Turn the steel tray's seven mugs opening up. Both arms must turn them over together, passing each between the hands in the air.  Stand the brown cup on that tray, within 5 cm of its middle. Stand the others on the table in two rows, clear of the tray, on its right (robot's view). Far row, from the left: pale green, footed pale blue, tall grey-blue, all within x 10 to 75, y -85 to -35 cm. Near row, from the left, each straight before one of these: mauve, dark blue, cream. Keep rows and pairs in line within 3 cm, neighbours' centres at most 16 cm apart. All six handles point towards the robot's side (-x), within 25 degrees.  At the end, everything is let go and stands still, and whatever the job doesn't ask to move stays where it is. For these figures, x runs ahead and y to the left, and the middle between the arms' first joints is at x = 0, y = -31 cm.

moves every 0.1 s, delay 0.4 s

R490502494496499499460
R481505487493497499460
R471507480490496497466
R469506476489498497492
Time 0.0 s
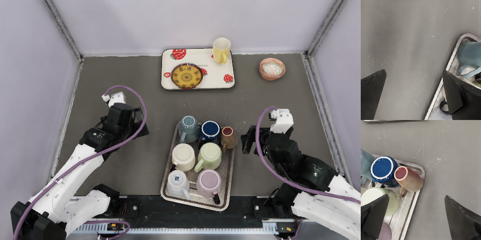C561 R553690345484543589598520508085 L447702358503571570596479518086

R473504477490501497495
R478505475493503497500
R481507474496503496500
R483507473498503496500
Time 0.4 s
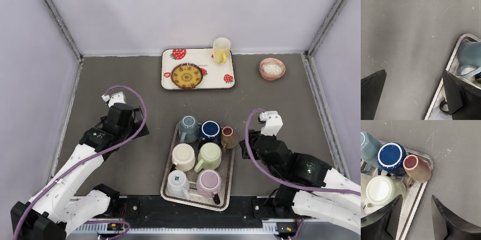C561 R545693340477551583597518516042 L447702358503571570596479518086

R485507473502503496500
R487507473505502496500
R488508474507501497500
R490507475509500499500
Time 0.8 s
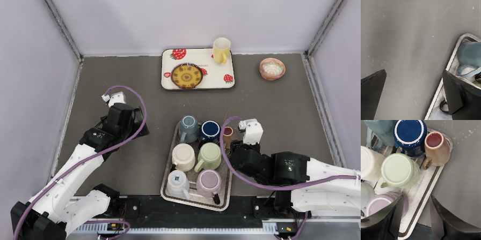C561 R534697330475561575597513522040 L447702358503571570596479518086

R490507476512500500500
R490506478513498501500
R493501487512500502500
R495498492511500504500
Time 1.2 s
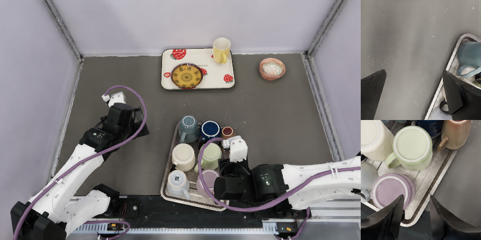C561 R527703318475564573596505528040 L447702358503571570596479518086

R496496495511500505500
R496497494511498504500
R496498495511498503500
R498497498510499502500
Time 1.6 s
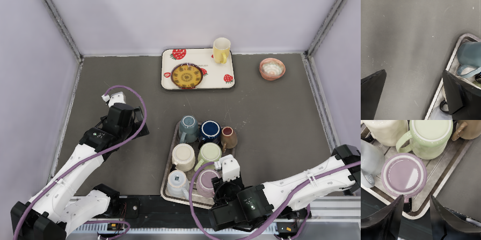C561 R523709308472561574594501534040 L447702358503571570596479518086

R499497500510499502500
R500496501510499501500
R500495501510499501500
R500496501510498501500
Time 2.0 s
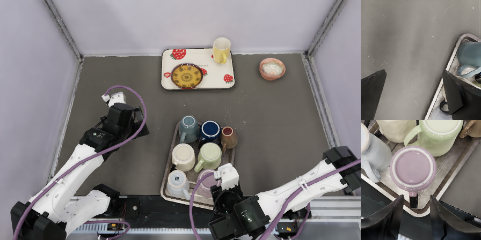C561 R521710304468557576593502537040 L447702358503571570596479518086

R500495502509498501500
R500492504508499502500
R501492507508500502500
R501492508508500501500
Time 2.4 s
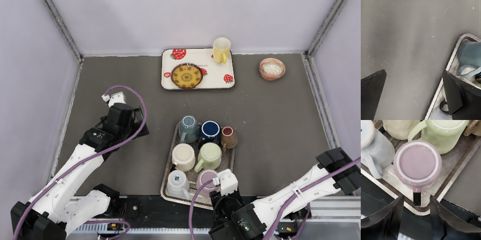C561 R520712301467555577592501539040 L447702358503571570596479518086

R502492508508500501500
R502492508508499500500
R502492507507499500500
R501494505505500500500
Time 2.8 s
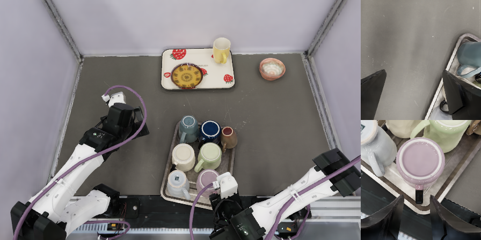C561 R520713300466554577592502540040 L447702358503571570596479518086

R501496503
R500498501
hold
hold
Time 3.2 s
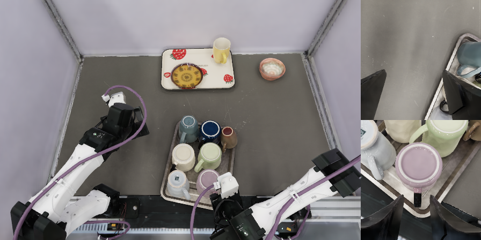C561 R520711301465550579592500540040 L447702358503571570596479518086

hold
hold
hold
hold
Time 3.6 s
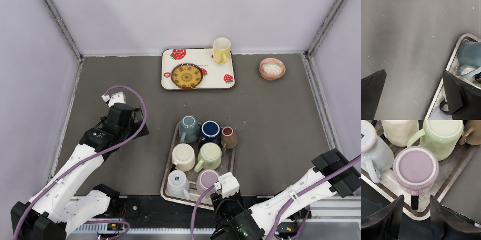C561 R521710302466548581592499540040 L447702358503571570596479518086

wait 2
R500514499
R500523498
R500530498499501500500
R501531499
R500527500
R500522500
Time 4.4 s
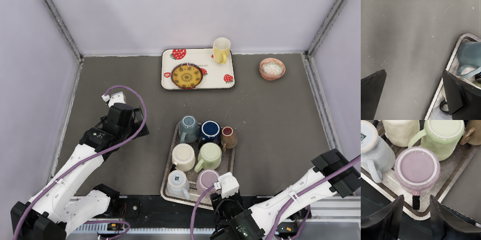C561 R520711302465548581592499540040 L447702358503571570596479518086

R500519501
R501518501
R501517502
R502517502
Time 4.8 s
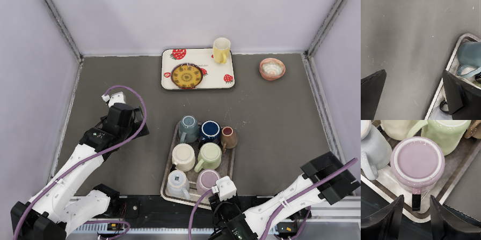C561 R520718302466548581592498540040 L447702358503571570596479518086

R502516503
R503514503
R504511504
R504508504
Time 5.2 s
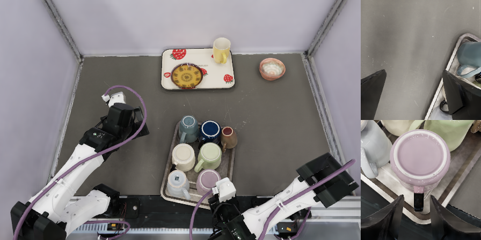C561 R519721301465548581592500540040 L447702358503571570596479518086

R505507504
R505506505501500497500
R506506505501501497500
R505505504501501497500
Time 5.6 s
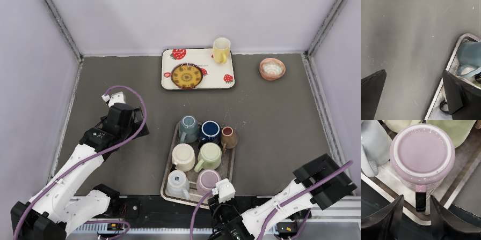C561 R519724301464548580592502540040 L447702358503571570596479518086

R503504503
R502502501
hold
hold
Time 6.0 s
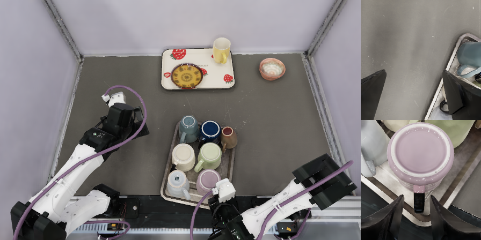C561 R519725302465548581592501539040 L447702358503571570596479518086

hold
R500500499499500500460
R500500499499500500460
R500500499499500500474
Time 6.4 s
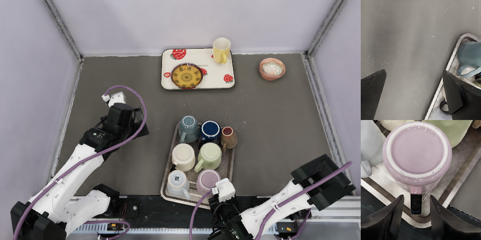C561 R520726302466548581592499539040 L447702358503571570596479518086

R500500499499500500487
R500500499499500500487
R500500499499500500487
hold
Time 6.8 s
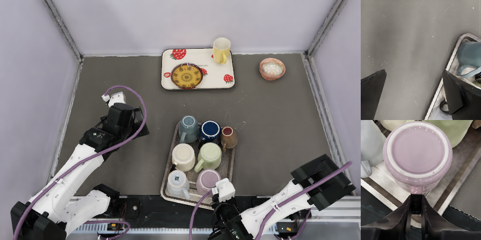C561 R520726302466548581592499539014 L447702358503571570596479518086

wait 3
R500493499 L504499501501500497478
R500486500 L508498502501500494478
R500473499 L514497503502500490484
R499461500 L519495505503500487500
R497449502 L522494506503500485500
R497441505504499503490 L524493507504500483500
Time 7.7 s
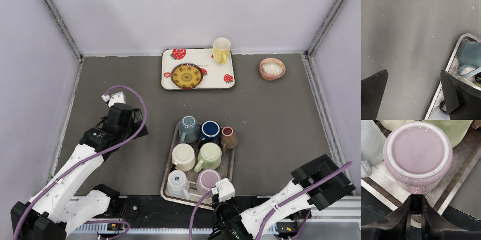C561 R520726302466548581592499539014 L447702358503572570596479517073

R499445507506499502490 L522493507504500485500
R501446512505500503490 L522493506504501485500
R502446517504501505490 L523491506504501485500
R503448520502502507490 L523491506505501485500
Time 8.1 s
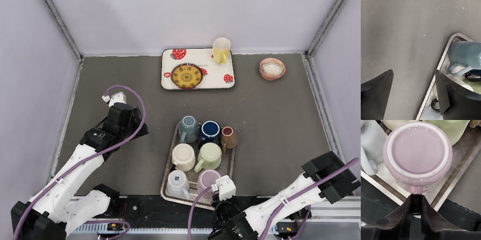C561 R520720300467553578592500538014 L450702359508571570594471518064

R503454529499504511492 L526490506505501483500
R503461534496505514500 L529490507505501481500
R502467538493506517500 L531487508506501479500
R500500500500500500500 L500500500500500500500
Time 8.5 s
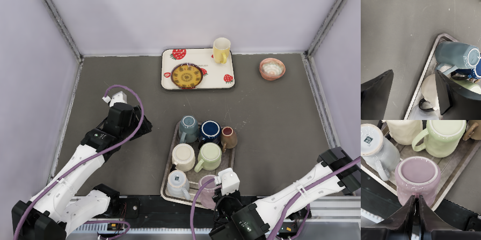C561 R519704301466554577593506537004 L456701360517568571589458518064

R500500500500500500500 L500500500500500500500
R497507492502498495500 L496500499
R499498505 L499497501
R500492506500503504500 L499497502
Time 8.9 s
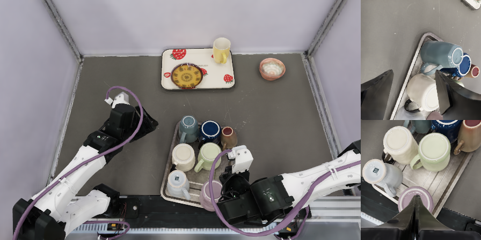C561 R523692312464553577593523527000 L462701361526564572582446518064

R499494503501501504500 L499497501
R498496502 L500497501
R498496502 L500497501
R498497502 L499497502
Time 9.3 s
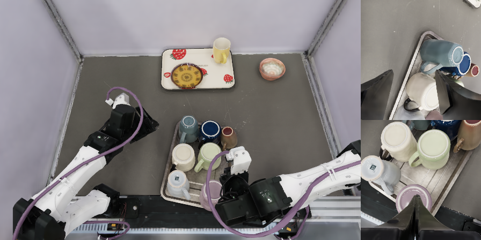C561 R522694310465555576594518530000 L462701360526565572582446518064

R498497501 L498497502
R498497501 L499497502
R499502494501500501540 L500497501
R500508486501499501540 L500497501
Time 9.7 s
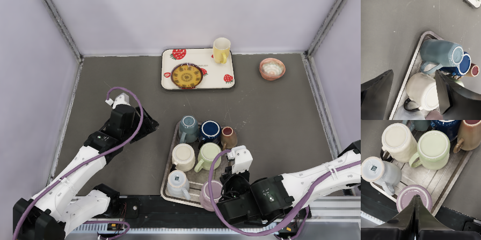C561 R522694310465555576594519529000 L462701360526565572582446518064

R501515477500497500533 L500497501
R503521473501496498500 L500497501
R506523476501497498500 L500497501
R507518485 L500498501
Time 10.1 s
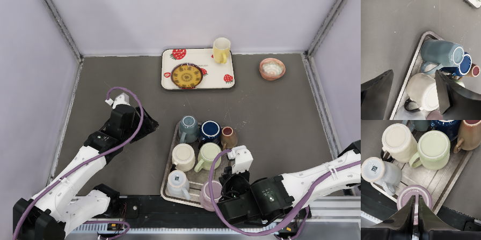C561 R522694310464555576593521529022 L461701360526565572583447518064

R507514489
R506512491502500498500
R506513490502499497500
R507513491502499496500
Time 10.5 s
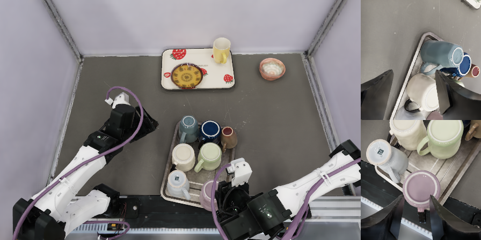C561 R521698301459555573591522534039 L461701361526564572583447518064

R507512493502499496500
R507511494502499496500
R508511494502499496500
R508512494502499495500
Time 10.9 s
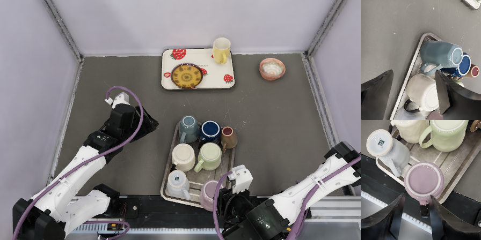C561 R521701297458555572591524535039 L461701361526564572583447518064

R508511495503499495500
R508510498503500495500
R508508500503500495500
R508507501502500495500
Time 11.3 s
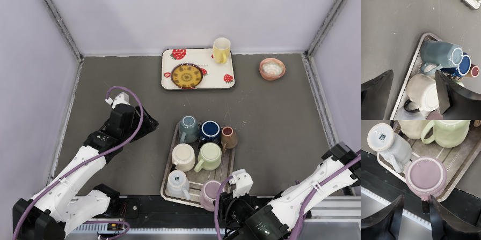C561 R521702295457555571590525535039 L461701361526564572583447518064

R508507502503499495500
R508506502503499495500
R508506502502499495500
R505503501501500496500
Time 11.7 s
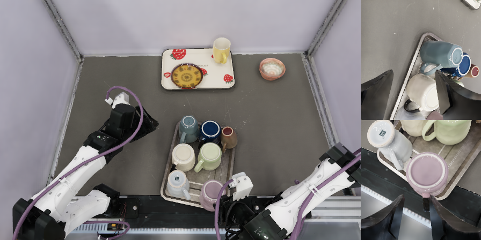C561 R521704293457555571590525535039 L461701361526564572583447518064

R503502500
R502501499
hold
hold
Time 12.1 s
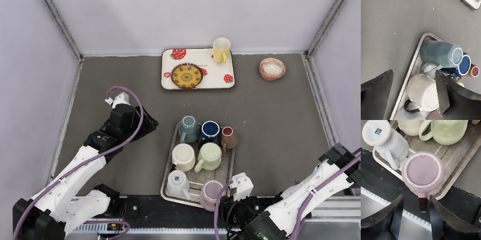C561 R523705294458555572591521537039 L461701361526564572583447518064

hold
hold
hold
R499499499
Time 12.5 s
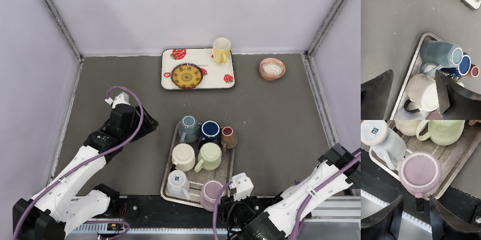C561 R523705294459555573591519537039 L461701361526564572583447518064

R498499499
R498499499
R498499499
R498499499
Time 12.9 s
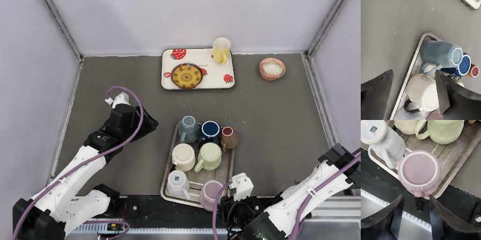C561 R523705294460556572591519536039 L461701361526564572583447518064

R498499499
R498499499
R498499499
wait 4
R499513497500499496500
R499524494499499492500
R499532493499499489500
R502530495499499489500
R504528499500499492500
R504524502500499495500
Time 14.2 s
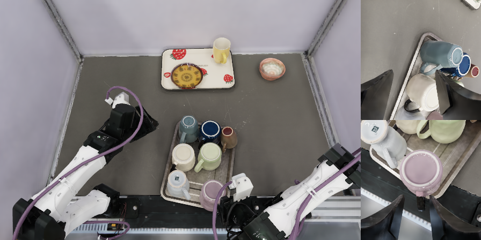C561 R523706293459556572591519536039 L461701361526564572583447518064

R504523503501500496500
R504521504501500496500
R503518504501500497500
R504517504501500497500
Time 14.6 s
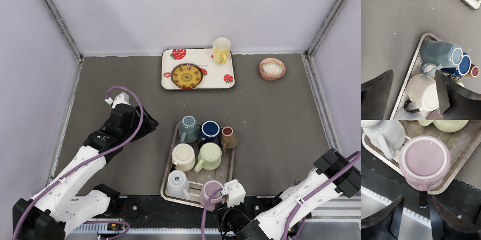C561 R521712290462560571592514537039 L461701361526564572583447518064

R504516505501500497500
R504516505501500496500
R505515505502500496500
R505512506502500496500
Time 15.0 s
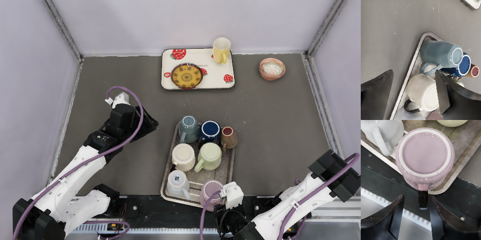C561 R521717290462560570592514538039 L461701361526564572583447518064

R506509506502500496500
R507507506502500497500
R507506507502500496500
R507506507502500496500
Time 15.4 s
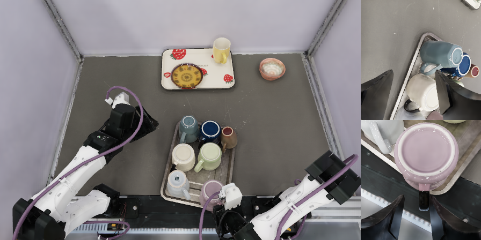C561 R521720289462561570592514538039 L461701361526564572583447518064

R506505506502500497500
R504503504
R502501501
hold
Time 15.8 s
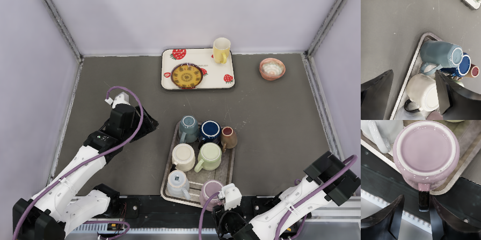C561 R521721290462560570592513538039 L461701361526564572583447518064

hold
hold
R500500500499500500460
R500500500499500500460
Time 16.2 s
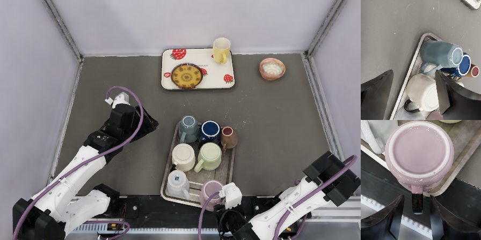C561 R522722291464560571592511538039 L461701361526564572583447518064

R500500500500500500474
R500500499499501500486
R500500500499501500487
R500500500499501500487
hold
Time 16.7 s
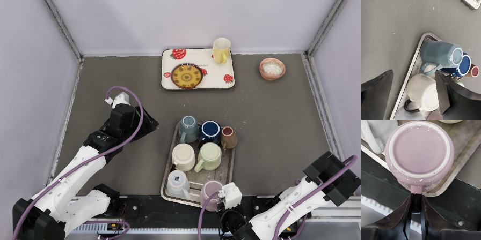C561 R522722291464560571592510538014 L461701361526564572583447518064

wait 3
R500493499 L504499501500500498500
R500486499 L507498501501500495500
R500473499 L511497502502500493500
R500462499 L513495504502500490500
R498449503502499503490 L517494505503500488500
R498441507504499505490 L520495504503500486500
R500447510506499504490 L518497504503500487500
R502449519504501507490 L518499503502500487500
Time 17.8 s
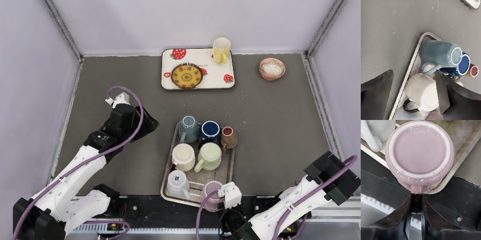C561 R523721290467564569593509536014 L462700361527564572582446518064

R503450527502503509490 L518499503502500487500
R502450532501504512490 L519498503502500487500
R500450536499504515490 L520498503503500487500
R498454538498503517490 L521497503503500486500
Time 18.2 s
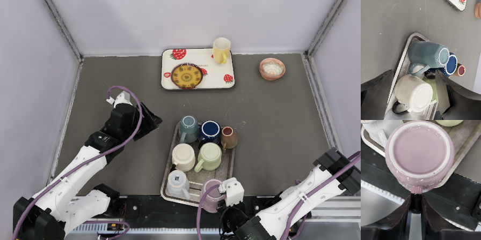C561 R522710289466566567593512536014 L466698362532559574577438516064

R497463533499502515490 L518497503503500487500
R494463532498502517490 L519496503503500486500
R491464530497502518490 L519495504503500486500
R488469526498502516490 L518496503503501487500
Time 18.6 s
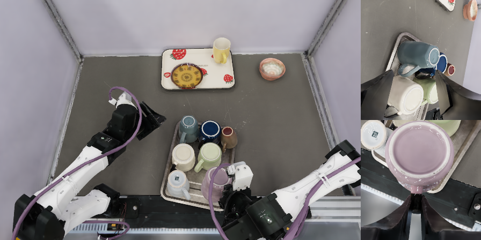C561 R524698297465567565593524527014 L470697363538554575570430515064

R488465529497503519490 L519496503503501486500
R486463529496502520490 L519495503503500486500
R484464526496502520490 L518496502503500487500
R483459529496503523490 L519494502503501486500
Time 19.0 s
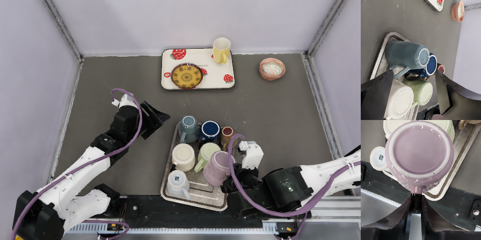C561 R526690308462568563592536517014 L474696364543549576563423514064

R480454528496501525490 L518494502503500485500
R478455525497501524490 L516494502503500487500
R478451531497502528490 L519493501503501486500
R476448533498501531490 L520491502504501484500
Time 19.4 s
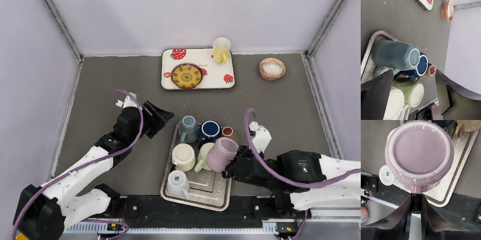C561 R528686317461569561589546505014 L479696365548543577555417512064

R475451540496503535490 L522491503504501482500
R476453545498504536490 L523492502504501482500
R472456544499502537490 L523488502505501481500
R471461546499501536490 L523485502506500480500
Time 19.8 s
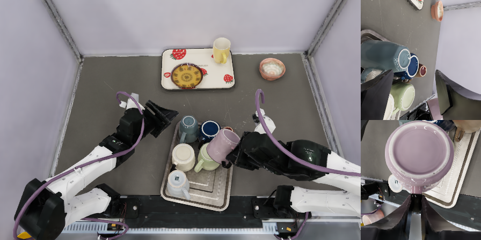C561 R529684324460572557585552494014 L482695366551538577548413511064

R472466547499501535490 L522484503506500480500
R474467548499503535490 L521484503506499479500
R475464546501503534490 L518483503506499480500
R476461542504502532490 L515483503505498481500
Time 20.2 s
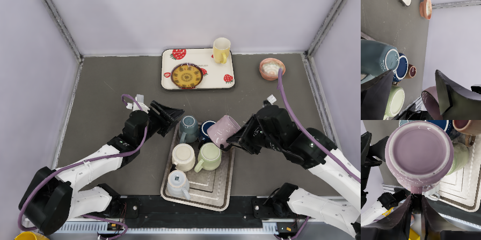C561 R530680337452569554567569471014 L490695368557529577535407509064

R478460538506501529490 L512483502505498484500
R480460528509499523490 L507484500505498487500
R482461524510499520490 L505487499504498489500
R483463522511499518490 L504489499503499490500
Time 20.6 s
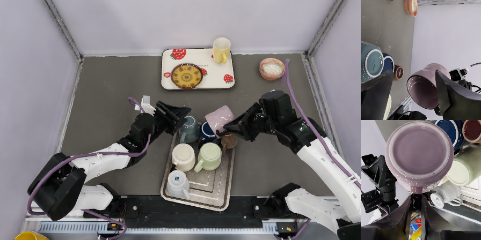C561 R529682349444566550547575454014 L497694369561518577522403506064

R485464522510499518490 L504492499502499491500
R487467522510500516490 L503495498502499492500
R488468521510499515490 L503494498502499492500
R487467519511499515490 L503493498502499492500
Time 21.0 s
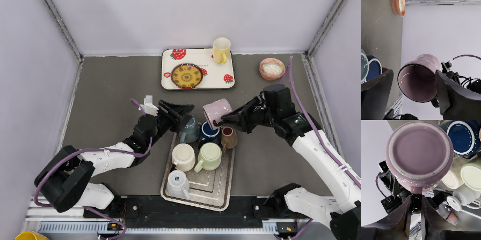C561 R527681356438561550534578448014 L500691370562510578512401503064

R487467519511499515490 L503494497502499493500
R488467518511499514490 L502495497502499493500
R488467515512498512490 L501495497502499494500
R489467512513497511490 L500495497501499495500
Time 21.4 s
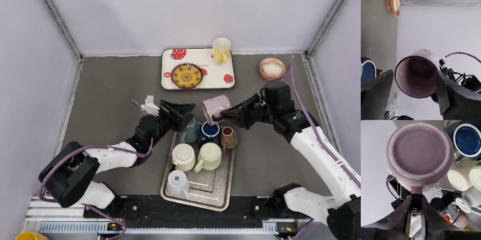C561 R527680359436558550527578444014 L501690371562507578508400502064

R489467510514496510490 L499496497501499496500
R489467509514496510490 L499497496501499497500
R489468509514496509490 L499497496501500497500
R489468509514496509490 L498498496
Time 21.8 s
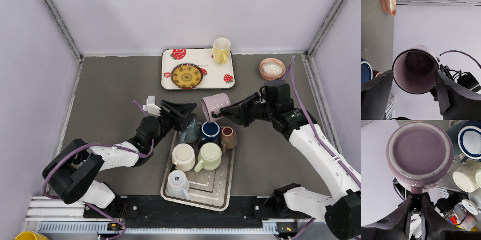C561 R526681362435557551522578441014 L502690371562504578505400501064

R490470508513497508490 L498500498
R491473508512497507490
R493477508511498505490
R495481507510499504490
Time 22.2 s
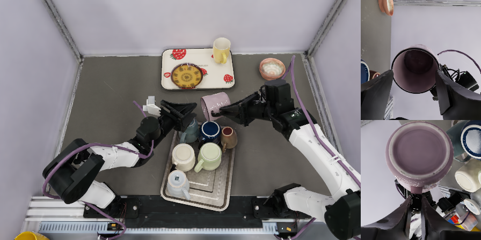C561 R526679362434555551521579442014 L502689371562502578503400501064

R497485506508500502490
R498488505506501501490
R500492503504501501490
R500494502
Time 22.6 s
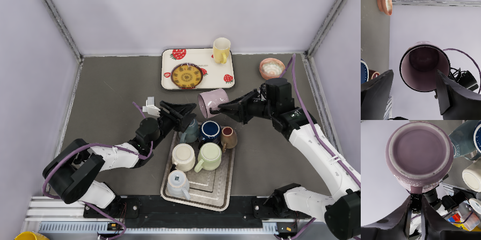C561 R524676363430549552518582446014 L502689370562501578501400500064

R500496501
R501497500
R501498500
R501498500
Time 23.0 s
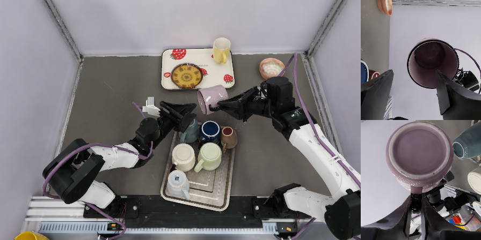C561 R524674364429545554517585450014 L502689370562501578501400500064

R501498500
R501498500
R501498500
hold
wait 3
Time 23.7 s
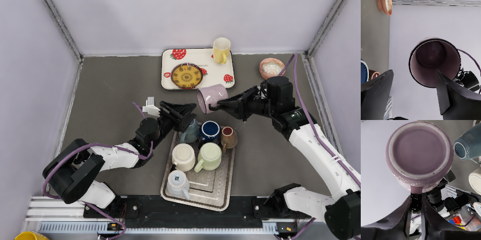C561 R524673365429544555516586451014 L502689370562501578501400500064

R500502500
hold
R500502500 L509501503500502500500
R500502500 L516501505499503500500
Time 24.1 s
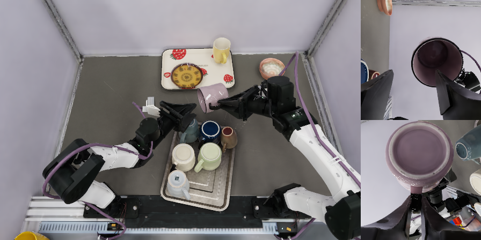C561 R524672365429544556516586452014 L502689370562501578501400500064

L520502507499504499500
R500502500 L523499508500505498500
L523495506501505498500
L521492504502505497500
L520489503502505496500
L519489502502505496500
L519490502502505496500
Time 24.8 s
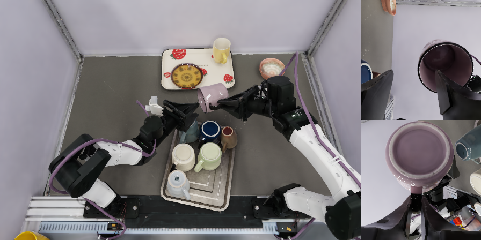C561 R524672365429544556516586452014 L505692372563504578503400503064

L519490502502505496500
L516490502502504496500
L513490501502504496500
L511489500502503496500
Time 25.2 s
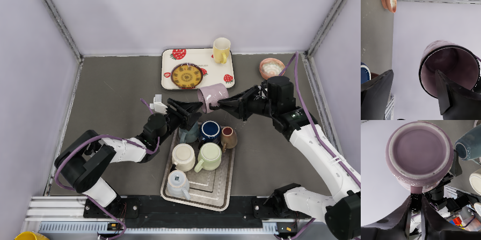C561 R524672365429544555516586452014 L508692373564505576503400503064

L510488500502503496500
L510488500502503496500
L510489500502503496500
L508490500502502497500
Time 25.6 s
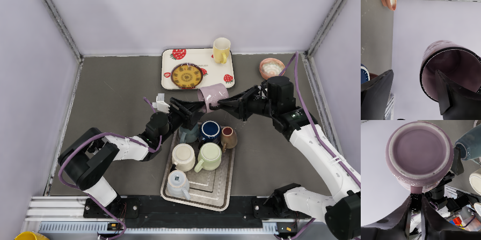C561 R524672365429544555516586452014 L510693374566505575503400504064

L505495499
L502497499
hold
hold
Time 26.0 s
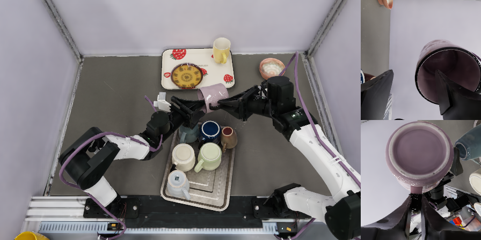C561 R524672365429544555516586452014 L512691374567503574501400503064

hold
hold
L500501500500500500460
L500501500500500500460
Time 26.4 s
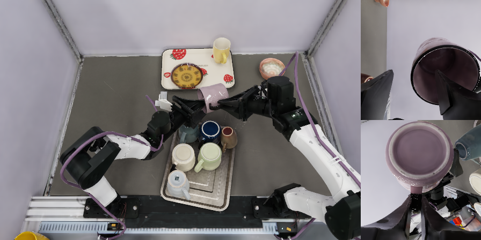C561 R524672365429544555516586452014 L513690374568501573500400502064

L500501500500500500460
L500501500500500500473
L500501500500500500478
L500501500500500500492
L500500500501500501493
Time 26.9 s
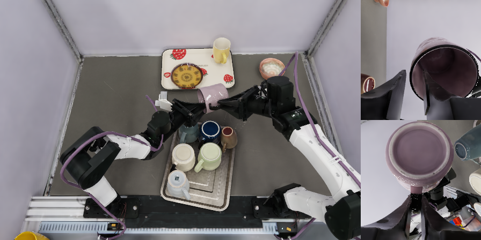C561 R524672365429544555516586451014 L513690374568501573500400502024

L500500500501500501493
hold
hold
hold
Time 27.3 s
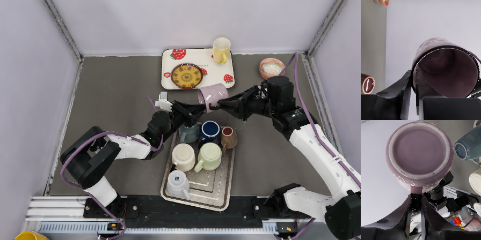C561 R524672365429544555516586452014 L513690374568501573499400503008

hold
R500500500500500500526
R500500500500500500526
R500500500500500500524
R500502499 L500498499501500500495
R500503499 L500497499501500500495
R500503499 L500498499501500500495
R500502499 L500498499
R504501498 L500498500
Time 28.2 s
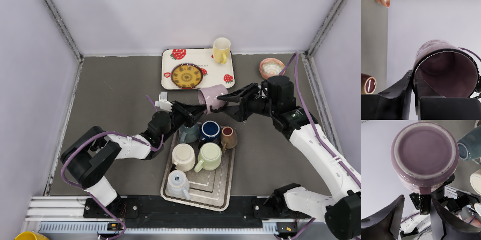C561 R524672365429544556516586452039 L513690374568502574500400503006

R508500497 L500498500
R512499496 L500498499
R514497494 L500498500
R518496494500500498500 L499498500
R520494495 L499498501
R524493496503500497500 L486498497
R526492497504500496500 L474498493499501500495
R528493498504500495500 L476499487500503507495
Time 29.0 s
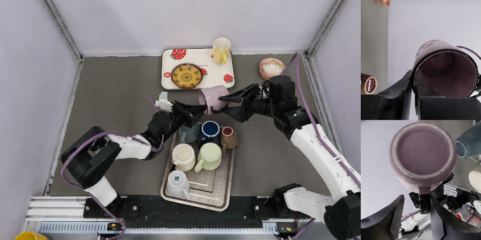C561 R525672364428544554516585450040 L513690374568502573501400501006

R529494498504499494500 L484499482501507515495
R527505494500497492500 L503489484504509517495
R526515492496497491500 L514485485505511519495
R525519493495497491500 L523484488505511519495
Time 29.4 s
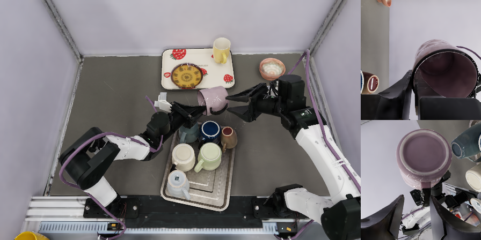C561 R531670365429544556515586452040 L511692373568504573504400502006

R524521495494497491500 L527484487505511520495
R525523497494497491500 L526485486504511521495
R525523497493496490500 L524485488504510521495
R525521496494496491500 L522486490504508521495
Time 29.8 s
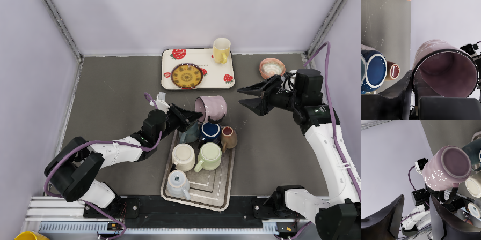C561 R540664367432541561518590460040 L509695369571519568526404500006

R524520496494496491500 L521489492504507522495
R524520495494496492500 L521498493503507524495
R523520495494496492500 L521506493502506525495
R523520495494496492500 L520512493501506526495
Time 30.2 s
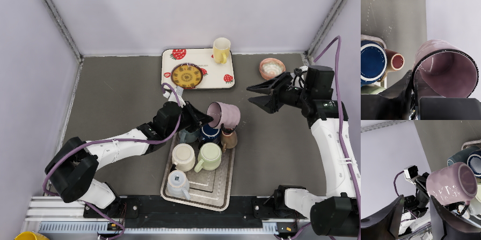C561 R547664369435543562523589462040 L517694364574533559546411492006

R523520494494496492500 L519514492502506526495
R523519494494496493500 L519515492502506526495
R523518494494497493500 L519514493503506525495
R523518494494497494500 L518515493503505525495
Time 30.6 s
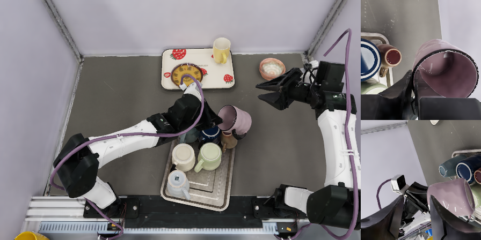C561 R556664372439547563531588464040 L526692360570548552565427480006

R522517494494496494500 L518515493503505525495
R522517494494496495500 L517515493503505525495
R522517494493496495500 L515516493503505526495
R521517493493496495500 L513516492503505527495
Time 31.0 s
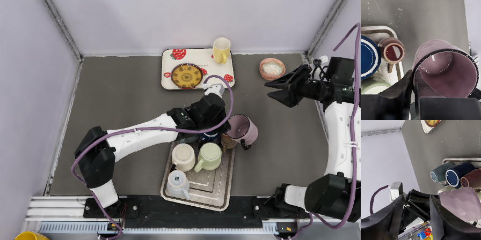C561 R562665374442550564537587467040 L533696357562563547578445471006

R521516493494497495500 L511517492503504527495
R520516492494497495500 L509525491503504528495
R519516492494497496500 L504531491503503527495
R513516491493497498500 L495528494502501522495
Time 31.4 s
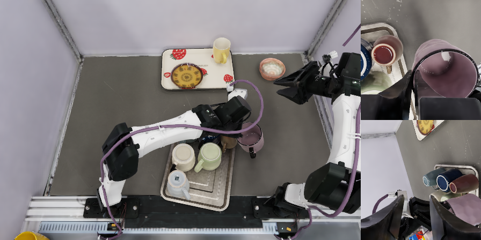C561 R571665376446553566544584469040 L543702353549576544585469459006

R510516491492497499500 L486528497502499517495
R506516489492497500500 L482522501501497511495
R505514489492497500500 L485516505502495506495
R504514489492498501500 L489517505502495503495
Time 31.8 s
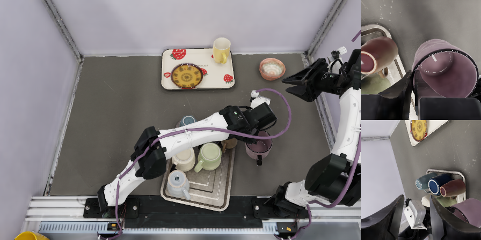C561 R578665378450555567550582471040 L552708350536583543586489450006

R503514489492498502500 L493514506502495502495
R503515489491498502500 L496508506503495500495
R502515489491498502500 L498502507503495498495
R501514489491498502500 L497505507503495499495
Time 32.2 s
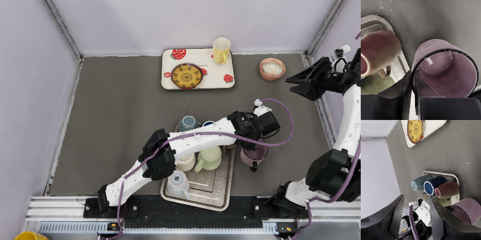C561 R581666379451556567553580473040 L550717348527587541585499447006

R501514488492499502500 L495506505502495500495
R501514488492499502500 L495504505502495500495
R501514489491499503500 L494504505502495500495
R500514489491499503500 L492504504502495501495
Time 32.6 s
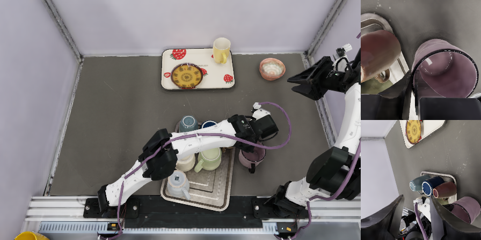C561 R583666379451556567555579473040 L550721348526587541585500447006

R499514489491499503500 L492504504502495501495
R499514488491499503500 L492504504501495502495
R499514488491499503500 L491504504501495502495
R499513489492499503500 L491504504501495502495
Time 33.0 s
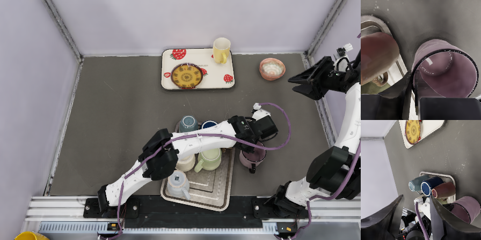C561 R583666379452556567555579473040 L550722349527587542585499447006

R498510490493499503500 L491504504501495502495
R497507492495499503500 L491504504501495502495
R496504494496500502500 L492504504501495502495
R497503497 L492504503501496502495
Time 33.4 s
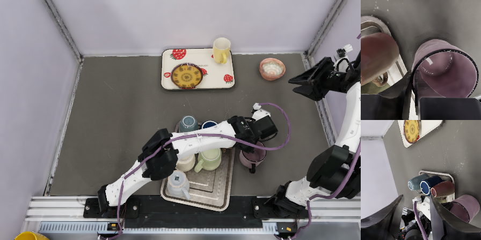C561 R584667379451558565555579472040 L551722349528586542585499447006

R498502499 L493504503501497503495
R499502500 L493504503501498503495
L494504503501499503495
L494504502501500503495
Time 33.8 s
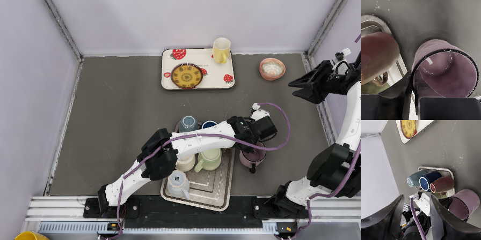C561 R584669377450560563554578469040 L550722349528586543585498448006

L494504502501500503495
L495504502501500503495
L495504502500500504495
L495504502500500504495
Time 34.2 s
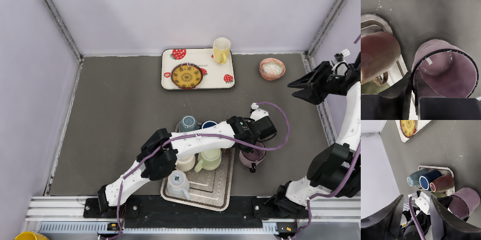C561 R583670376449560562553578468040 L550722349527586544587498450006

L495503502500500503540
L496502500500500503540
L497489498499501503539
L500477496498502502507
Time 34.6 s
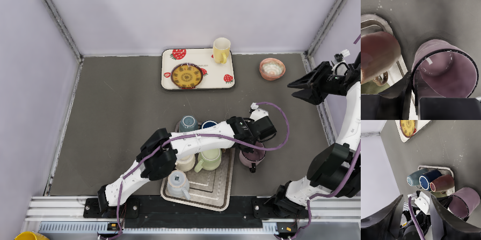C561 R583670376449560562553578467040 L550722349527586544587498450006

L495458492498500500500
L488446487498499499500
L472461478497496501500
L463469471498494499500
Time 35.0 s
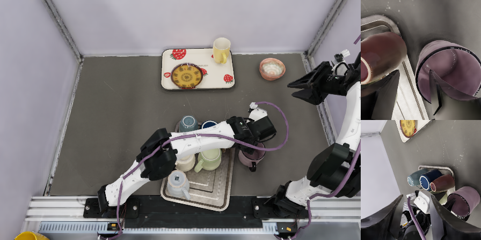C561 R583670376449560562553578467040 L548722350524585547588502452046

L466472470499495496500
L469474469500494493500
L476477472501493490500
L473485471501492491500
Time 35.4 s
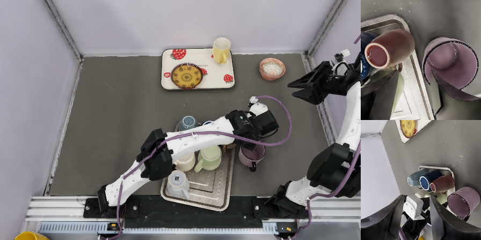C561 R583670376450560562553578467040 L543713350519585549589506455049

L484487478500494491500
L484486478501493490500
L482486478501492490500
L472489473501491492500
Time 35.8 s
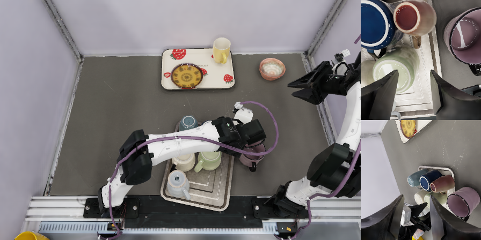C561 R583670376450560562553578467040 L529709342513585551592509461049

L481487476501494492500
L480487476501493492500
L475490476501492492500
L467494473500491494500
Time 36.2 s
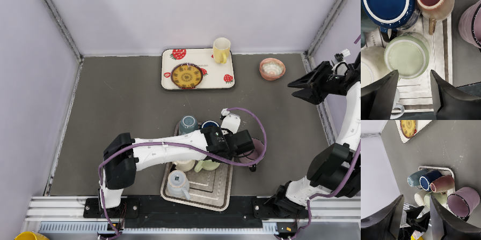C561 R583670376450560562553578467040 L520709337511583555594509468049

L475493477500493494500
L474492477500492494500
L470495476500491496500
L462498473499491498500
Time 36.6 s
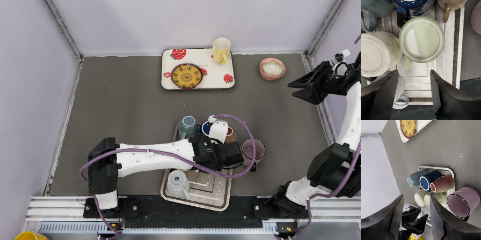C561 R583670376450560562553578467040 L513707332510581558596507474049

L468496477499492498500
L471496480499492497500
L475497483499493498500
L475499483499494499500
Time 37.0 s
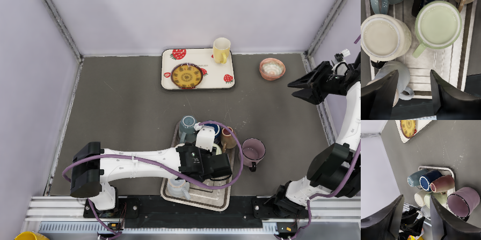C561 R583670376450560562553578467040 L503707325509578561598503482049

L477498484498495500500
L480498486498496500500
L482498488498496500500
L484499488498497500500
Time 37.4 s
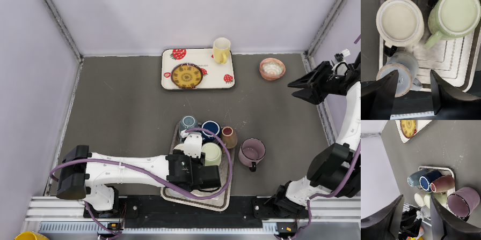C561 R583670376450560562553578467040 L496706321507577563599501488049

L485499489498497501500
L485499489498498501500
L485499489498498501500
L486499490
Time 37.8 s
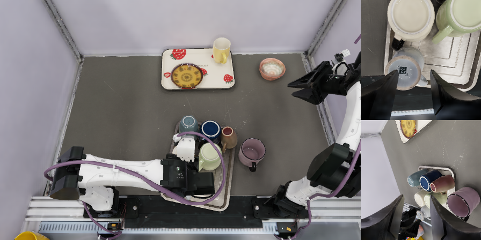C561 R583670376450560562553578467040 L492706318505577564600500492049

L489499492
L492499494
L493499494
L493499494
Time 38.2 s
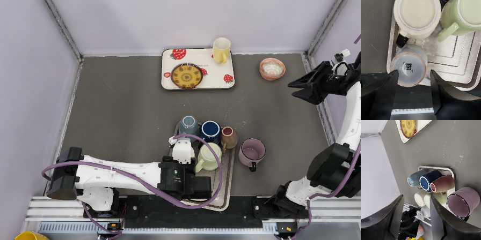C561 R583670376450560562553578467040 L489706317504576565600500494049

L493499494498500502500
L494499494
L496500495
L498500497
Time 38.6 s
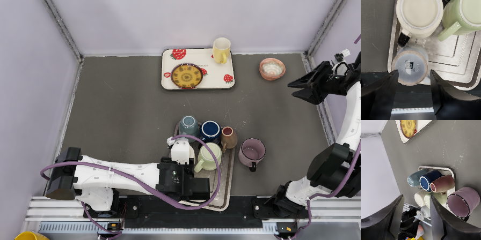C561 R583670376450560562553578467040 L488706316504576565600499495049

L500501498
L501501498
L501501498
L501501498
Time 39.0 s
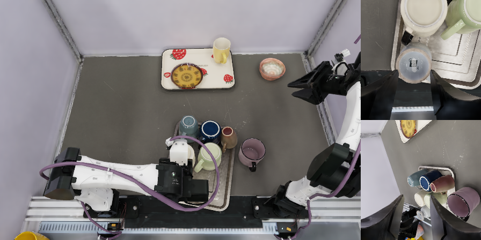C561 R583670376450560562553578467040 L487705316503576565600501495049

hold
hold
hold
hold
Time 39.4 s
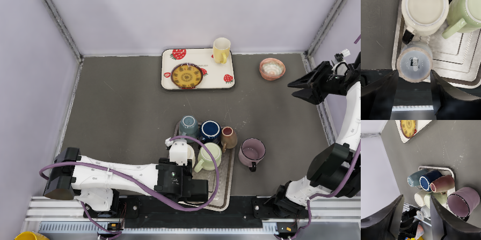C561 R583670376450560562553578467040 L487706315502577564600501495049

L501511501500500499536
L501520502500500499536
L501527502500500499526
L503520502
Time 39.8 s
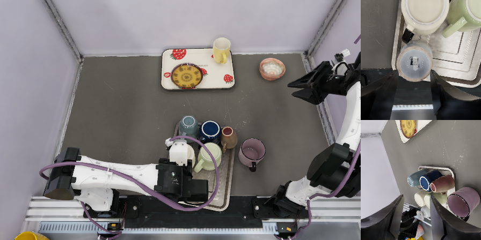C561 R583670376450560562553578467040 L487706315502577564600501495049

L507516502
L507515502
L505516502
L504516502
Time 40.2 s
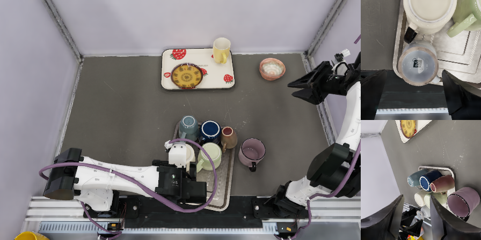C561 R583670376450560562553578467040 L485711315501577563600502495084

L505514502
L504514502
L503516502
L502516503
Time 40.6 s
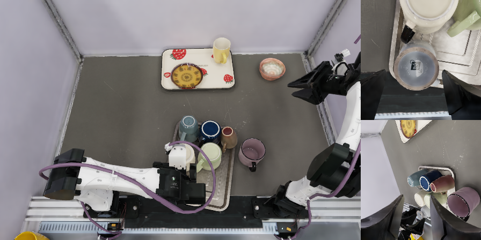C561 R583670376450560562553578467040 L486714315503577563600500495084

L502513503
L503510502
L503508502
L502508502
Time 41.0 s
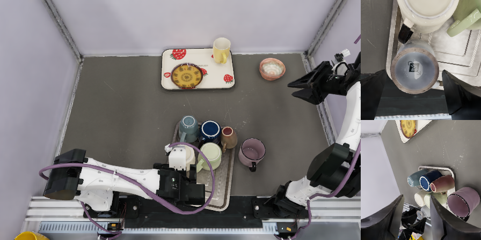C561 R583670376450560562553578467040 L486717315504577563600499495084

L501508502
L501508502500500503500
L500507502
L500505502
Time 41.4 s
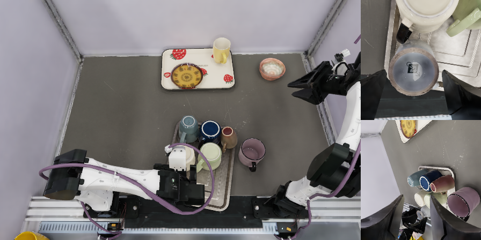C561 R583670376450560562553578467040 L486718315505577563600498495084

L499502502
hold
hold
hold
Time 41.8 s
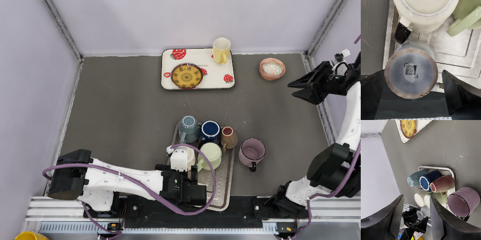C561 R583670376450560562553578467040 L487720315504577563600499495084

hold
L500500500500500500460
L500500500500500500460
L500500500500500500460
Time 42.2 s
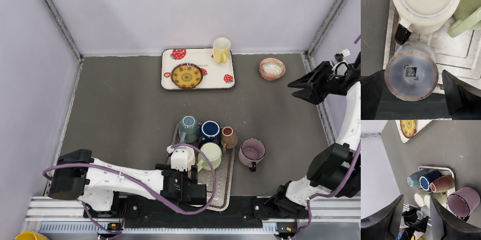C561 R583670376450560562553578467040 L487720315503577563600500495084

L500500500500500500460
L500500500500500500460
L500500499500500500460
hold
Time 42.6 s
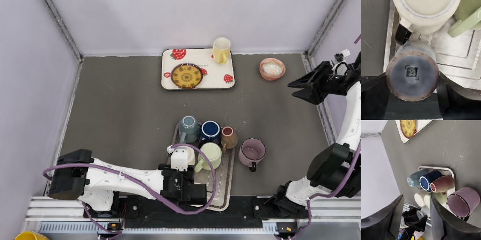C561 R583670376450560562553578467040 L487720315503577563600500495063

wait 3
R492501499501499502524 L500493498
R484503499502497504524 L500486497
R476504498502496506518 L501473495
R469502500504495508500 L501461493
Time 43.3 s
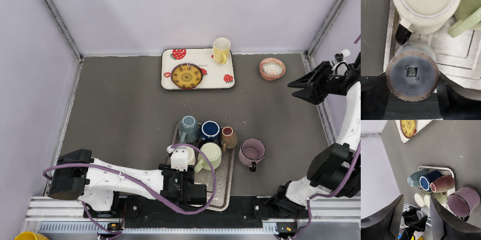C561 R583670376450560562553578467040 L487720315503577563600500495064

R465499501506494510500 L505449491
R464498502507494511500 L505443491502500497490
R468496503507495510500 L501449492
R469495504507495510500 L496450499502499496490
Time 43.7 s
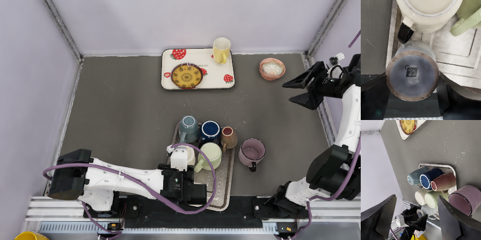C561 R580673375447560560552579467063 L486718314501578562600502495064

R469496504507495510500 L493449504503499494490
R470496504507496510500 L493450507503499491490
R466497503507495511500 L492452518503499482490
R463496503507494512500 L490455529504500475490
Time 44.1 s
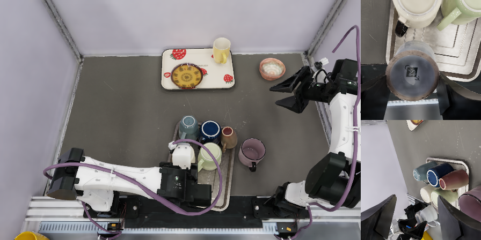C561 R570675374440555558547583470063 L489706312504579562600499494064

R460496503508494513500 L490460538505500470490
R460496504508494513500 L493465542505501469490
R462495504508494513500 L501469540506503468490
R463492505509495513500 L509468538506505467490
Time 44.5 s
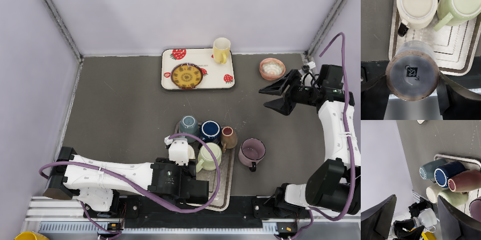C561 R560678374433548557541588474063 L488696312509578561600493494064

R465492505509495513500 L513465537507507465490
R466492504509495512500 L516460537507507462490
R467491504509495512500 L518457538508508460490
R467491505509495511500 L520454538510509459490
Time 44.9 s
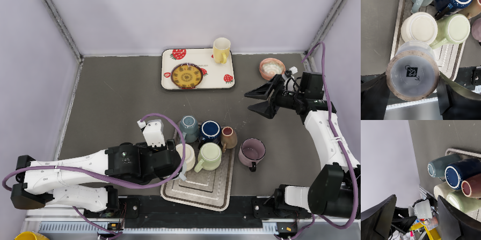C561 R548681373425539553532592478063 L479690325523574563596471498064

R467493505508496511500 L521455537512510458490
R468497506507496511500 L522454537514511458490
R468500507506497511500 L521452537516512457490
R469501508506498511500 L520448537518512456490
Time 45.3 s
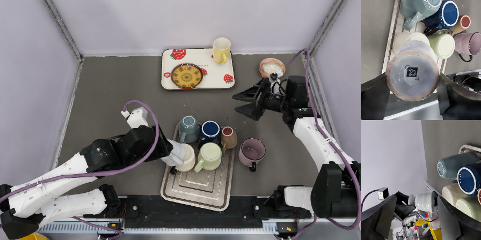C561 R537682372418529550523596483063 L475690336538568563586449503064

R469500509507498511500 L519444537520512456490
R469498508508499511500 L518442537521511456490
R468498508508499511500 L517441535522511458490
R467498506508499511500 L514440533523510460490
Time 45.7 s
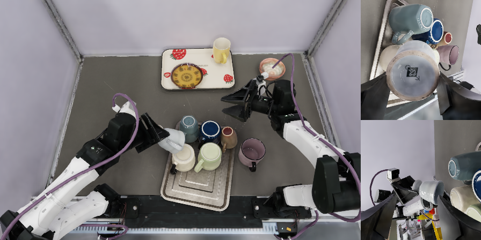C561 R526683371413519545515598488063 L474693348552557563569428508064

R468497507508499511500 L512437528523510463490
R472497506507500511500 L510435523524509467490
R477496507507501510500 L508435517524508472490
R486493507506502508500 L508438508524508479490
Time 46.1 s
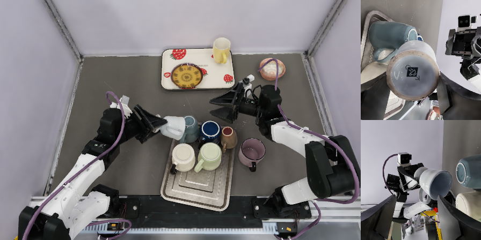C561 R516686371409510540507599490063 L474694359565538565544411508064

R488493506506502507500 L506442504522507482490
R489493506505502507500 L504447502521506485490
R488496506505502506500 L503454503518505486490
R488497506504501506500 L501459503517504487490
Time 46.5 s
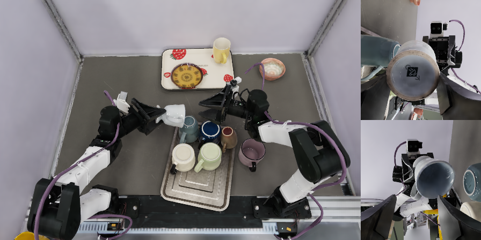C561 R507688371407502536500600493063 L475692368572520566522403505064

R489496507504502505500 L501460502516504488490
R489494507505502506500 L501460502517504489490
R489493508505502506500 L501459502517503489490
R491492508505502505500 L501460500517503490490
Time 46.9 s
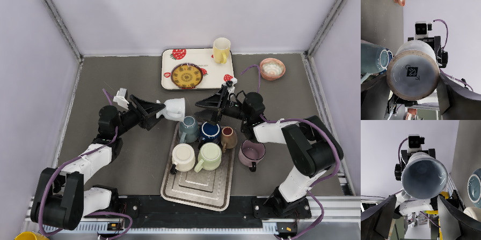C561 R504688370406498535496600494063 L475688371575510566513401500064

R494491509505503504500 L501461498516503492490
R496489509505503504500 L500462496516503493490
R497490509504503503500 L501463495515503494490
R497491508504503503500 L501464495515503495490
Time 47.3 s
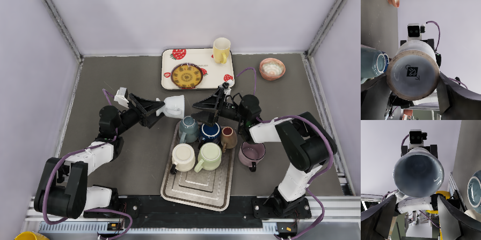C561 R501689370406495533493600494063 L475688373575505566507400499064

R497493508504503503500 L501466496514503495490
R497494507503502502500 L501468496514502496490
R498497505 L500470497513501496490
R500498503 L500474498511501497490
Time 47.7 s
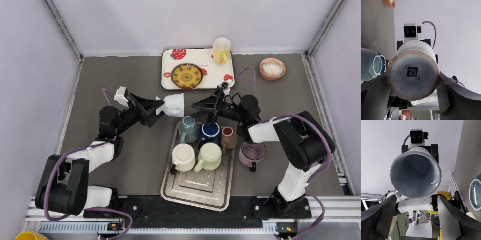C561 R501689370406494533492600495063 L475687373576502566504400497064

L500478499510500498490
L499482500508500499490
L499486501506499499490
L499491502504499500490
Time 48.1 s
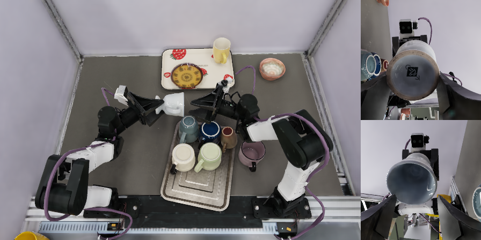C561 R500687372407491535490600498063 L475684372577498564502400494064

L499497502
L500502502
L500503502
L500504501
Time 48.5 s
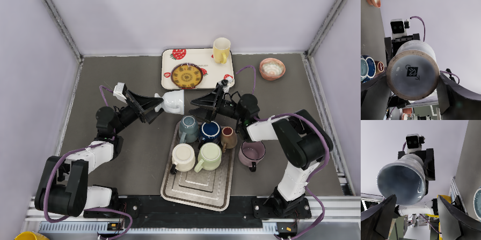C561 R500687372407491535490599499063 L476679372577491563500401486064

L500504501
L500503501
L500503501
L500503501
L500503501
L500502501
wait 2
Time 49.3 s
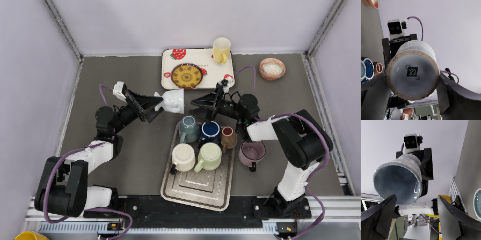C561 R500687372407491535490599499063 L476678372577490562499401484064

hold
hold
hold
R491501499
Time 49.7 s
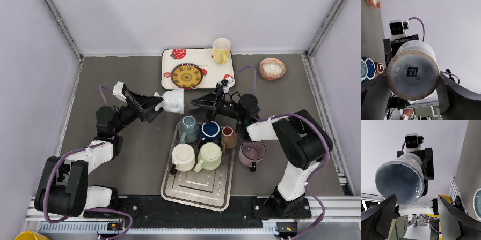C561 R500687372407491535490599499063 L475679372577491563500401486064

R484501500
R480501500
R480500501
R484499504
R488499505501502500500
R489499506
R490499504
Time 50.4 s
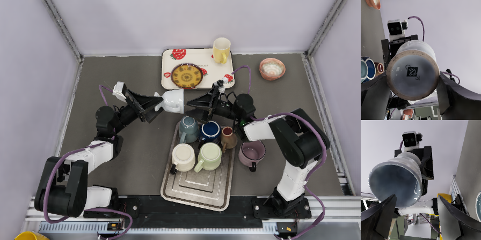C561 R496687371406491533490599498063 L475679372577491563500401486064

R489499503
R490499502
R493499503
R496499504
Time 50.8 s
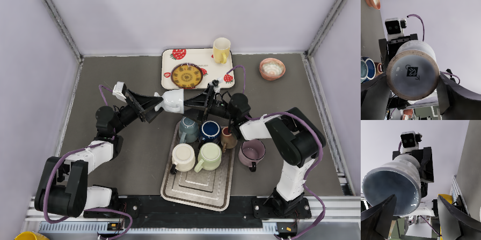C561 R492688372406491532490599497063 L475679372577491563500401486064

R498499504
R498499504
R498499503
R498499503
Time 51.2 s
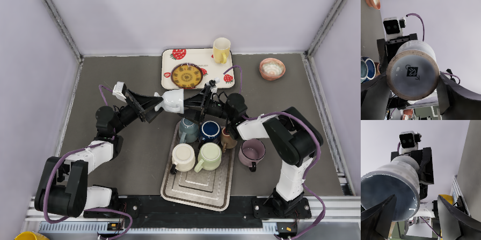C561 R489688371406492532490599496063 L475679372577491563500401486064

R499499502
R499498501
hold
hold
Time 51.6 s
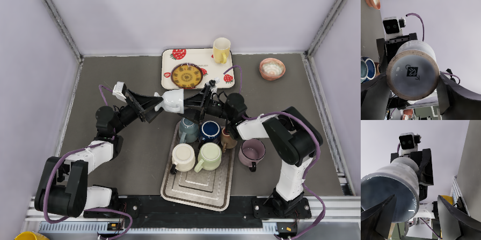C561 R489688372406492533490599496063 L475679372577491563500401486064

hold
hold
R500499499500499500460
R500499499500499500460
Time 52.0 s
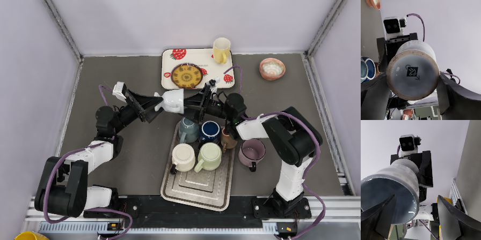C561 R489688373406492534490600498063 L475679372577491563500401486064

R500499499500499500460
R500500499500499500474
R500500499500499500479
R500499499500499500492
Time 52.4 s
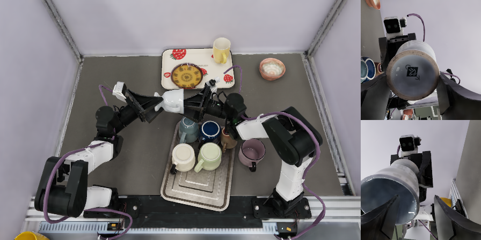C561 R489688373406491534490600499039 L475679372577491563500401486064

R501499499499499500493
R501499499499499500493
hold
hold
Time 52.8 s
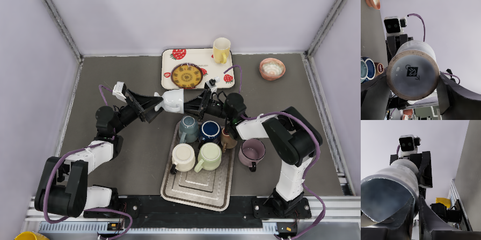C561 R489688373406492534491600499008 L475679372577491563500401486064

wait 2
L500500500500500500522
L500500500500500500522
L500500500500500500521
R500495499 L500504500
R500494499 L500505501
R500494499 L500505501
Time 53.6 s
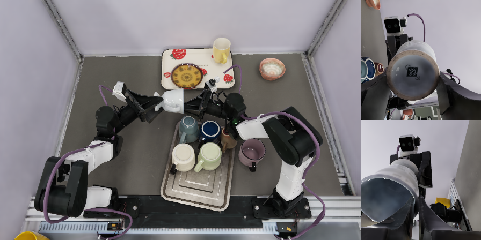C561 R489688373406493534491600498007 L475678372577490563500401485073

R500495499 L500505501
R513495499 L491505498
R525495500 L482506496
R539497500503499497493 L480508492499501503500
R550499503504500493493 L481511488500501506500
R550500504505500490493 L488514484500502507500
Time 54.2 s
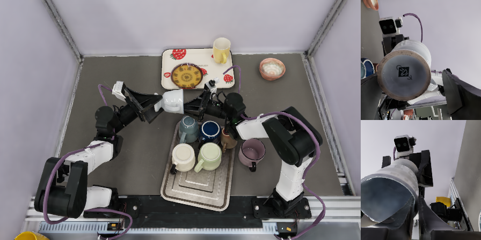C561 R489689373406494534492600496007 L475677372577490563500401484085

R546502502507498487493 L493525480500503512500
R540506498508495484493 L496538479497503516500
R537509496507493482493 L500545479496502519500
R535509498507493481493 L504547478496502521500
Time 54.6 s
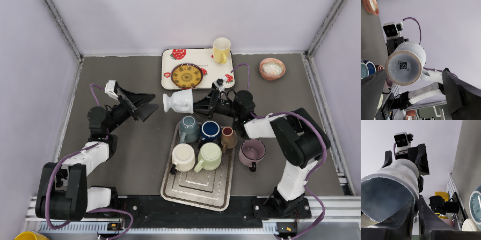C561 R499689374405497532495600496007 L469674371576487564501402478085

R533507499507493482493 L507549479496501521500
R532507498507492483493 L508553480495501522500
R532509494505492483493 L510555479494501522500
R532510493504491484493 L508555480494500523500
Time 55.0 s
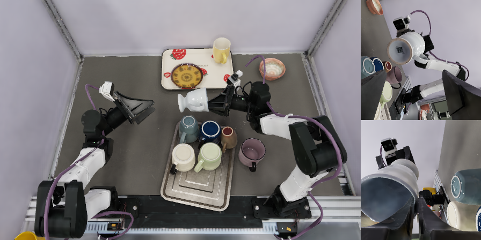C561 R512690375405509531509600501007 L468673366578489562513406467085

R533509490504491484493 L507555481494499523500
R533507489504490484493 L506556481495499524500
R536508488503489484493 L505556481495498524500
R538511488502489483493 L504555481496498525500
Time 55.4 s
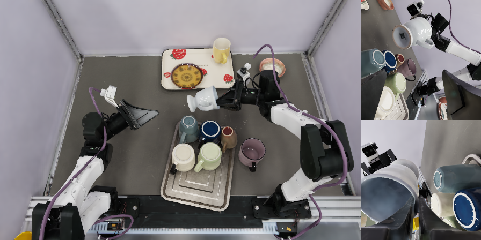C561 R522692379407523529526596508007 L470677360580497560528413459085

R543518489500490480493 L503553482496498525500
R547524489498490478493 L502553483496498525500
R536523486496492482493 L499549488494497521500
R537521485496491483493 L499547488495497521500
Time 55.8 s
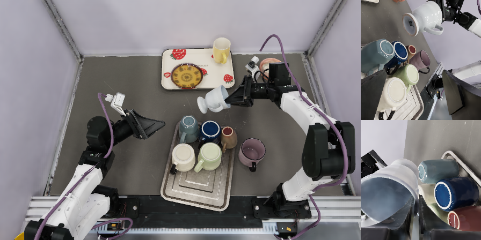C561 R532691380411536528542589517007 L474682354580506560542423452085

R538519484497491482493 L499544487497497521500
R532514486496492486493 L499541487496498519500
R537514489497492484493 L498541486497498520500
R539515488497492483493 L497542487498497522500
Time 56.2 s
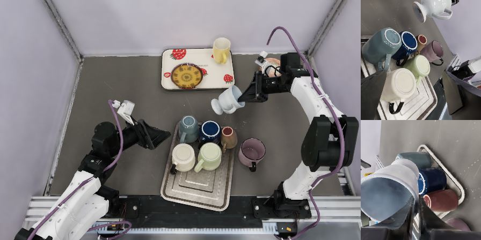C561 R545694383419552526558578525007 L476687349578516561554433449085

R532513487496493486493 L497540488497498520500
R536514488496493485493 L497540487498498521500
R539515488496493483493 L495540488499497522500
R532513488495494486493 L495537489499497520500
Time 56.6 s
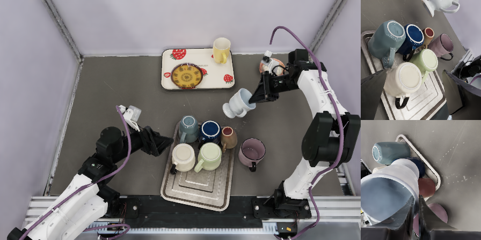C561 R556697383428565525569565531007 L478691345576522562561442446085

R537514489496494484493 L496536487500498521500
R539515488496493483493 L494537489502496523500
R533513489496494486493 L493535490501497521500
R537514490496493484493 L494535488502497523500
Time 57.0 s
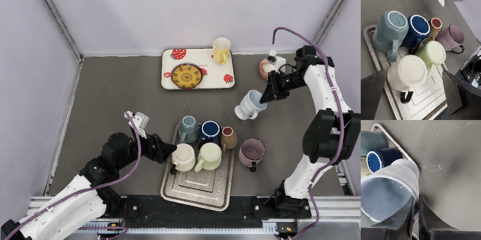C561 R567699384439575525578550537007 L480695341573529562567452443085

R540515490496493483493 L492537491502495524500
R534514490496494485493 L492535493502496523500
R536521491496494485493 L492533491503497523500
R536526491496494485493 L490529494504496522500
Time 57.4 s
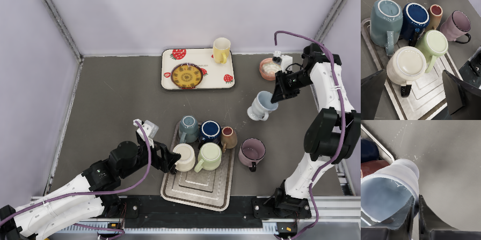C561 R578700385452583527584535541007 L482698336571533562570463440085

R533529492497494486493 L491527494504496522500
R525536491495496489493 L492526493503497521500
R515538489494496493493 L489525496503496519500
R508536489494497496493 L488523497503496517500
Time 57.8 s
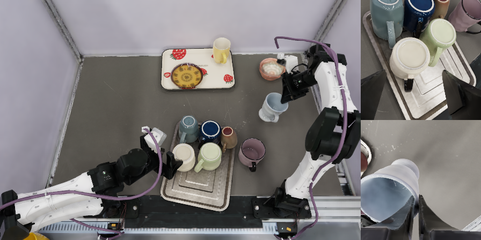C561 R588702386464589528587521546007 L484703333566539564575475439085

R505532490494498498493 L488522497502497516500
R504528490494498499493 L488521498502497515500
R503525490494498499493 L489520499501497514500
R503524489494498499493 L489519498501498513500
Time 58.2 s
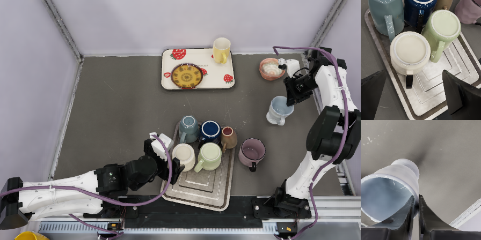C561 R594709386473592529587511548007 L485705330562543566577485438085

R503525488493498500493 L489519498501498513500
R502525487493499500493 L489519497500499513500
R502524487493499500493 L489519497500499513500
R502521486493499500493 L489519498500498512500
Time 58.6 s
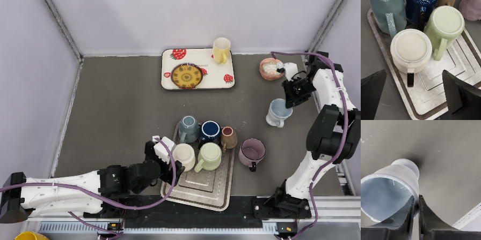C561 R595713387474592529587509549007 L485706329559544568578490438085

R502517486492499500493 L489519498500498512500
R502515486492499500493 L489518499500498511500
R502515485492499500493 L489518499499498511500
R502514485492499500493 L489517499499499510500
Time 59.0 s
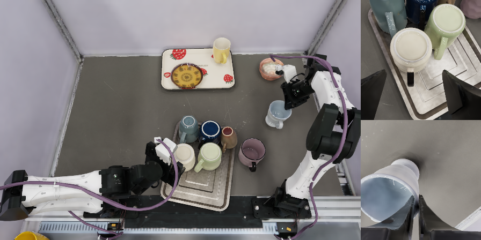C561 R595716387474592530587509549007 L485707329558545568578492438085

R502514485492499500493 L490516499499499509500
R501513486493499500493 L492511499499499507500
R501510487493499500493 L494508499500499504500
R499505489495499501493 L496505499
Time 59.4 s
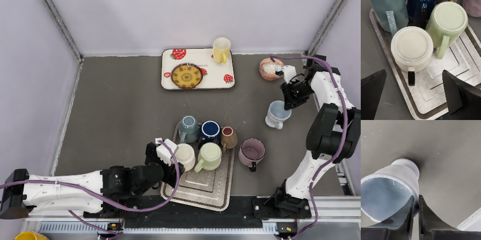C561 R595717387474592530587509549007 L485708329556546569579495439085

R499503491496499501493 L499502500
R499503493497500500493
R499503493497500500493
R499502493497500500537 L502511501500501500460
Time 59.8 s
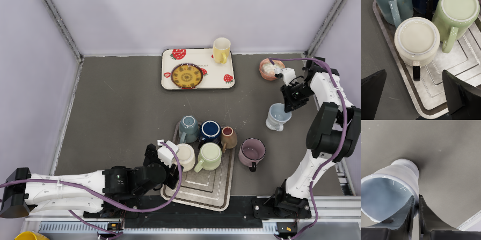C561 R596719386474593527586510549007 L483711328552550569579500439085

R499501493497500500537 L505521501500501500460
R500497494497500500532 L506530502500502500466
R501491502 L508534503500502499492
R502481507 L509524503500502497495
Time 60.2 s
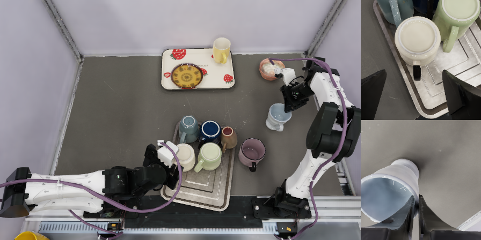C561 R596719386474593527586510550009 L483711328552550569579501439080

R503474511504500499500 L510515503500502496500
R504470514506500498500 L510507503501503495500
R504472513506500498500 L508505502501503496500
R502477510505500499500 L506506501501503497500
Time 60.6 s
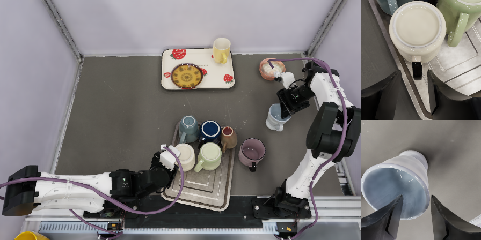C561 R595720381472594519586515549043 L482721328550553569579503439040

R502479510505500499500 L505506501
R503479510506500499500 L504506501
R503480512506501498500 L503507501
R503480512506501498500 L502507501
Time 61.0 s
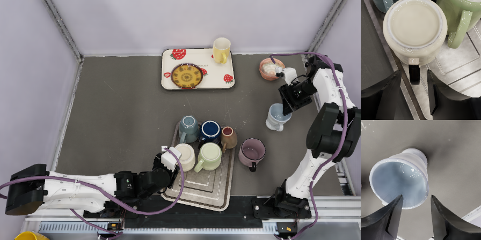C561 R595714382473594519586515549043 L484724329552551569580501439040

R502479513507500498500 L502507501
R502482513507500498500 L502506500
R502486512506500498500 L502504500
R502488512507500498500 L501503500
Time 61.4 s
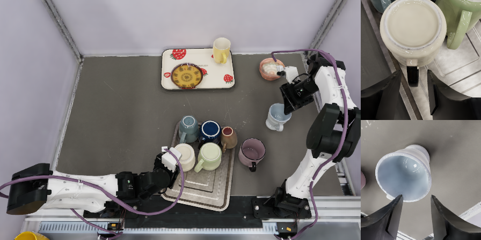C561 R595711381472594518586516549043 L484725329553550569579500439040

R502488513507500498500 L501503500
R502489514507500498500 L500504500
R502489514507500498500 L500503500
R502490513507500498500 L501502500
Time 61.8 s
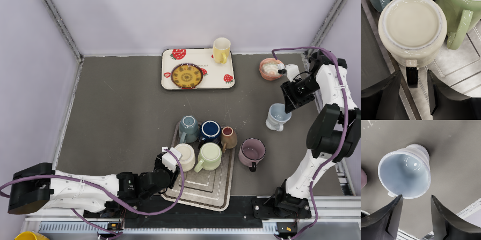C561 R595709381472594518586516549043 L485725329553550569579500439040

R501492510505500499500
R501495507504500499500
R500495505503500499500
R500497503
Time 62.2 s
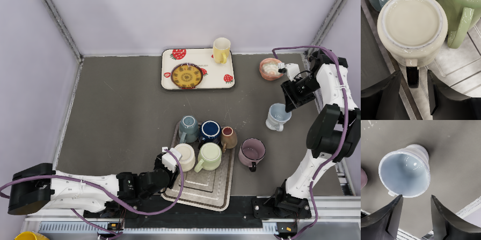C561 R595708382473594519586515549043 L485726329554550568579500438040

R499498501
R500498501
R499498500
R500498499
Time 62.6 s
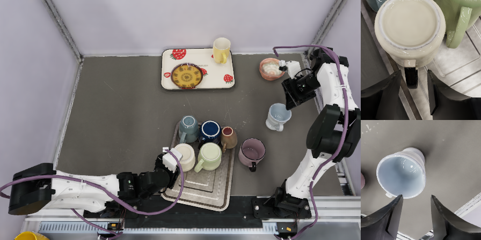C561 R596707384474594522586513549043 L485726329554550567578500437040

R500498499
hold
hold
hold
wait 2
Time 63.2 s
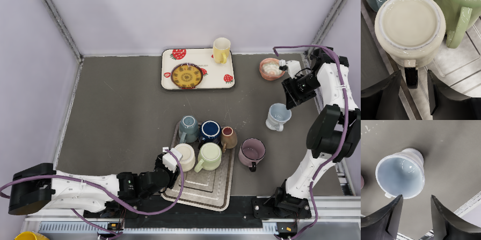C561 R596707384474594523586512550043 L485726329554550567578500437040

L499500500499499500460
L499500500499499500460
L499500500500499500474
L499500500500500501487
L499500500500500501487
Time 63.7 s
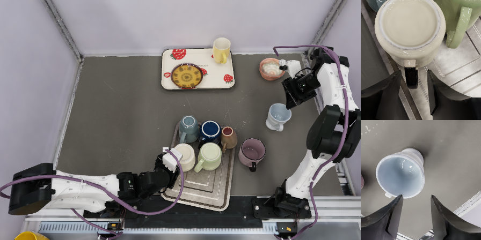C561 R596707384474594523586511550043 L485726329554550567578500437033

L499500500500500501487
hold
hold
hold
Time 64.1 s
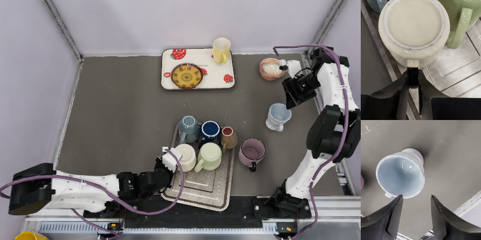C561 R596707384474594523586511550043 L485726329554550568578499438013

hold
R493499498500502504520 L499494500
R486498497499504507520 L498488500
R476496495499506513515 L497477499
R466494493498508518500 L498466500
R459495491498508522500 L499453501
R456495491497508523500 L501444502502499496490
R461497492497507521500 L505445503502500493490
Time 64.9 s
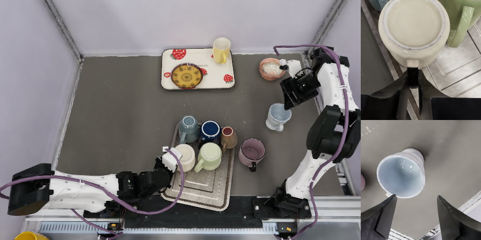C561 R596706384474593524587512548062 L484726329553552567578501438013

R464496495498507520500 L508442504501498490490
R465497496498507519500 L509442506500497488490
R465496496499507519500 L511440506499497486490
R461494496499508521500 L519442510495494479490
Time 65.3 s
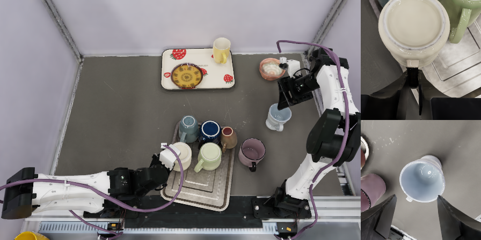C561 R587704382462589526588525541063 L481717328550556566578504437013

R457493496499509524500 L525446512492492473490
R454491496499510526500 L530452513490491469490
R452491496499510527500 L534454513489491467490
R452489497499510527500 L537453514489492465490
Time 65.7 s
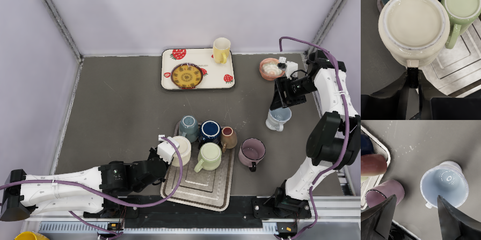C561 R580703380452584527586538534063 L481705329550556566579503438013

R452488499499510528500 L540448516489492462490
R453487500500510528500 L541442520491492459490
R454487500500510528500 L542438521492492457490
R455486500500510528500 L541436523493493456490
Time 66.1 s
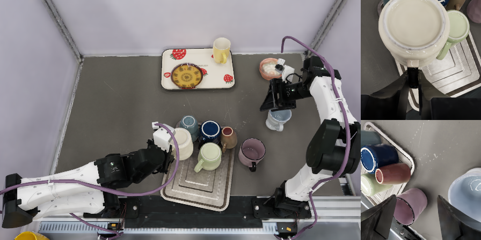C561 R569701377441574531580554525063 L483699332550557565584485448013

R456484501500510528500 L540435524494493456490
R468486504501507521500 L536440519498496463490
R470485505501506521500 L534439519499497462490
R470485505502506521500 L532438521500497461490
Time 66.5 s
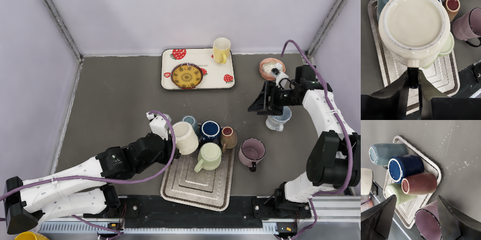C561 R556700374430561537570570515063 L487696337553556563584462462013

R465488500501507522500 L530436527499496457490
R462487498500507523500 L528437530499495456490
R463482501502507523500 L525441528499496456490
R466481504502509522500 L522447526499498456490
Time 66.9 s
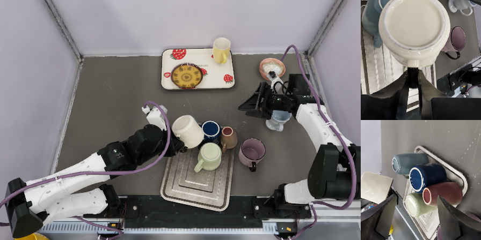C561 R547697374424548544557582508063 L491693341558552562578443475013

R467482504503510522500 L517453525499499457490
R467482504503512522500 L514456525500500457490
R469481505503512522500 L511456523502501458490
R473480506503512521500 L509454519505503460490
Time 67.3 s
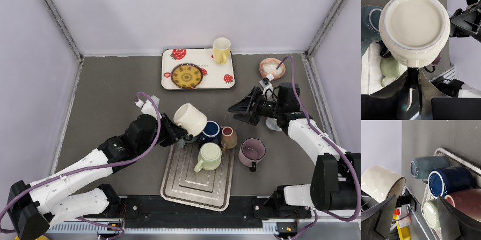C561 R536696371419535548541591503063 L494687349563543565563423490013

R479480508504512519500 L508451515508504463490
R488486509503510514500 L509447508511505469490
R491492508502509511500 L509447505513505472490
R492496507501508509500 L507449503514505475490
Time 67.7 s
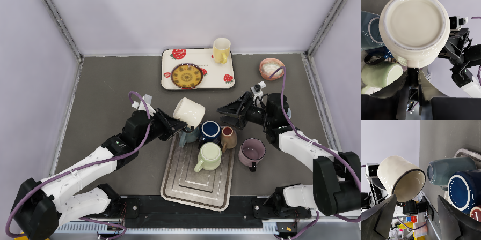C561 R525694369418521553524597498063 L494690357566536566543410506013

R490499504501506508500 L505454505513505476490
R491502503500505507500 L503458505512504478490
R493503503500505507500 L502459504513504479490
R493502502500506507500 L503458502513504480490
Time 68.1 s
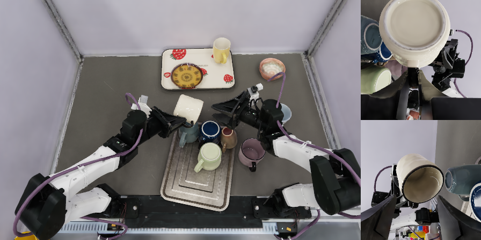C561 R520689369420509559511599499063 L493689360570527566526404512013

R492502501501505507500 L502457502514504480490
R495503502501505505500 L503456501515504482490
R498503504501504504500 L504456499515505484490
R501504504501503503500 L505456497516505486490
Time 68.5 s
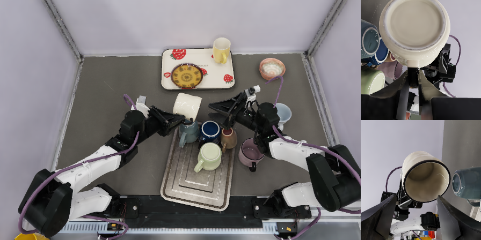C561 R517688369421505562505600498063 L492690363571523567517403515013

R501505502501502502500 L505457496516505487490
R501506501 L505458496516504488490
R501506501 L504460496515504489490
R501506501 L503462497515503490490
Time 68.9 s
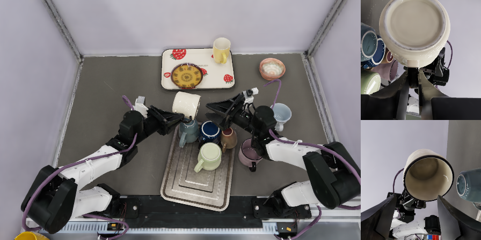C561 R515687369423502563501600498063 L492690364571520567511402517013

R500502501 L502465497514503491490
L501468499513501492490
R500497500 L500472500511500493490
L500476501510500494490
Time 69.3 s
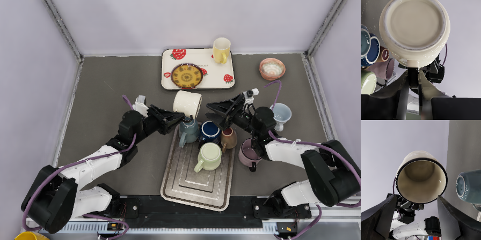C561 R515688370424501565500600498063 L493688364574516566508401515013

L499480501508499495490
L499485500506499497490
L499490500504499498490
L499495500
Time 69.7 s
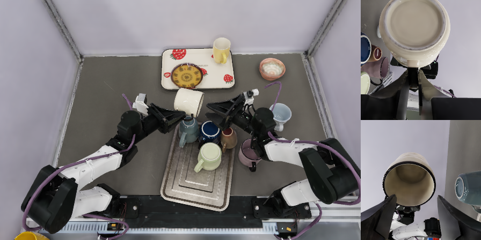C561 R515688370424500565499600499063 L493684363576509565504401509013

L499498501
hold
hold
hold
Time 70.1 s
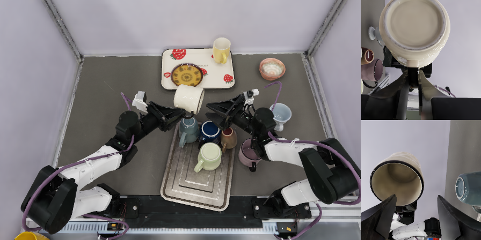C561 R515688370424500565499600499063 L494679363576503565501400503013

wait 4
R490501502500499500500
R483501505500498501500
R479500507501498502500
R481496512502499503500
R485488513505500504500
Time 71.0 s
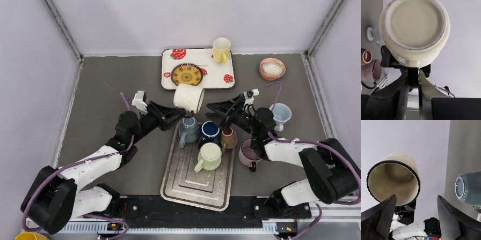C561 R515689370424500565499600499063 L493679363576502565500400502013

R488484512506501504500
R489485511506501504500
R490487509505501504500
R490488510504501504500
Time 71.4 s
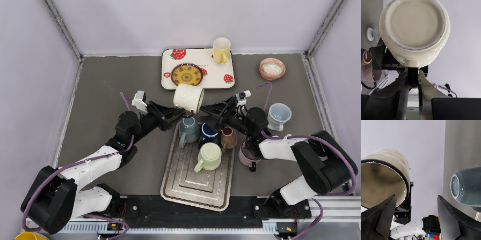C561 R510693369421504562501600495063 L493679363576502565500400502013

R491489510504501504500
R493487509504501504500
R496488508505501503500
R498488507504501503500
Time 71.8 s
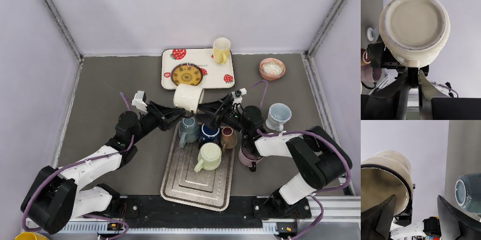C561 R506692371421502561500600497063 L493679363576502565500400503013

R498489507504501503500
R498489506504501503500
R499489506504501502500
R499490505504501502500
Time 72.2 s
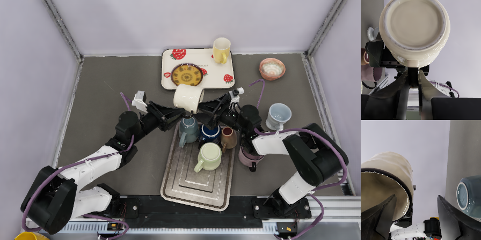C561 R504692372420501560499600497063 L493679363576502565501400503013

R500493504503501502500
R500496502
hold
hold
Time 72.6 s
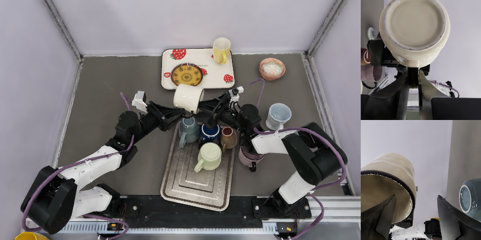C561 R504690373420499560497600498063 L493679363576502565501400503013

hold
hold
R501502500499500499460
R500502500499500499460
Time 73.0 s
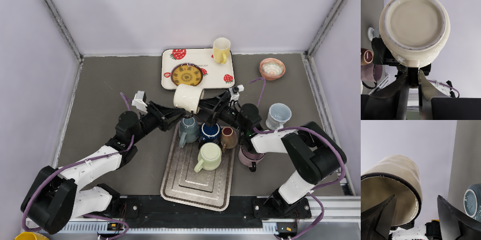C561 R503689373421496561496600501063 L493679363576502565501400503013

R500501500499500499460
R500501500499500499475
R500501500499500499479
R500500499500500500492
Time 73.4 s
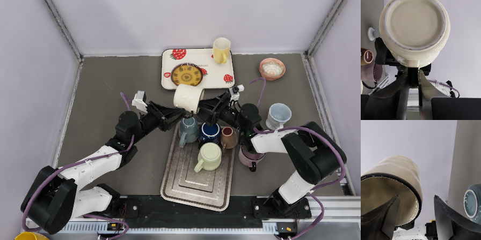C561 R503689374421496561496600501039 L493679363576502565501400503013

R500499499500500500493
R501499500500500500493
hold
hold
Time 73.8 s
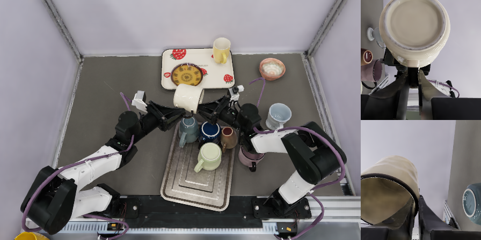C561 R503689374421497561496600500007 L493679363576502565501400502013

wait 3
L500500500499500500527
L500501500499500500527
L500500500500500500525
R500492499504500502493 L501505500
R500491499504500502493 L501505500
R500491499504500502493 L501505500
R501491499504500502493 L501505500
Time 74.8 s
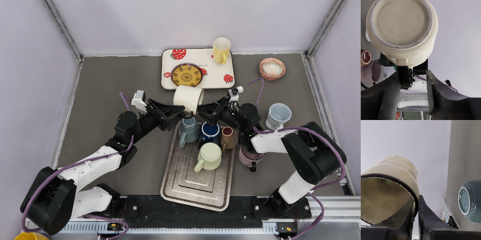C561 R503691373421501561498600496007 L493678363576500565500400501039

R512491496504500502493 L492505496
R524492492504500501493 L483505492499501502500
R537493488503499497493 L481508488500501505500
R546495487502498494493 L483511485502502508500
R543499486500497491493 L491517483501504510500
R539504484498494487493 L497532483500506516500
R536512481495492484493 L500540483500506520500
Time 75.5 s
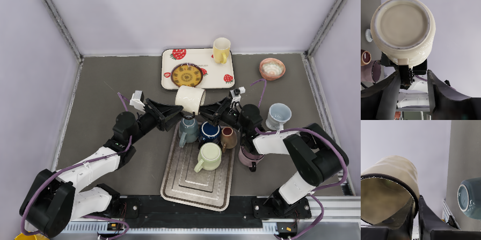C561 R507691373421500562498600497007 L491677363575499566499400500040

R536518481492492481493 L505541483502506522500
R536519481490492480493 L508541482504506523500
R534517482490491480493 L511541482505506524500
R534512482490490481493 L512542482505506525500
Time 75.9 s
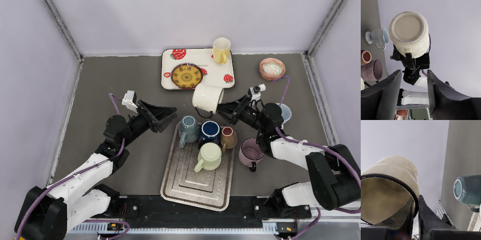C561 R522686371423502564505600503007 L487674359576496565504401490040

R534512481490490482493 L511541484506505525500
R534513477489490483493 L509538486507504525500
R534513474489489484493 L509535486508504524500
R533511471488489485493 L509532487508504524500
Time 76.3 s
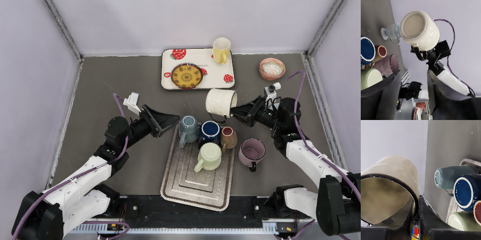C561 R535688369425518564524597500007 L489679355579503561519404481040

R535509469488488485493 L508529488509503523500
R535509468488487485493 L508527489509503523500
R522510470487488492493 L505521493507502518500
R520512469486488493493 L504519494507501517500
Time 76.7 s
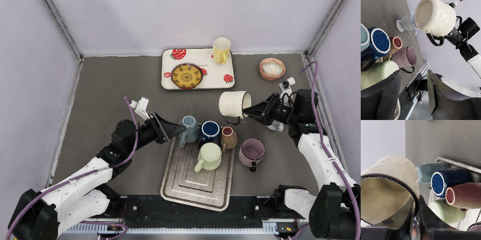C561 R549689368431536563544590497007 L493686350581513557535411470040

R522511468486489493493 L503520494506501517500
R525508471487491493493 L504520493505502517500
R531509473487493491493 L505520492506502518500
R529512471487492491493 L505521493506502518500
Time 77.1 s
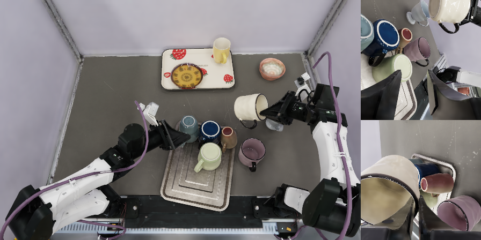C561 R562689366439550561561579496007 L495691346581519555546420461040

R526513471486493493493 L505522493505502518500
R528515472486493492493 L505524493505502519500
R528515471487494492493 L504524493506502519500
R526514473487494493493 L504523493506502518500
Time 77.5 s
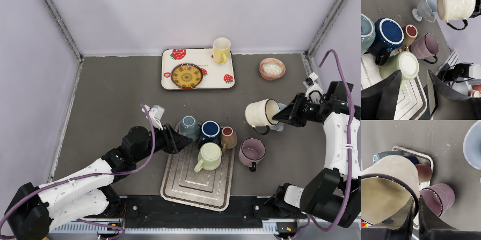C561 R574691362446563556574567496007 L497693344580524556554430452040

R527514473487495493493 L504523493506502519500
R528514474487495493493 L504523493506502519500
R525514474488495494493 L504521493506502518500
R527515474488496493493 L503522492507502519500
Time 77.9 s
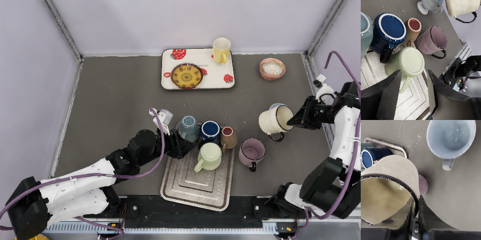C561 R586695359456573552584553496007 L499696341579528555559440447040

R527516474488495493493 L502522493507502519500
R525515476488496494493 L502521493507502519500
R528515477488496493493 L502521493507502519500
R530516478489496492493 L502522493507501519500
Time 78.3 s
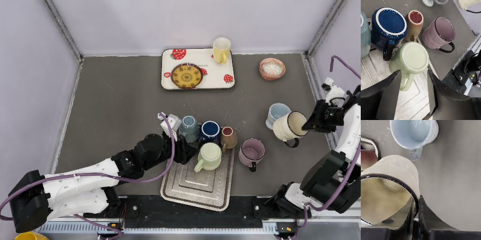C561 R601699355471583548594535496007 L502699338577534555564453440040

R529515480490496492493 L502522493507501519500
R530521481491496492493 L501522493507501519500
R528527482491496492493 L501521493508502519500
R524532482491497494493 L500520494508502518500
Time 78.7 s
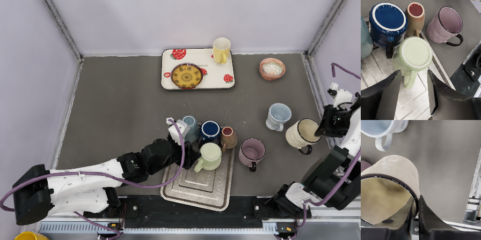C561 R611702351482588543598522496007 L504702336574537555567464435040

R512531483491497499493 L498517496505501515500
R501533485491498503493 L497516497504500514500
R494533488493498506493 L497514497504500513500
R490535488493499508493 L498515496504501513500
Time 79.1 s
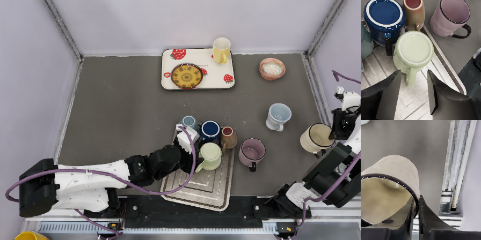C561 R623704349497591541600504497007 L506705334571542556568477431040

R488534488493499509493 L498516495503501513500
R489530488493500509493 L497515497503500512500
R489526489494500508493 L497513497502500511500
R488524488494500509493 L496513497502500510500
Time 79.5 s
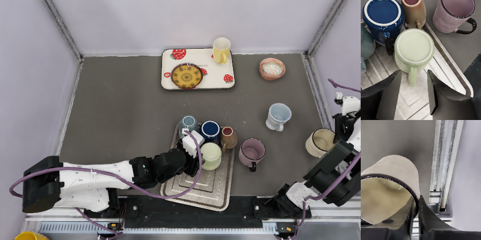C561 R630710347505592539600495499007 L508707333569544558569486429040

R487524487493500509493 L496513497502500510500
R486524487493500510493 L496513497502500511500
R486524486493500510493 L497513496501501510500
R485522486493500510493 L496512497501500510500
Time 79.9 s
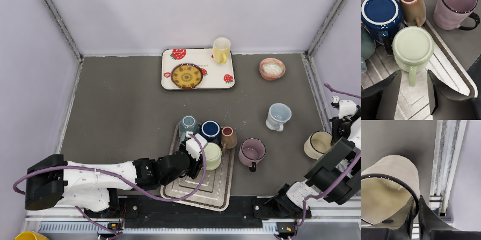C561 R630716347506592539600494500007 L508708332568545558568492427040

R485519486493500510493 L495512498500500509500
R484516486493500510493 L495512498500500508500
R484515486493500510493 L495512498500500508500
R483516485492500511493 L495511498500500507500
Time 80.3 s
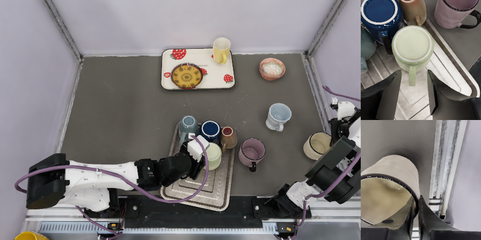C561 R631719347506592539600493500007 L509708331567546559568495427040

R483516485492500511493 L496507498500500505500
R483515485493500510493 L498504499
R484510486494500509493 L499501500
R485507488495500507493
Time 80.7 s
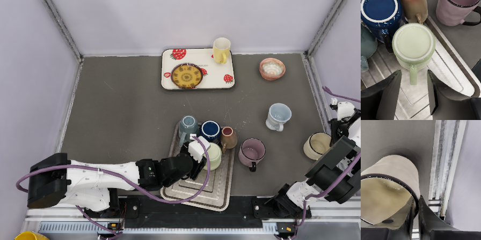C561 R631719348507592539600493500007 L508710331565548559568498427040

R486506489495500507493
R488506491496500506493
R491504494497500504493
R495503497
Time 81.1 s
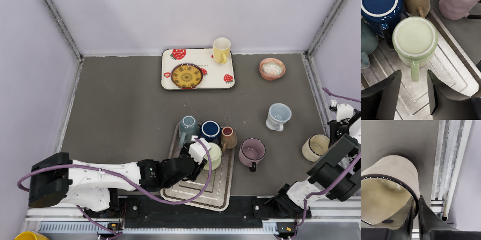C561 R630722346504593537600496499007 L507712331563551559568500427040

R498502499
R498502500
R498502500
R498502500
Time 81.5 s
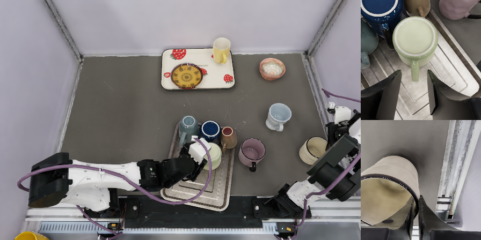C561 R628722344500594534600500500007 L507712331563551559568500427040

R498502500
R498502500
R498502500
R499501499500500501537 L503513501
R499500499500500501537 L504526502
R500499500500500500532 L503528502
R506484505502500497500 L499530502
R509474508504500496500 L499520502
R510468509504500495500 L501516503
R513464512505500494500 L499517502
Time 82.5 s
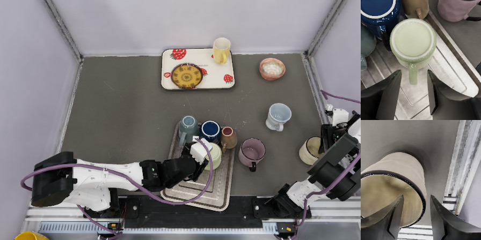C561 R625724342495595531600505500042 L509714331563550559568500427040

R514465512506500493500 L498516502
R512469510505500493500 L497514501
R511471509505500493500 L497512501
R512471510506500493500 L496513501
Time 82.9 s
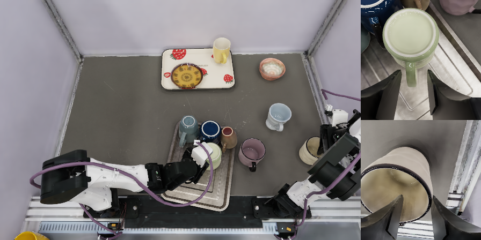C561 R624722341493596529600508499043 L510720331563550559568500427040

R513470511506500492500 L495514501
R514469511507500492500 L495515501
R513472511507500492500 L494514501
R513475510507500492500 L494511501
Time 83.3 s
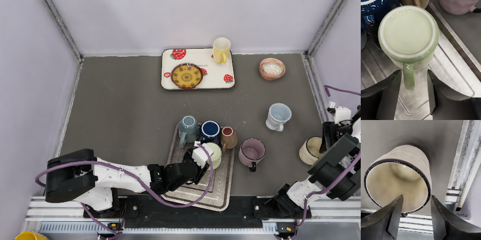C561 R624719341492596528600509499043 L510722331564549559568500427040

R513478510507500492500 L494509501
R513478511507500492500 L494508501
R514478511507500491500 L493509500
R514478512507500491500 L493509500
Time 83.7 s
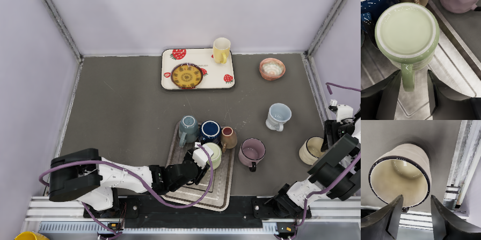C561 R624716341491596527600509499043 L511724331564549559568500427040

R513481511507500492500 L494508500
R509487507505500494500 L497505500
R506496504502500497500 L499502500
R504501502
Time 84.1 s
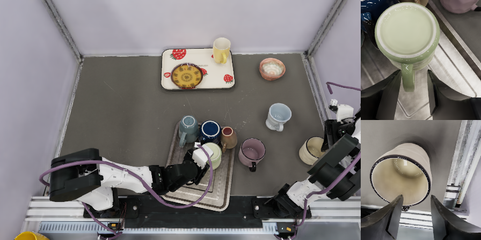C561 R624715342492596528600508499043 L510725331564549559568500427040

R503502502
R503502501
R502502501
R501502500
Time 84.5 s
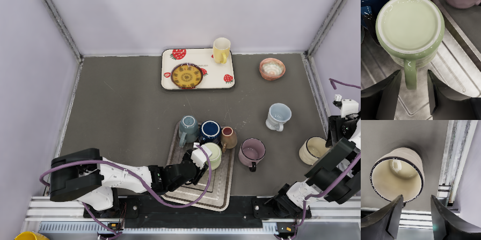C561 R626710344497594533600503500043 L509726331564550559568500427040

R501502499
R501502499
R501502499
R501502499
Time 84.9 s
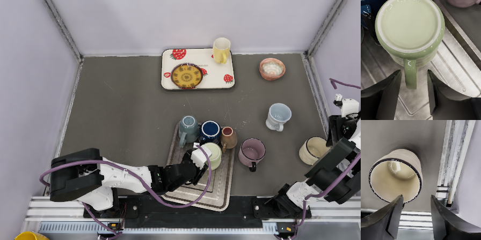C561 R627710344498594534600502500043 L509726331564551558568500426040

hold
hold
hold
hold
L500500500500500500460
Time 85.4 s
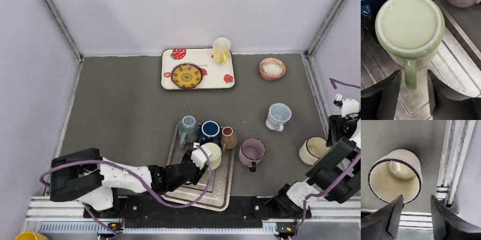C561 R627710344498594533600502500043 L509726331564551558568500426040

L500500500500500500460
L500500500500500500474
L500500499500500500487
L500501499500500500487
L500501499500500500487
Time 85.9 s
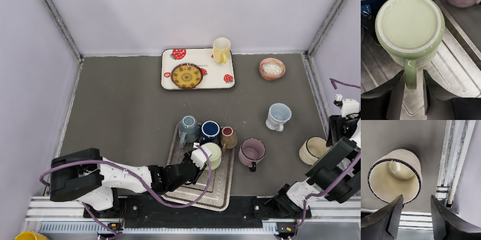C561 R627711344498594533600502500043 L509726331564550558568500426020

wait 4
R490498502501500503521 L499494498
R481497504502500507521 L498487496
R466494508504501512515 L497475493
R453491511506501518500 L497463490
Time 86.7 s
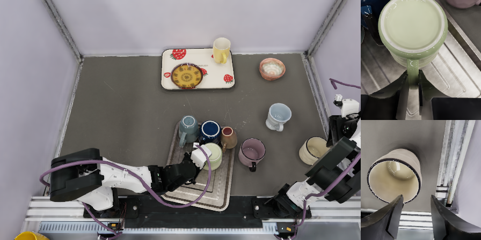C561 R627711344498594533600502500043 L509726331564550559568500427014

R457491511506501516500 L499464491
R454488510507502517500 L504452491501499497490
R452487509507502518500 L507441493501497493490
R451488509507502518500 L510435494502497491490
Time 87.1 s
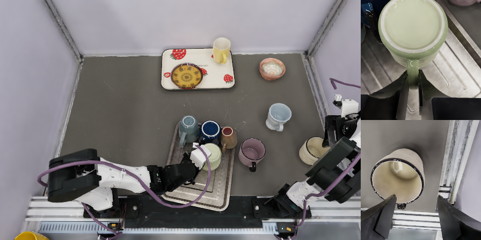C561 R625711345495594533600506500063 L508726330563552558568501426014

R447489509506502520500 L510426496500495487490
R445490508506502521500 L507424499498492485490
R447492506505502521500 L503429500497491485490
R443490507505502522500 L501437507493489482490
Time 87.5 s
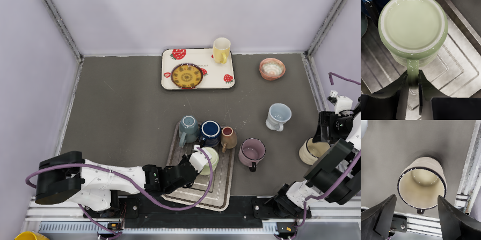C561 R616708348484591538598517500063 L505721326559558555565505424014

R441489508506502524500 L499447513490487479490
R448490507505502521500 L500457515490488480490
R447489508506502522500 L502458518488488478490
R448487510507503522500 L505455517487489476490
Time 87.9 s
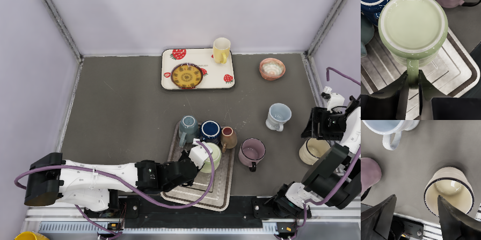C561 R605706351473586543595530501063 L506708325561557555568500426014

R453488509507502520500 L509453513489491476490
R450487510507502521500 L510448515489490473490
R449486512508502522500 L511446515489490472490
R454488511507502520500 L511448514491491473490
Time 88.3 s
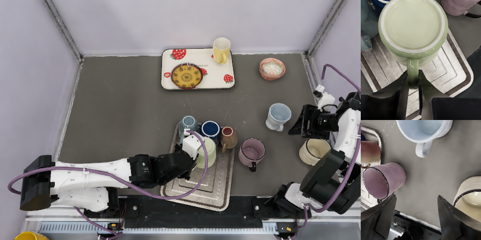C561 R594704353461581545590543501063 L502706328558559556574490434014

R452485511507502521500 L509447517490490473490
R452483513508502522500 L509446517490490472490
R457485511507501520500 L511446514491492474490
R455484511507501521500 L509444517491490472490
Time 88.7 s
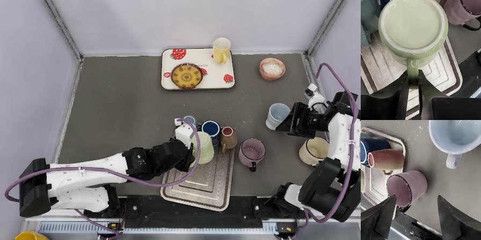C561 R580703356450571550582557502063 L500704332558561554580472446014

R454482513508501522500 L510442517490490471490
R461485509507500519500 L510445514493492474490
R459483509507500519500 L509443518492491473490
R461480511508501519500 L509441518492491472490
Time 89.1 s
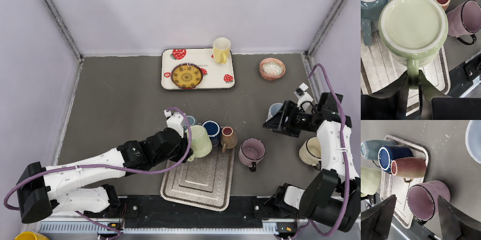C561 R569701358441560554573568503063 L499702337558562554582458461014

R457481511508500520500 L508440521489489469490
R454480510508500521500 L506439524488487469490
R457479512509501521500 L506440523488487469490
R459478513509501520500 L507440522488488469490
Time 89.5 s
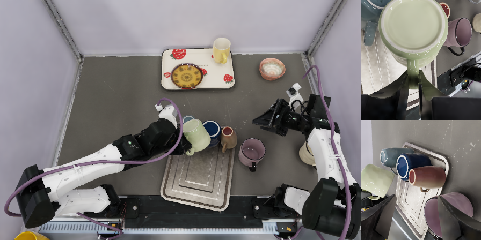C561 R559699361435549557563578505063 L497699341559562552580444477014

R461477514510502519500 L508441522488489469490
R462476515510503519500 L507443523487489470490
R462479515509504519500 L507444523487489470490
R462480513509504520500 L507444523487489470490
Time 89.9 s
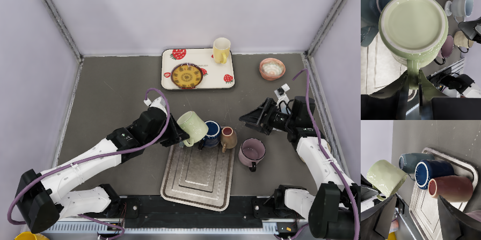C561 R546698363427536558549587508063 L495694348560560553571429499014

R463478513510504519500 L507445521488490471490
R467477512510504518500 L507445519491491473490
R473475510510504517500 L508446517494493476490
R479476507510504515500 L508447514497495478490
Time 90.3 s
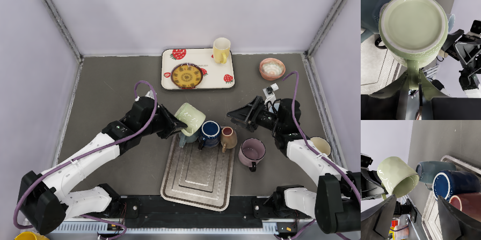C561 R536695366423523559537592512063 L494690354562558552557421520014

R484479504508504513500 L508449512499497480490
R486482501507503512500 L507451510501498482490
R488484500506503510500 L507452509502498484490
R490487499505502509500 L508453509504499485490
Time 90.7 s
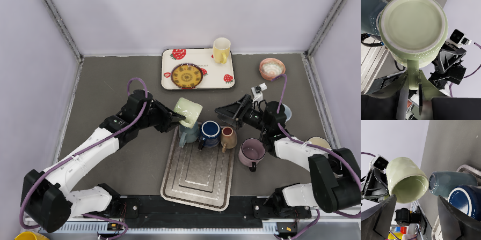C561 R524694370421509561523596515063 L492687360564557552539418543014

R490488498505502508500 L508453509504499485490
R490488498505501508500 L507454509505499486490
R490489498504501508500 L507454509505499486490
R493489497504501507500 L507454508507500487490
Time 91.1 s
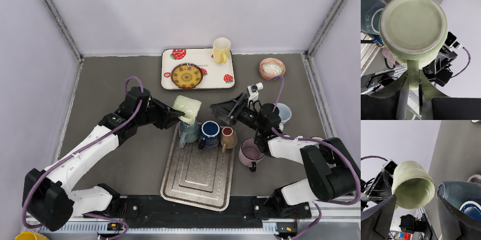C561 R519691372422501563516597519063 L492685362565556551530419551014

R496488497504501506500 L508454506508501488490
R498487496504500505500 L508455505509502489490
R498488495504500504500 L508455505509503489490
R498490495503500504500 L508455505509503489490
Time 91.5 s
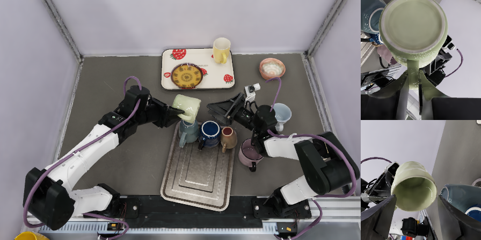C561 R517691373423497564513597520063 L492684363565556551525421555014

R498490495503500504500 L507459505509502490490
R498491495503500503500 L505470503508502493490
R499495496 L503483501505501496490
R500498497 L501491499503500498490
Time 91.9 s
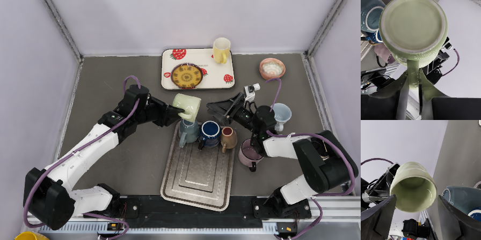C561 R516690373424496564512597521063 L492682364566555551523420556014

R501499498 L499494499
L499495499
L499496499
L499497500
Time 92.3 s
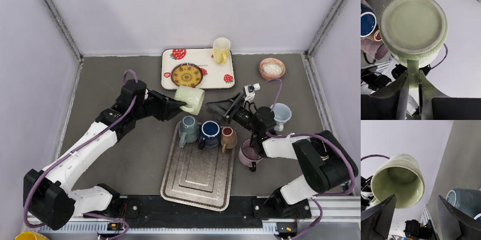C561 R516688373424492564509597523063 L494675365571547553519416551014

hold
hold
L500502501
L499502501
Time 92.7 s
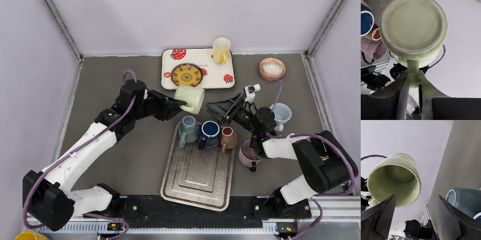C561 R516688373424492564509597523063 L494673365571546553517415550014

L499502501
R500502500 L499502501
R500502500 L500502500
R500502500
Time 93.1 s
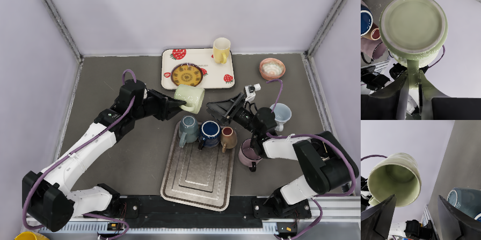C561 R516688372424491564509597524063 L494673365571545553517415549014

R500502500
R500502500
hold
hold
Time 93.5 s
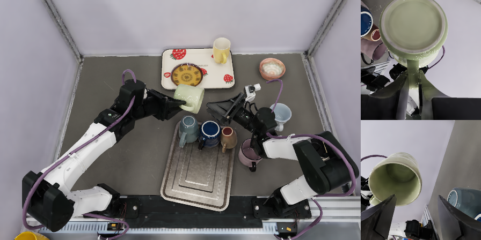C561 R516687372424491564509597524063 L494673365571546554517415549014

R491502503499498501500
R483502506500497502500
R478502508500497502500
R478499512502497503500
R483492513504499504500
R487489512505500505500
R488489511504500504500
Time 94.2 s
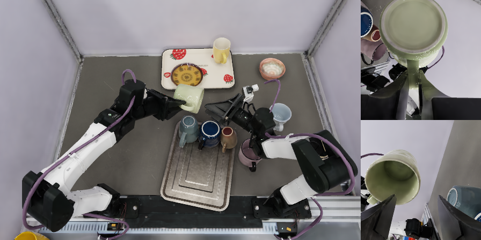C561 R513689372422493563509597522063 L494673365570546554517415549014

R489490510504500504500
R489491510504500504500
R489493510504500504500
R491493509503500503500
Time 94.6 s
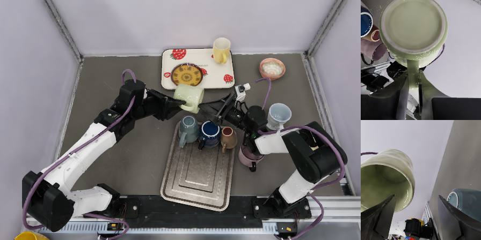C561 R508691373421492560507597521063 L494673365570546554517415549014

R494492508503500503500
R496491507503501503500
R497492507503501503500
R497493507503501502500
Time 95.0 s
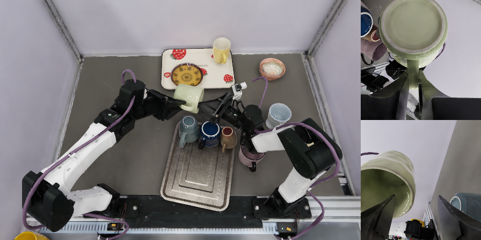C561 R506691374420491559506597522063 L494673365570546554517415549014

R498493506503501502500
R498494505503500502500
R499496503
R499498502
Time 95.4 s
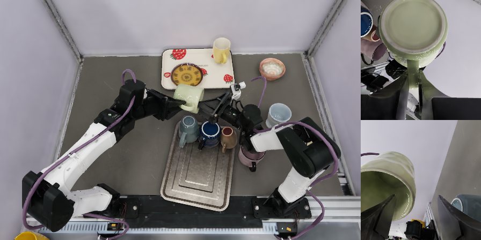C561 R505690375420490559505597523063 L494673365570546554517415549014

hold
hold
hold
hold
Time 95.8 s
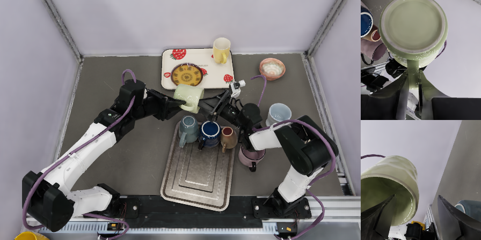C561 R504689376421487559503597525063 L494673365570546554517415549014

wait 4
R500501499499500500460
R500501499499500500460
R500501499499500500460
R500501500500500499474
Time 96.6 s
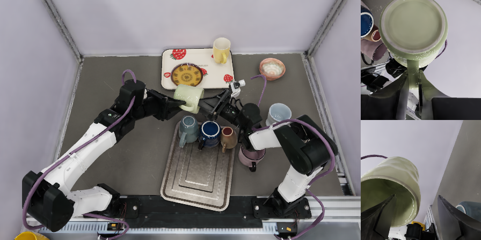C561 R504688377421487559503597526063 L494673365570546554517415549014

R500501500500500499479
R500500499500500499492
R501500500500500499494
R500500499500500499494
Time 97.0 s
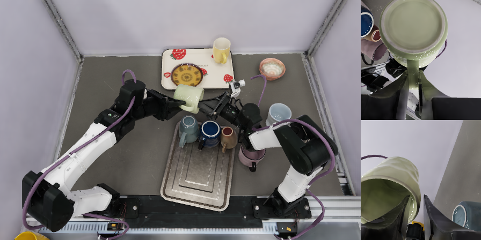C561 R504688377421487559503597525014 L494673365570546554517415549014

R500500499500500499494
hold
hold
hold
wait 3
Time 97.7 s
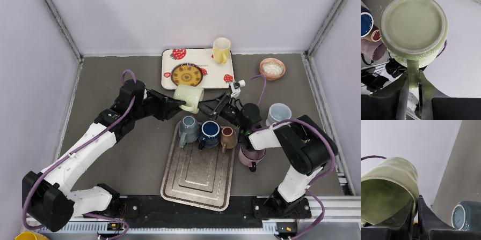C561 R504689377421487560503597524006 L494673365570546554517415549014

hold
hold
L500500500500501500527
L500500500500501500527
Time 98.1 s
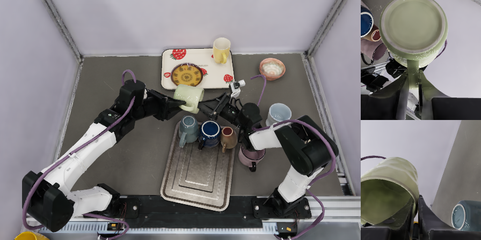C561 R504689377421488560503597524006 L494673365570546554517415550014

L500500500500501500525
R501493499503500503494 L500506498498501502500
R501491499503500503494 L500506499497501502500
R501492499503500503494 L500506499497501502500
R501492499503500503494 L499506499498500502500
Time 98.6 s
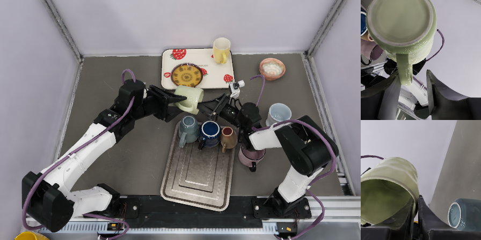C561 R504691377420491560506597522006 L494672365571543555516414548039

R513493496503500503494 L489503496498500503500
R525494493503499502494 L479499493499500503500
R538495493503496494494 L478504491503502507500
R547493496504494488494 L482506492508504510500
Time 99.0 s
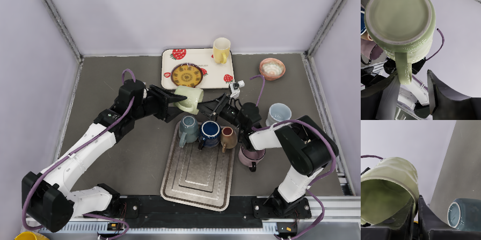C561 R504691377420491560506597522006 L494672365572543554516414548040

R533489497504494489494 L492509492507505510500
R523494496503491485494 L499522495507506514500
R515506498499489481494 L504529496508506516500
R516511501498487477494 L508535498511507519500
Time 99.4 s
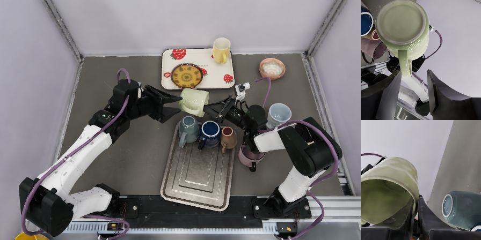C561 R511692375420492560508597523006 L490670364571543555518413546040

R523506506499489476494 L512540499512507521500
R523505505499490476494 L513545502513507522500
R522507500497489477494 L512548504513506522500
R521511496496488477494 L511546504514506522500
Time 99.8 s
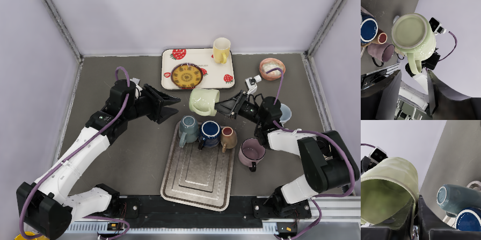C561 R519689375417498555517594530006 L489670363571543556526410536040

R523512494495488477494 L510544504515506522500
R524511492495487476494 L510542503516506522500
R525511491494486476494 L509542503516506522500
R526515490493486475494 L508542502516506522500
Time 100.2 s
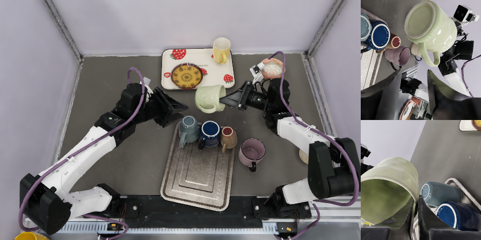C561 R526688380415514551536586536006 L494676361570546555542412520040

R528521489491486475494 L507542502516506522500
R530528487490487474494 L506541501516506522500
R532530487489488473494 L506540501516506522500
R532530486490488473494 L505539500517506522500
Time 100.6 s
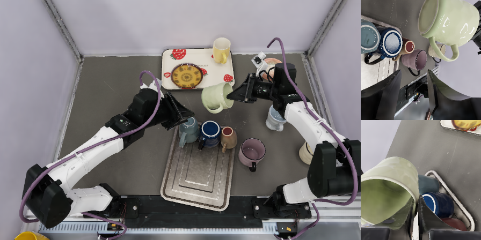C561 R534686383418534546554571544006 L499684360567549556559419500040

R532529486490488473494 L505539500517506522500
R532528486491488474494 L503539498517506522500
R533526486491489474494 L503537498517506522500
R533526486492489474494 L502536498517505523500
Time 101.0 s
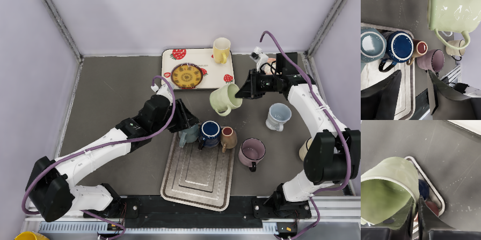C561 R542691386426555540567554551006 L502691359565550558570431482040

R534524487492490474494 L501535498517505523500
R534524487492490473494 L500535497517505523500
R533523488492490473494 L498535497517505523500
R532530488492489473494 L497534496517505523500
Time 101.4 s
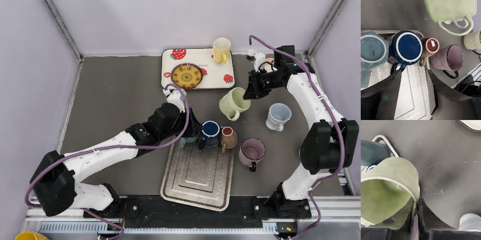C561 R551697388440573534574534558006 L506697358562550560577447464040

R530535488491490475494 L496532496516505522500
R521530486491492481494 L494527498513503518500
R514533483490494488494 L493524499510501515500
R507534482490496493494 L492522501508500513500
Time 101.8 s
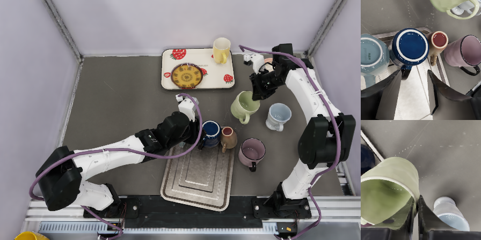C561 R561702390459585533576512564006 L509702355560550563580467450040

R504534482490497496494 L493523499506499512500
R502531483490498497494 L492524498505499511500
R500527485490498498494 L492524497504499510500
R499524484490498499494 L491523498503499509500
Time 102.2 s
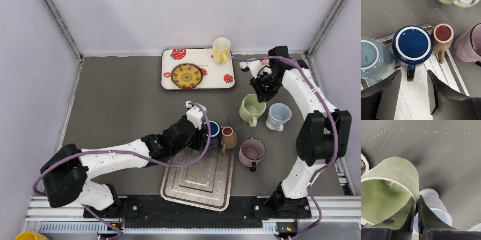C561 R567708391472591532573498568006 L510705354558549565580483442040

R499523483490498499494 L492521498503499509500
R500523481490499499494 L492521498502499509500
R500522481489499499494 L492522497502499509500
R500522481489499499494 L492522497502498509500
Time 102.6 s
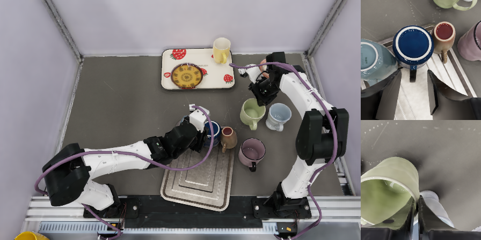C561 R568715391475592531572496569006 L510706354557548566579490439040

R499519482489499499494 L492522498501498508500
R499517481489499499494 L492522498501498507500
R499515480489499500494 L491521499500497507500
R499514479489499500494 L491521499500497507500
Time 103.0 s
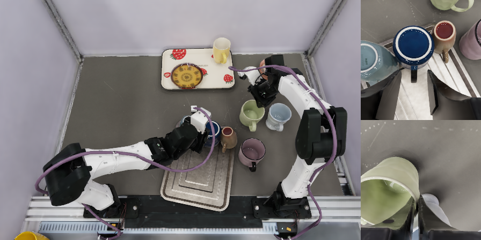C561 R568718391475592532572496569006 L511706354557548567578494438040

R500513479489499500494 L491520498499497506500
R499512479489499500494 L492518498499498506500
R499509481490499500494 L494511499500498504500
R499506483492499500494 L497504500
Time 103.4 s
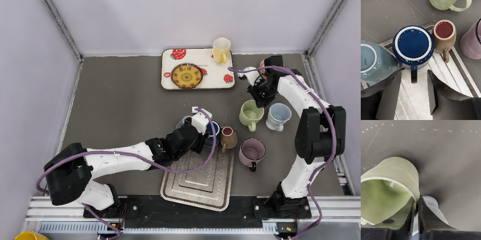C561 R568719392476592532572495569006 L511707354557547567578496437040

R499505485493499500494
R499504489494499500494
R500502493496499500494
R500501496
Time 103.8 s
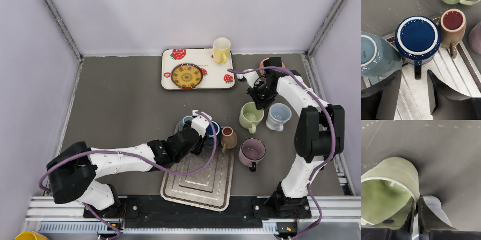C561 R568721390476593528572497569006 L509712353553551568579500439040

hold
hold
hold
R499498500500500501538 L506514501
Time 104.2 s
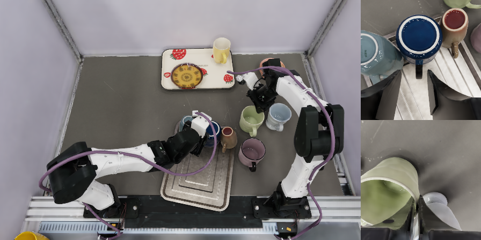C561 R568722387476594523571501570006 L508712353552551569580500440040

R499497501500500501538 L510525501499499500500
R500497501500500500533 L510526502
R501487505 L508522502
R501480507503501499500 L506511503501499496500
R501475508504501500500 L507506504502498494500
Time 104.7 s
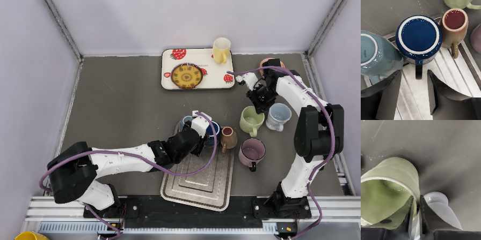C561 R568722386475594522571502570025 L509713354552551569580501440040

R502476506503501500500 L505507504501498495500
R502478503 L505506504501498496500
R502480504503501499500 L504503503501499496500
R502481504504501499500 L504502503501499497500
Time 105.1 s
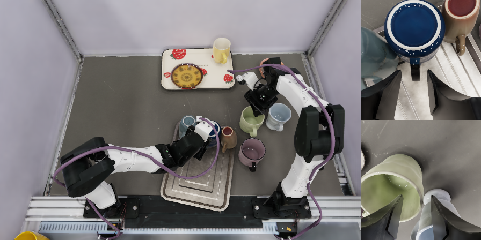C561 R567720386475595520571504570043 L510722353550553568579502439040

R503482504504501499500 L503503503500499497500
R502481505504501499500 L503503503
R502480506505501499500 L502504503
R502482507505501499500 L502503502
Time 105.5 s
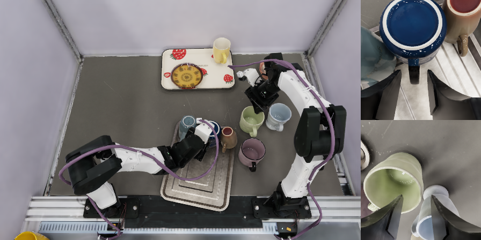C561 R567716386474595519571505570043 L511725354551552569580502440040

R502486505505501499500 L501502502
R502488505505501499500 L501500502
R502489506505501499500 L501499502
R502489507505501499500 L501499502
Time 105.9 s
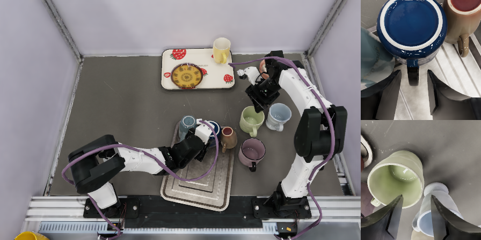C561 R567713386475595519571505570043 L511727354551552569580501440040

R502489507505501499500 L501499502
R502489507505501499500 L501499502
R502491505504501499500
R502493504504501499500
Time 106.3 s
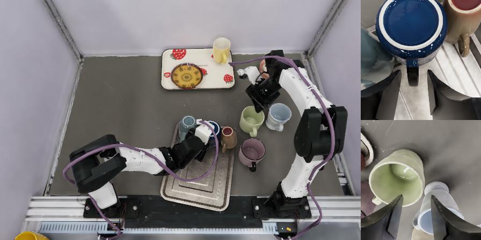C561 R567713385475595518571506570043 L511727354551551569580501440040

R502495503503501499500
R502497503
R502500503
R501502502
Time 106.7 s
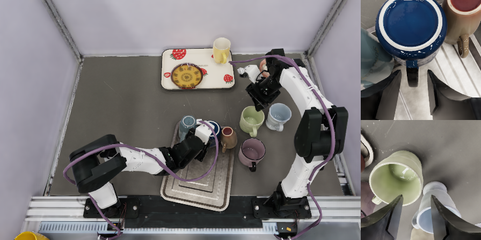C561 R567711386474595520571504570043 L512727354552551569580501440040

R501502502
R501502501
hold
R500502500
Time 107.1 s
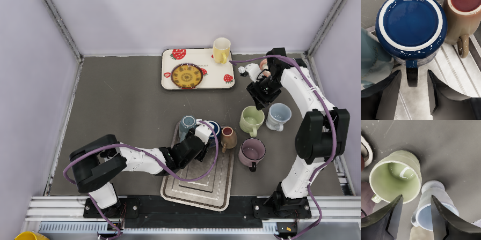C561 R568709387475594522571502570043 L512727354552551569580500440040

R500502499
R500502499
R500502499
R500502499
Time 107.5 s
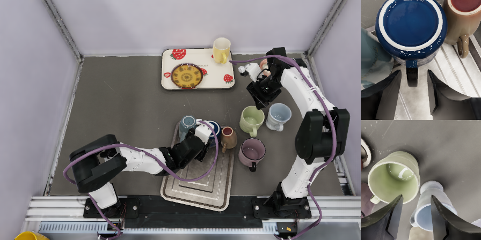C561 R568709387475594523571501570043 L512727354552551569580500440040

R500502499
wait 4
L500500501500500500460
L500500500500500500460
L500500500500500500473
L501500500500500500487
L501499500500500500487
L500500500500500500487
hold
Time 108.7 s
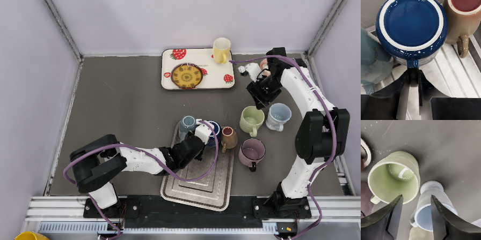C561 R568709387475594523571501570043 L512727354552551569580500440013

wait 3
R496500498499501504520 L500493502
R492498497499502507520 L500487504
R485495495498505513515 L500475508
R478493493498506518500 L500464512
R475491492498508521500 L499451514499499496490
R475488492499509523500 L498439517499497492490
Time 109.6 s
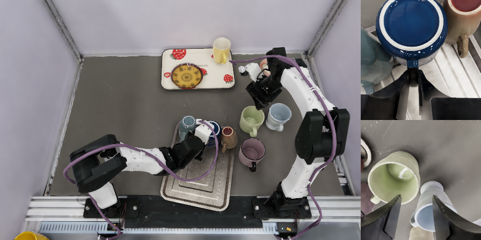C561 R568709387475594523571501570048 L512727354552551569580500440013

R479484495501507519500 L499438517501496490490
R478479496503508521500 L498433517499492484490
R475476497503508522500 L496433515495489481490
R473477495503509525500 L496434512490488477490
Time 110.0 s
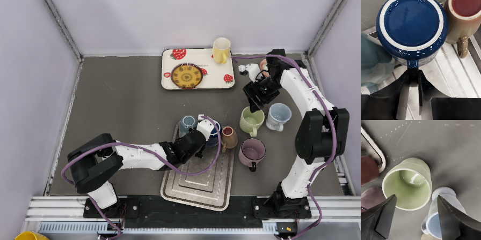C561 R563710385465591520574514565063 L512725355550557565579499439013

R472476495502510526500 L496432512489487475490
R471476496502510527500 L495432511489486473490
R471474497503510527500 L495434509488486473490
R471473498503510528500 L495435507488487473490
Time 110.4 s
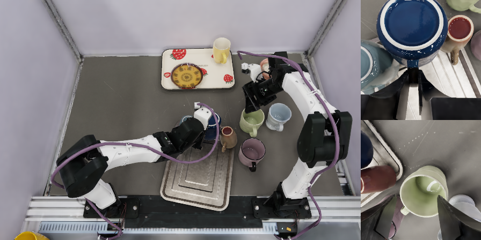C561 R557709383453585522576527558063 L511714358551558563582490443013

R471473498503510528500 L495435506488487472490
R471471499504510528500 L495436506488487472490
R471471500504510528500 L495436505488487472490
R470469500505509528500 L495437504488488471490
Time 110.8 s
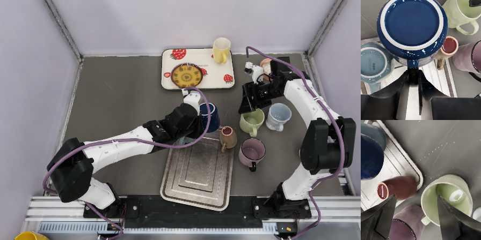C561 R550707380439574526575544549063 L509703361553559561585468458013

R469468501505509528500 L495438503489488471490
R469467501505508527500 L494439502489488471490
R469466500506507527500 L495440502489488471490
R470466500506507527500 L495441502490489470490
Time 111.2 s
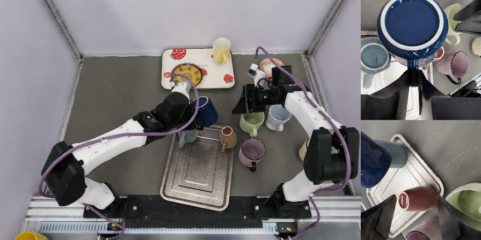C561 R544705378429562533570559540063 L507696363554561559583450475013

R471465499507508527500 L494444501490489470490
R472464500507508526500 L493446500490489470490
R473462500508508526500 L492449499490489471490
R475461502508509525500 L492453498490490471490
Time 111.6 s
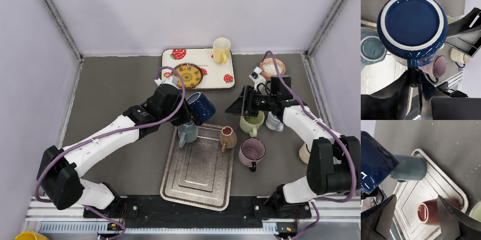C561 R536702376421545542558576529063 L503689364556561556574433500013

R476462502508511525500 L491459497489490472490
R478462503508512524500 L490465496489491474490
R482464503508511522500 L491470495491492476490
R486467505508511520500 L494471495494494478490
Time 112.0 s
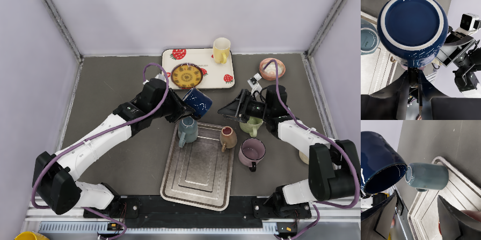C561 R528700373417528548542588523063 L500683366560558554558421520013

R493474507507509515500 L497471494498497482490
R495479506506508512500 L499469496501498483490
R495481505506507511500 L499467497503498484490
R494483503506507511500 L497468497503498484490
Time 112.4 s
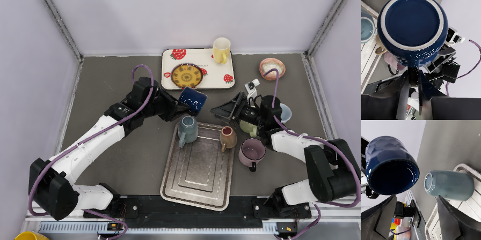C561 R521695371417512554526594520063 L496681366563557553541418540013

R493486501505506511500 L497468498503497484490
R494485501505507511500 L497467499503497484490
R496484502505506509500 L499467499505499485490
R499484503506505507500 L501468498507500487490
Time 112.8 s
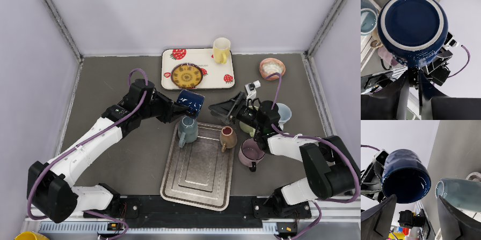C561 R518692372419502559517596520063 L495681365565557551532419550013

R501486503506504504500 L502468498509501489490
R502490503505503503500 L503469497509502490490
R501492502504503502500 L503469498510502491490
R501492501505502502500 L502469498510502491490
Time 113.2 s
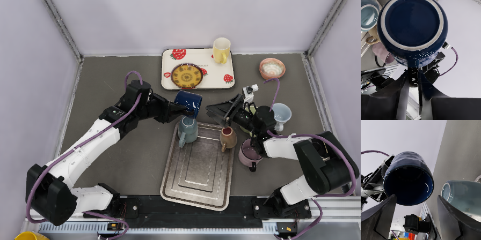C561 R515691371421497562511598519063 L493681365566556550525421556013

R501493501504502501500 L502471499510501492490
R501496500503501501500 L502477501508501494490
L502487503505500496490
L502497504
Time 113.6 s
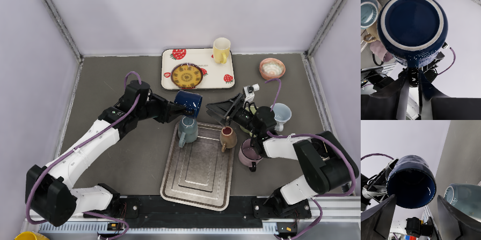C561 R516689372423494563509597520063 L493680365567555550523420556013

L501502503
L500504502
L500505502
L500505502
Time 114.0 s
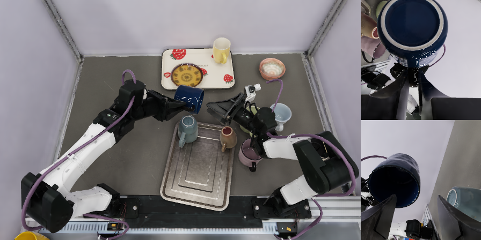C561 R516688372424491564508597523063 L494672364571546553518415549013

L500504501
L500504501
L500504501
L500504501
L500504501
L500503501
L499502501
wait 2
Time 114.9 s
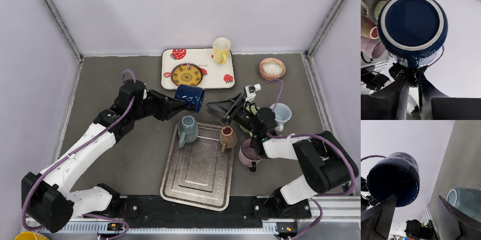C561 R516688372424491564508597523063 L494672364571545554517415549013

hold
R490501503
R483501505
R478501507
R481494510502501500500
R486489513503502501500
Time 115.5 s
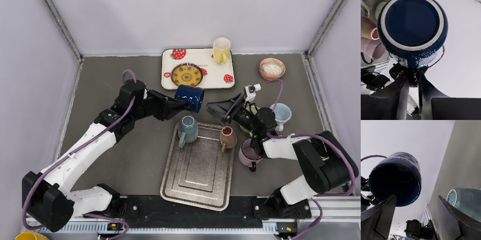C561 R516688372424491564508597523063 L494673365571545554517415549013

R489489512503502501500
R490491512503502500500
R490492510503502500500
R490492510503502500500
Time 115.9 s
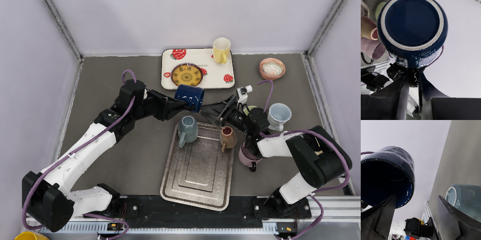C561 R510691372422494562509598520063 L494673365571546554517415549013

R490492510503502500500
R493492509503502500500
R496491508503502500500
R498491507503502501500
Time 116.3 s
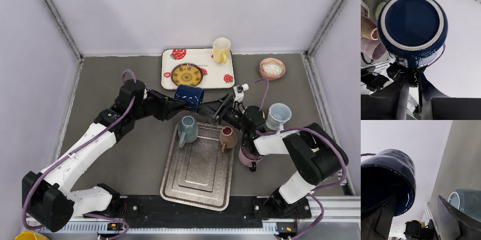C561 R507691373422494562508598520063 L494673365571546554517415550013

R498490507504502501500
R498490507504501501500
R498489507504501501500
R499489506504501501500
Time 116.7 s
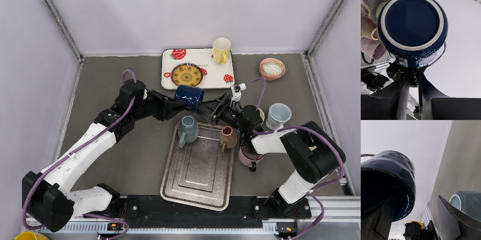C561 R505691374422494562509598520063 L494673365571546554517415550013

R500493503503501500500
R501497501
hold
hold
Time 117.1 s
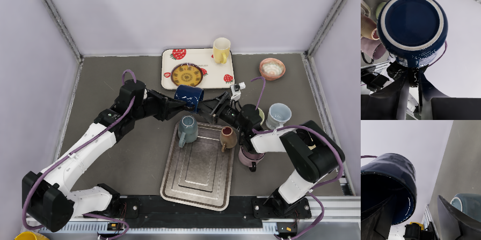C561 R504690375422494562509598520063 L494673365571546554517415550013

hold
R501499500500500500460
R501499500500500501460
R501499500500500501460
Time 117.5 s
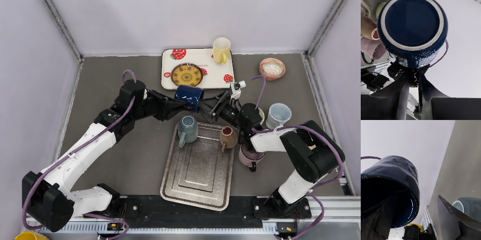C561 R504689376422492563509597523063 L494673365571546554517415550013

R500499500500500501475
R500499499500500501479
R500498499500500501493
R500498499501500500494
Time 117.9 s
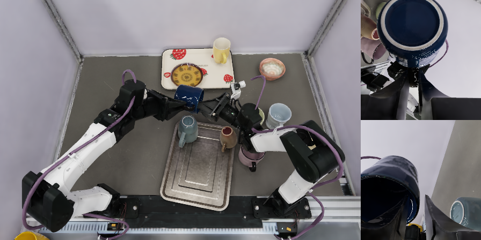C561 R504689376422492563509597523023 L494673365571546554517415550013

R500498499501500500494
R500498499501500500494
hold
hold
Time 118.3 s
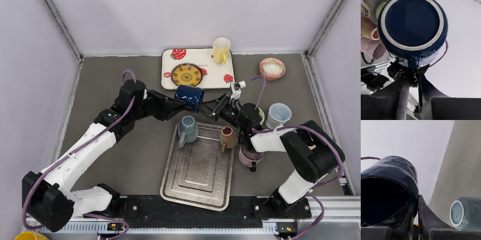C561 R504689376423493563509597522006 L494673365571546554517415550013

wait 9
L500500500501501500540
L501500500501501500540
L501500500500500500540
R500495500 L500504498498500501536
R500491500501500504494 L499507497497500502532
R500490500501500504494 L499507497497500502521
R500490500501500504494 L499507497497500502500
R500490500501500504494 L499507497497500502500
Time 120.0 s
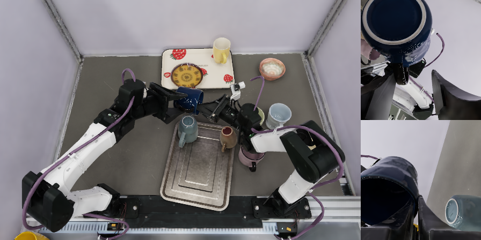C561 R504691376423496563512597522006 L494671366572543555516413547058

R500491500501500504494 L499506497498500502500
R500492500501500503494 L499504499
R512494496 L491500497
R524497493501499500494 L483497495500500502500
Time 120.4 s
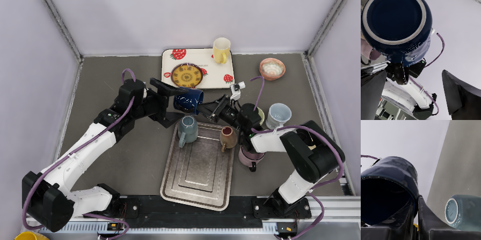C561 R504691376423496563512597521006 L494672365571543555516414548085

R537500488501497494494 L482496494501502504500
R545502488501495489494 L482496493503503506500
R540505488501494487494 L489499493503505506500
R534515486499490481494 L492504494504506510500
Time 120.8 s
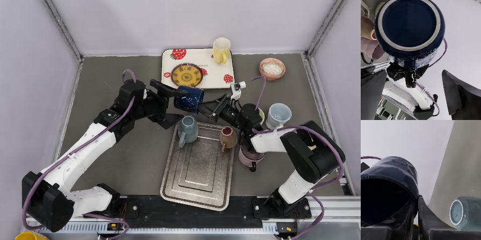C561 R505689375423493563509597522006 L493673365571546554517415550085

R529528483496487475494 L493507495505507513500
R529535484493486472494 L497509498506508516500
R530532485493487472494 L500513502507508518500
R529525486494486474494 L503521505506508520500
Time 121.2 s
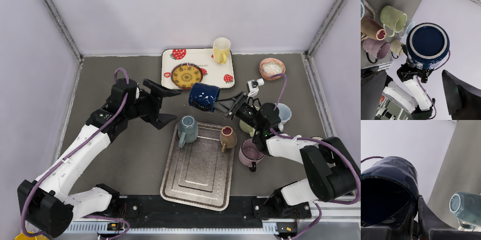C561 R519682373423490563512595529006 L488672364569548554520415549085

R529524484493486475494 L505526506505507521500
R529526481492486476494 L506527504505508521500
R529526478491486477494 L506524504506508521500
R529526475491485478494 L505522505507507521500
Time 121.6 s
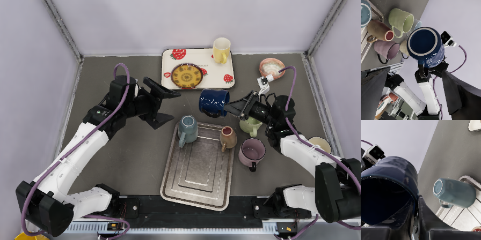C561 R529684371419506558530590533006 L487671363567552553532416543085

R529523472490484479494 L505522506507507521500
R530521470490483479494 L505523506507507521500
R531522467489482480494 L504523506507507521500
R533524465487481480494 L504523507507507522500
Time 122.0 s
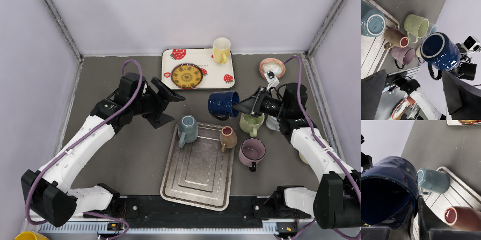C561 R538686371420524555549579536006 L489676364561561551549421536085

R534525462486482479494 L504522506507507522500
R535523460486482479494 L504522507507507522500
R536520459486483479494 L503523507506506522500
R536519458485483479494 L502523507506506522500
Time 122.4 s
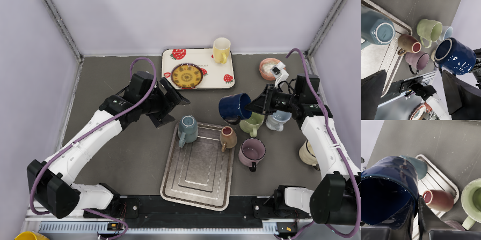C561 R549686370425542552565563543006 L491681364554567551564428528085

R536518459485484480494 L502523507506506522500
R535517458485484480494 L502522506507507522500
R535516458485484481494 L502522506507507522500
R534514459485485481494 L502521506507507522500
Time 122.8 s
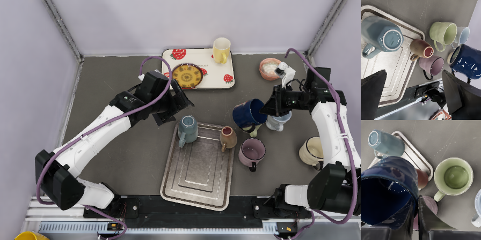C561 R562688368435561545575543550006 L493685366545573552577439520085

R534514460485485481494 L502521507507506522500
R534514460485485481494 L502521507507506522500
R535514460484486481494 L501521507507506522500
R531525461484487484494 L500521507507506522500
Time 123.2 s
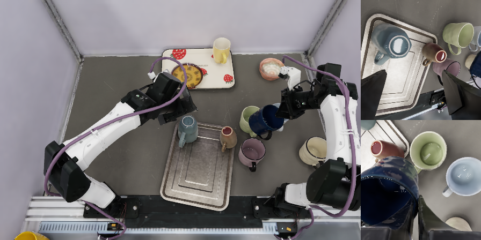C561 R575690364450577541580521557006 L495689366536577553587452511085

R526536463485488486494 L500520507507506522500
R516537465485489492494 L499516506505505518500
R505546467485492497494 L499515506505504517500
R499547473487493501494 L498514505505504516500
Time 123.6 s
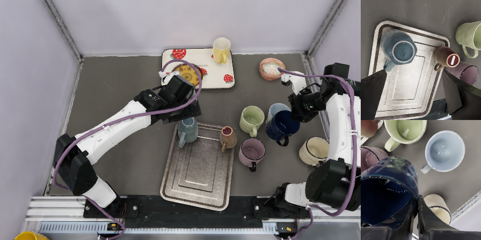C561 R588691361468587537578501563006 L497693368527579555594466503085

R495550476489495503494 L499514505505504516500
R493542476489495504494 L499513503504503514500
R493536478489496505494 L498512504503503513500
R492530479490496505494 L498511504503502512500
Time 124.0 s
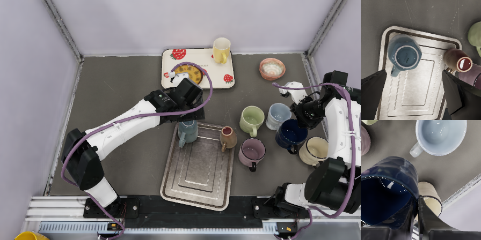C561 R595700358479592533574493567006 L498697369519579558598479497085

R491530478489496506494 L498510504503502511500
R490530475488496506494 L499511503503502511500
R490528474487496506494 L498511502502502510500
R490526474487496506494 L498510502502502509500
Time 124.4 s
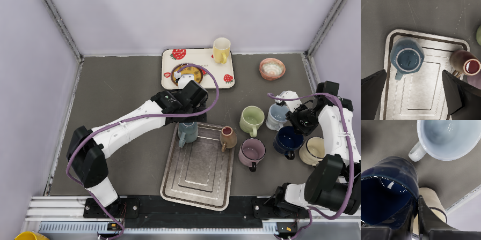C561 R595711358480593532573492568006 L498698369514579560599487493085

R490524473486496507494 L498509502502502509500
R489524472486496507494 L498508502502501508500
R489525472485496507494 L499509501502501508500
R489527471485496507494 L499509501502501508500
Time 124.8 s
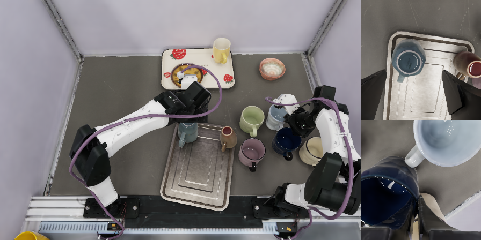C561 R596715358481592534573490568006 L499699370512579561599491492085

R488524470484496507494 L499509501501501508500
R488522470484496507494 L499508501501501507500
R488519470484496507494 L498505501501501504500
R488519470484496508494 L497501501
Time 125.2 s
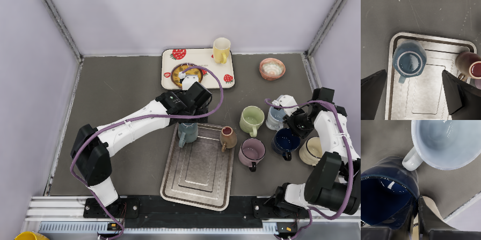C561 R596718359482591536573488568006 L499700370510578562599494491085

R488519469483496508494 L498500501
R488519469483496508494
R488518469484497508494
R488512470486498507494
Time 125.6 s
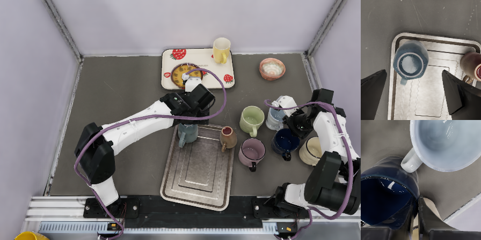C561 R596719359482591537573487567006 L499702370507578562599499489085

R488508472488499506494
R489507474488499506494
R490506477489500505494
R492505480491500504494
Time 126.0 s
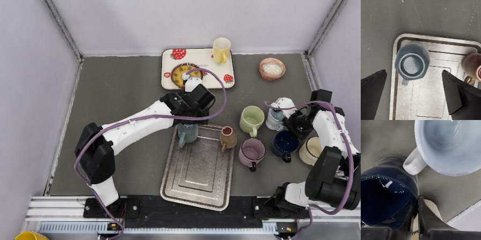C561 R596721358480592533571491570006 L498702371506578562599501489085

R494504485493501503494
R496502490496501502494
R497501493496501501494
R498501493497501501494
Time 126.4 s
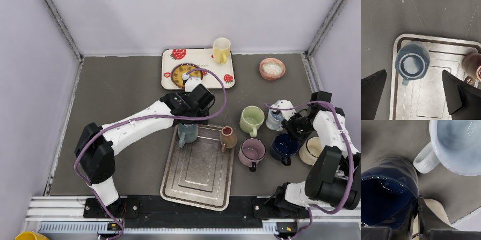C561 R595722356477593529571495571006 L498702371506578562599501489085

R498501493497501501494
R498501493497501501494
R498501493497501501494
R498500493497500501538 L498514500
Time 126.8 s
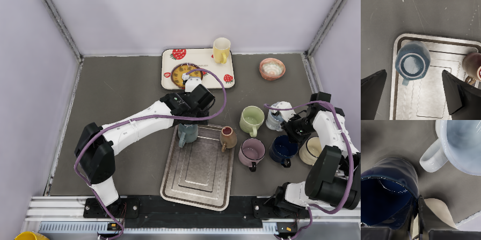C561 R594723354476593526570498571006 L498702371506578562599501489085

R498500493497501501538 L496528500
R499499495498501501533 L495534500500501500500
R502487505 L499525503
R504479511505500498500 L504514507502501496500
R505473514506500498500 L505509508502500496500
R505470515507500497500 L504509506501500497500
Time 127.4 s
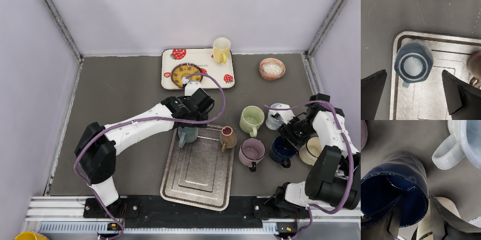C561 R592724350473594520570505571042 L497709369505579561599503489085

R506471515507500497500 L502510504
R506474515507500497500 L501511504
R506476515508500497500 L500511503
R506478515508500497500 L500511503
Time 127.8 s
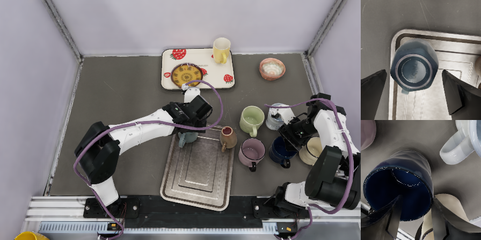C561 R592721348472595517570508571043 L497715369506578562599502488085

R506479515509500496500 L500512503
R506478515509500496500 L499513503
R506479516509500496500 L499512503
R507481518510500496500 L499510503
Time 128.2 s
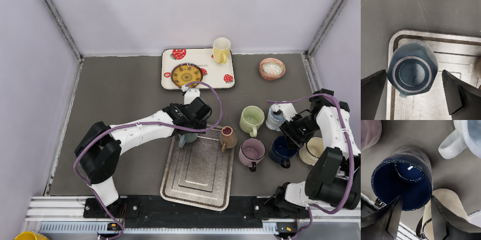C561 R592717348472595516570509570043 L497716370507577563599501488085

R507484518510500496500 L499509503
R507487517509500496500 L499509502
R507487518510500496500 L498509502
R507487518510500496500 L498509502
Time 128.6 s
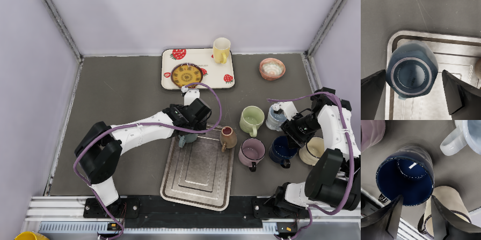C561 R592715348472595515570510570043 L497717370507577563599500488085

R506488517509500496500 L499509501
R505491513507500497500 L500506500
R504496509504500498500 L500502501
R502500505 L500499501
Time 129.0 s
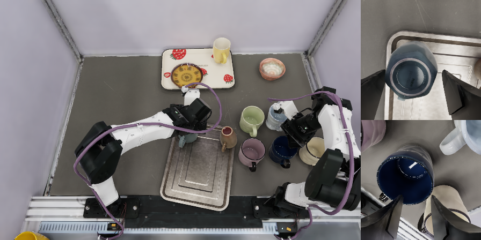C561 R592713348472595516570509570043 L498718370508577563599500488085

R501501502
R501501501
hold
hold
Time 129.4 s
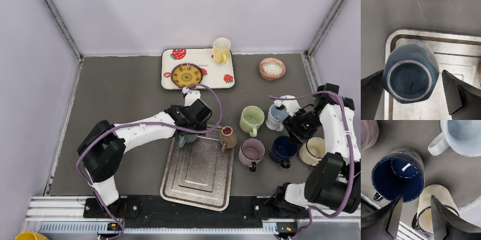C561 R593710351474594522571503571043 L497720370507578562599501487085

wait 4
R500502499
R500502499
R500502499
R500502499
hold
hold
hold
L500499500501500500460
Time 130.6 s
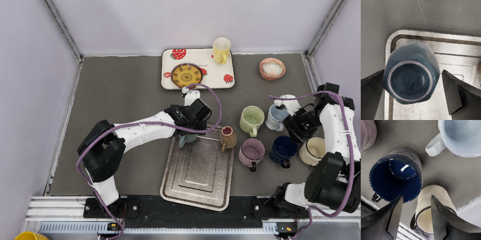C561 R593710352474594523571502571043 L497720370507578562599501488085

L500499500501500500460
L500499500501500499460
L500499501501500499460
L500499501501500499460
hold
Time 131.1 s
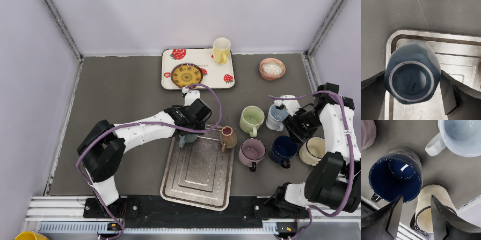C561 R593711352475594523571502571043 L497720370507578562599501488075

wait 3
R493498501499502504520 L500490500
R486497502498504508520 L500480500
R476493504497507514515 L500465501499499498490
R466489507497509519500 L499451501499499496490
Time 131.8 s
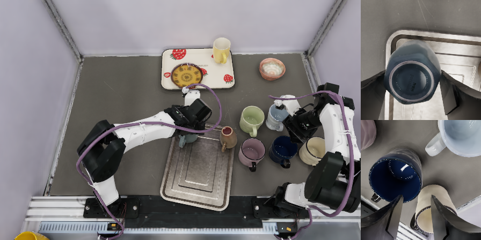C561 R593711352475594523571502571043 L497720370507578562599501487075

R467487507498508519500 L501448502499499495490
R463486506497510522500 L499449504498498488490
R459485506496511524500 L496455503495498484490
R453483507495513527500 L495462502492497479490
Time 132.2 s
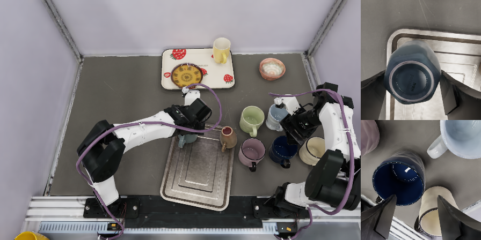C561 R591711352471593521574507567063 L497719370506579560599502487075

R450481508495513529500 L497463503491497476490
R449480509495514530500 L503464502491498473490
R450479510495514531500 L505466501491499471490
R450479512496514531500 L507467500491499470490
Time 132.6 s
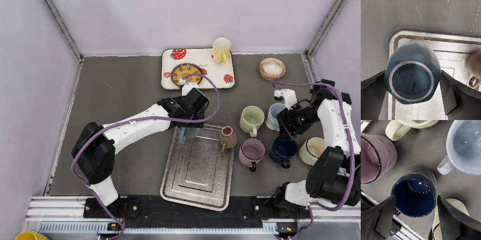C561 R583709355459588523578521559063 L496709371512581558599494488075

R450480512496514531500 L507469499491499470490
R450481510495514531500 L509470499491499469490
R450479510496514531500 L511469500491499469490
R451474512498514531500 L512467501491500468490
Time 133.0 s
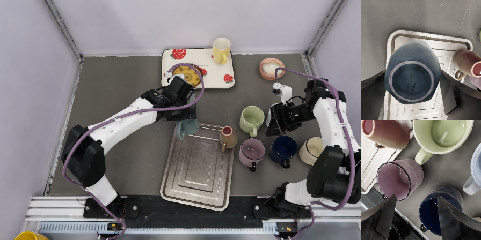C561 R571705357443578525578542547063 L493704373526582551596474494075

R452471513500514531500 L512465502492500467490
R454470514501513530500 L512463501492500466490
R456470515501513529500 L512462500492500466490
R459469516501512528500 L512460500492501466490
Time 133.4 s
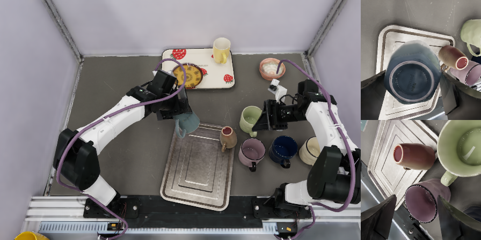C561 R558704359430565528571564531063 L491701374541580544589454502075

R461468516502512527500 L512458500493502465490
R463467516502512527500 L512457500493502465490
R464466516503512526500 L511456499493502465490
R464465517504513526500 L511454499493503465490
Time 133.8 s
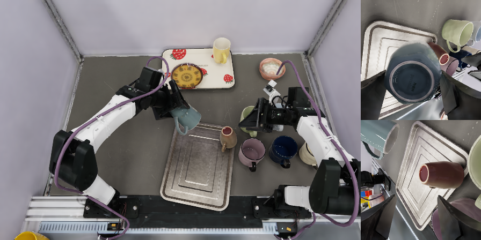C561 R546702360421549537558580517063 L490698375556573539576436512075

R465464519504515526500 L510453499494503465490
R466464519504515525500 L509453498494504466490
R471467520504515524500 L508454497495504469490
R477469519504514521500 L508455496497505472490
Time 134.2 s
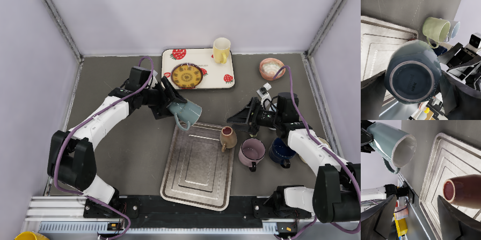C561 R534699362417534544540592505063 L489695377570562535558422522075

R487473516506512516500 L508459495499505478490
R491474513506511514500 L507462494500506481490
R492477511506509512500 L505465494500506483490
R491481508505508511500 L504467494500506483490
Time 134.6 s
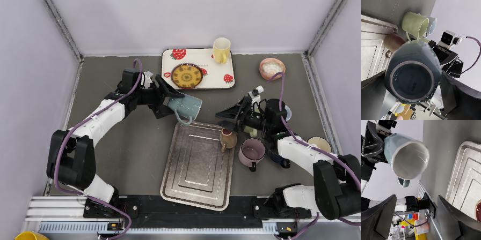C561 R523695365416519552521598498063 L490692379581547534538413532075

R492485506505507509500 L503469494500505485490
R493485506505507509500 L503471494500505486490
R494484505505507508500 L503471494500505486490
R494485505505506508500 L502472494500505486490
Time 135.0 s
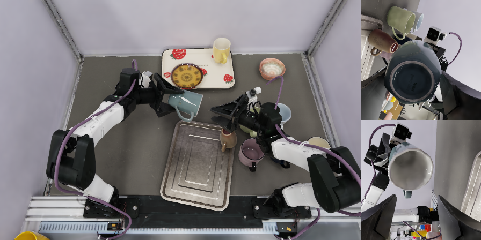C561 R519692368419510558510599496063 L490688380586538534527410534075

R496486504505505507500 L502473493501506488490
R499487504505504506500 L502475493501506490490
R501489503505504504500 L503476493502506492490
R501489501506503503500 L502478493502506493490
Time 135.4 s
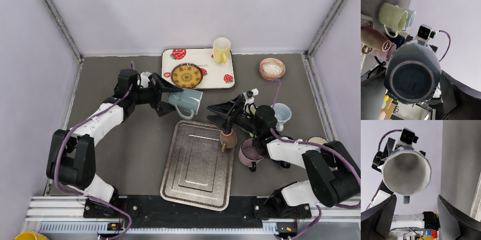C561 R516691369421506562503600495063 L490686380588533534519409537075

R501490500506502502500 L502480493502506494490
R501490499506502502500 L502481493502505494490
R501491499505501502500 L502484495502504496490
R500493499504501501500 L501487496502503497490
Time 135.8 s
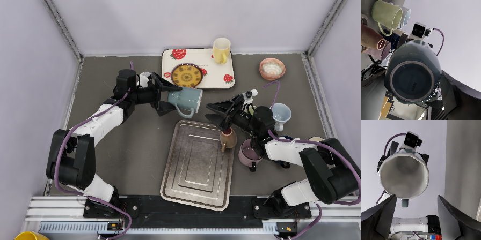C561 R515690370423503564500600494063 L490684380590529534515409537075

R500494500503500501500 L501491498502502499490
R500496500 L500494500
R500498500 L500496502
L500498503
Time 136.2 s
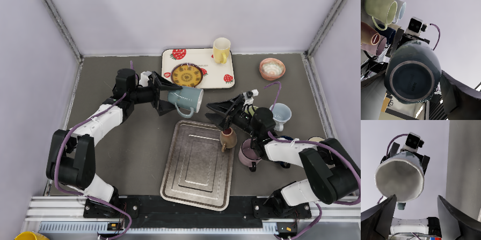C561 R515688370424500565498600497063 L491682379592525530513408537075

L500499503
L499501502
L499503501
L499504501
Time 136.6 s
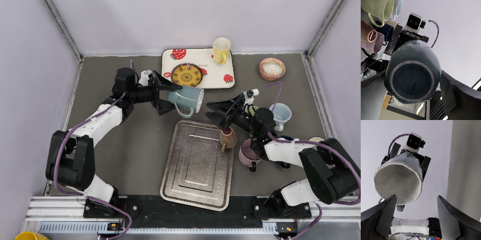C561 R515687370424498565497600499063 L491680378593523529512407536075

L500504500
L500504500
L500503501
L500502501
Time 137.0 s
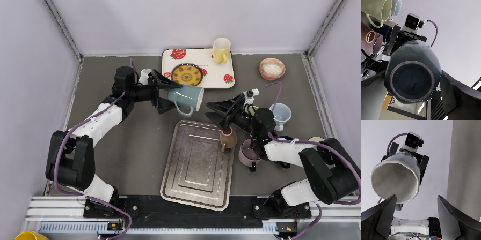C561 R515687370424498565497600499063 L491679378593523529512407535075

L500502501
L500502501
hold
hold
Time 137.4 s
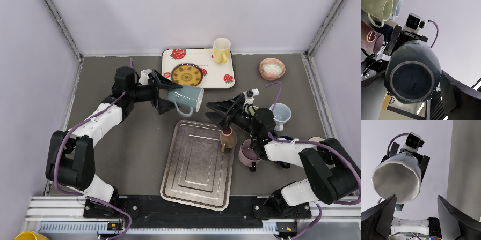C561 R515687370424498565497600499063 L491679378593523529512407536075

hold
hold
hold
R492500503
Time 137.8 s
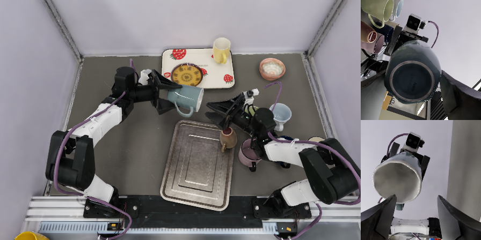C561 R515687370424498565497600499063 L491679378593524529512407535075

R485501506500499499500
R480501508
R480501510
R485501510499501499500
R488501510
R490500510
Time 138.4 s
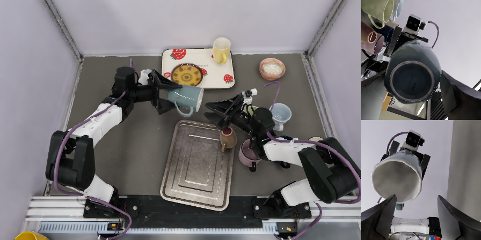C561 R513687370423498564497600499063 L491679378592524530512407535075

R490501509
R490502508500501499500
R490502508
R492502507
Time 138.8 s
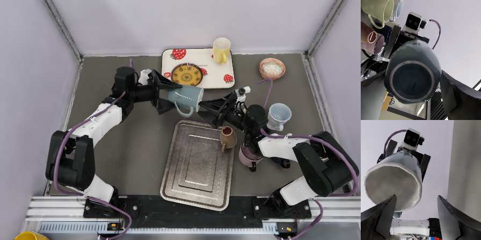C561 R508687371422499563498600499063 L491679378592524530512407535075

R495501506
R497500505
R498500505
R498500505
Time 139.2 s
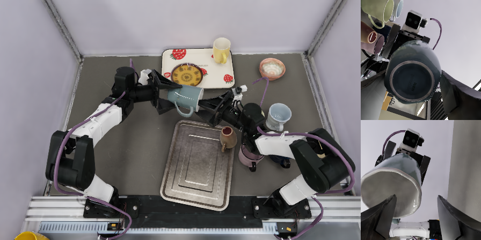C561 R505687372422500562498600498063 L491679378592524530512407535075

R498500505
R498500504
R498500502
hold
hold
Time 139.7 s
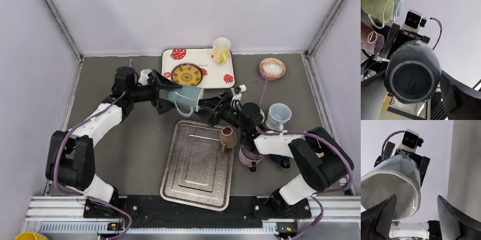C561 R505687373422500563498600498063 L491679378592524530512407535075

hold
hold
R500500500499500500460
R500500500500500500460
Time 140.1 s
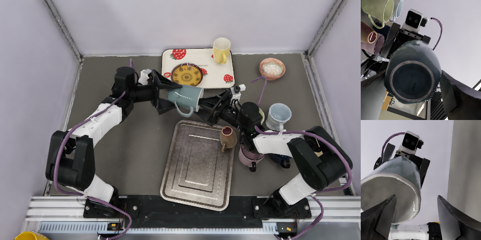C561 R504687374423500563499600499063 L491679378592524530512407535075

R500500500500500500460
R500500500500500500475
R500500500500499500479
R500499500500500500492
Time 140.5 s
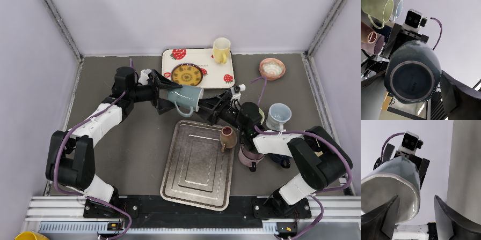C561 R504688374423500563499600499039 L491679378592524530512407535075

R500499499500499500493
R500499499500499500493
R500499499500499500493
hold
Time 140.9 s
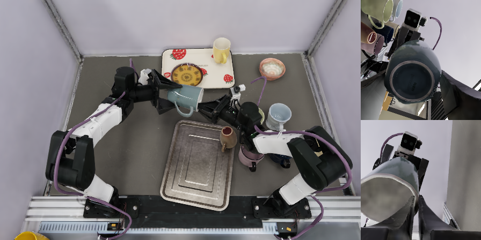C561 R504688374423500564499600498007 L491679379593523530512407535075

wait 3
L500501500499500500514
L500501500499500500511
L500501500499500500510
R501497500
R501497500
R500497500
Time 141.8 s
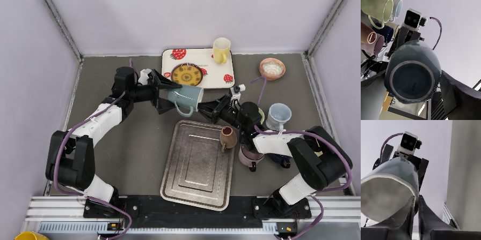C561 R504688374423501563499600498006 L491679379593523530512407535079

R500497499
R512497497 L492501501
R525496494501501500494 L483500502500500501500
R536496503502503495494 L483501502500499503500
R543494512503506491494 L484502502502498506500
R538489517505506490494 L491501499503499507500
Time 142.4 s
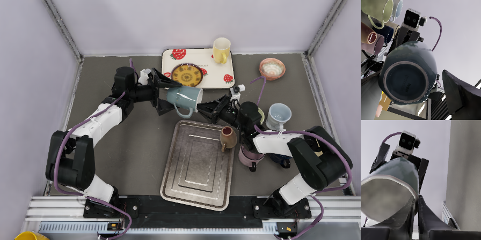C561 R504689374422502563500600497006 L491679379592523530512407535085

R531485525506506488494 L498500496504500510500
R525480531508506486494 L502500497505499513500
R519477531509505487494 L504502498505498514500
R522477533509506486494 L509505496505497516500
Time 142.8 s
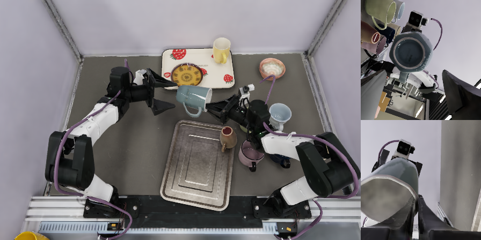C561 R514691376426509566507600494006 L486680379592525531513408537085

R525482534508507484494 L514508494504497517500
R524485532507507485494 L513508495504497516500
R530487533506508484494 L513507496504497517500
R534492532504507483494 L512508497505496517500
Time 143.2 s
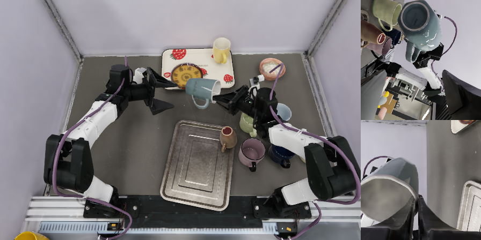C561 R522690385432519571521598495006 L486680379590531532520408534085

R534496529502507483494 L511507498505496516500
R538496529501507482494 L512507497505496517500
R539495527501506481494 L511507498505496518500
R536494525501505483494 L510505498505496517500
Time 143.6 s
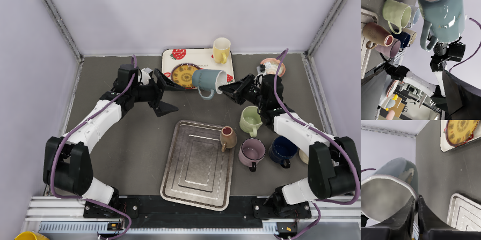C561 R529687393439526575536593498006 L492681376585541533531410532085

R540495525501505482494 L511507498505496517500
R542496523500505481494 L510510498505495518500
R540497520500504483494 L509511499504496517500
R543497517499503482494 L510511499504496518500
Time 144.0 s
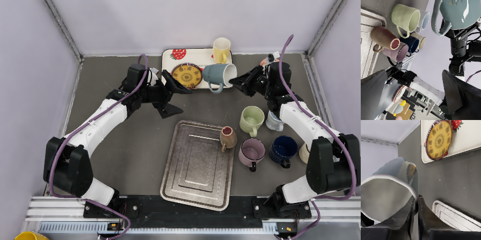C561 R539687400447536577550586494006 L496683375580549535540414531085

R546498512498502482494 L509514500504496519500
R545498510497501483494 L509517501503496519500
R547498508497501482494 L510522501503496520500
R548500505496500482494 L509524501502495520500
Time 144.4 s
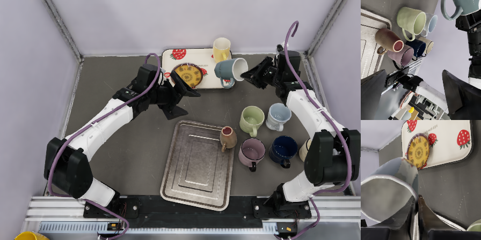C561 R552687406459547578566575490006 L502682372573557539550418527085

R546501504495499483494 L509523501503495520500
R547502500494498483494 L508523501503496520500
R549503497493498483494 L508523501503495520500
R548504494493497483494 L507524501503495520500
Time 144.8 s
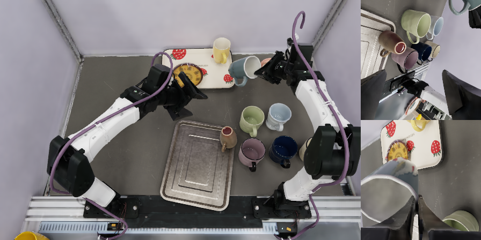C561 R564687409467556576576564486006 L506682370567562541557422525085

R547504489492497484494 L507525500503495520500
R547505485491496485494 L507525500503495519500
R547506482490495485494 L506524501503495519500
R534504486492496489494 L502520503503495516500
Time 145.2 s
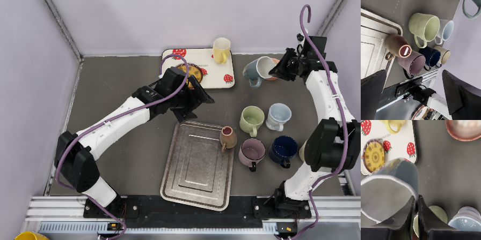C561 R579688409478566571586547483006 L511686369556570544567430524085

R533505484491495490494 L502520502503495516500
R533506481490494490494 L503520502503495517500
R540506479489494489494 L506521501503495518500
R533505482491496491494 L504520500502495515500
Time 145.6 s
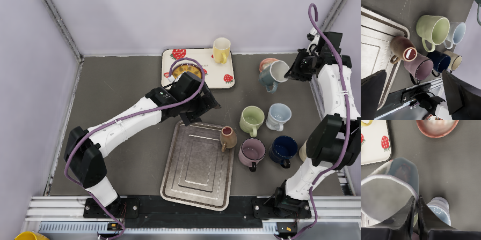C561 R593689406486575565593533483006 L516690367547575547575438523085

R532506477490495492494 L501522499502495516500
R529507472489493493494 L500522500503494517500
R533507467487492493494 L504521500504495518500
R528506473489494495494 L502519500503495516500
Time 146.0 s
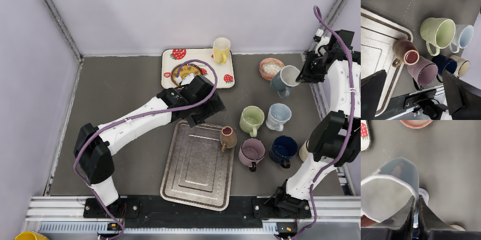C561 R603690401490581558596522485006 L520693366540577549580445522085

R527509470488494495494 L500521499503495517500
R526511468487492495494 L499520500503495518500
R529513463486491494494 L502520500504495519500
R524510469488494496494 L500520499503496517500
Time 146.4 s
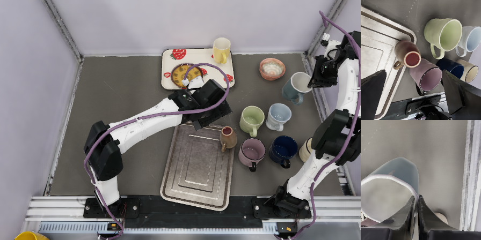C561 R613691395494586550599513489006 L524696365533580551584451522085

R518521474490495497494 L498522498503495518500
R511532480491496498494 L497521498504495519500
R508542482492496499494 L500520499505495520500
R507536484493498499494 L497519498504496518500
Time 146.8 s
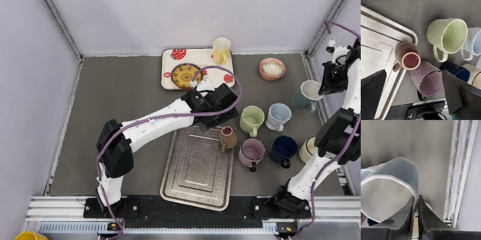C561 R621693387496591542600507495006 L528699364525581553588458523085

R507529489496499499494 L492519498504496518500
R506522496 L489516500504496516500
R504523497 L490513502504496515500
R502523494 L492513500504497514500
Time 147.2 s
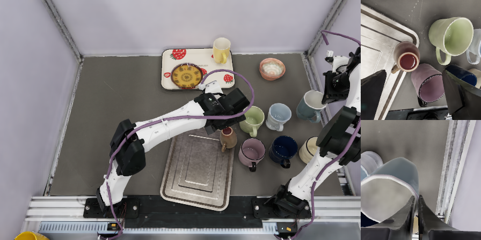C561 R625702382495594535600505500006 L532702363517582555591465524085

R501519494 L492514499504497514500
R501517494 L491514499504498514500
R501514494 L490513500504498514500
R501514493 L490512501503498513500
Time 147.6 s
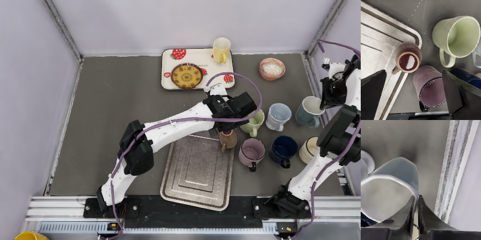C561 R626709382496594534600504501006 L533704363511582556592471525085

R500514492 L490512501503498513500
R500515492498502501494 L490512500503498513500
R500512491497502501494 L489511500504498512500
R500508492497502501494 L488511500504498511500
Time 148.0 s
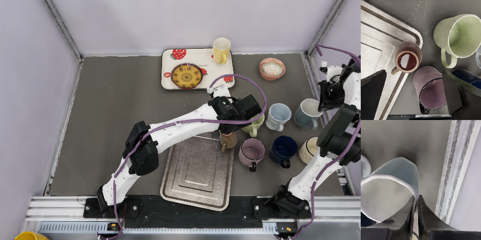C561 R626712382496594535600503501006 L535706362508582556593474525085

R500505492497502501494 L488510500503498511500
R500505492497502501494 L488510501503499510500
R499505491497502501494 L488509501503499510500
R499505491497502501494 L489509501503499509500
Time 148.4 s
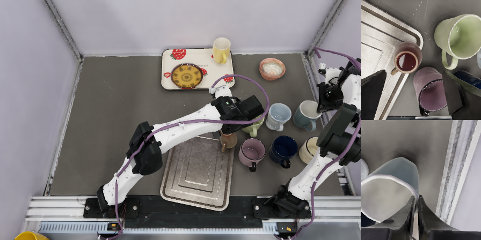C561 R626715382496594535600503501006 L535706362506582556594476526085

R499505492497502501494 L491507501502499508500
R499505492497502501494 L494504501502500505500
R499505492497501501494 L497500502
R499505492 L499497502
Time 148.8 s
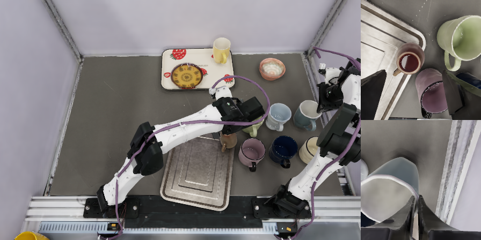C561 R626715382497594535600503501006 L534707362503582557594478526085

R498504493 L500496501
R498504493497501501494 L501497500
R498504494497501501494 L501497500
R498504494497501501494 L501497500
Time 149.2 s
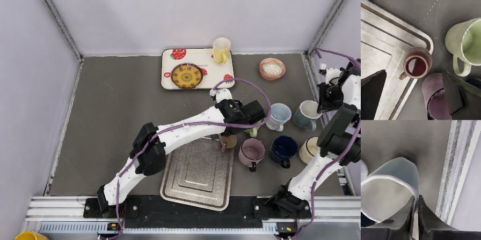C561 R626715382497594535600503501006 L532709362497581558595485526085

R498504494497500501494 L501497500
R498504495497500501494 L501497500
R498504495 L501497500
R499504496 L501497500
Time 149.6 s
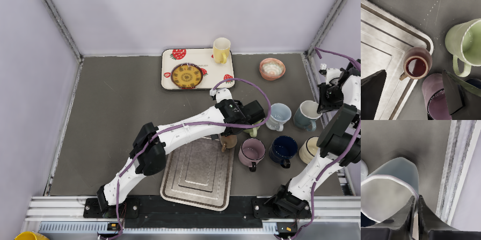C561 R626715382497593536600503500006 L532709362496581559595485527085

R499504496 L501498500
R499504496 L501498500
R499504496 L500498499
R499504496 L500498499
R499504496 L499498499
R499504496 L500496499
R499504496 L500496499
R499504496 L500496500
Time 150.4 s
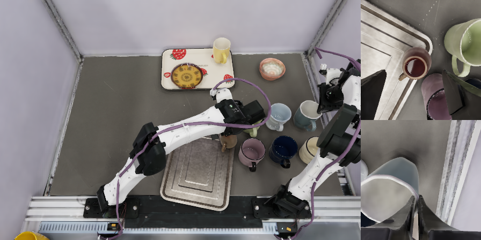C561 R626715382497593536600503500006 L532709362497581559595485526085

R499504496 L500497500
R499504496
R499504496
R499504496
R499504496
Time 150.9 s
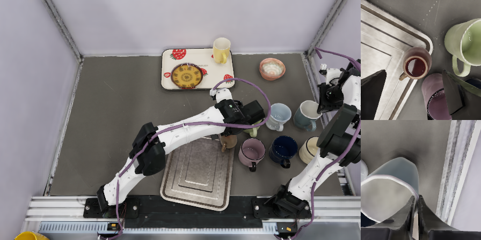C561 R626715382497593536600503500006 L532709362497581559595484526085

R499503496498500500538 L503515499498496498500
R499502496498500500538 L506528499496492497500
R499501497498500500533 L507532499496491496500
R502484507 L508533500497492497500
R504474512505499499500 L507536500498494499500
R504468513505499499500 L506536500498496500500
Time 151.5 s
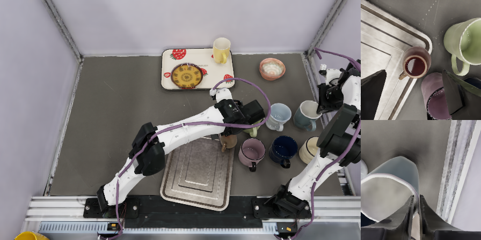C561 R626717380496594533600504500025 L532709362498581559595484526085

R505466515507499498500 L506536500498497501500
R504471514506499498500 L506534500498497502500
R503475512506499499500 L506531500499497502500
R504475513506499498500 L505533499498497502500
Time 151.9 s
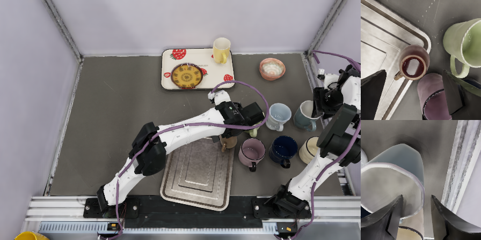C561 R625716377495596528600505499043 L534713361498582557593480531085

R504475515507499498500 L504533499498498503500
R504476515507499498500 L503534498498498503500
R504477515507499498500 L503533498498498504500
R504479515507499498500 L502533498498498504500
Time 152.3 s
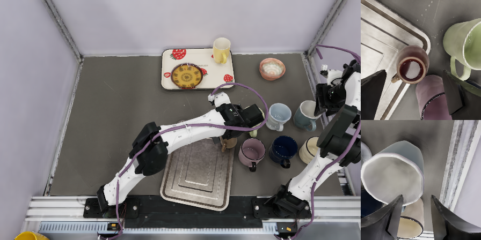C561 R625711376495596527600505499043 L535715362499582557592478532085

R505482516507499498500 L502530498498498504500
R505485516507499498500 L502528498498498504500
R505487516507499498500 L501527497498498504500
R505488516507499498500 L501527497498498504500
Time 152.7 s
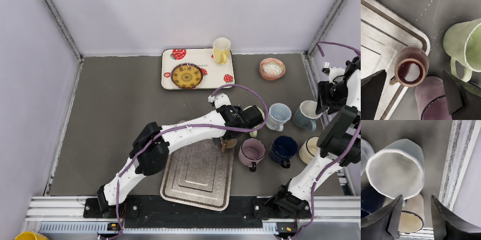C561 R625708376495596527600505499043 L535717362499582557592478532085

R505488516508499498500 L501526497498498504500
R504490515507499498500 L501524498498499503500
R503494512505499499500 L501516498
R501497510504499500500 L501505500
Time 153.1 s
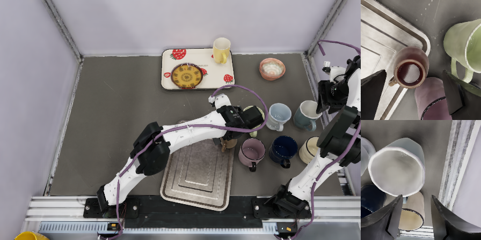C561 R625707376495596527600505499043 L535718362499582557592478533085

R500498508503499500500 L501498500
R499501505 L500497500
R498503502 L500497500
R498502501 L499497500
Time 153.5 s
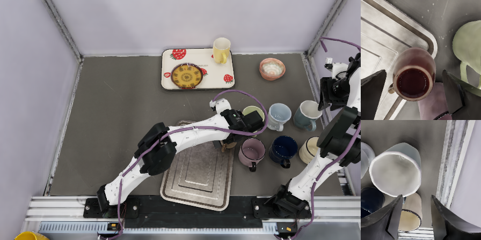C561 R626704379497595531600503499043 L535725361496583556592482534085

R498502500 L499497500
R498502499 L499498500
R498502499 L499497500
R498502499 L500497500
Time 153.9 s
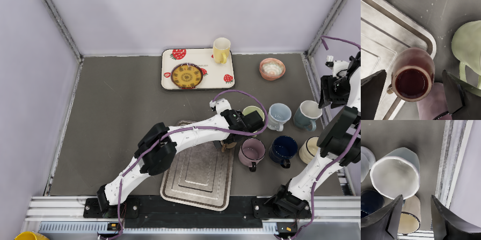C561 R627703380497594533600503499043 L536725361496583556592482534085

R499501499 L500496500
R499502498 L500496500
R499502498 L500496500
R499501498 L500496500
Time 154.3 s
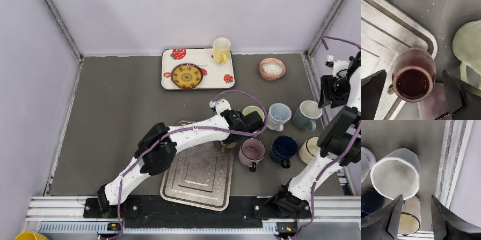C561 R627704380497594533600503499043 L535726361496583556592482534085

R499501499 L500497500
R500501499 L500497500
R500501498 L500497500
R500501498 L500497500
L500496500
L500497500
L500497500
L500497500
L501497501
L501497501
L501498501501500500460
L501499501501500500460
L501499501501500500460
L500499500500500500460
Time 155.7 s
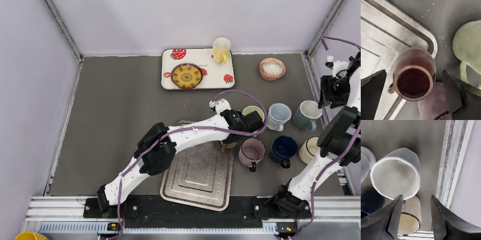C561 R627704380497594533600503499043 L535725361496583556592482534085

L500499500500500500460
L500499500500500500460
hold
hold
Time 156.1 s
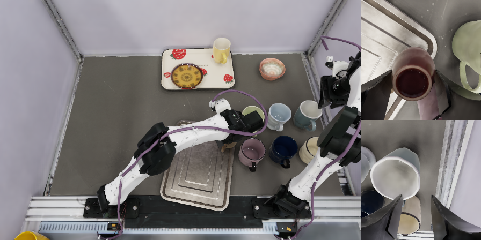C561 R627704380497594533600503499043 L535725361496583556592481534062

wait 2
R489494500500500500540 L500493500
R479487500500500500540 L500487501
R466482499501500502530 L500481501
R458475498502501504500 L501476501
R455470496503503504500 L500476500
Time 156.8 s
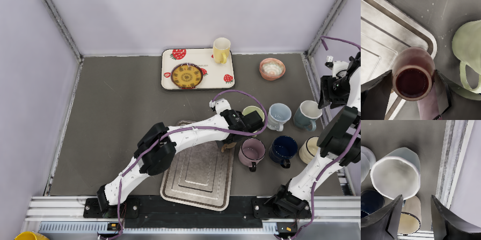C561 R626704380497594533600504499043 L535725361496583556592481534062

R454470495505505509500 L495476500500499499490
R451475495505506513500 L491476500499499497490
R452482494505506516500 L489477500499499496490
R450485495505506519500 L484474502498498492490
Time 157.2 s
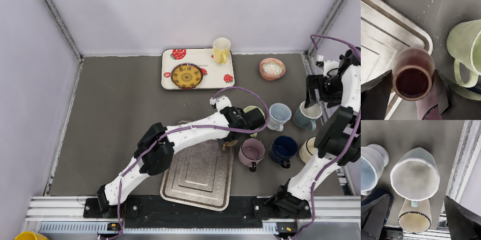C561 R617703381493595530600507502083 L536720361497583556592480534062

R448485496506505520500 L480476505498497489490
R452483498507505519500 L481481506498497489490
R451482501509504520500 L482485511498497485490
R450481504510505520500 L485488513499497482490
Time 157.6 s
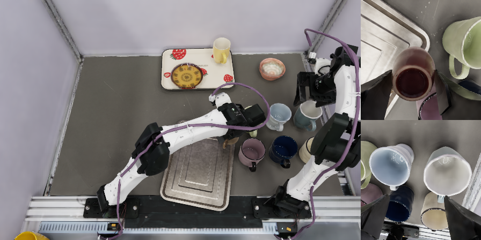C561 R604698379485593532599516500084 L535714360499583556592478534062

R453482505510504519500 L487493511499498483490
R451481506510504520500 L489490512499498481490
R451480506510504521500 L492488513500498479490
R454480506510505520500 L492490511499498480490
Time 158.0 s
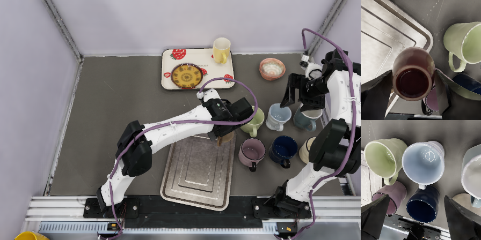C561 R591698376470589533594533497084 L527708360505584553588472537062

R452480506510504521500 L490489512499498479490
R451478507510505521500 L491487513500498478490
R454479508510504520500 L492489512500498479490
R452478508510504521500 L491488512500498479490
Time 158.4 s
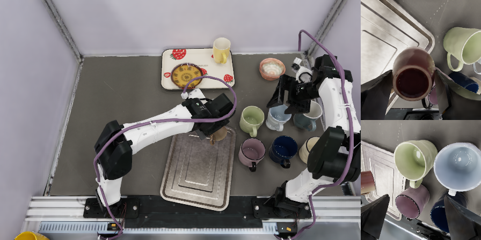C561 R577698375456582537587549495084 L519706361514585551583461541062

R452476509511504522500 L492486512500498477490
R455477508511504521500 L493488511500499478490
R453474508511504522500 L491487512499498478490
R452473509511504522500 L492485512499498476490
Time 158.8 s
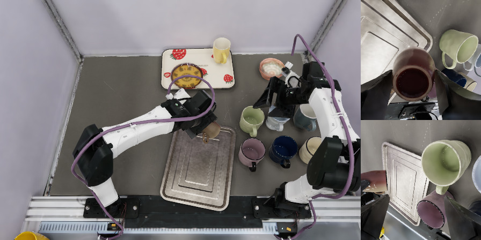C561 R563697373444573540578563494084 L512704362525583550574450545062

R457473510511504521500 L494486512499498478490
R455472510511504522500 L491485511499498476490
R455470511512504523500 L490483512500498475490
R463470510512503519500 L494485510500499478490
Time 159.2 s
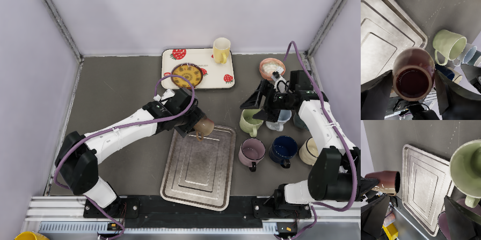C561 R550697372434561544566575493084 L506701363536579549565441548062

R461468509512503520500 L491482511500499476490
R460465510513505521500 L491480512500499474490
R468468510513505518500 L493484510500500477490
R464468509512505519500 L489482511500499477490
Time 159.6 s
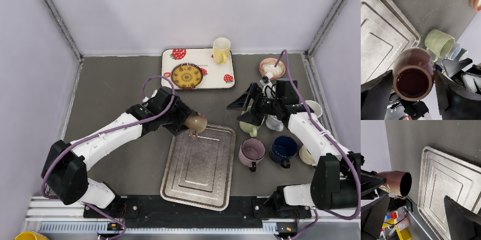C561 R539697372428551547554584493084 L500700365545575549554434552062

R464466513513507521500 L490478510501500475490
R471470513512507518500 L493481507501501478490
R466474510510506519500 L489481508501500477490
R470473512510507519500 L491480508501501478490
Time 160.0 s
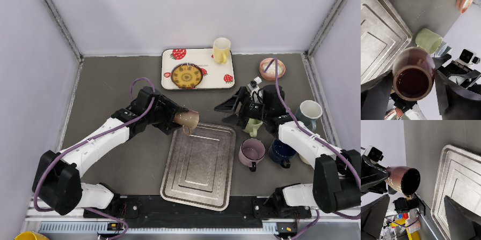C561 R525696370420537548539592495084 L492697367555567550538427556062

R470471512511507519500 L491481508501501478490
R472473509510506518500 L491482508501501480490
R478471510510507517500 L495482506502502482490
R483470510510507515500 L497483504502503484490
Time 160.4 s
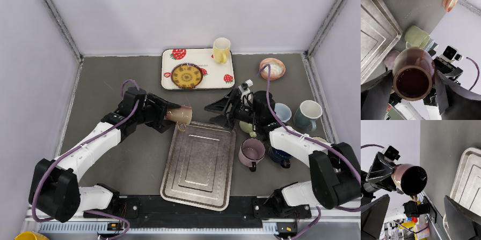C561 R515694370417524551526597497084 L486695369563559551524423559062

R486472509509507514500 L498484503503503486490
R490474508509506512500 L499486503503503488490
R491477507508505511500 L499488503503503489490
R492479507507505510500 L499489503503503489490
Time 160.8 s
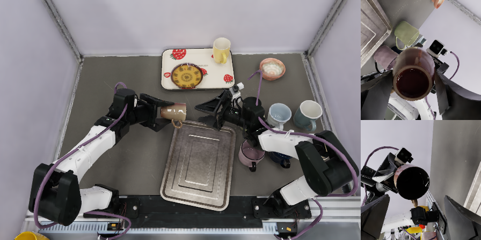C561 R506694370416513553515599499084 L482693370568551552512422561062

R492480506507504510500 L498489504502503490490
R492480505506504510500 L498490503502503490490
R495480505506504509500 L499490503503503492490
R498479505506504508500 L501491502503503493490
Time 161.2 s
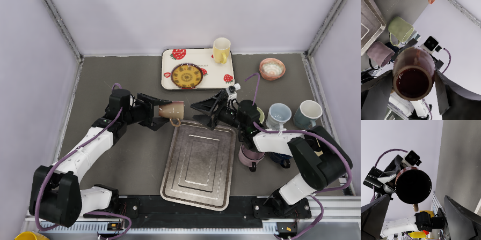C561 R502692371417507555509600502084 L481691370571547553507421561062

R500479505506504507500 L502493502503503494490
R501481505506504506500 L502493502503503494490
R501483505505503505500 L502494502503503494490
R500485504505502505500 L502494502503502495490
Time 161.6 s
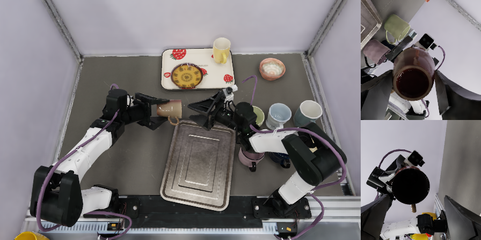C561 R499692371417503555505600502084 L479690371573544553503421562062

R500488503504501504500 L502495502502502496490
R500491502503501503500 L502496502502502497490
R499495501 L501497502
R499497500 L500500502
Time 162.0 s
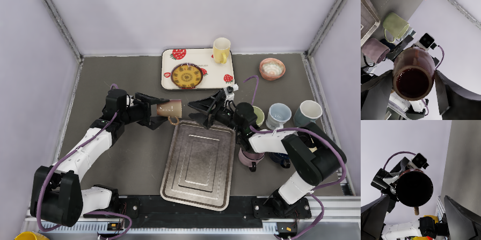C561 R499690371418499557503600505084 L479689371574542552502421561062

L500504502
L500505502
L500505501
L500503500
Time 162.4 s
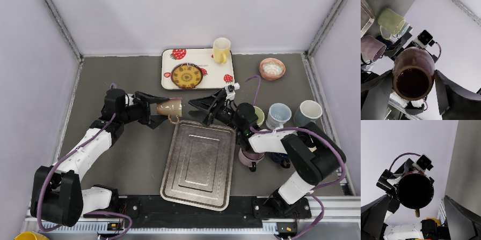C561 R499687372419495558499600508084 L480687371577538552500419559062

hold
hold
R490500499
R481499498
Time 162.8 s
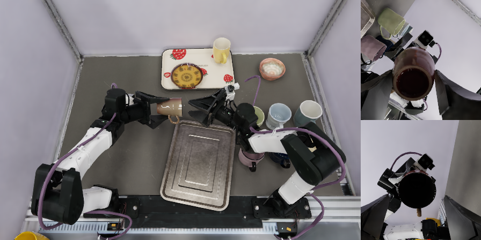C561 R499687372419495558499600508084 L480688371577538551500419559062

R476499498
R483501500
R488503503
R491504505
R489504505
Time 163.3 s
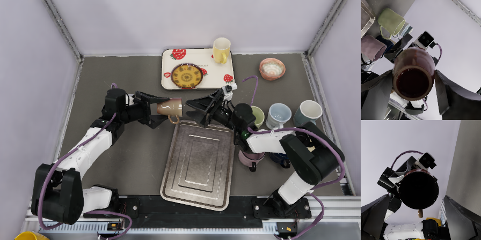C561 R496686371418494557499600508084 L480688371577538551500419559062

R489504504
R490505503
R491505503
R490505503
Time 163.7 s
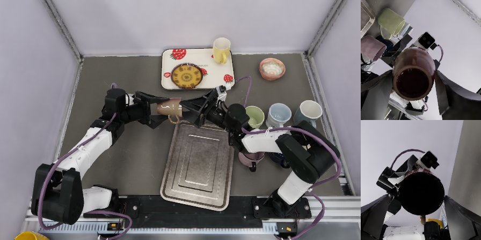C561 R491685370418494557498600508084 L480688371577538552500419559062

R492504503
R495504503
R498504503
R499504503
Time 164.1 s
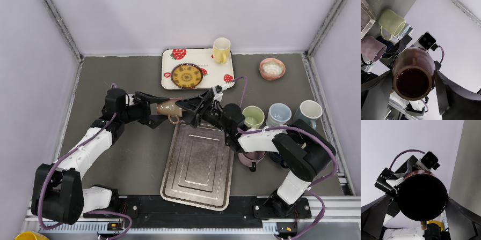C561 R488685370418494557498600508084 L480688371576538552500420560062

R499504502
R499504502
R499504502
R500503501
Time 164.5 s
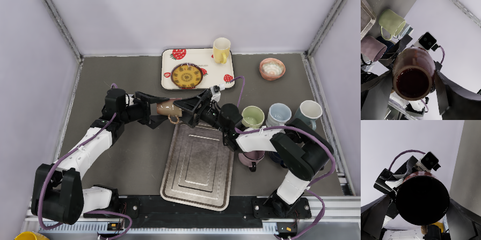C561 R487685371419494558498600508084 L480688371576539552500420560062

R500502500
hold
hold
hold
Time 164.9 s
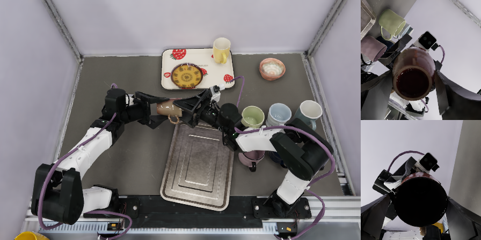C561 R486686371419495558499600507084 L480688371576539552500420560062

R500499500500499500460
R500500500500499500460
R500499500500499501460
R500497499501499501460
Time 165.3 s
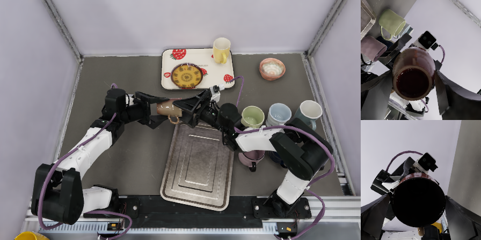C561 R486687371419496558500600507084 L480688371576539552500420560062

R500497499501499501460
R500498500501500501460
R500497500
R500497500
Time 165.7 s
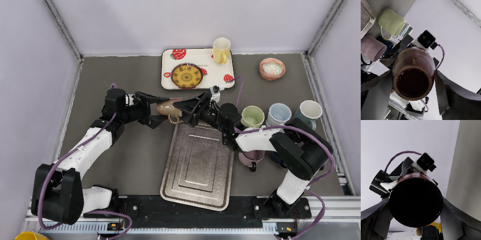C561 R486687371419496558501600507066 L480688371576538552500420560062

R500497500
R500498500
R500498500
R500497500
R501497500
R500498500
R500498500
R500497499
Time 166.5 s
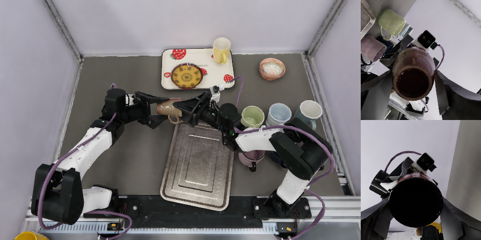C561 R486687371419496558500600507066 L480688371576538552500420560062

R500498499
R500498499
R500498499
R500498499
R500498499
R500498499
R500498499
R500498499
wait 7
L500500500500500500524
L500500500500500500524
L500500500500500500523
hold
R502502501
R502502501
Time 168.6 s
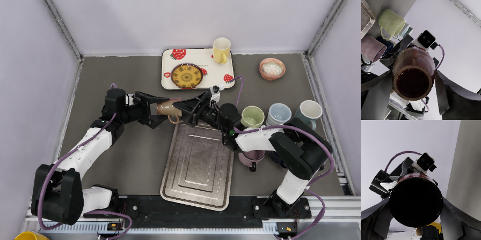C561 R486687371419495558500600508066 L480688371576538552500420559072

R501502501
R514503501 L497500500
R527503500499499498490 L495499500
R534506494502496491490 L493498499
R536503491506494486490 L491498498
R524504484510491481490 L491498498
R513512478510488476490 L491499497
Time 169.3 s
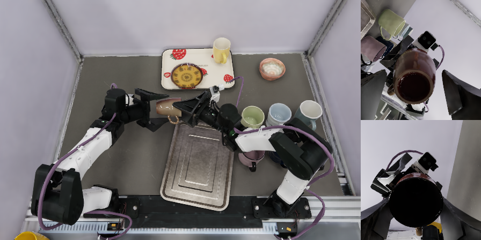C561 R486686371419494558499600508066 L480688371576538552500420559085

R506524477508487472490 L492499497
R506531478506487470490 L492499497
R507529481507488470490 L492497497
R507522482508488471490 L492495497
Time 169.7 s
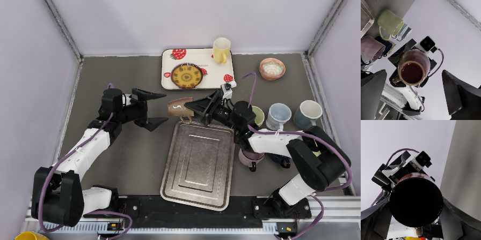C561 R497685369417498556509598515066 L477687371576538553499420560085

R507517482510488472490 L493491497
R507517481510488472490 L494487498
R507519479509488471490 L495482499
R507520478509488470490 L495479500
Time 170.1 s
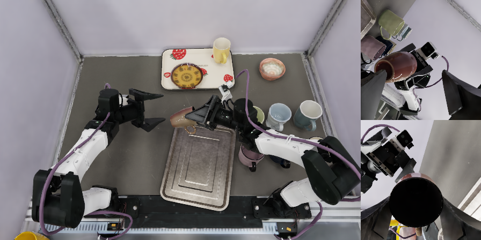C561 R499691363413516547531592525066 L474687371576538553498420560085

R509520479509489470490 L495479500
R512519481509489470490 L495481499
R514519481510490470490 L495482499
R514519481510490470490 L494482499
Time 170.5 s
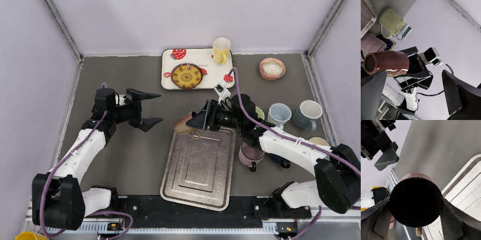C561 R500694358415532541548579538066 L473685370576539552499421561085

R515518481510490471490 L495483499
R515516481510490471490 L496485499
R517515483510490471490 L499488499
R517514483510491470490 L499490499
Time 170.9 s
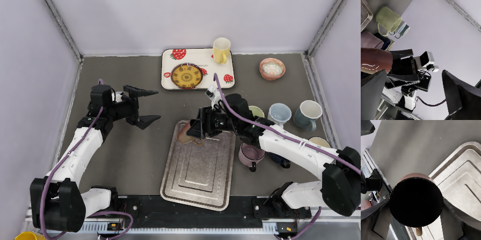C561 R501698353421549536561561551066 L471681370576538552499420560085

R518515484510491470490 L499491500
R518517484510491469490 L500490500
R519526485510491469490 L500489500
R520535487509492468490 L500489501
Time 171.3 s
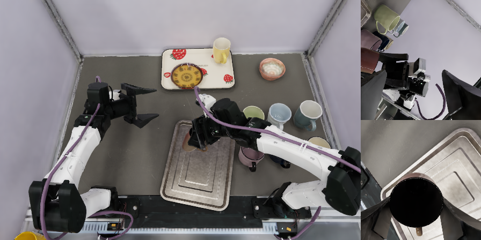C561 R502701347430563534567540563066 L470678370576539552499421561085

R519541492506495474490 L499489501
R517540497504498480490 L500490501
R516537501502500486490 L500491501
R513534501501500490490 L500491501
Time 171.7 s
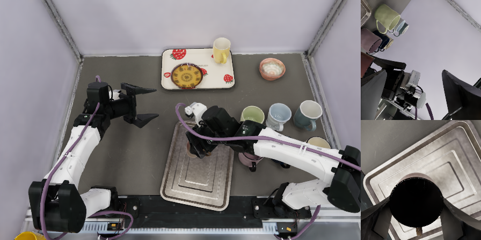C561 R503702342440572535566520572066 L470678370576539552499421561085

R509528500501500492490 L500491501
R506523500501500494490 L500492501
R506521501501500494490 L499496500
R506521500500499494490
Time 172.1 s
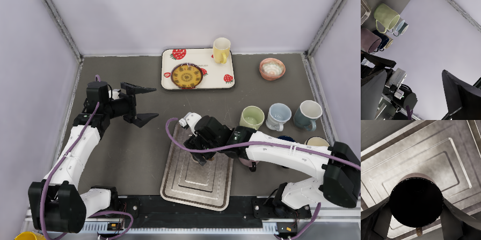C561 R506712339452580536565505576066 L470677370576539552499421561085

R507522500500499493490
R507522499499499493490
R508519499499500493490
R508516499499500494490
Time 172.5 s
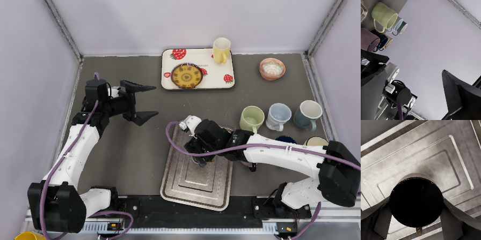C561 R506716340452580537565504576066 L470674370577538552500419559085

R508514498499500494490
R508513498499500494490
R509513498499500493490
R509513498499500493490
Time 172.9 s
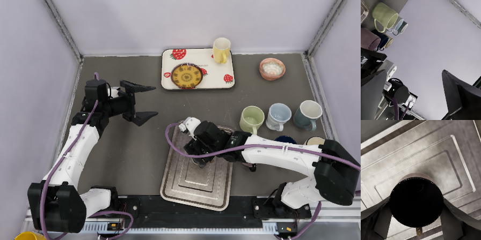C561 R506719340452580537565504576066 L470675370577538552500420559085

R509512498499500493490
R508510497499500494490
R506506497499500496490
R505503498
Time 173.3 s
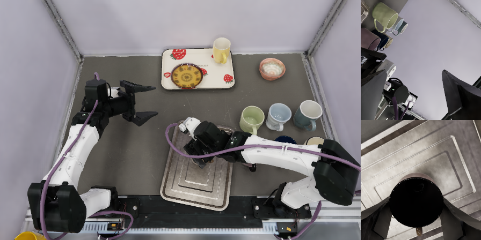C561 R506719340452580537565503576066 L470675370577538552500420559085

R504502498
R503501499
R503501499
R503501499
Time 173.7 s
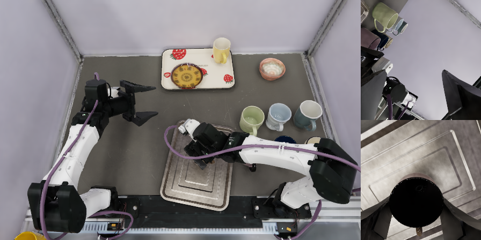C561 R507721340456582537565501576066 L470675370577538552500420559085

R503501499
R503501499
R503501499
R502501499
R502501499
R502501499
R502501499
R502501499
R502501498
R502501498
R502501498
R502501499
R502500499499500499519
R502499499499500499519
R502479499500500499519
R495454502502500503500
R497435501503500506500
R501423499505500509500
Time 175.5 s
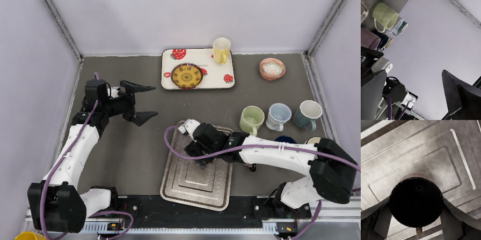C561 R508722339457583536565500576074 L470675370577538552500420559085

R516431489504500508500
R527442481503500505500
R533450476502500503500
R533451476501500503500
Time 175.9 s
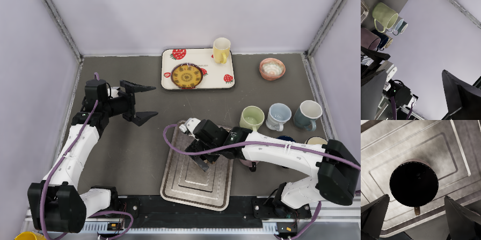C561 R512714338461586534565499576084 L470675370577538552500420559085

R520463485502501504500
R507475494502501504500
R496488500501502504500
R489492504501502505500
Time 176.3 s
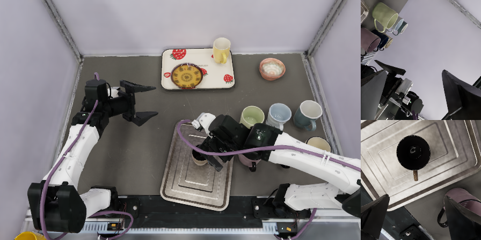C561 R521697331459584535564499577084 L470675370577538552500420559085

R486490506502502507500
R484489507503502507500
R484489507503501507500
R485490507503501507500
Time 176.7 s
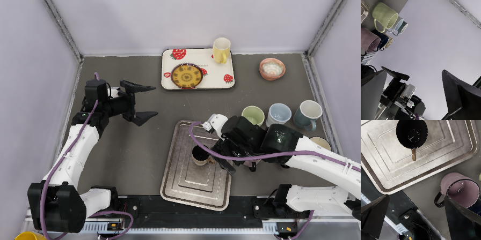C561 R529692327461586534563498577084 L470675370577538552500420559085

R488493506502501506500
R493496504502500504500
R496498502
hold
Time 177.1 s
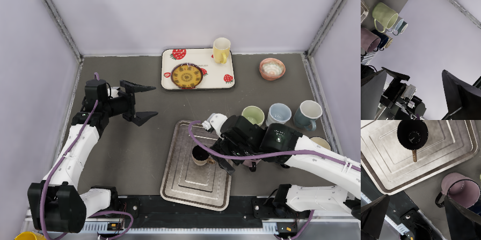C561 R528691327460585534564499577084 L470675370577538552500420559085

hold
R502501499
R502501499
R502501499
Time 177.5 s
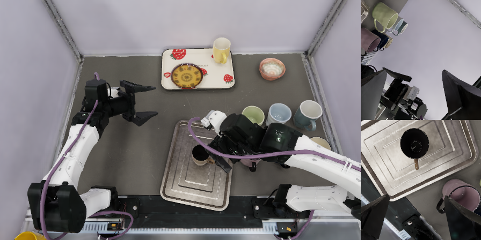C561 R524689329456582537565500576084 L470675370577538552500420559085

R502501499
R502501499
R502501499
R502501499
R502501499
R502501499
R502501499
R502501499
R502501499
R502501499
R502501499
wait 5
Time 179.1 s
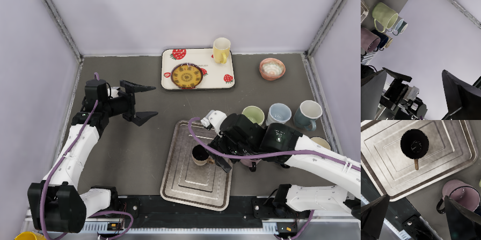C561 R525689329456582537565500576084 L470675370577538552500420559085

hold
hold
hold
hold
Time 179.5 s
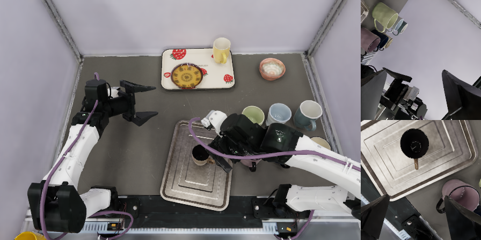C561 R525689329456582537564500577084 L470675370577538552500420559085

done
